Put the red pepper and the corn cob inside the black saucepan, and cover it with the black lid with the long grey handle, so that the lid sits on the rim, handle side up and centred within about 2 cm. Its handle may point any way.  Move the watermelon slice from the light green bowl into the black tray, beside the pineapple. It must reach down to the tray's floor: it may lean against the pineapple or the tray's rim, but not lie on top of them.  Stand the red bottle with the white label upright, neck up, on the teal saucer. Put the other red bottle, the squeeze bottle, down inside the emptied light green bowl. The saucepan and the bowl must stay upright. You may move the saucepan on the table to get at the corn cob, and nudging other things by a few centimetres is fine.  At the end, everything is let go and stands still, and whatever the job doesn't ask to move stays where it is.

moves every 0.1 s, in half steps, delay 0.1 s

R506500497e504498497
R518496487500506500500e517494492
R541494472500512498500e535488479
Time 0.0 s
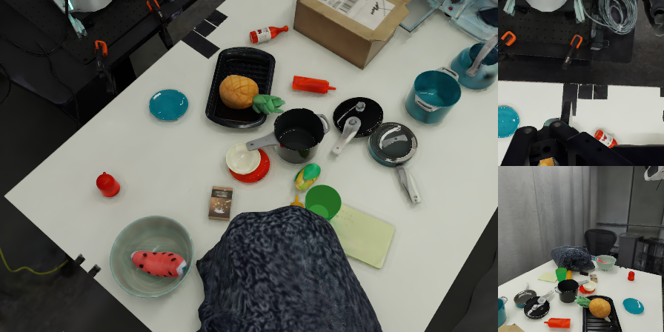C563 R461644480483595526558489580088e368570516

R570490450497520496500e560482465
R599486426497528496500e586476448
R624488402498536498500e614474432
R645494381500544498500e635478414
R662506358500550498500e655486398
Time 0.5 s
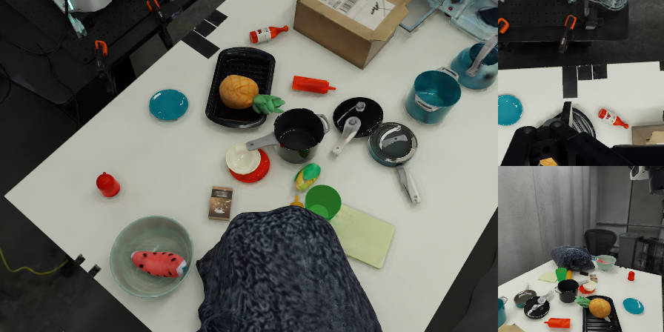C563 R475643469490596525570489571088e378568509

R673522339500556498500e668500384
R679538322502560498500e676516370
R681556307502562498500e679536362
R633544356502546500500e635536394
R630558349502548500500e632552391
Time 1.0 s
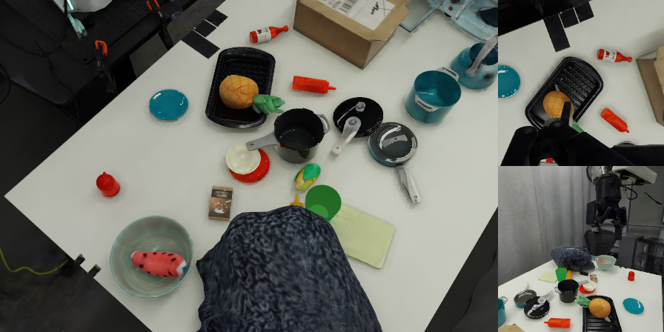C563 R502651439500597525589488544088e402569491

R630572334500554498500e629570385
R636594305497562496500e634594372
R630622288498566498500e636618362
R597596343500548498500e602598395
R587608344500548498500e595612398
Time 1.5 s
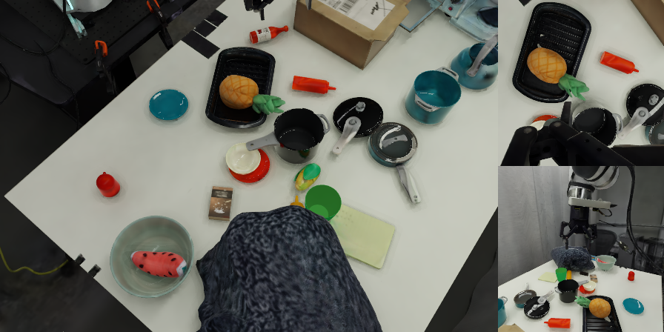C563 R520670408508597521599489512088e422582472

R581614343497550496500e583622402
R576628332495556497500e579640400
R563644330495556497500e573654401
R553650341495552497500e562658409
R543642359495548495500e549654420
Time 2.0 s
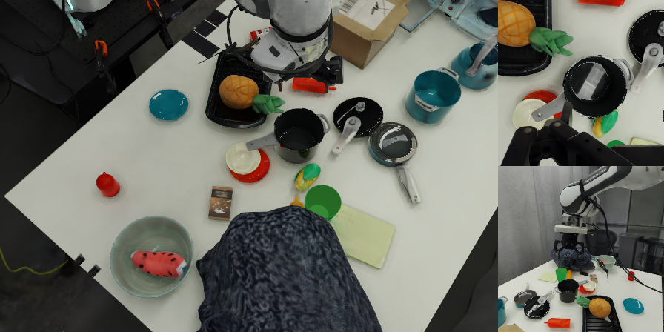C563 R528695381513598514598490481088e435602456

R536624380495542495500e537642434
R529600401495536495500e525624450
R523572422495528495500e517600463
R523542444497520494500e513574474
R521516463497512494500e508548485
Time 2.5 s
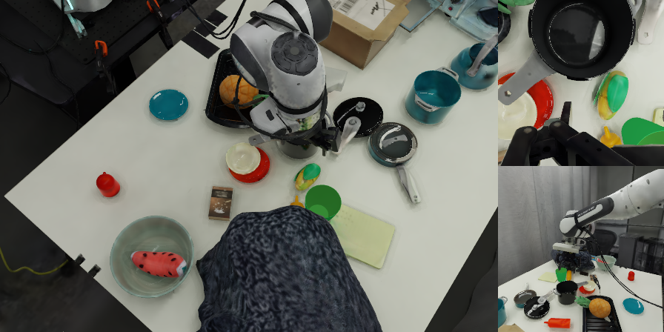C563 R530717365516598509592489463088e440620447

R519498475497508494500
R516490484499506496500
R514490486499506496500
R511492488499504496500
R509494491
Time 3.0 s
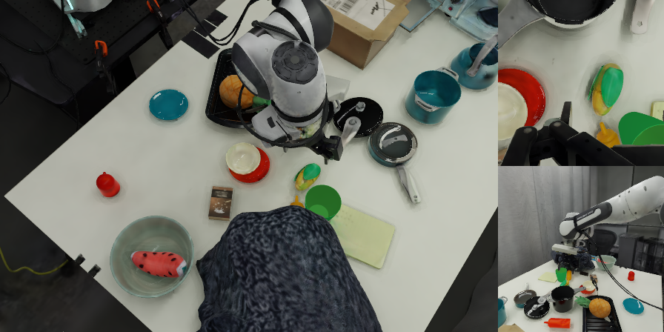C563 R531717363517598508591487461088e441624446

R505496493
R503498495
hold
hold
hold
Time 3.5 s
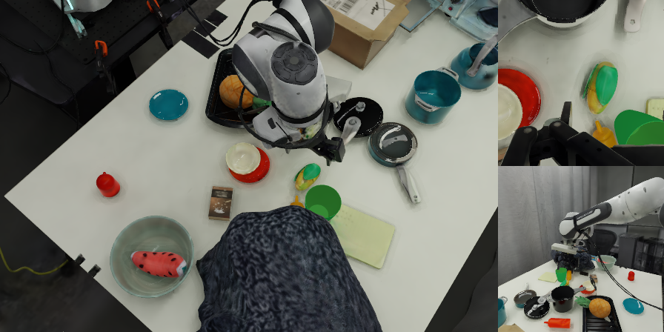C563 R532716362518598508590486460088e441625445

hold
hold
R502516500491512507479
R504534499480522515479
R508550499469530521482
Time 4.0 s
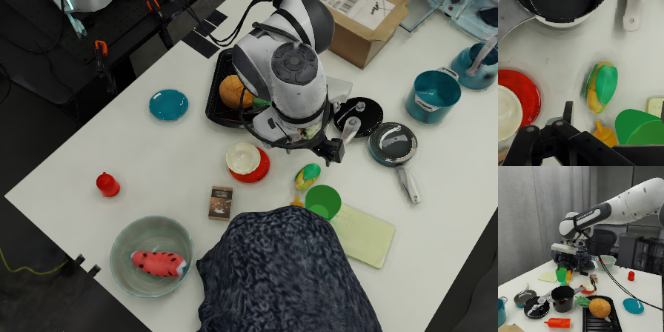C563 R532717361517598505589487455075e443626447

R510562503461532524492
R508570503463528521500
R502568498468522517500
R493552493477516511500
R488544486485508508500
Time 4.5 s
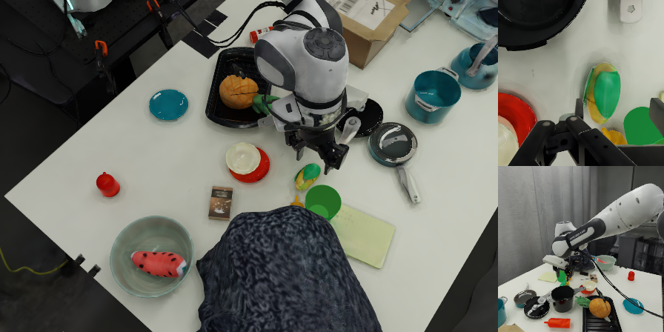C563 R536729362505599486581487443067e449630453

R486534484491504505500
R490528483492500503500
R496524484492500501500
R500520488492498501500
R502520488494498501500
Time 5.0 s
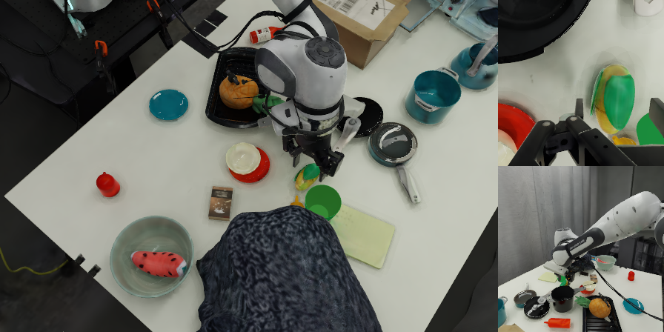C563 R534735362503599484580488441067e451633453

R502518488494498501500
R502518488494498501500
R500518486494498501500
R500512486494498501500
R500508486494498499500
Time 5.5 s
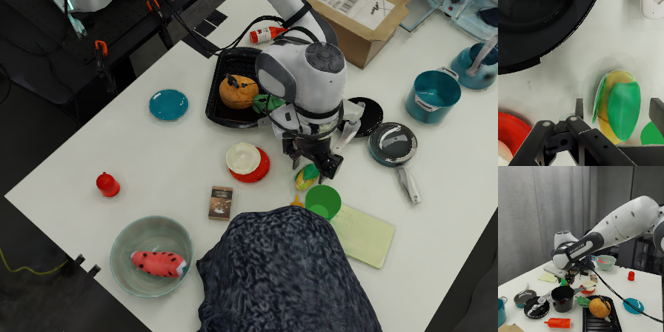C563 R534739362502599484580488441067e451636453

R500502486494498499500
R500500486494498499500
R498500488494498501460
R498500488496498501460
R499502492496498501460
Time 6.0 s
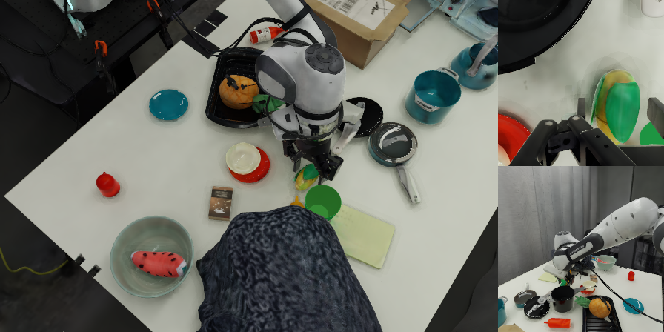C563 R534739361503598482580487442054e451636453

R499502494498500500460
R502502498498500500460
R500502500500500500466
R500502502500500500466
R500502502500500500466
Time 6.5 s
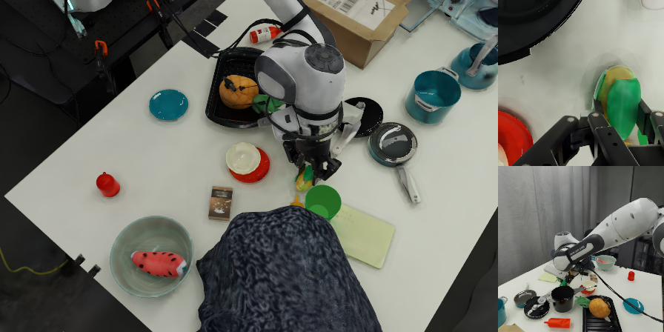C563 R534739360503598481580486442035e451636453

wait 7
R501472506
R499442510
R499402524504494497490
R497368539506490497490
R490356556510484499490
R482358571512480500490
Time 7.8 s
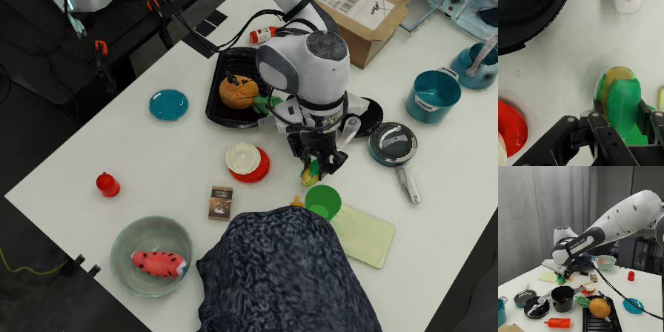C563 R538723361508598480582482445035e449627455

R475380584514480500490
R470402591514480502490
R469428599512480502490
R469446607512480502490
R469464613512480500490
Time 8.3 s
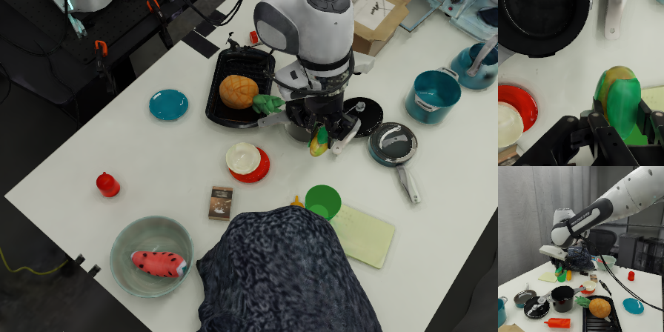C563 R539709373511598486587484453035e446611460

R472476615510482499490
R472482587508486499490
R471490579506488497490
R471494571506488497490
R473498566506488497490
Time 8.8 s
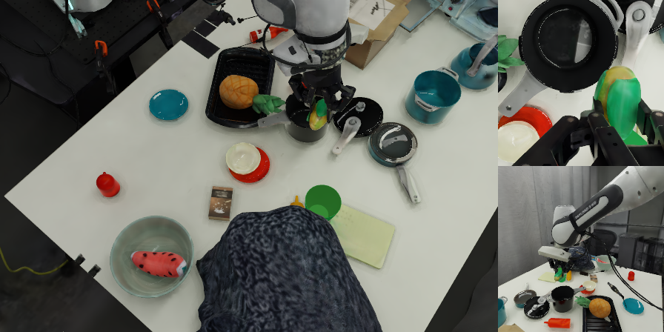C563 R539708385513599490590484459035e444603464

R475494554506490497490
R476496546506492497490
R477498540506494497490
R479500537506494497490
R481500535506494497490
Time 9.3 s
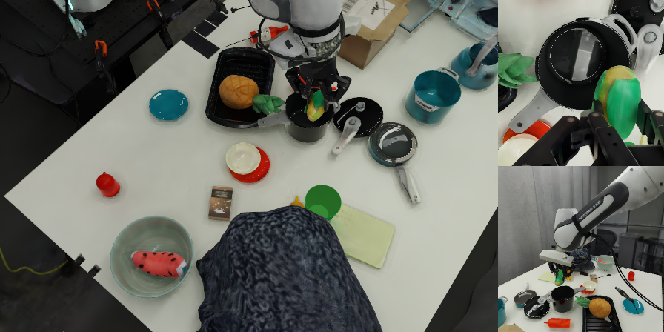C563 R538711392514599492591484462035e442600466

R482498533504494497490
R482496533503494495490
R482496533503494495490
R482494529506496497490
R481490525
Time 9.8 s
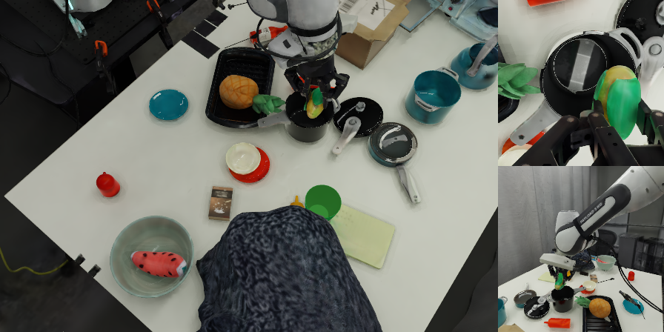C563 R538713395515599493592483464035e442599467

R480488519
R482486515
R482486515
R482486515
R482486515
R483486510
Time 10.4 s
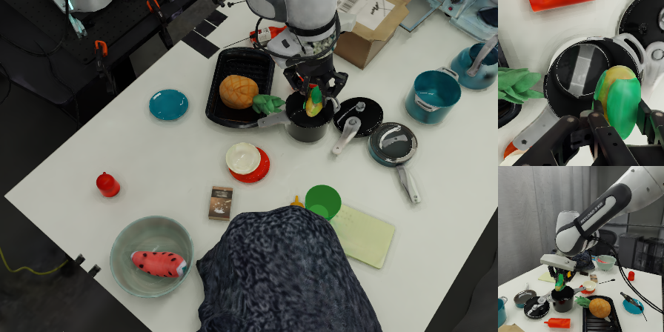C563 R537713397516599494592483465035e441598467

R485488506
R490494501
R494500499
hold
R504504499
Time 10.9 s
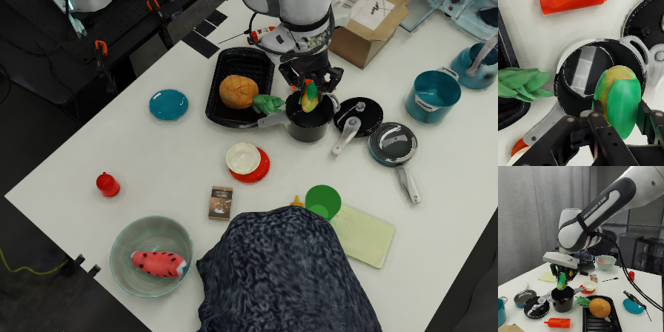C563 R535711398516599495592483465035e440596468

R506502497
R506502497
R503502495
R503502495
R503502495
R506502497
R506502497
R510528497
R516552496
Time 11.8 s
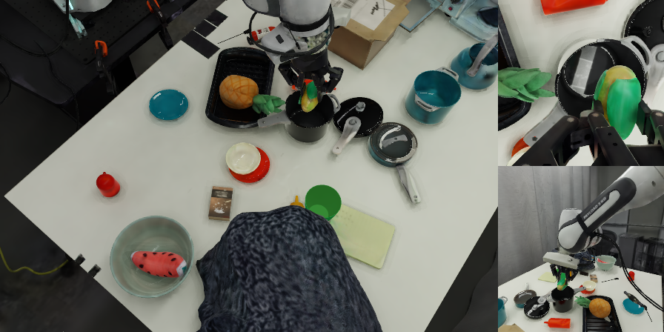C563 R535711398516599495592483465035e441597468

R520570495
R522574495
R523564495
R522542495
R522530495
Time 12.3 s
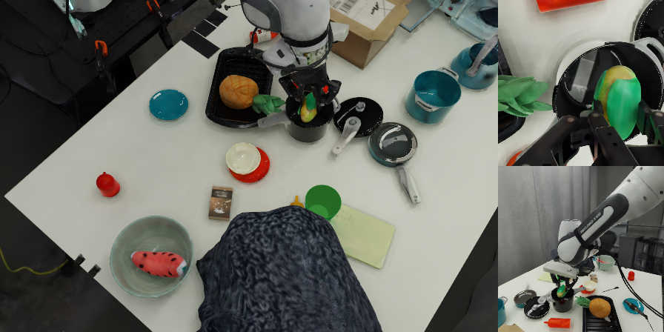C563 R536723398515599494592484465035e444602467

R520524495
R518522498
R516524498
R516518500
R516518500
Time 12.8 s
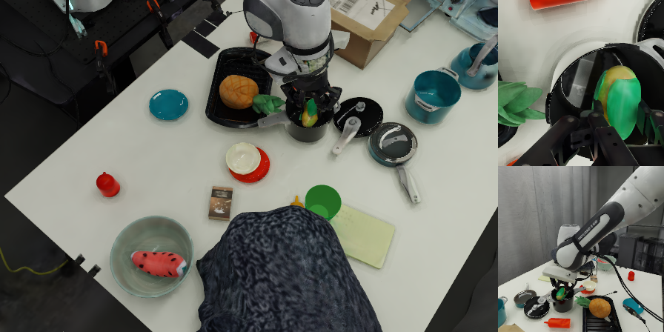C563 R537727397515599494592484465035e446605466

R516518500
R514520498
R514518498
R512512498
R512506500
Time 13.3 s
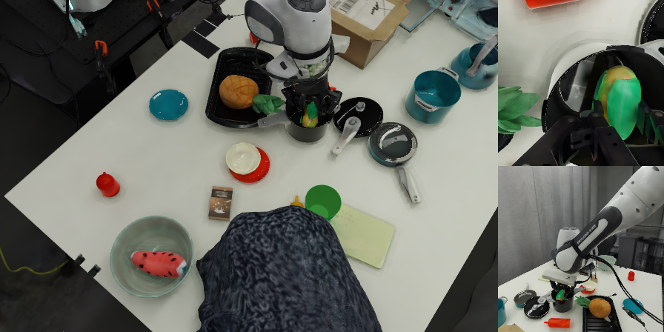C563 R538730397515599494592484465035e447607465

R512502500502500498514
R512502500502500498509
R510502501502500498509
R508504501
R504504499
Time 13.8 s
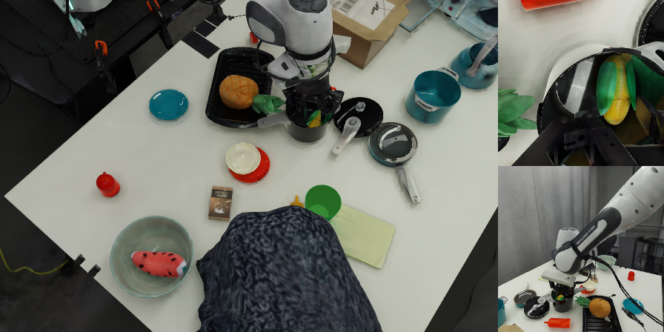C563 R539730397516599494592483465043e447608465

hold
hold
hold
hold
hold
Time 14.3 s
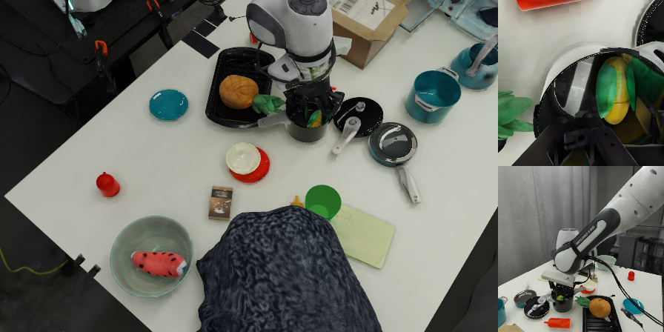C563 R539731397516599495592483464043e447608464

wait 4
R494466503
R488434504
R473408496498496502528
R454396490499492504528
R428414474497478508524
R408438462495466511515
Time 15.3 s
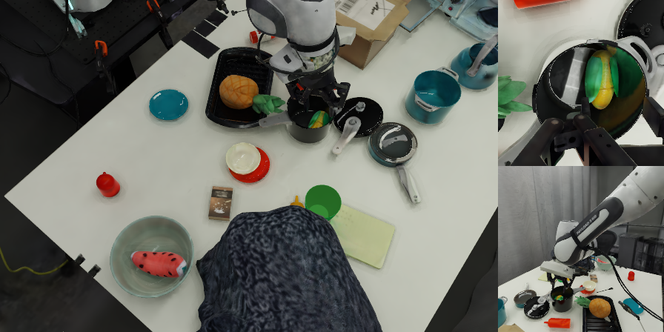C563 R540718394519598494593480468065e444603464

R398466452494460513506
R398482450494458513500
R402490451496458513500
R409492454496456513500
R411490454496456513500
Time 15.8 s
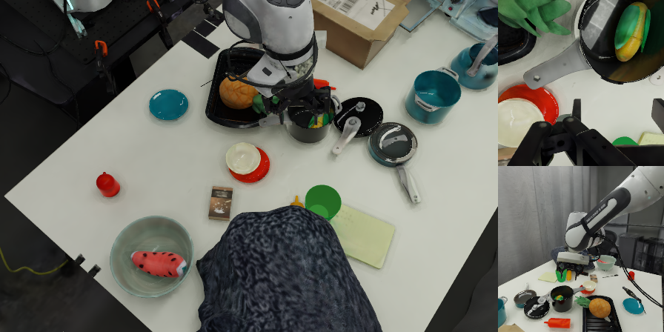C563 R525714380516598492598484493071e437599461

R413488454496456513500
R415486453496456513500
R415486453496456513500
R416486451498456512500
R418486451498456512500
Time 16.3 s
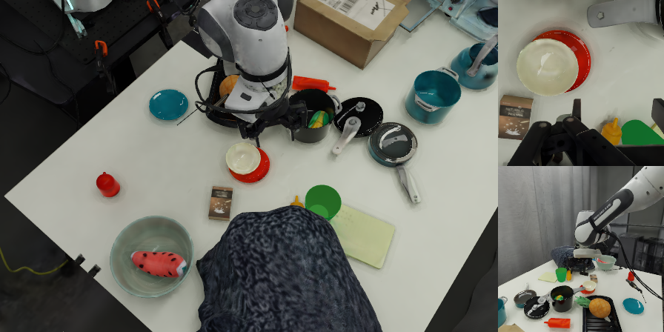C563 R511714368513599492598489519071e432598455

R420484449498456512500
R424484446496456513500
R426486444498456512500
R427488441498456512500
R427490440498456512500
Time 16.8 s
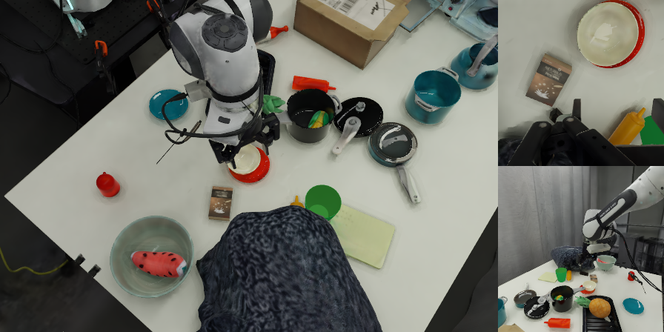C563 R498712357510599492589495545071e426599450

R429494437498456512500
R430496435498458512500
R432498435498458512500
R432498433498456512500
R434500432498456512500
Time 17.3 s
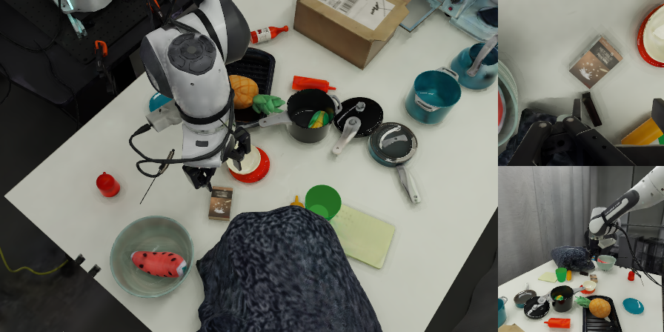C563 R484711345507599491575501566071e421601445

R434500430500456512500
R434500430500456512500
R434498430500456512500
R433498429500456512500
R435498428500456512500
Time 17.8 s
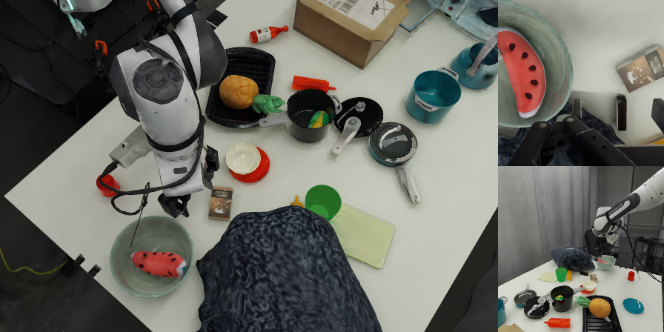C563 R471710332504599491555506584071e417605439

R435498428500456512500
R440500432500460512500
R447500439500464512500
R459500449499468510500
R475500465499478508500
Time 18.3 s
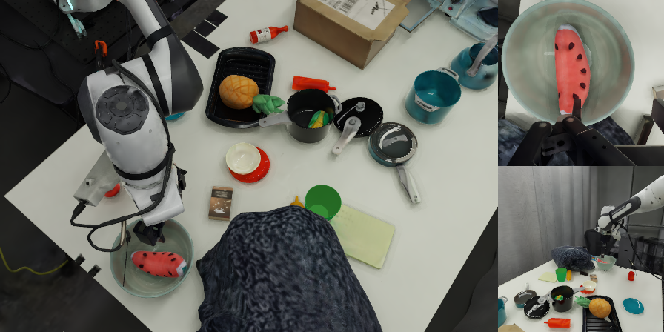C563 R459709321501599490533509594071e413611434

R480500472501482508500
R483500476501484508500
R483500478501484508500
R483500478501486506500
R483500480501488506500
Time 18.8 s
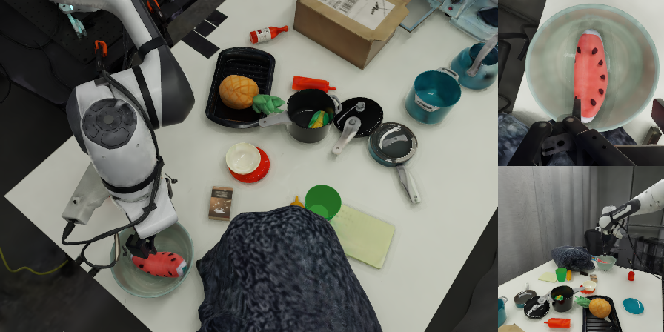C563 R456709316500599490524510597071e411615431

R483500482501488506500
R484500484501488506500
R486500486501488506500
R488500489501492506500
R493500493501494506500
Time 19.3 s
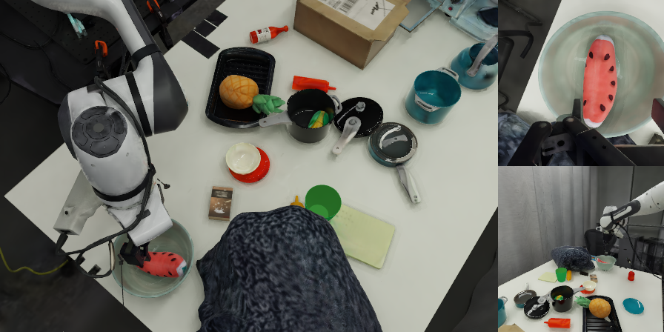C563 R453709313500599489519510598071e411618430

R497500496501496506500
R500498500501496506500
R498498500501496506500
R498498502501496506500
hold
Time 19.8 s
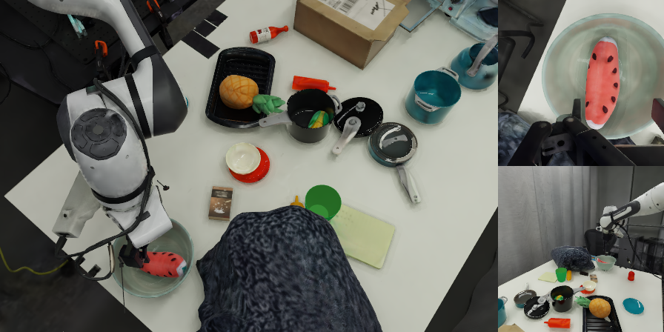C563 R453709313499599490517510598071e411619429

hold
hold
hold
hold
hold
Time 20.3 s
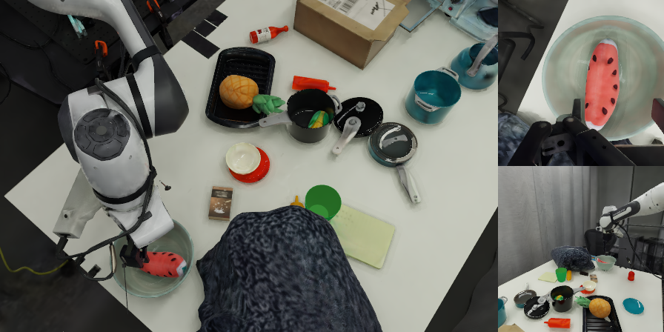C563 R453709313498599490516510598071e411619429

hold
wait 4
R497526496500508500500
R497552492500514500500
R498576488500516500500
R500590484500518498500
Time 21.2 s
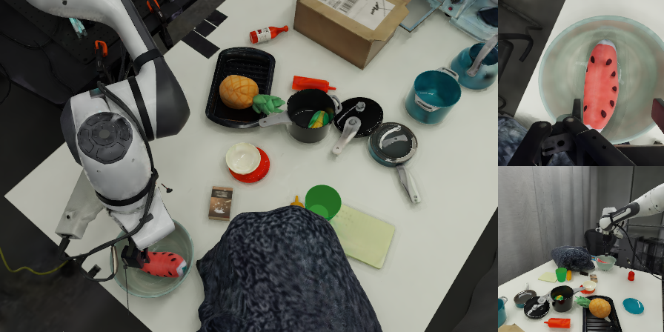C563 R452716314497600492520509598071e411623428

R503588481498514498500
R507578477495510497500
R507562477494508497500
R507538479494506497500
R507528481494506497500
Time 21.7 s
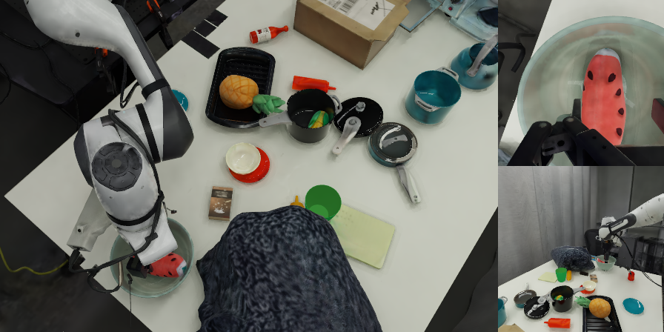C563 R452728313496600493523508597071e412631426

R507524481494504497500
R508524483494504497500
R506524483494504499500
R504520485496504499500
R504518485496504499500
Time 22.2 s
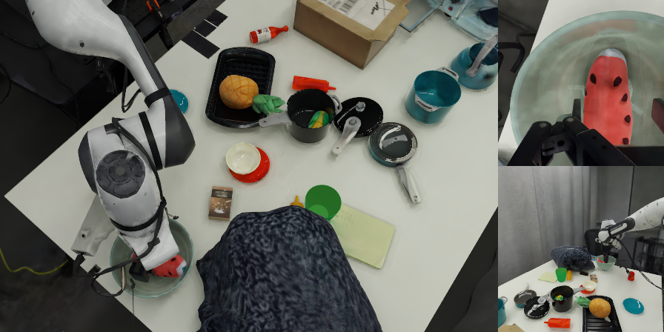C563 R452732312496600492523508597071e412635425

R504518485495504497500
R504520487496504499500
R504518487496504499500
R505512489496504499500
R503508490496504499500
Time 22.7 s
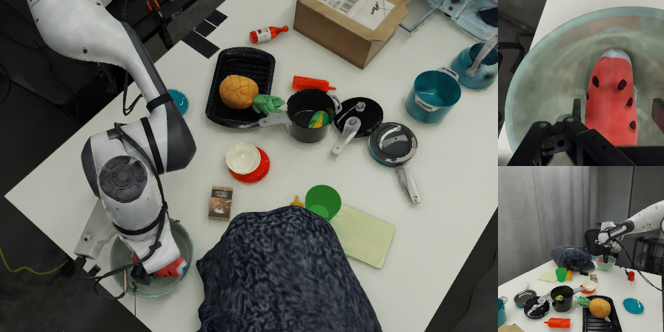C563 R452735312496600492523508597071e413638425

R503502490496504499500
R503500490496504499500
R503502490496504499460
R503502492496504499460
R503504494496504499460
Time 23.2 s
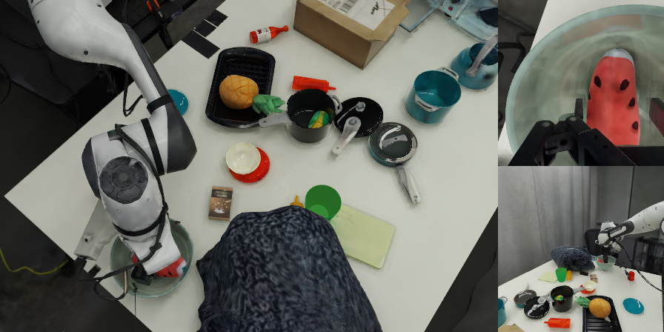C563 R452735311496600491523509597058e413639425

R503504495498504498460
R502502498498502498460
R502502500500502498460
R502502500500500498460
R500502502502500498460
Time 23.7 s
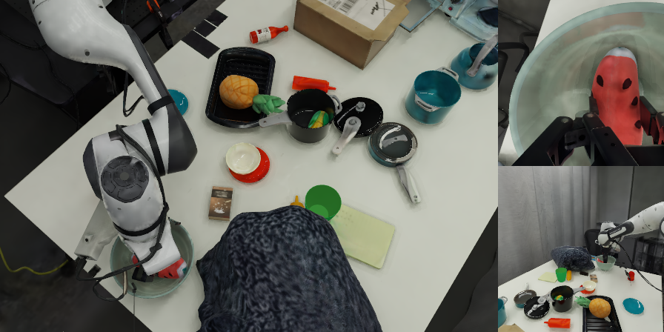C563 R452735310496599490525511596042e413639425

hold
hold
hold
hold
R501468506
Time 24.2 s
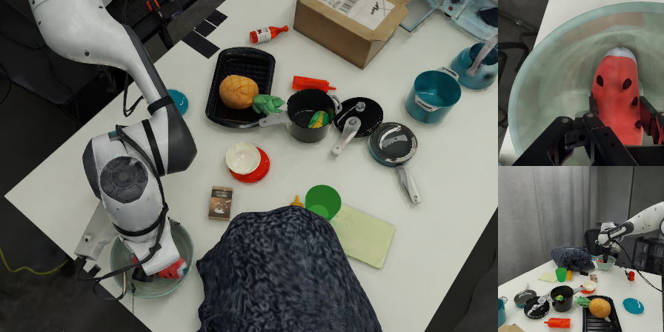C563 R452735310497599490525510596042e413638425

R501434508
R504390516
R504354528
R505338548
R505338568506498503490
R508362584506496503490
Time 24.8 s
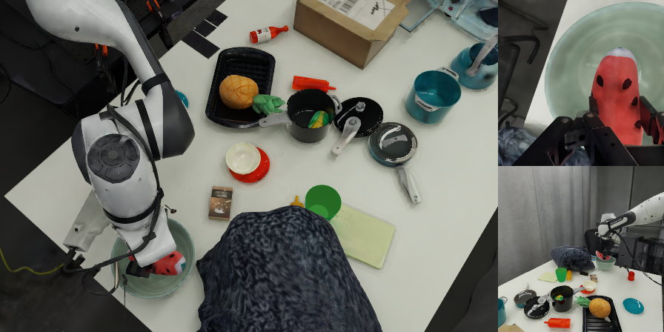C563 R455714309498599486525514596042e413627428

R509386594506498503490
R511418608506498503490
R512440617506498503490
R515462623505498503490
R518476627
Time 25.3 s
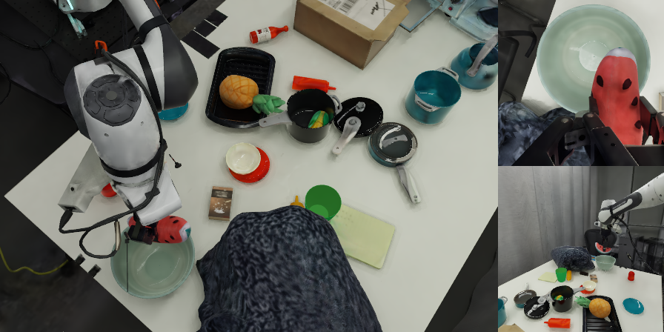C563 R459698321498599488523512597042e412608436

R518484629
R518488629
R516488627
R514486627499498504490
R513486625497498505490
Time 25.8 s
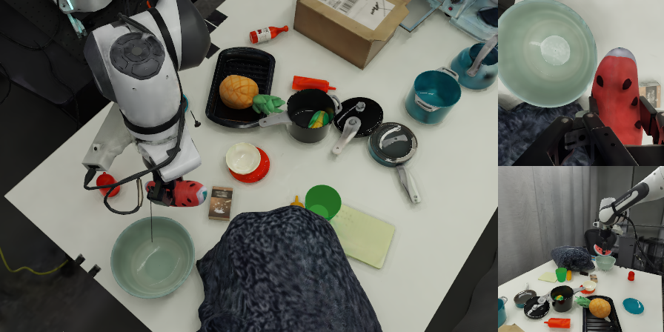C563 R466698340499599489523511597042e412594446

R511486624497496505490
R511486624497496506490
R511484622497496506490
R511484620497498505490
R512486617495498505490
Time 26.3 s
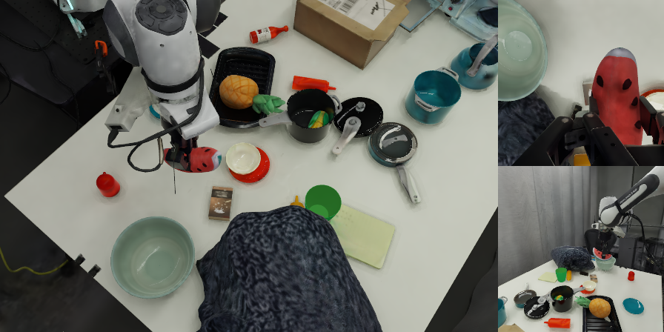C563 R472698356499599489522511597042e412586455

R510486616495498505490
R510486616495496505490
R510486616495496505490
R510486614495496505490
R510488614495496505490
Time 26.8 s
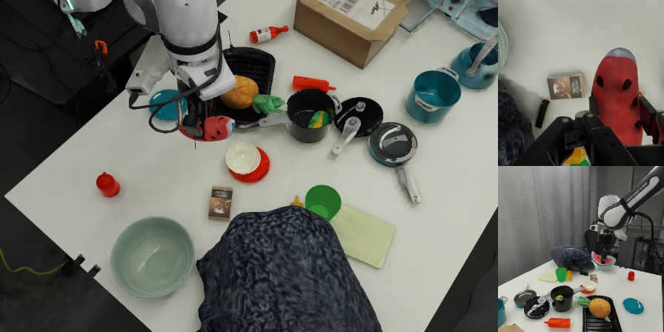C563 R478698374499599489521511597042e411580464

R510488612495496505490
R510488612493496505490
R509488610493496505490
R509488610493496505490
R509488608495496505490
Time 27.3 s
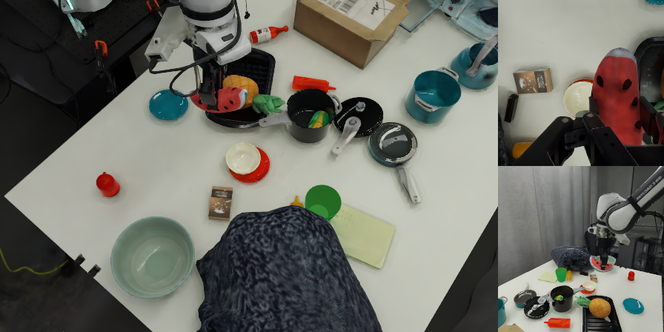C563 R484698393498599488520512597042e410575473

R509490606494496503490
R509494606492496503490
R508500604492496503490
R508506604493496505490
R508514600493496505490
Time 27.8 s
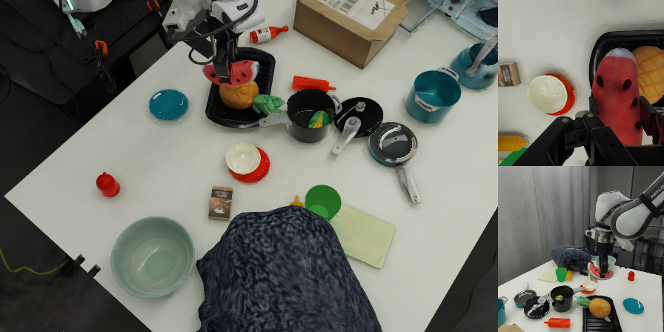C563 R490699411498599488519512597042e410573479

R507520596492496503490
R507528592492496503490
R506534590492496503490
R506540586492496503490
R508546584492496503490
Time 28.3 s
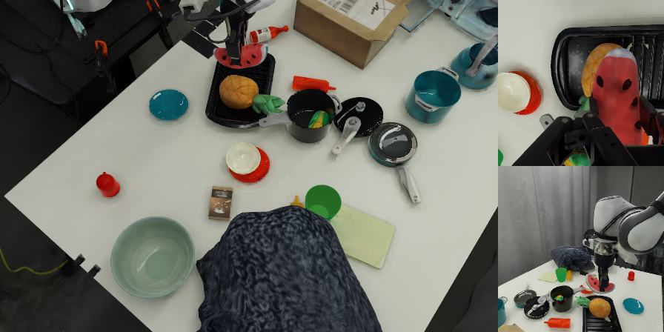C563 R494705425498599486518514597042e412573482

R507550576494496503490
R505550564494496503490
R503546552
R499530535
R498524529
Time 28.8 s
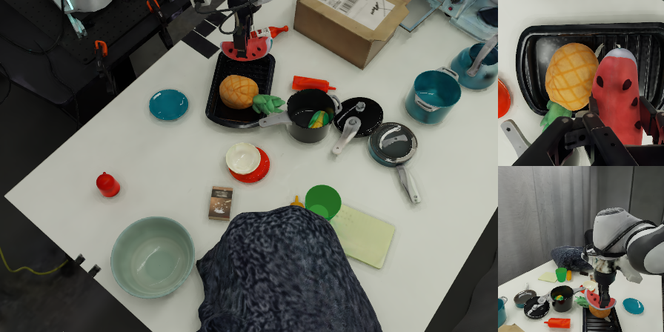C563 R497714436497599485517515597042e415574481

R498520527
R498518527
R498518527
R495516525
R495516523
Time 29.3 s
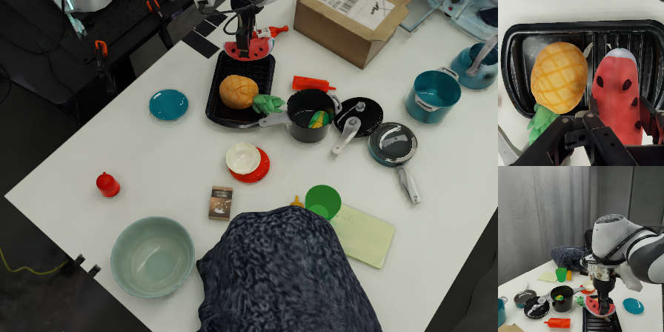C563 R498717439497599485517515597042e417575480

R495514523496496501490
R495514523496496501490
R493510519496496501490
R490506514496496503490
R489502510496496503490
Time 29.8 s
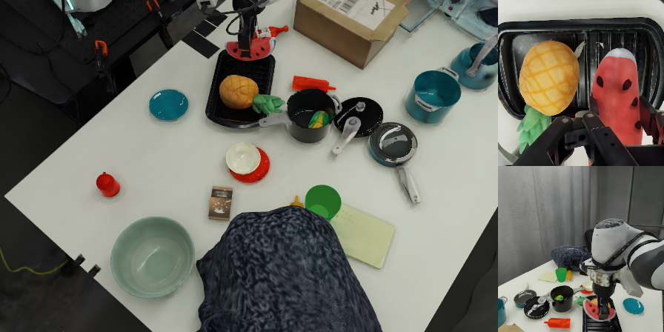C563 R499719441497599485517515597042e419576480

R489498510496496503490
R489498508494496501490
R489498508494496501490
R491498509
R491496507
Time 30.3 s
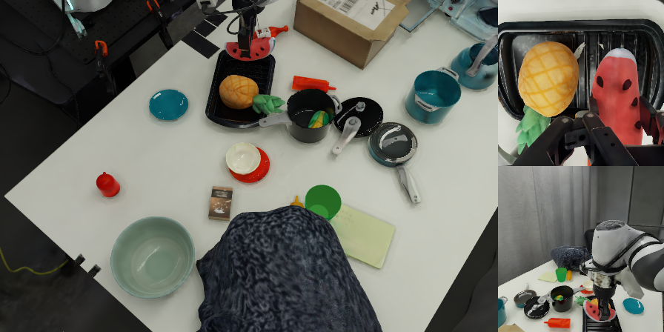C563 R498720441497599484516517597042e419576480

R495494505
R496492501
R498492500
R498494500
hold
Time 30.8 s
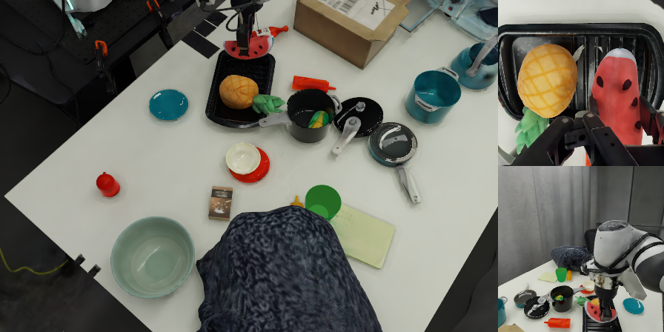C563 R498719442497598482515518597042e418576481

hold
hold
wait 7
R502524500
R502548502
R502546502
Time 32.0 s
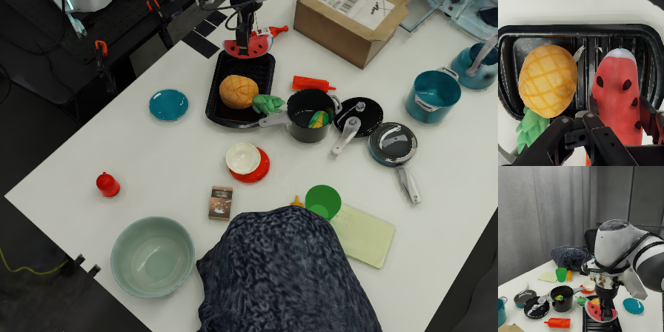C563 R497720442497598482515518597042e419576480

R502556500
R503554495
R505552493
R507540493
R509536491
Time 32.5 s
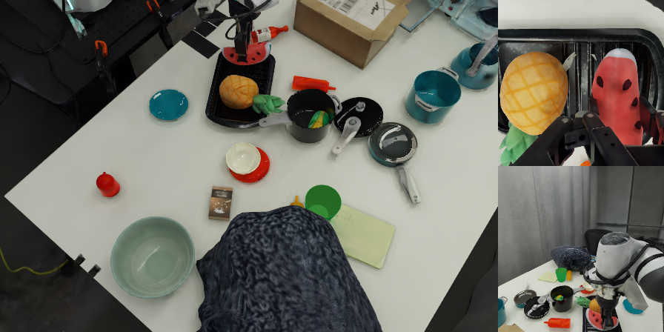C563 R496729444497599483515517597042e423579477

R512530488
R512528486
R512526486
R512526486
R512526486
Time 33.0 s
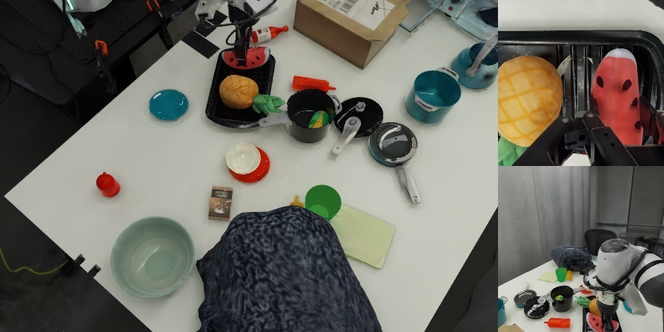C563 R496733444497599483515517597042e425581475

R512528488
R511522488
R511518488
R510512486500500500514
R510508486500500500514
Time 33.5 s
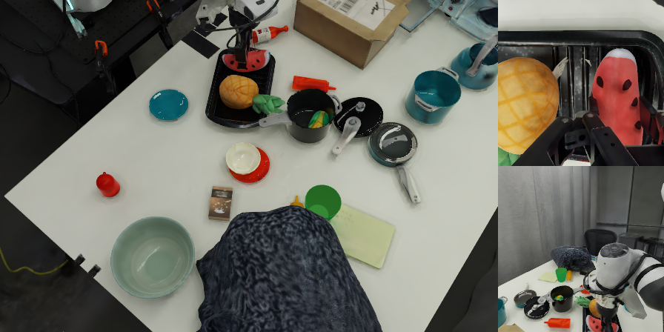C563 R496735444497599483515517597042e427582474

R510508484498500500514
R510508486500500500507
R509508489
R505508493
R504504497
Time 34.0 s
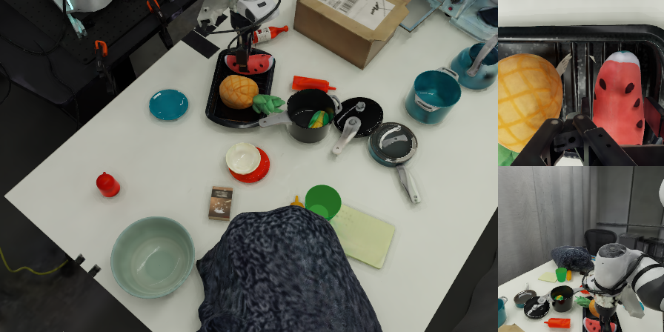C563 R498736443497599483516517597056e428583473

R502502500
hold
hold
hold
R496498501
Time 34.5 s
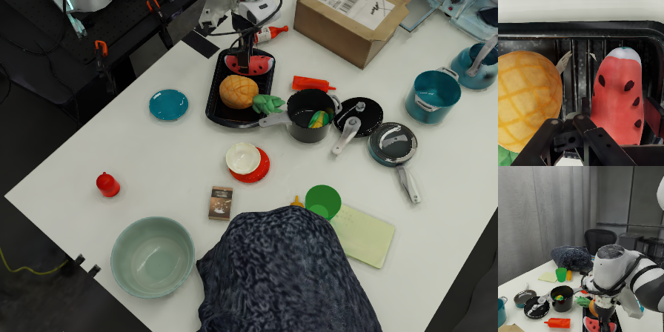C563 R498736442497599483516517597056e428584473

R496498501
hold
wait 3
R499464504
R499430506
R501388510500500500493
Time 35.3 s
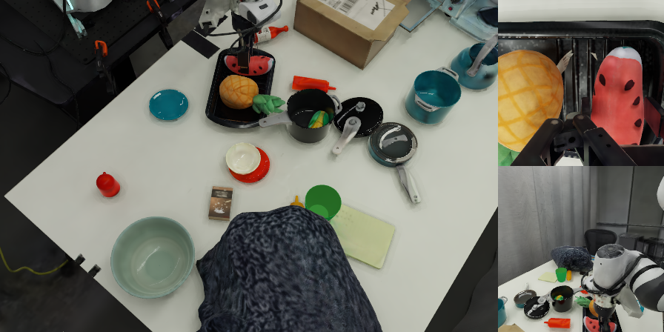C563 R499734442498599484516516597056e426582475

R496360513498500502493
R505366503498502500500
R515386494497502496500
R534430483499504494500
R551468475499504496500
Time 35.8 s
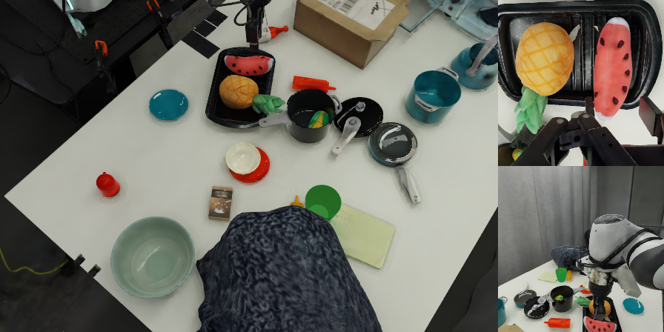C563 R505713442503598482517517597049e419576481

R569494470501504496500
R582506466503504495500
R592518465503504495500
R596526464503506494500
R573526474504504497500
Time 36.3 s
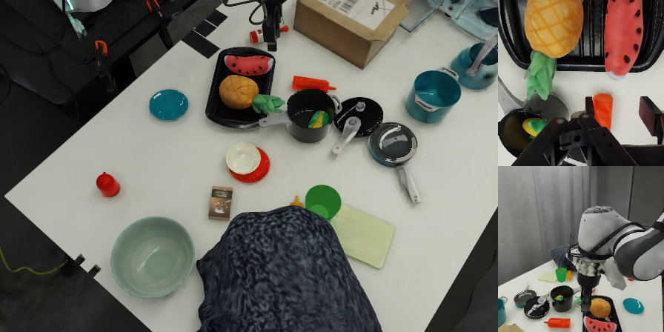C563 R518711436508598482519516597049e422578478

R568532478502504498500
R564532481501504496500
R562532481499504496500
R548526483499504496500
R542526484499506496500
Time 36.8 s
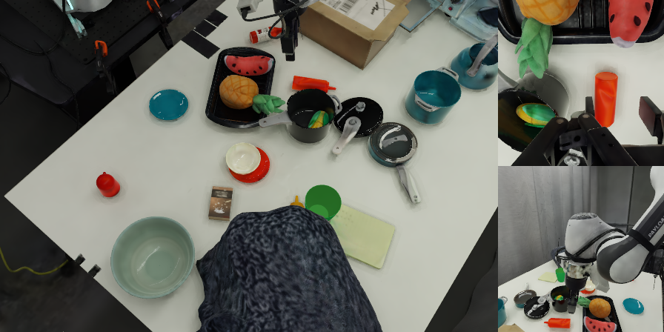C563 R528715434511598484520514597049e428584473

R536526483497506496500
R534524485497504496500
R532524485
R529522488
R528520486498504498500
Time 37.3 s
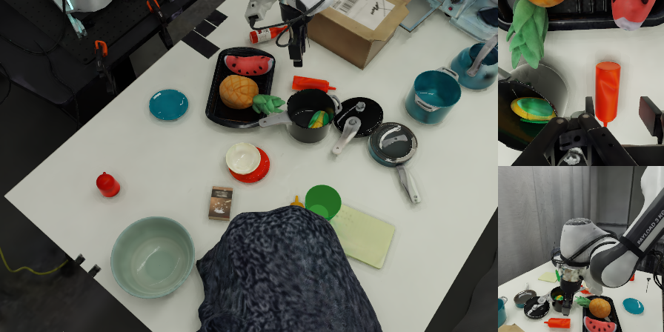C563 R532718432512598484520513597049e432587471

R526520486497506496500
R526520486497506496500
R521516489
R517512492
R513508494
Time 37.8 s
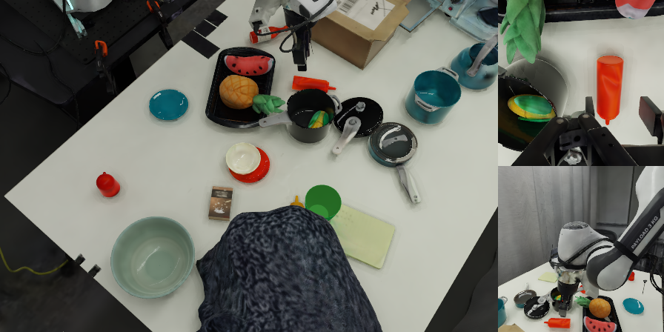C563 R534720431513598485522512597049e434589470

R511506494
R511506494
R509506495
R505506495
R504504497
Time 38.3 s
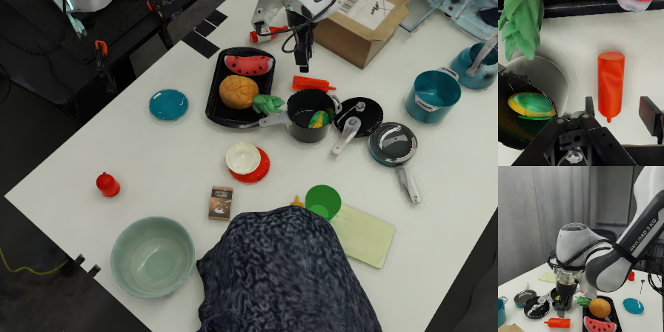C563 R536721431514598483523513596049e435590469

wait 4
R496498501
R496498501
R496498501
R496498501
R496498501
R498524500500496500500
R500548502
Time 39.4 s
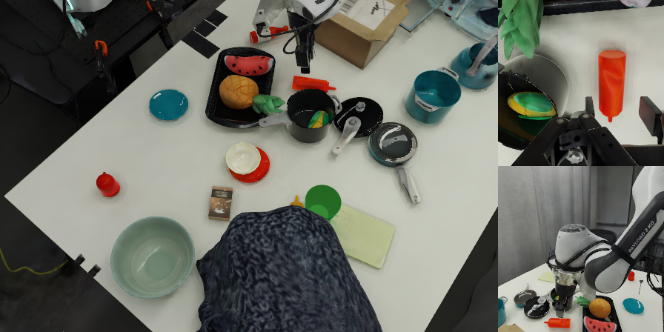C563 R536722430514598483523514596049e436592468

R502568502500494500500
R506576501
R510570501
R514548498
R516536496
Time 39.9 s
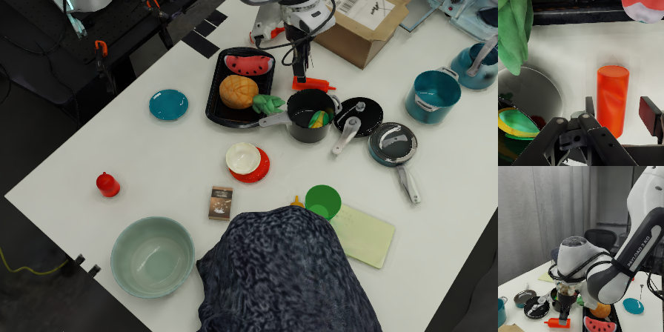C563 R535733431513598483520514597049e439596467

R517528494
R515526494
R514526496
R512522496
R512522496
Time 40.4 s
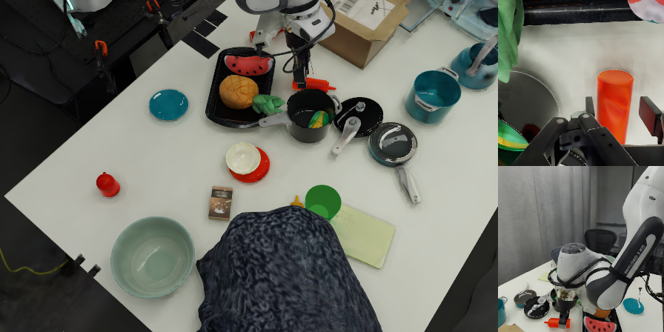C563 R535737430513598483520514597049e441599466

R512522496
R512522496
R512520498
R512516498
R512510498
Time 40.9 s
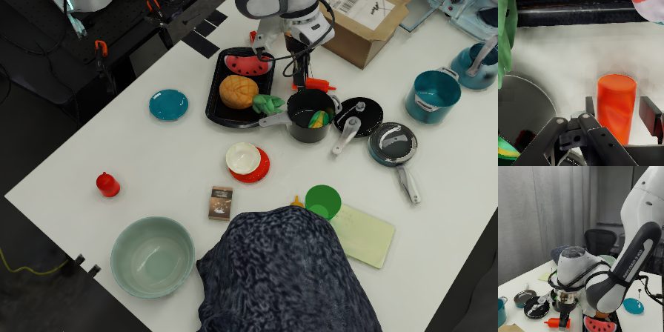C563 R535740430513598483520514597049e443601465

R512506498
R510504499
R510506499500500498460
R508506499500500498460
R506506499500500498460
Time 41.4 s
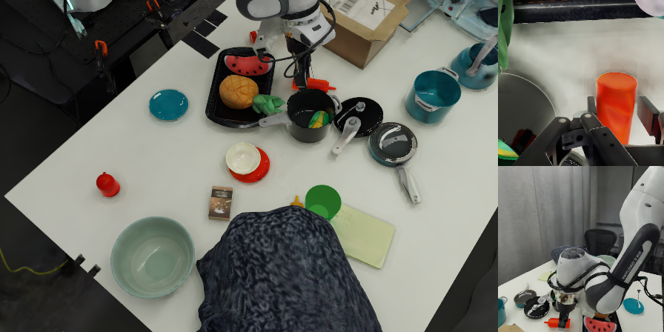C563 R537740430514598483520514597036e443602465

R502504500500500500465
R500502500500500500474
R498502500500500500474
R498502500500500500474
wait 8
R494470503
R490436503
R481392491502502502490
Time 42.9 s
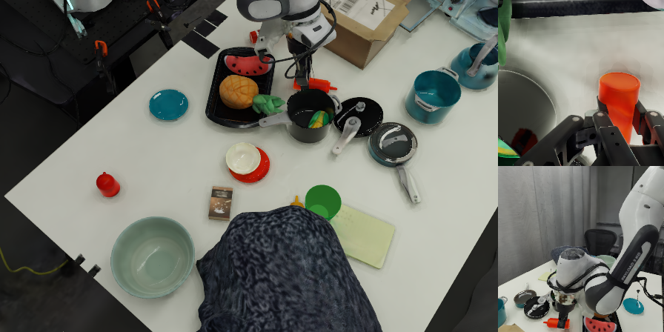C563 R537740429515597483521514597027e442600465

R467354480504504501490
R452336472506504503490
R439334468506502503490
R433356471507502505490
R432380475507500505490
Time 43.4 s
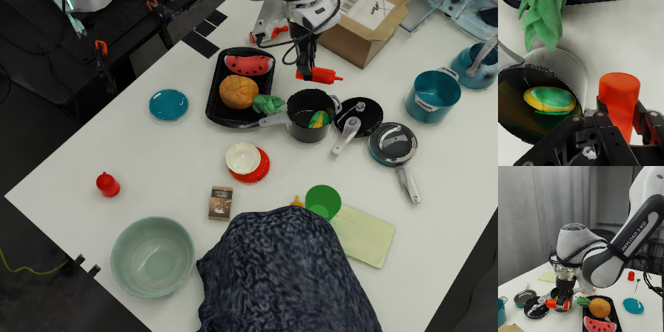C563 R535716421516597482525513596027e433591466

R430404473507500505490
R429420470509500505490
R426434462509500505490
R423444456508500503490
R423456452508500503490
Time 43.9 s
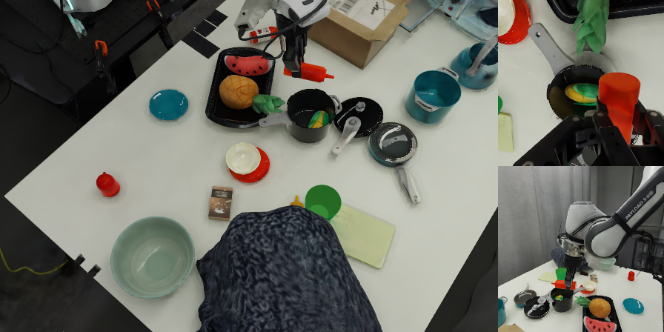C563 R526704410515598484528512595027e424584467

R423466452508498503490
R423474452508498503490
R427478452508498503490
R427480452508498503490
R429480451506498503490
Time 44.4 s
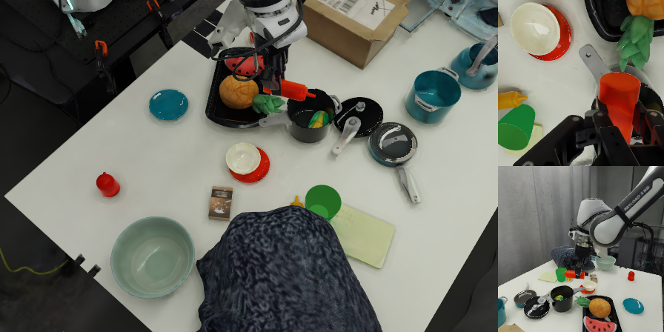C563 R514702396514598485531510595027e419583464

R431478451506498501490
R434478449508498501490
R434478447508500501490
R435478442508500501490
R439478440508498501490
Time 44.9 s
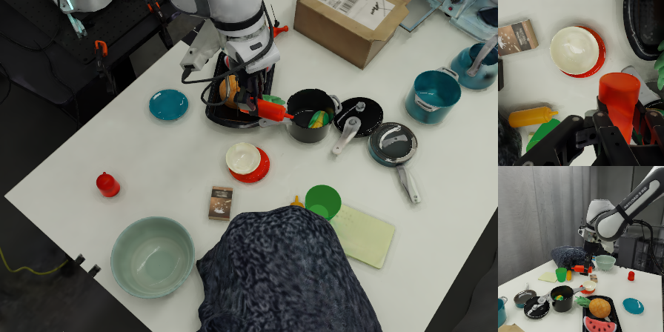C563 R501702383513598486533509594027e415583461

R443480437508498501490
R447484437508498499490
R448486434508498499490
R450488434510498499490
R450488434510498499490
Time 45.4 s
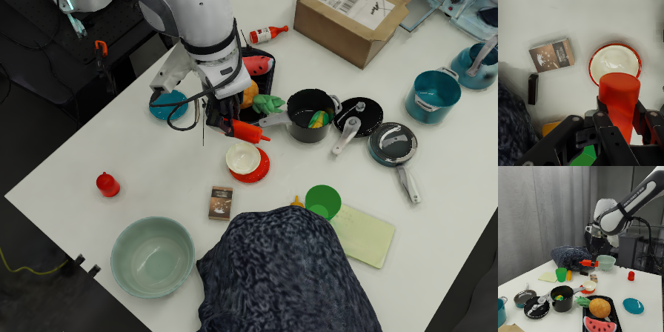C563 R488701367512598487536508593027e411585456

R452488432510498499490
R454488432510498497490
R454486432510498497490
R454486432510498497490
R454486432510498497490
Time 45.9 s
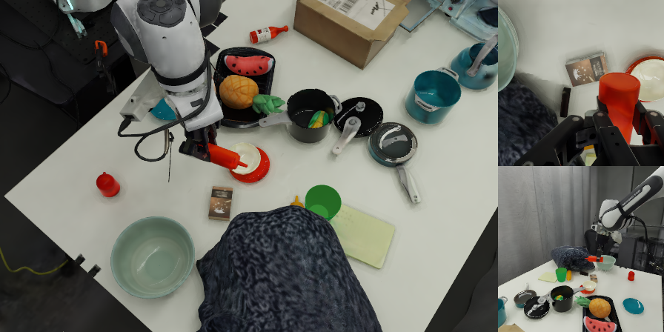C563 R478701354511599488538507592027e408588451

R456486429510498497490
R456486429507498495490
R458486429507498495490
R458486429509498495490
R458484429509498495490
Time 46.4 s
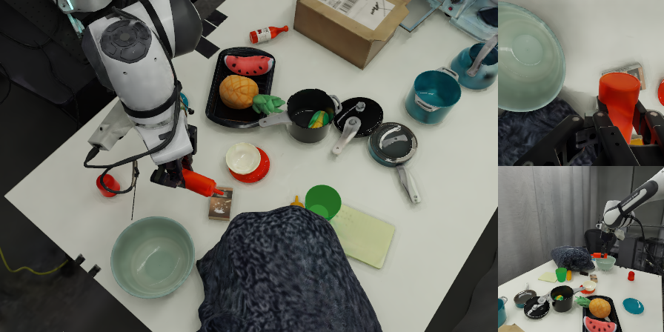C563 R467701340510599489540506591027e406593445

R460486427509498495490
R459488425509498493490
R459494425509498493490
R459502425509498493490
R466510432509498493490
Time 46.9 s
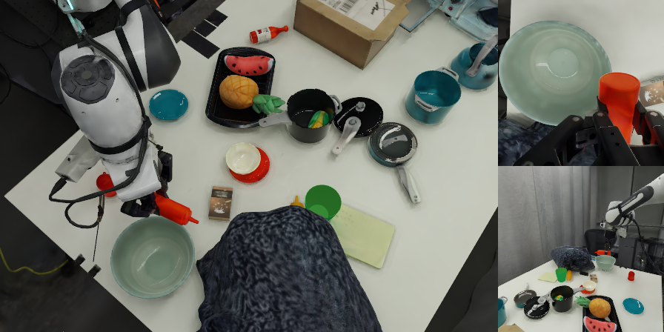C563 R454703325509599491543505590027e404602437

R474514441507498491490
R483512450507498491490
R496502468507496491490
R499498476507496491490
R501494480505496491490
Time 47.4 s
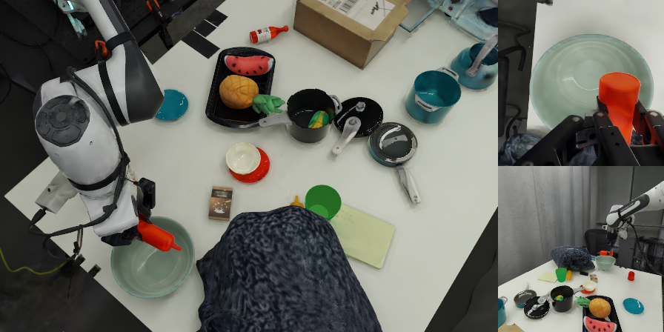C563 R449708318509599492544504590027e403610431

R499494482505496491490
R500494486505496493490
R500494488507496493490
R501492490507496493490
R500492488505496491490
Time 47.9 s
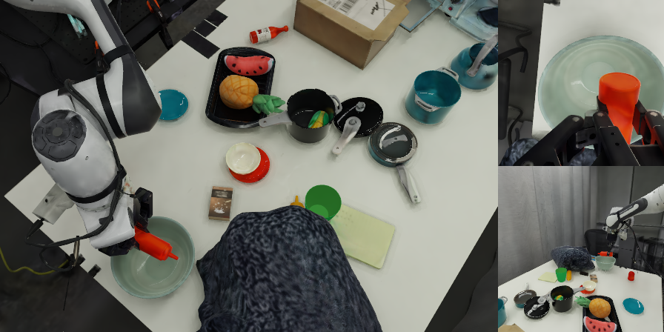C563 R448711314508599492545503589027e403615429

R498492488505494491490
R501488494505494491490
R504484497505494491490
R506478499505494491490
R508476503505494491490
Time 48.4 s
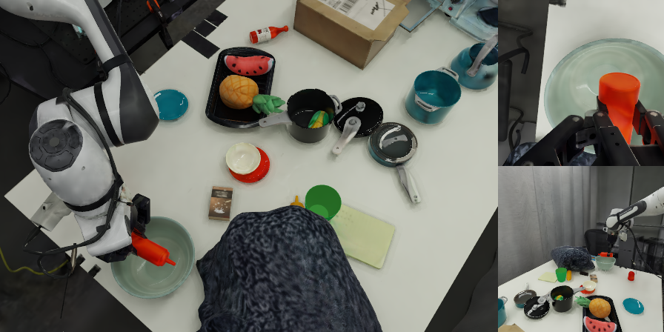C563 R447713313509599492545503589027e403617428

R508476503505496491490
R509478505505496493490
R506480503505496493490
R505486503503496495490
R504492501
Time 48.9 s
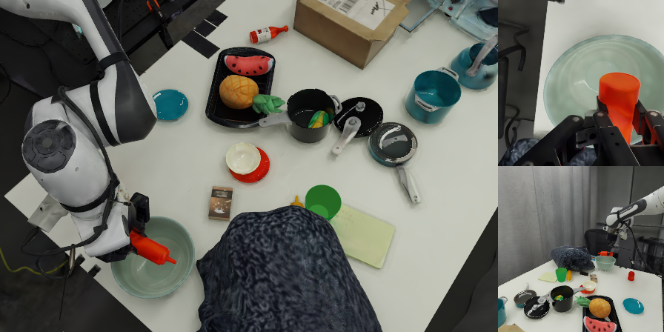C563 R447710313511599494544500590027e403617428

R504498501
R504502501
R502504502
hold
hold
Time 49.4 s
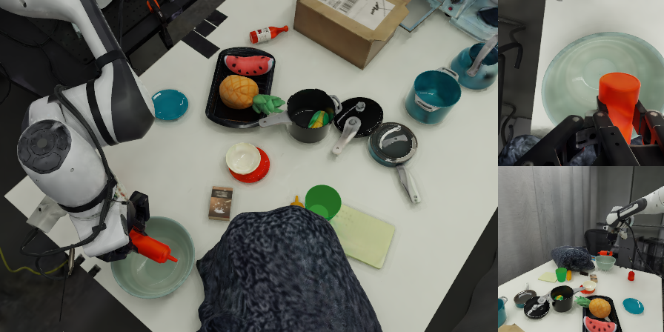C563 R448710313512599495543499590027e402617428

hold
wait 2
R502528498
R504556497
R503576495
R505582491
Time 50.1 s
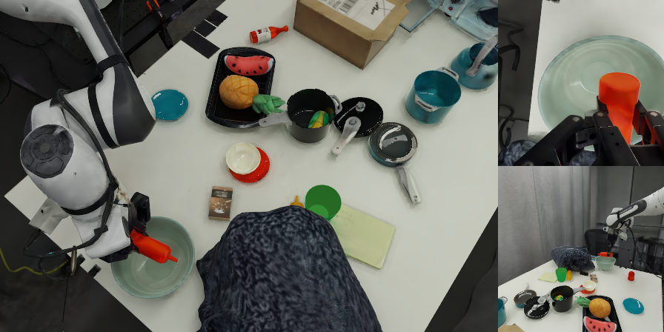C563 R448715314512599496543498590027e402619427

R505572489
R504558487
R504542487
R504532487
R504526487
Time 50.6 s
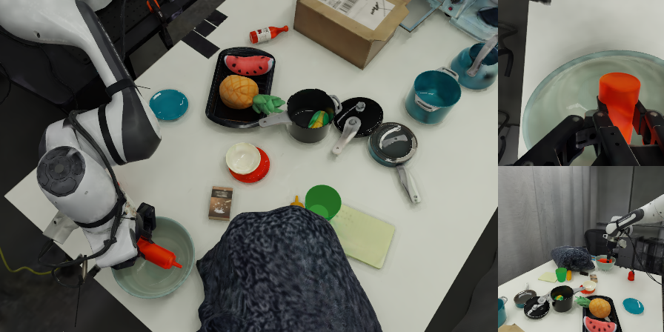C563 R448727315513599497544497590027e403625425

R504520487494500503490
R504520487494500503490
R504520487494500503490
R504520487494498503490
R505520489494498503490
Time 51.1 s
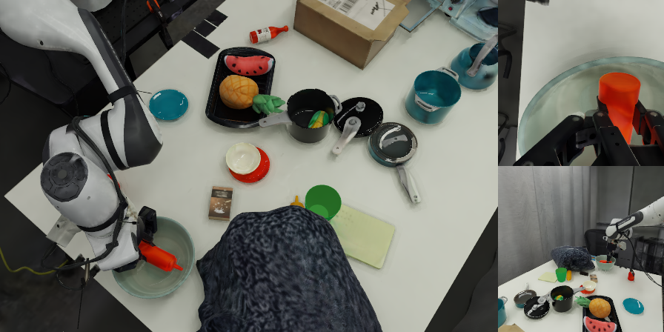C563 R448730314513599497544497590027e403627424

R505514489494498503490
R505508489494498503490
R505504489494498503524
R505502489494498503524
R505502489494500503524
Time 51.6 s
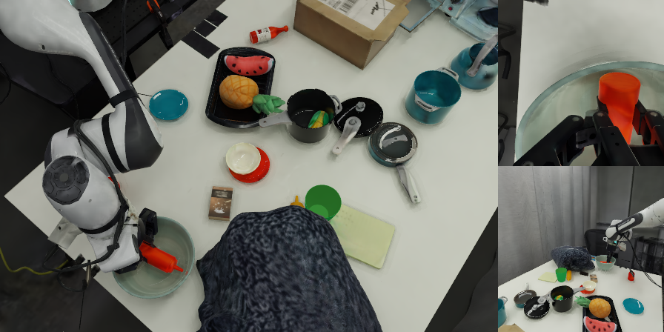C563 R448732314513599497544497590036e403629424

R505502489494500503515
R503504492494500503506
R501504494
R497504496
R494502499
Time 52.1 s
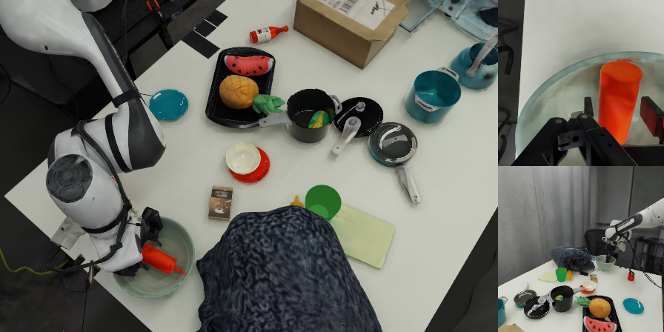C563 R449732313514599495543499590051e403629424

R494500499
R496498501
hold
hold
hold
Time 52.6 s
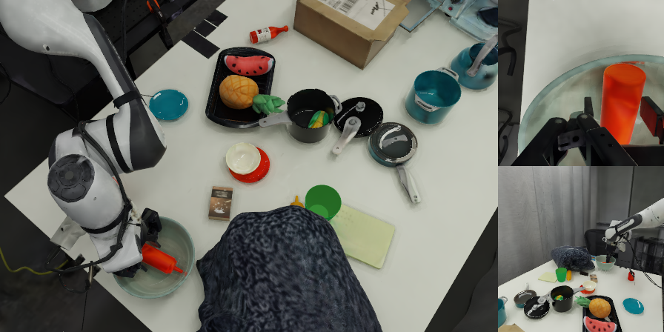C563 R448732313513599494543500590051e404629424

hold
hold
hold
hold
R498464502
R498430502
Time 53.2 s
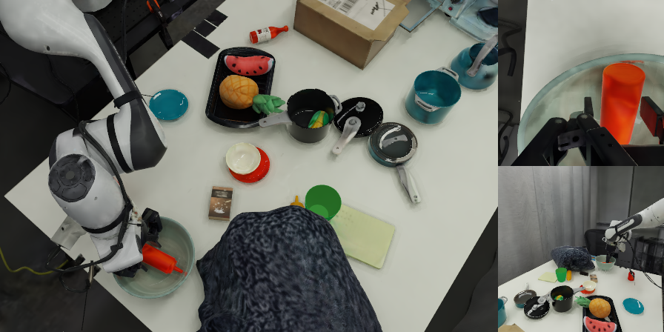C563 R448732313512599494544500590051e404627425

R492404513502498502520
R484390530504498501520
R468412561509498507516
R453436585512500511507
R440468605514500514500
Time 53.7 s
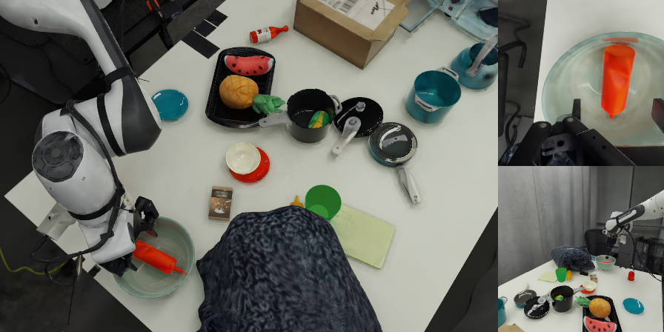C563 R446715314510599492544503590071e403616429

R433490616514500514500
R432500621514500514500
R434502620512500514500
R435500616510500513500
R437498616508498513500
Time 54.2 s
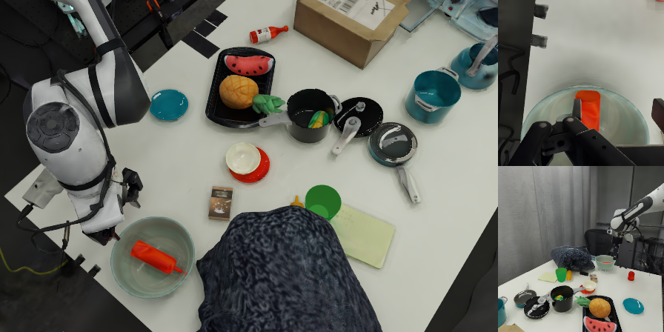C563 R437715329501600499544501590071e401604435

R439496614508498511500
R439496614508500511500
R456496587505500507500
R459498580505500507500
R464502574505498507500
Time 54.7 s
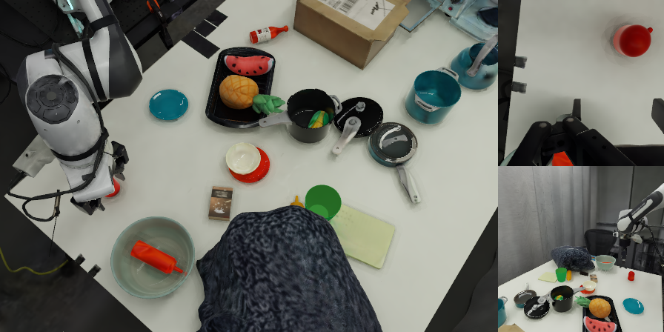C563 R427715343494600503544500590071e399594442

R465504569505498507500
R475504554
R480506547
R483510541500498502500
R485512538501500504500
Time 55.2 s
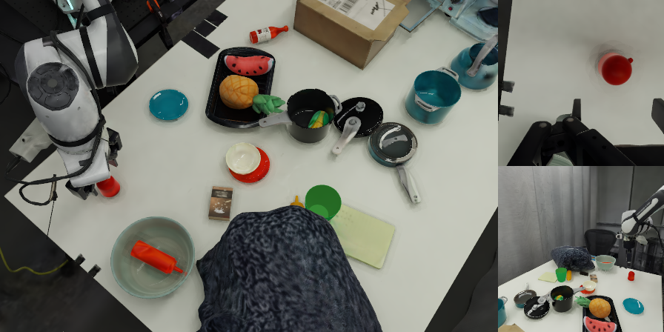C563 R423717351490599505544500590071e398590445

R487512534
R488510532502498502500
R490508530502498502500
R490506528
R492506527500498502500
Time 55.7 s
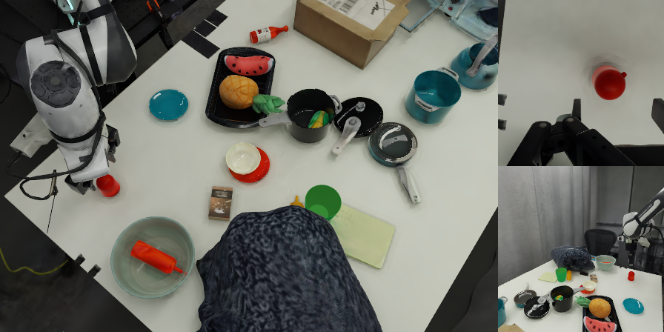C563 R421719355488599506544500590071e398589446

R493504523
R497500519
R500498516
R500496514
R500498514
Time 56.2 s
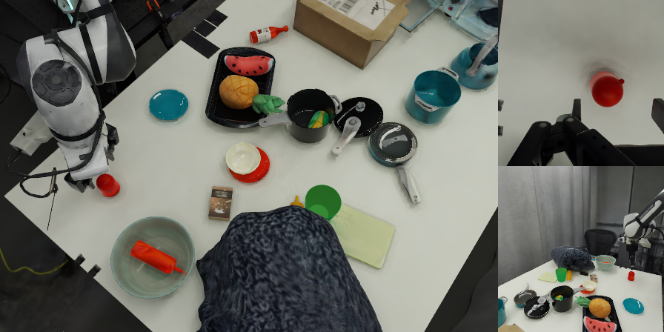C563 R420720356487599506544500590071e398589447

R502498514
R502498512
R501498508
R501498504
hold
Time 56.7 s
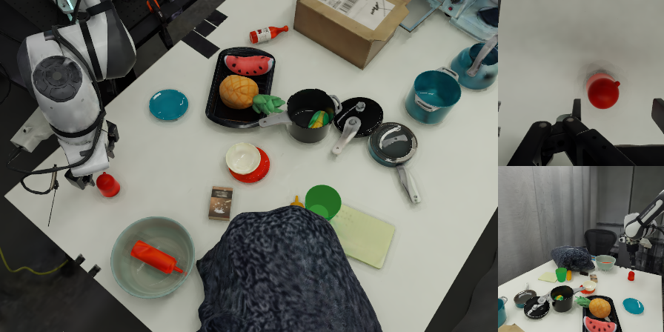C563 R420720358487599506543500590071e398588447

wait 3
R503526494
R503544490
R504556487
R502562488
R500558488
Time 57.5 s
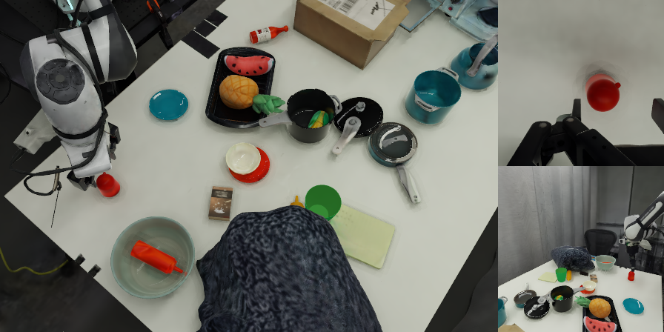C563 R420725358487599506543500590071e398589446

R500550486
R498540484
R498532484
R498528484
R498528482
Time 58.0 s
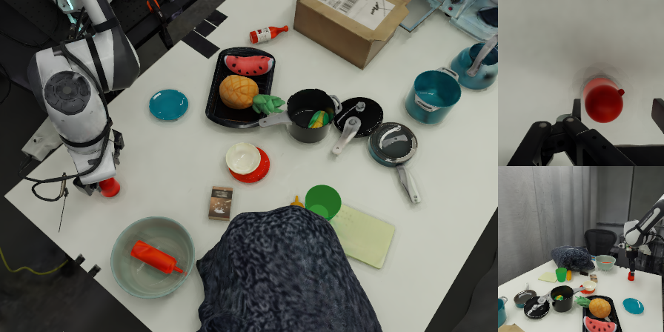C563 R420731358488599506543500590071e398592443

R498530482
R498530482
R499524482
R499518482
R499514482
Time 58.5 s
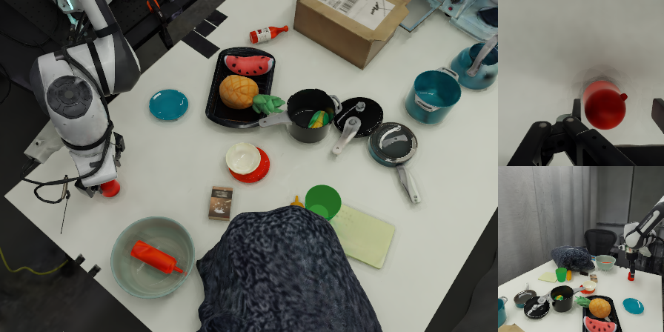C563 R420733359488599506543500590071e399594442

R499512482
R499512482500502502460
R500512484500502502460
R501510490502500502460
R501506496502500502460
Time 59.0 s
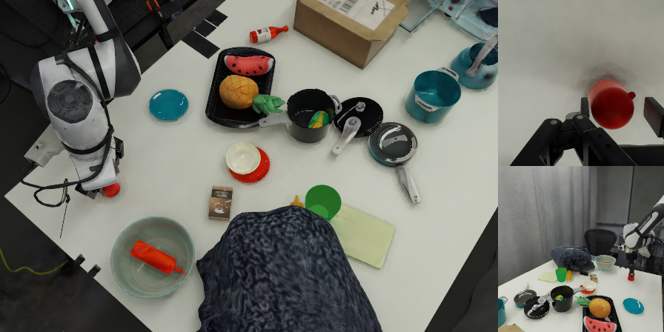C563 R420735356488599506543500590048e399595441

R500500500502500502460
R499498504502500502461
R497498506502500502461
R497498506502500500461
R497498505
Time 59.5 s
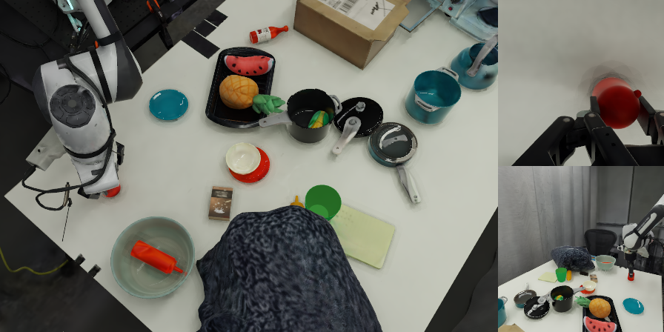C563 R420735356487599506543500590040e399596440

R499498504
R499498504
R499498504
R499498504
R499498504
R499498504
R503464504
R506432503
R525390509
R545360516500498498490
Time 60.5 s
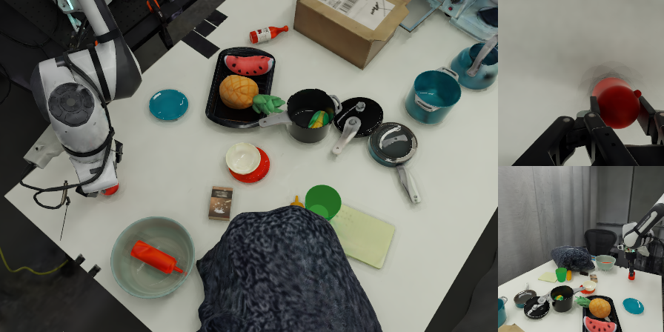C563 R420727356486599507543500590040e399592444

R560356524
R565368529499496496490
R567392533
R569416535499496496490
R576438540
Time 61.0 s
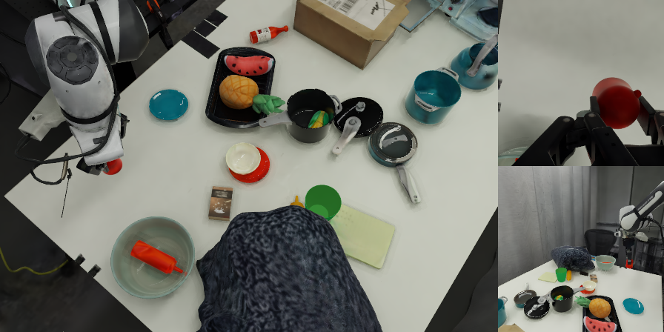C563 R429707359486599506541500591040e400585452

R585452543
R591468544500500498490
R595478545
R597486545500500498490
R597492543
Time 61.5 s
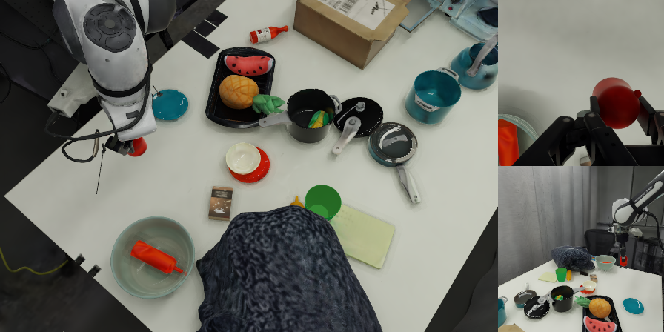C563 R445701366486599506539500592040e404582457

R596492539500498498490
R596492537
R598492535
R599494533
R601498530500500498490
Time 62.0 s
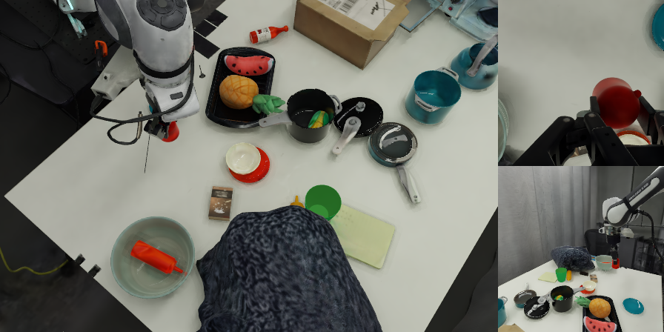C563 R461700374485599506538500593040e408582458

R603500528
R603502528500498498490
R605504526
R605504526
R605504526
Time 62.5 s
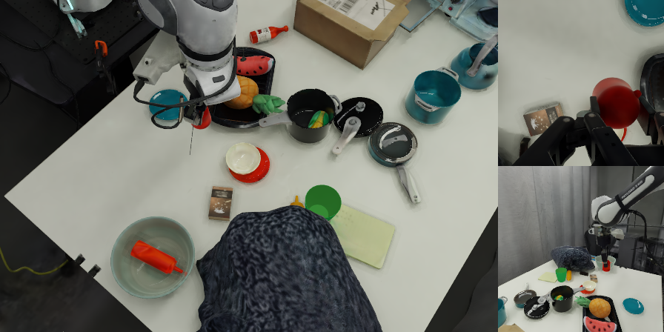C563 R478699381486599505536500593040e413584459

R603504526500498498490
R602504524
R602504524
R604504524
R604504524498498500490
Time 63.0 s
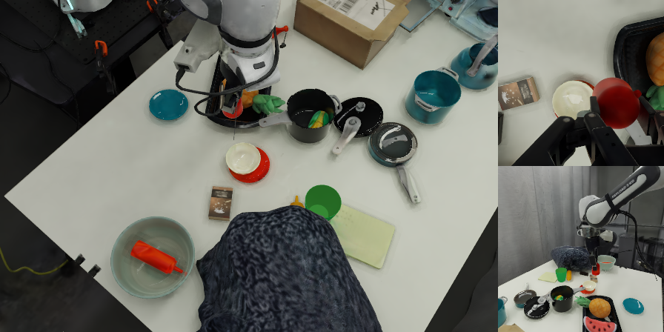C563 R495700388487599506535499594040e420588458

R606504524
R606504524
R606504524500498500490
R606508524
R606514522
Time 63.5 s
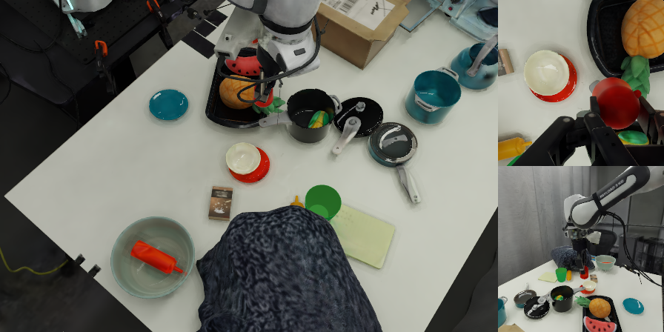C563 R513699396486599506533499594040e428594457

R580514511
R574522510498498500490
R568524507
R566526509
R553520505
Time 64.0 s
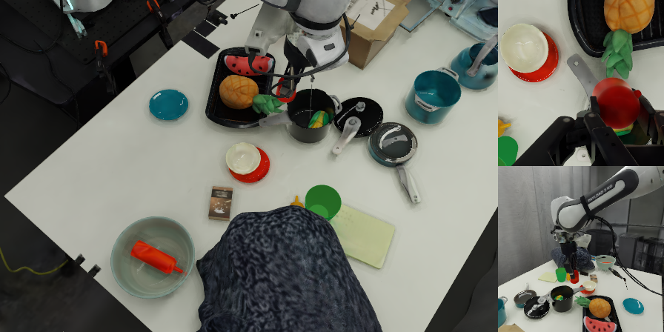C563 R523702399486599505532499595040e434599456

R547520504
R541520502
R538518501
R537518503
R535516501
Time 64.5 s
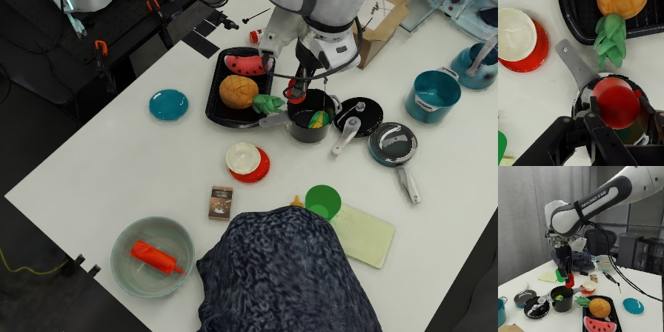C563 R528706401486599506532499595040e438604456

R533516502
R531516502
R531516502
R526512500
R522508499
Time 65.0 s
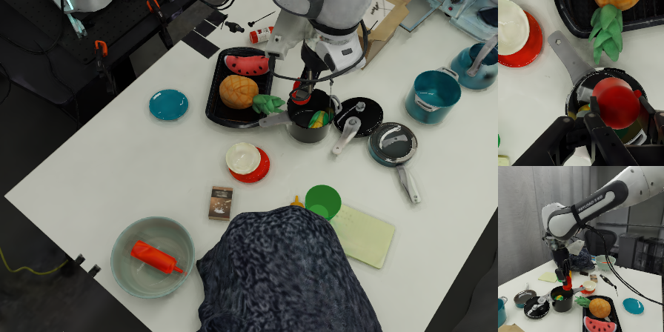C563 R531708402486599506532499595040e439606455

R518504498
R516502498
R516502498
R516502498
R514502498
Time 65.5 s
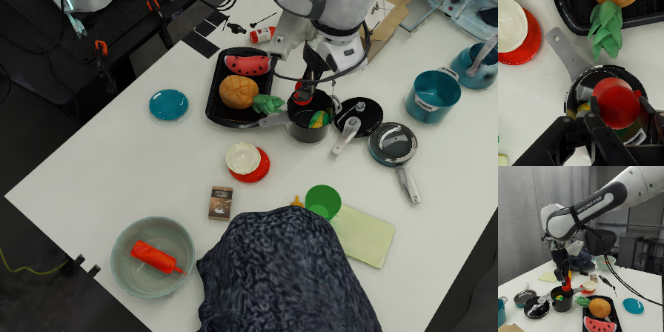C563 R532708401486599505532500595040e440608455

R510502499
R506502499
hold
hold
hold
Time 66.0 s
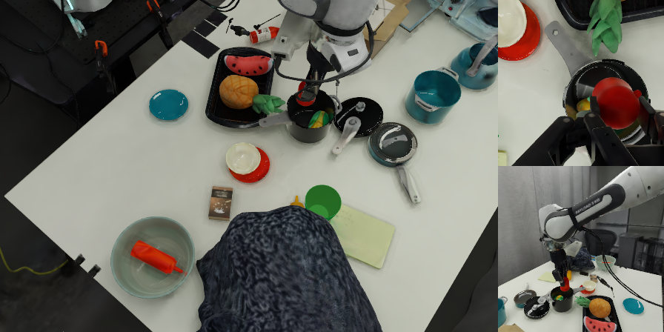C563 R533709401486599505532500595040e441609455

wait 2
R494522503
R492546503
R491568505
R489582506
R492564503
R492556499
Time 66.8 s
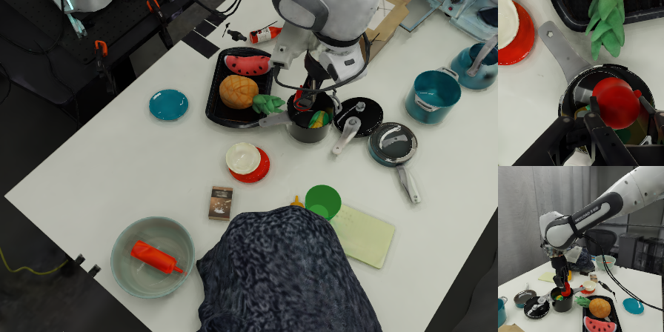C563 R532720403484599506532499595040e443612454

R492548497
R491544495
R492534497
R492532497
R494528497
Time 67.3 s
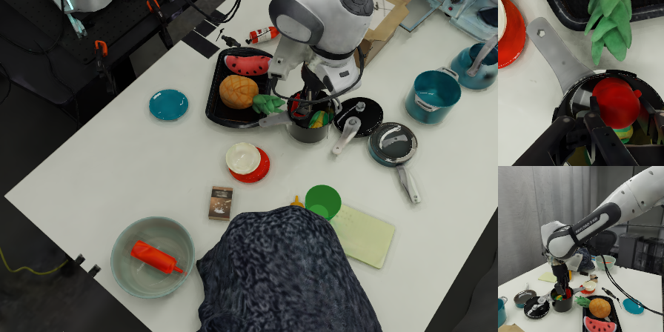C563 R532726403485599506532499595040e443615453

R493526495
R493524495
R495524495
R495524495
R495526495
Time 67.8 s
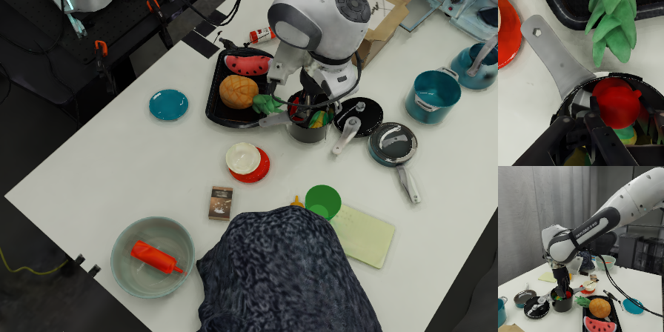C563 R531729403485599506532499595040e444617452

R495520495
R497514494
R497508494497498496514
R497506494497498496507
R497504494497498496507
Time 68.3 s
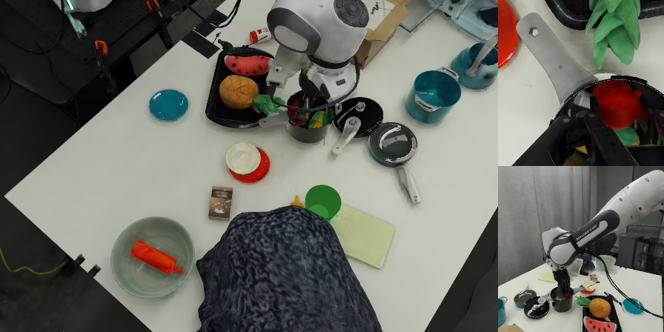C563 R531731403485599506532499595047e444618452

R497506494
R495504497
R494504499
R494500501
R494496503
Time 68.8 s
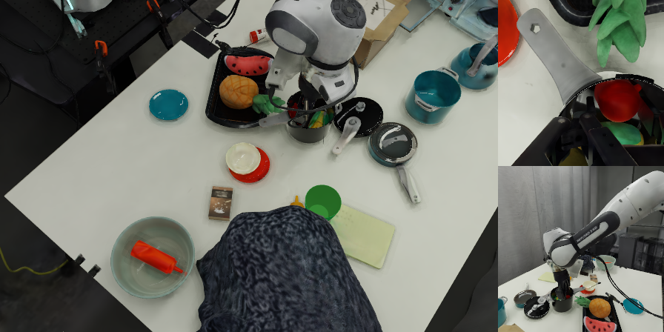C563 R531733402486599505532500595047e444617452

R496492503
R496492503
R498492500
R498496500
hold
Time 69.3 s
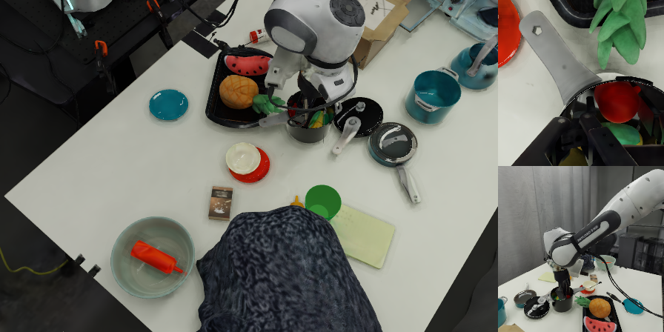C563 R531732402486599504531500595047e443616453

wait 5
R504468499
R508434499
R514406500500494498500
R517392504501486496500
R524408511501470494500
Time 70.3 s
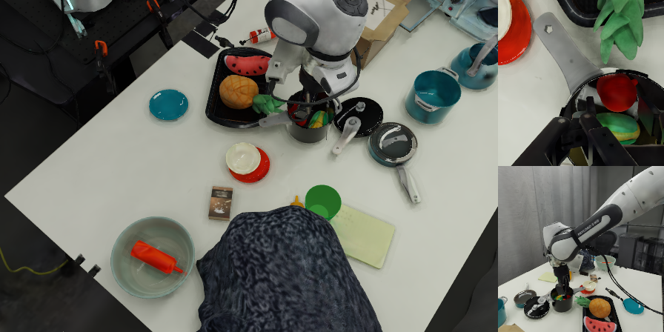C563 R532722401487599502529502596047e442613454

R526430515503460492500
R533462518503452490500
R537484519501448490500
R547498516496446488500
R552502513494444489500
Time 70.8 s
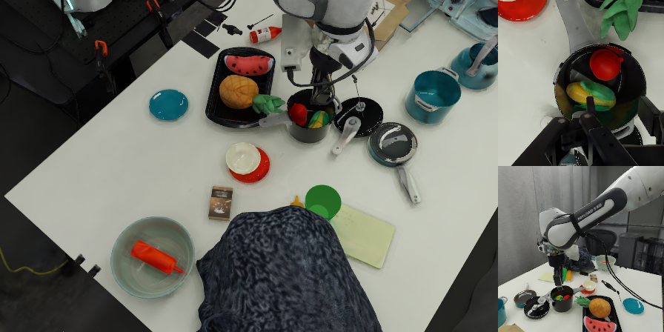C563 R539713403493600499500501600047e441608456

R556504510492444489500
R560504508492444487500
R564508507492446487500
R566510507490446489500
R566510507490446489500
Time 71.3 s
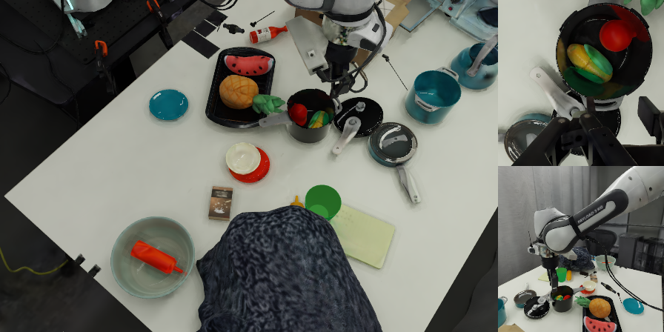C563 R547712406501600493465506594047e442609456

R570508506488446489500
R573508504488446489500
R575506502486446490500
R560506498491462491500
R558510498491464493500
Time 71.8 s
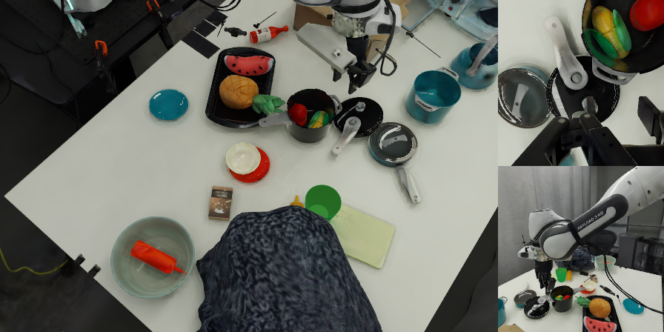C563 R556712409509599488437515576047e443611456

R554512497491466493500
R554512497489468493500
R546512496493478495500
R542514496493482495500
R542514494493482495500
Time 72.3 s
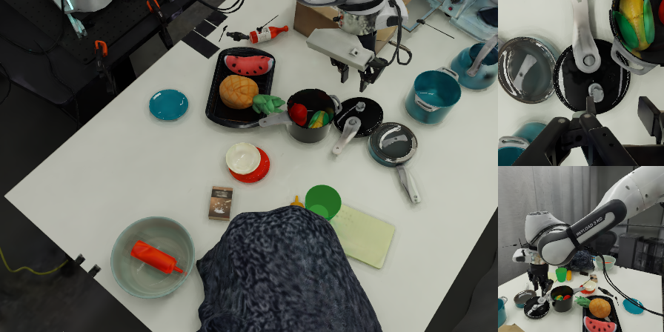C563 R560714410512598486425519563047e445613456

R542516494493480493500
R542516494493480495500
R540516496493480495500
R538514495493484495500
R534510495495490495500
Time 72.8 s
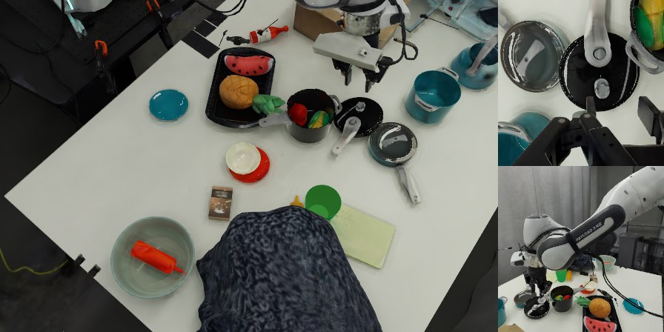C563 R563716410515597483417522552047e446615456

R527508494497496494500
R525506492
R523504493
R523504493
R519506493
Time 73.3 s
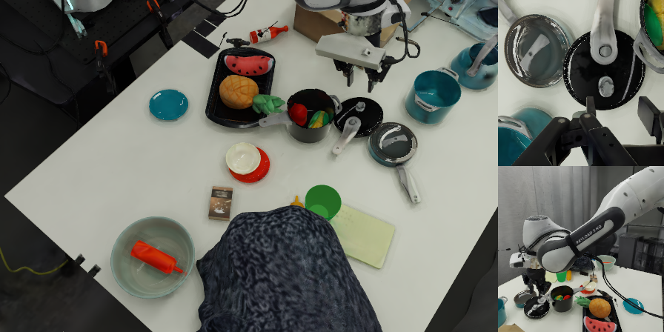C563 R565716410517597483417523550047e446616456

R516504496
R510504497
R506500499
hold
hold
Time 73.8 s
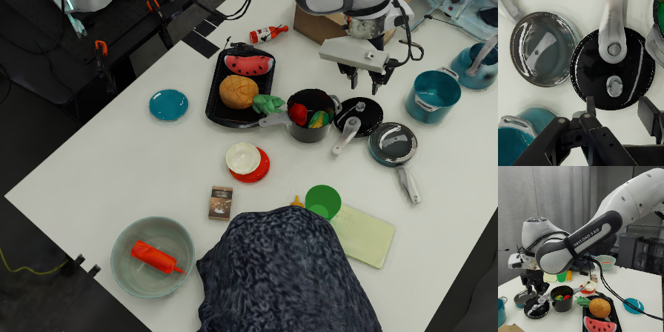C563 R567717409518597483417525551047e447619456

R496498503
R496498501
R494498501
R494498501
R494498501
R494500501
R494500501
R494522501491494505500
R494544501479486507500
R494562501479486507500
R500568502484490504500
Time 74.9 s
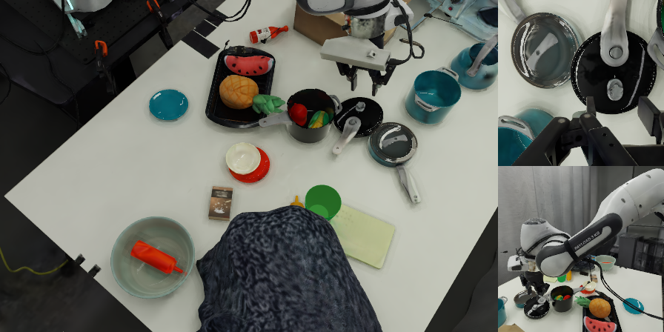C563 R566720409516596477414525544047e448620456

R502562500490494501500
R503542494494498501500
R505532489
R507524489
R511522488
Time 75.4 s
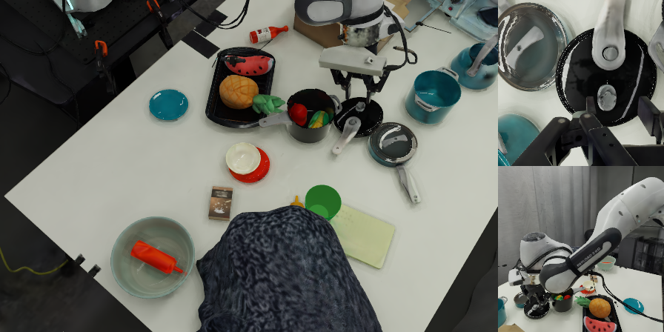C563 R565729410515596475412524541047e450623457

R512522488
R514524488
R514524488
R515526490
R515520490
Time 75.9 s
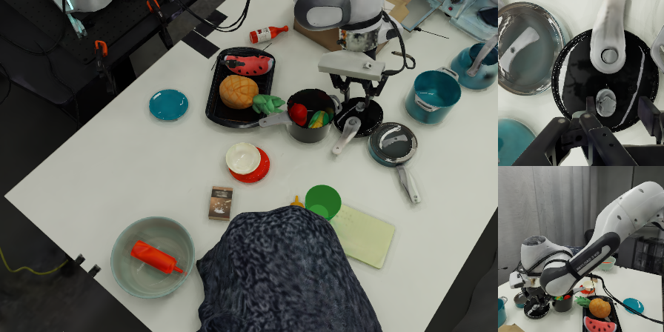C563 R565732409515596475412524541047e451625457

R513514490
R513508490
R513504490
R511504492
R511506492495502497460
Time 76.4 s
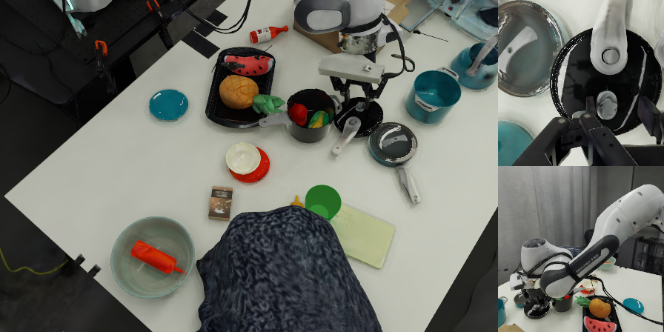C563 R566733409515596475412525541047e452627457

R509506495497502496460
R505506495498502498460
R504502497500500498467
R502500498500500500477
R500500498500500500480
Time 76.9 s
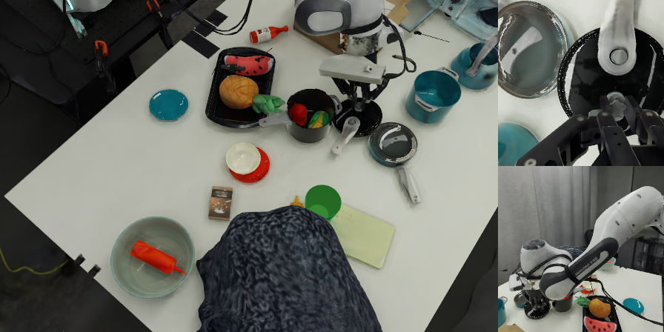C563 R567734408516595473413526541021e452628458

R498500498500500500480
R498500500500500500480
hold
R511472505
R523446507
R523404509503500504490
R514374512505500509490
R492352513508500517490
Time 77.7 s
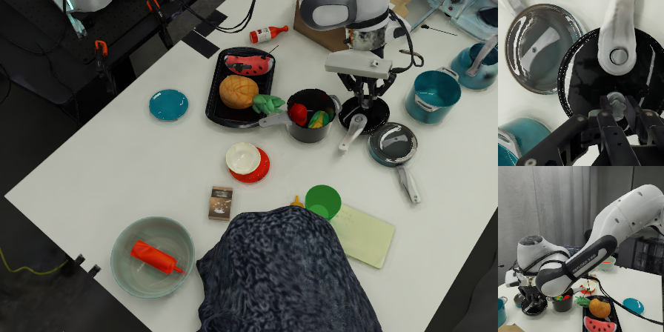C563 R571725407517594472414528542021e453626459

R475342512511498521490
R465348511513498522490
R461356513513496522490
R449388513513496520490
R439416513515496518490
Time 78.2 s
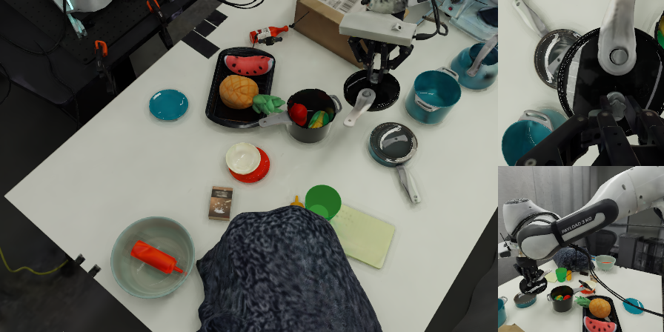C563 R567698406506596474412518544021e451619461

R425464510515496518490
R414498508515496518490
R419530509514496516490
R428546516514496516490
R441544522514494514490
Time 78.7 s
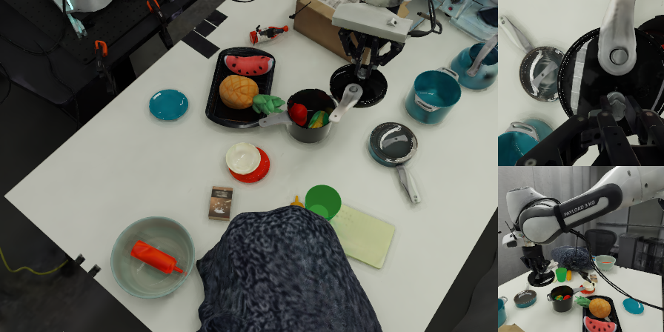C563 R558698403498597477411509545021e449615460

R457526524512494511490
R467520523511494507490
R471516520511494507490
R470516518511494505490
R472516516511496505490
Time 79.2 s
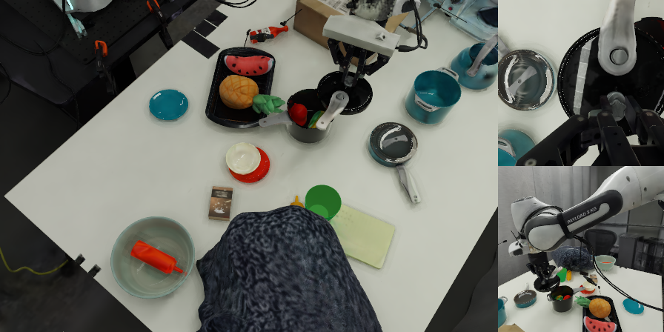C563 R554703404494597479411504545021e448615459

R474516516509496505490
R478516515509496505490
R480516515508496503490
R480516513508496503490
R482510513508496503490
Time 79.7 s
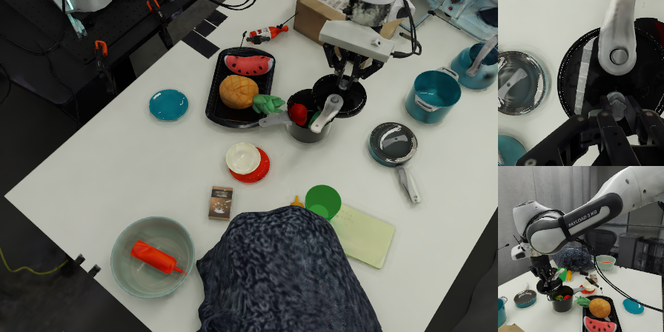C563 R551706404492598480411502545021e448615459

R486506512508496501490
R488502514508496501490
R490500514508496501490
R490498514508496501490
R490498514508496501490
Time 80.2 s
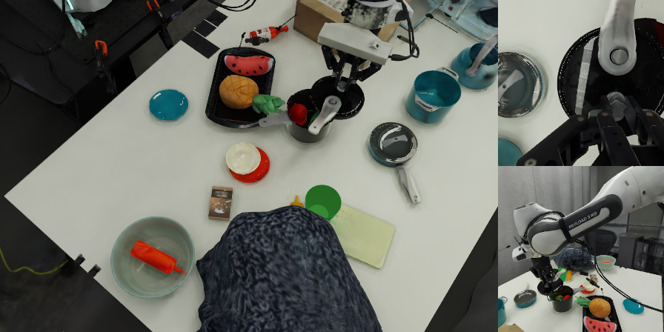C563 R551707404491598481411501545021e448615458

R489498512506496501490
R489498510504496501490
R491494509
R495492507
R497492506
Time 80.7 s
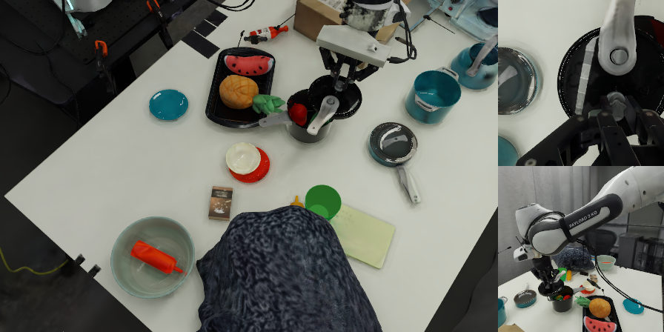C563 R550708405491598483410499544021e447615458

R499494504
hold
hold
hold
R502502498
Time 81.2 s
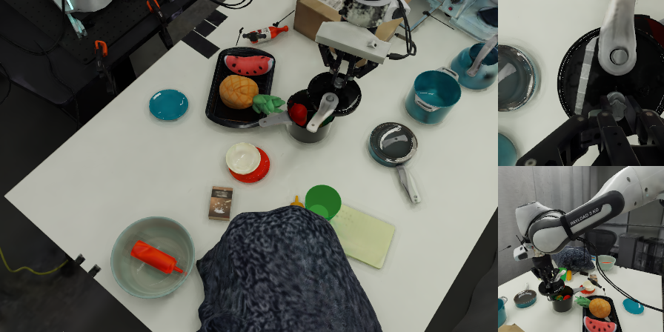C563 R549707406491598483410499543021e446613458

R504502497
R504502497
R504502497
R504502497
R504502497
hold
R477510497
R455518494
R451518495
R441516498
R444512502
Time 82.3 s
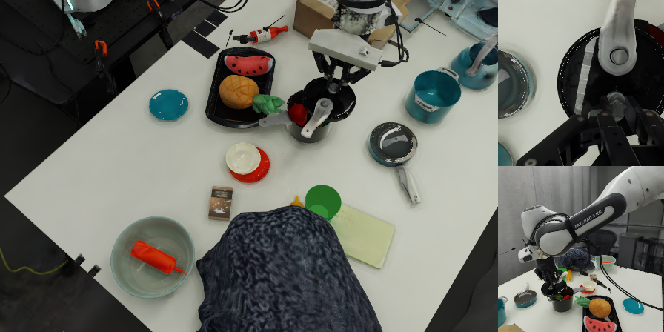C563 R545710404492598483410500543021e444611457

R447508507
R452506507
R465508507
R475510508
R483512506
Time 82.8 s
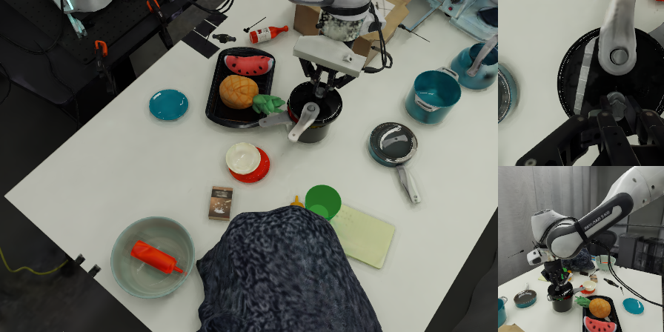C563 R539713404492598484410499543021e440607456

R488510504
R490510501
R492510497
R493512495
R493508493
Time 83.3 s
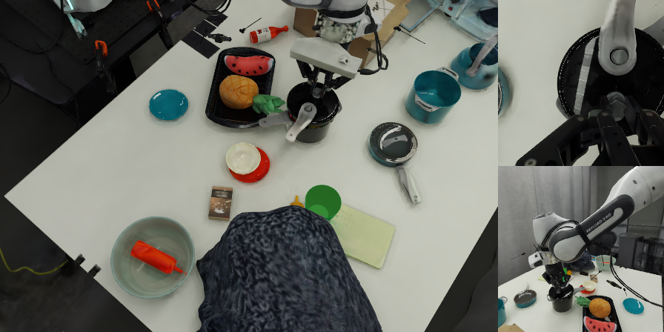C563 R538716406492598485410499543021e440607456

R495506493
R495504491
R495504491
R495504491496502501524
R495504491496502501524
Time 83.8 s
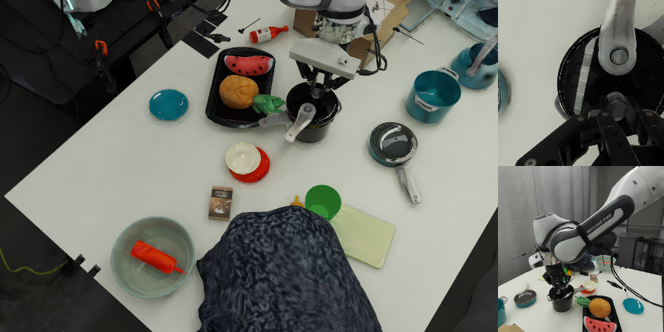C563 R538716406492598485410499543021e440607456

R497502492496502501524
R497502494496500501515
R500502498498500500505
hold
hold
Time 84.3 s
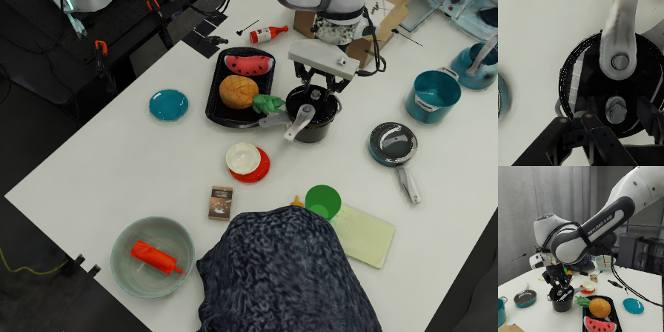C563 R537717405492598483410500543045e440606456

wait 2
R500468502
R499436504
R491424525498508502512
R479424549499514504512
R467454579497522508509
R457484599497524510500
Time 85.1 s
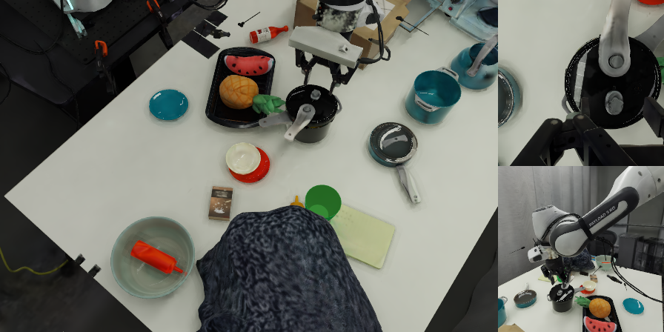C563 R538707407492598480412502548057e439602459

R450504606498526512500
R448512602496528513500
R445512597493528511500
R446510590491530511500
R446508588489528512500
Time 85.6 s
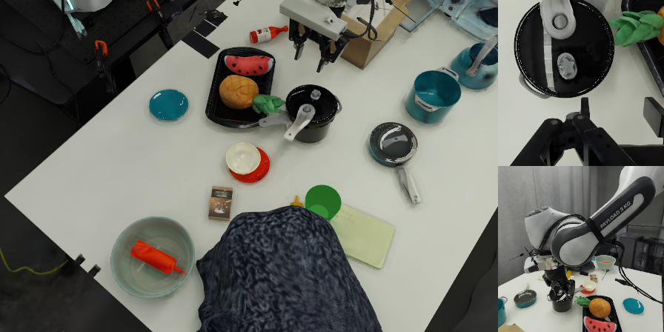C563 R532711425484597480422500562057e438596465

R445506586489528512500
R447506586488528512500
R447504584487528510500
R449504582485526510500
R449504582485526510500
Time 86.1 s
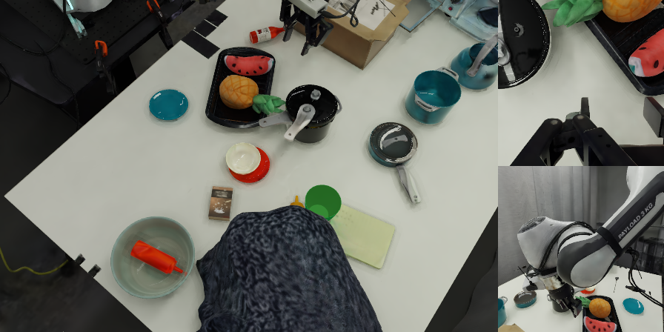C563 R526716442476595478434501575057e439593472

R451504582485526510500
R453504581485526510500
R453504581483526510500
R453504581483526510500
R456504575483524508500
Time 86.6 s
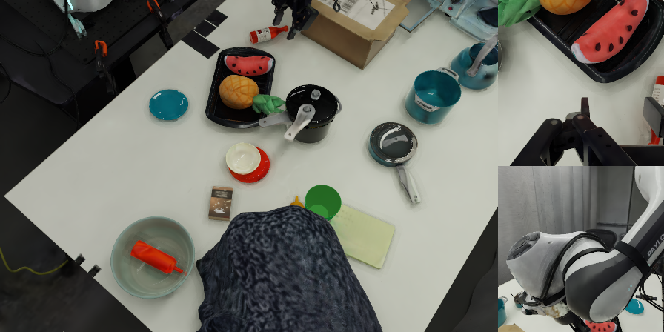C563 R519720458469592475447505585057e440591478

R461502566485522508500
R465498553487518508500
R472492534491512507500
R478490527493510507500
R479490523495510505500
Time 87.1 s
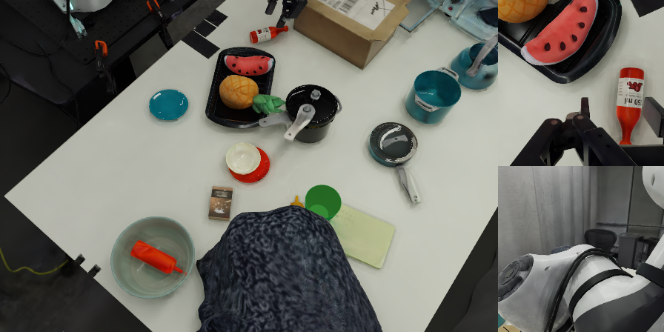C563 R515722469464589473456510589057e442591482

R479492523495510505500
R479492525495508507500
R481490525495506507500
R483490525497506506500
R483490525497506506500
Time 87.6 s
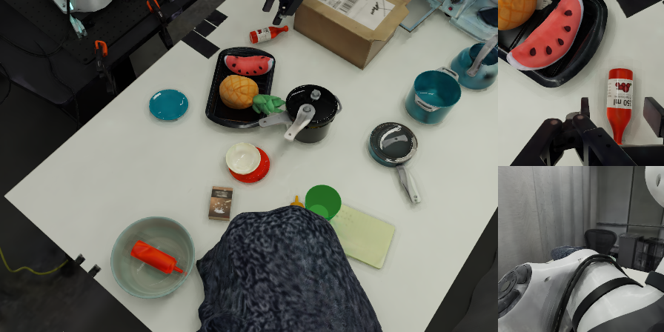C563 R513723472463588472459512591057e442591483

R483492523497508506500
R484490518499506506500
R488490514499504506500
R489490512501504506500
R489488510501504506500
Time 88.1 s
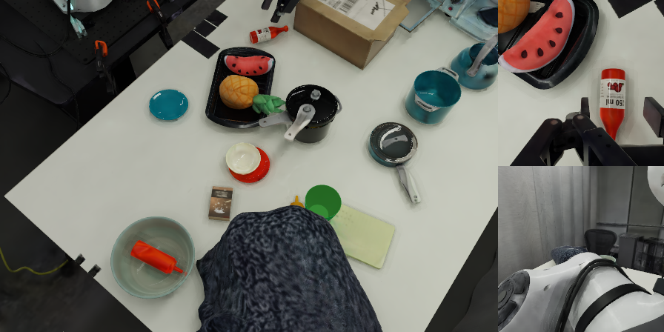C563 R512724474462588471461513591057e443591484

R489488510501504506500
R489488510501502506500
R493490509
R499490504
R502492502
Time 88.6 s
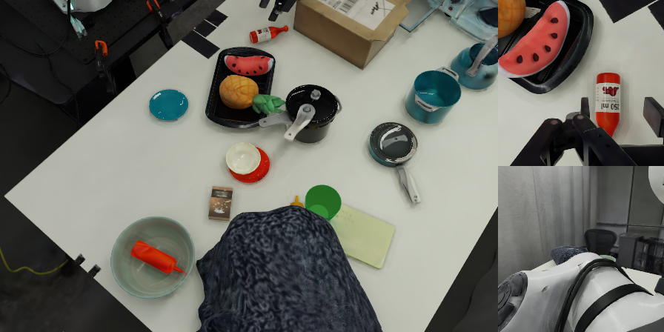C563 R511723475459587471462513592057e442591485

R504496497
R504498497
hold
hold
hold
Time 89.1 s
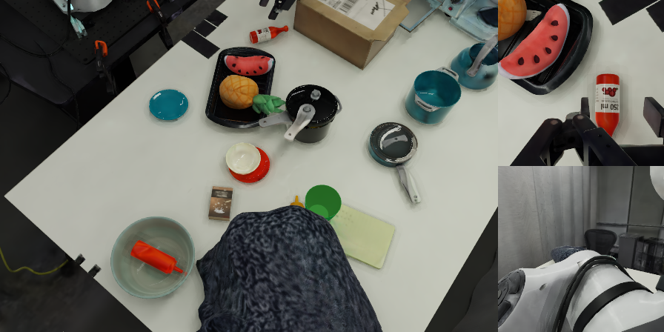C563 R511722475459587471462513592057e442590485

hold
hold
hold
R500528498502500498500
R497552494501498496500
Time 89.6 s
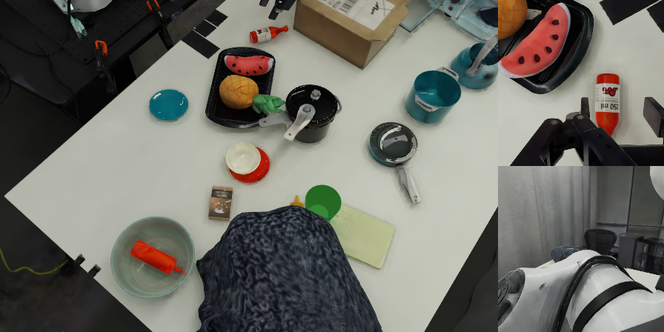C563 R511722475459587471462512592057e443591485

R495570493501498494500
R493578491501498494500
R493572491499496494500
R497552492497498494500
R499542494497498494500
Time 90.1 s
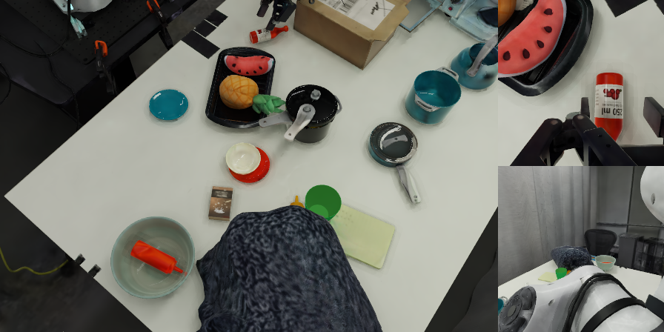C563 R509732474459587473461510592057e445594483

R499536496497498492500
R501534496497500492500
R499534496497500492500
R497534496495500493500
R497534496495500493500
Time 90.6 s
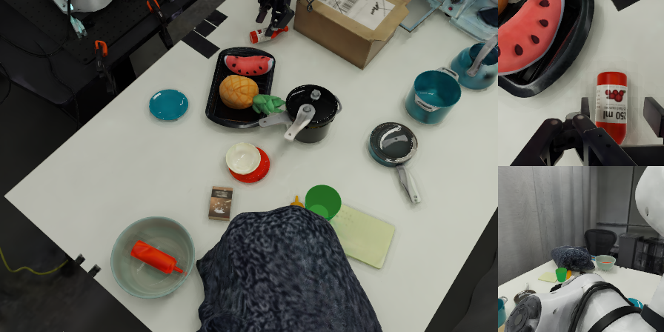C563 R509736473459587474461510592057e447596482

R497534496495500493500
R500528498497500494500
R500522498497498494500
R502516500497498492500
R504514499497498492500
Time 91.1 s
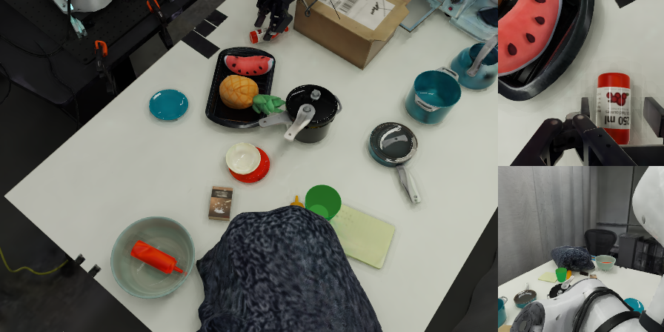C563 R508739472459587473461510592057e448598482

R504512499497500492500
R502512500495500495460
R500512500497500494460
R498508500497500496460
R498504500500500498460
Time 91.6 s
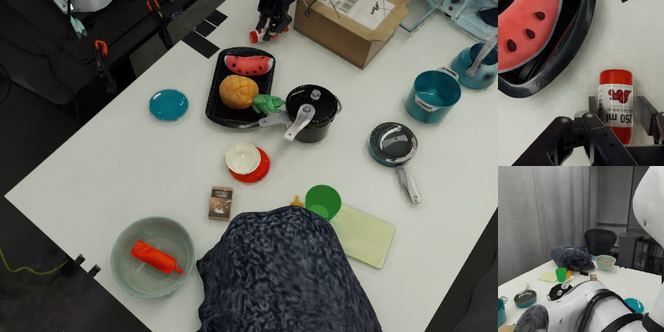C563 R508740472462588472461512591034e448598481

R498500500500500500466
R498500500500500500468
R498500500500500500469
R503468504500500500469
R507436507
R502412502514494502490
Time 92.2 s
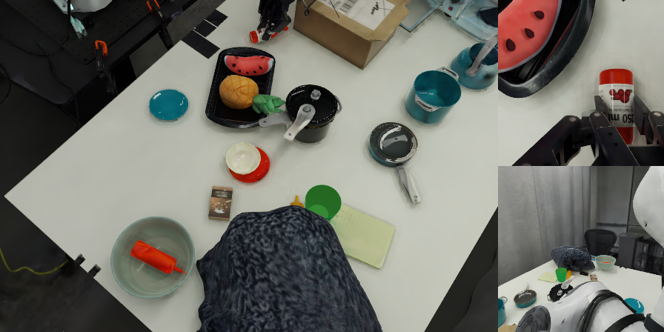C563 R509739472463588471461513591032e446596481

R494394499527488506490
R479388491542480508490
R467390480548478509490
R458398476552474509490
R457406478553474507490
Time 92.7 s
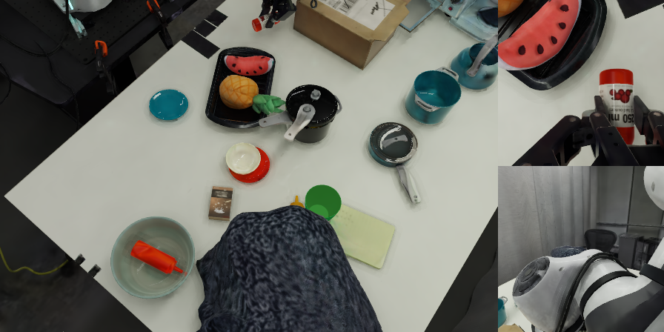C563 R509723469463592486452495588032e438589479

R453418480555472504490
R453426480555472502490
R450436477554470498490
R448444473556470496490
R445456467555470492490
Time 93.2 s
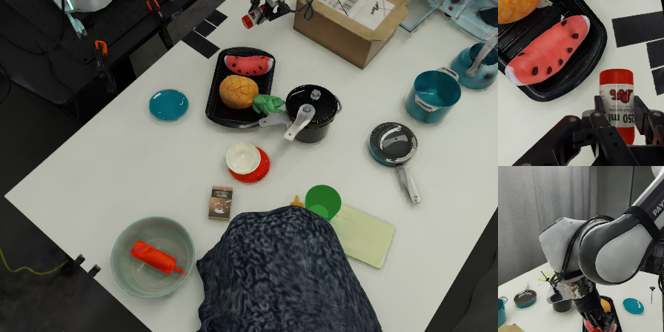C563 R501712462464593508439470573032e428583474

R442464464555470490490
R442472460555472488490
R442476460557472486490
R444476461556472484490
R448478461558472480490
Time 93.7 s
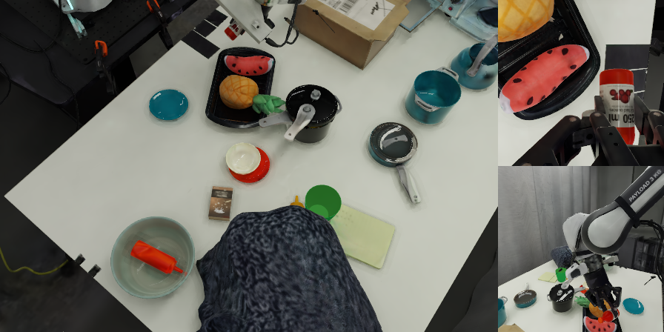C563 R488710449467589532425454549032e420583466

R454482462557474478490
R460484461559474476490
R468486458559476472490
R474490455558476470490
R478494455558478468490
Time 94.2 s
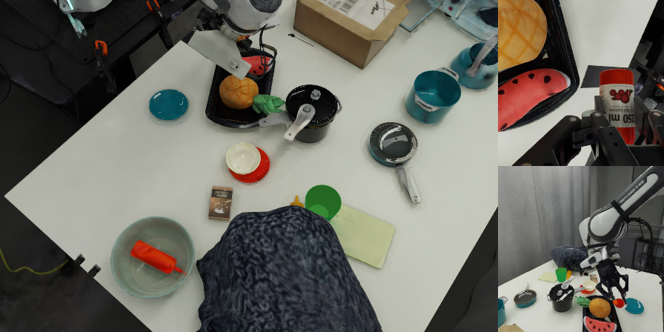C563 R476710439470581550416453526032e415586458

R480498454558480466490
R481502454559482461490
R483506452559482459490
R485512452557484458490
R487516449556486456490
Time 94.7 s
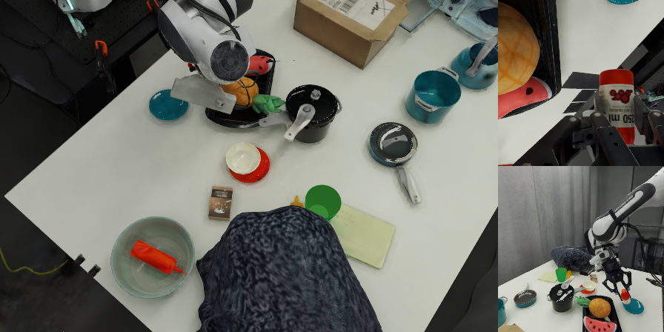C563 R466714430476569568407464503032e410595444

R489518453552488456490
R494516456549490459490
R499512462543492462490
R509500475532494471490
R513498478527496474490
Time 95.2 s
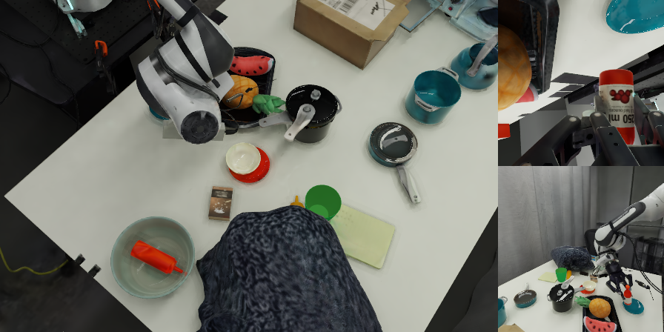C563 R460721423483555582402483492032e406609433

R511492480523496477490
R509490481523496477490
R507490479521496477490
R505492479521498479490
R503492479519498479490e478554473
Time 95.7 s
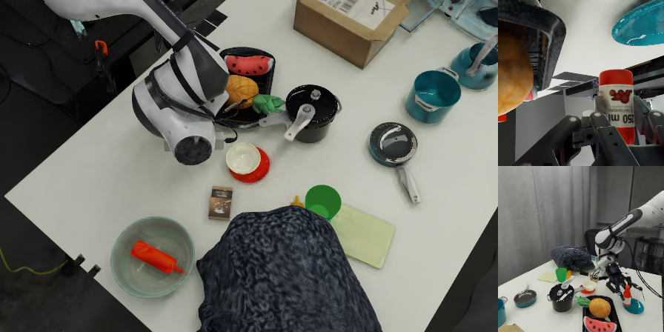C563 R460723421485550585401490489032e405616429

R503492481519498479490e476556473
R504490483517498479490
R506486485516498482490
R509482489512498484490
R511478490510498486490
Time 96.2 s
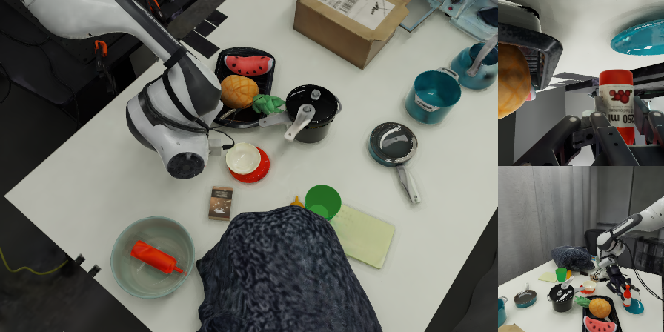C563 R459726419488547588401495489032e403621426

R511476492509496489490
R509474493509496489490
R507476493509496489490
R507480493507498491490
R503488494505500493490
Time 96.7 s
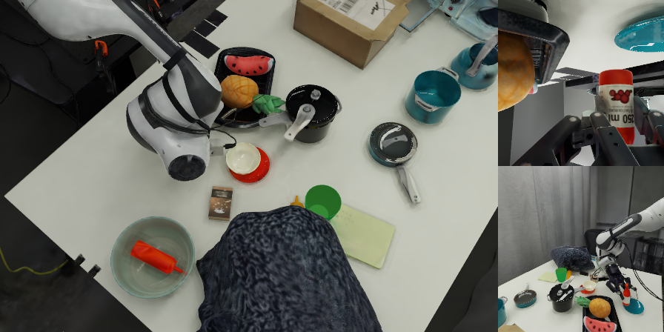C563 R460723418488545588401498488032e403622426

R502496498
hold
hold
R503500504
R502498502
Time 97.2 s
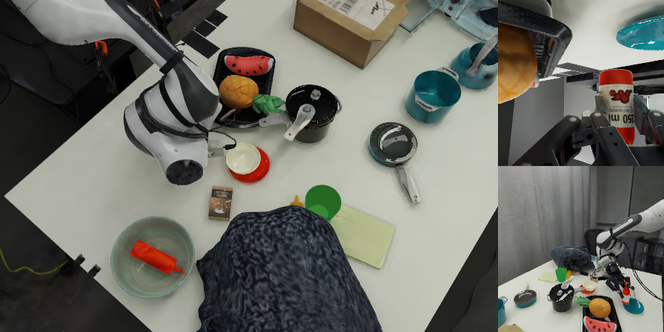C563 R460723418489544589401501488032e402624425

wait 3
R477506497
R456514492
R436522489
R426526488e454504492
R433524495e452506491
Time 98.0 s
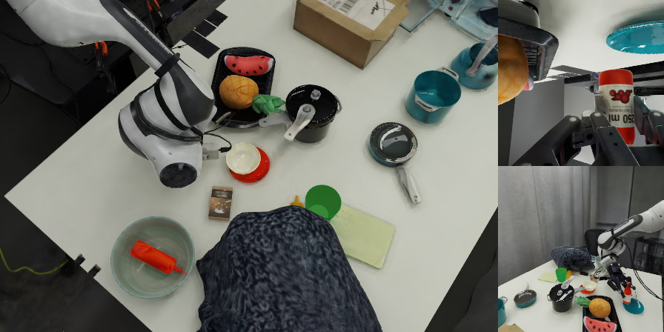C563 R453725415489544589401500488032e399625425

R450528501
R468530504
R481532507
R489528508
R495528507e479522493
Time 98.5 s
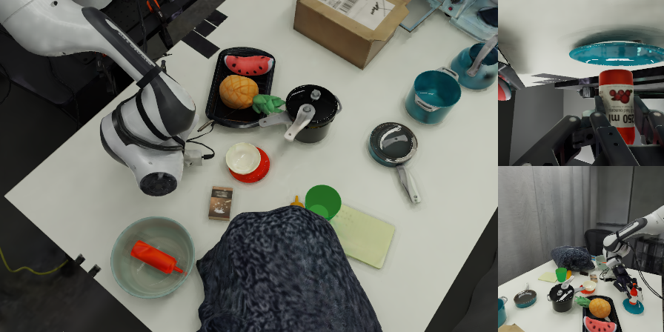C563 R447728415490543590401500489032e395627423

R496528503e475524491
R498526502
R500528500
R502530500
R504526497
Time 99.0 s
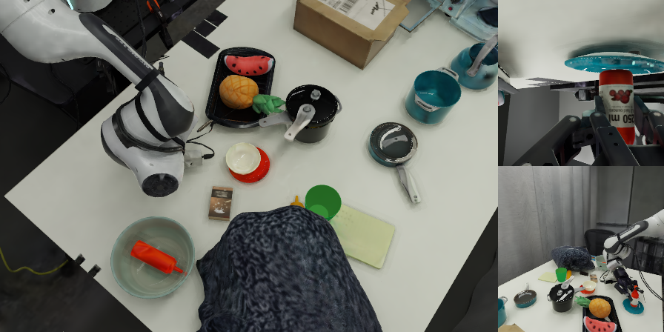C563 R446731416489542590401501487032e392630422

R506522497e485522494
R508518497e485518496
R508514497
R506512497
R503512495496502501532
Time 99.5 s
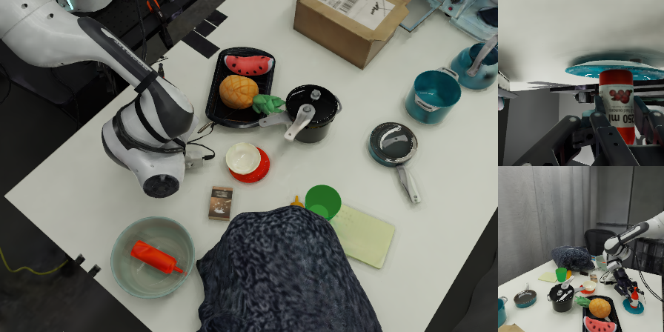C563 R446732416489543590401501487032e391631422

R504512497496502501532
R504508499498502500532
R502504500500500500523
R500502502500500500513
R500500500500500500505
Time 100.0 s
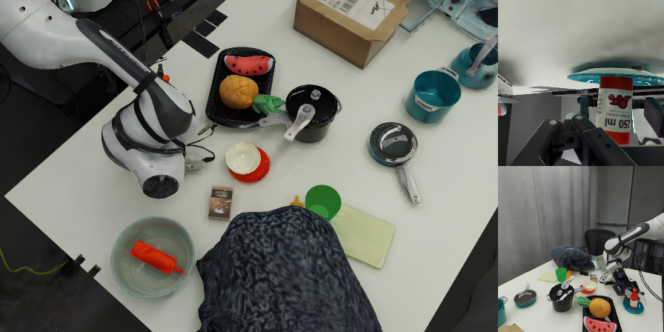C563 R447734415489544589401500488063e391632422

hold
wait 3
R501480480
R505462461
R505442447500500502525
R506430441502498502525
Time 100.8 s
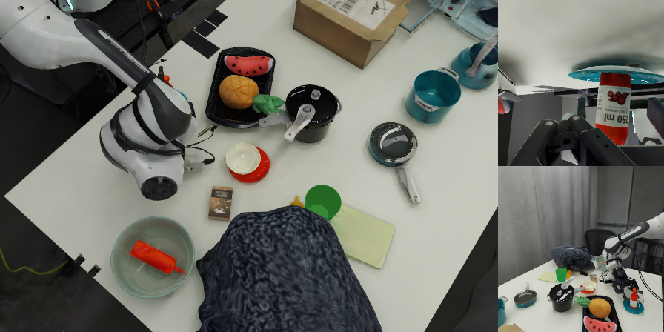C563 R447731411490545589401501489067e391632422

R508422442502498502522
R513418446502498502512e528516498
R517404445e532516500
R516392441
R510422456
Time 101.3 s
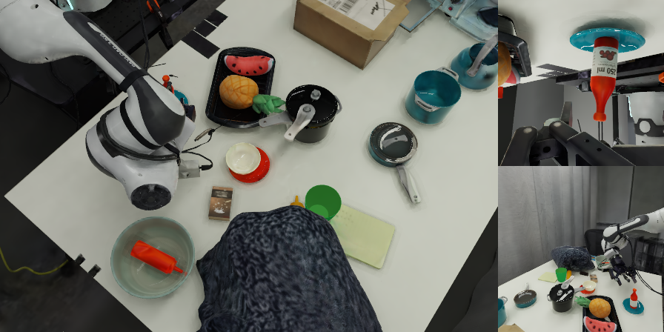C563 R448715400491545589401501489088e393632422

R508456473
R509484491504496501500
R508498503506496501500
R509500505506496501500
R507498505504496501500
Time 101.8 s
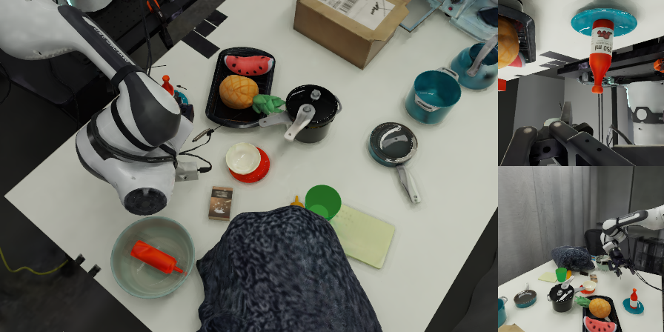C563 R448710397491545589401501489088e395633422

R506496501
R502496500
R500496498
R496498499
R496500499
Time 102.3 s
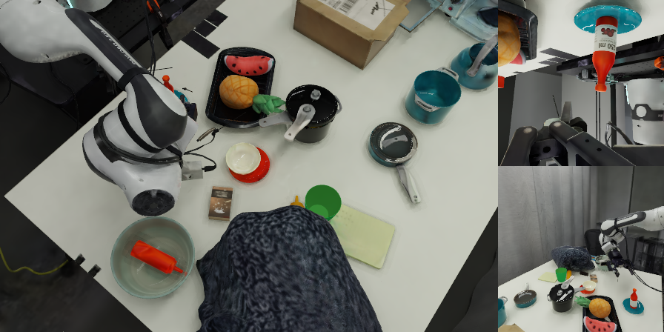C563 R450709397489544589401500488088e397635422

R496500501
hold
hold
hold
hold
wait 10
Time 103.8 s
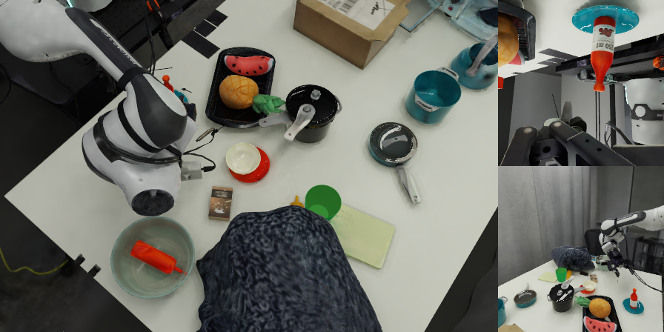C563 R449709397489544589401500487088e397635422

done
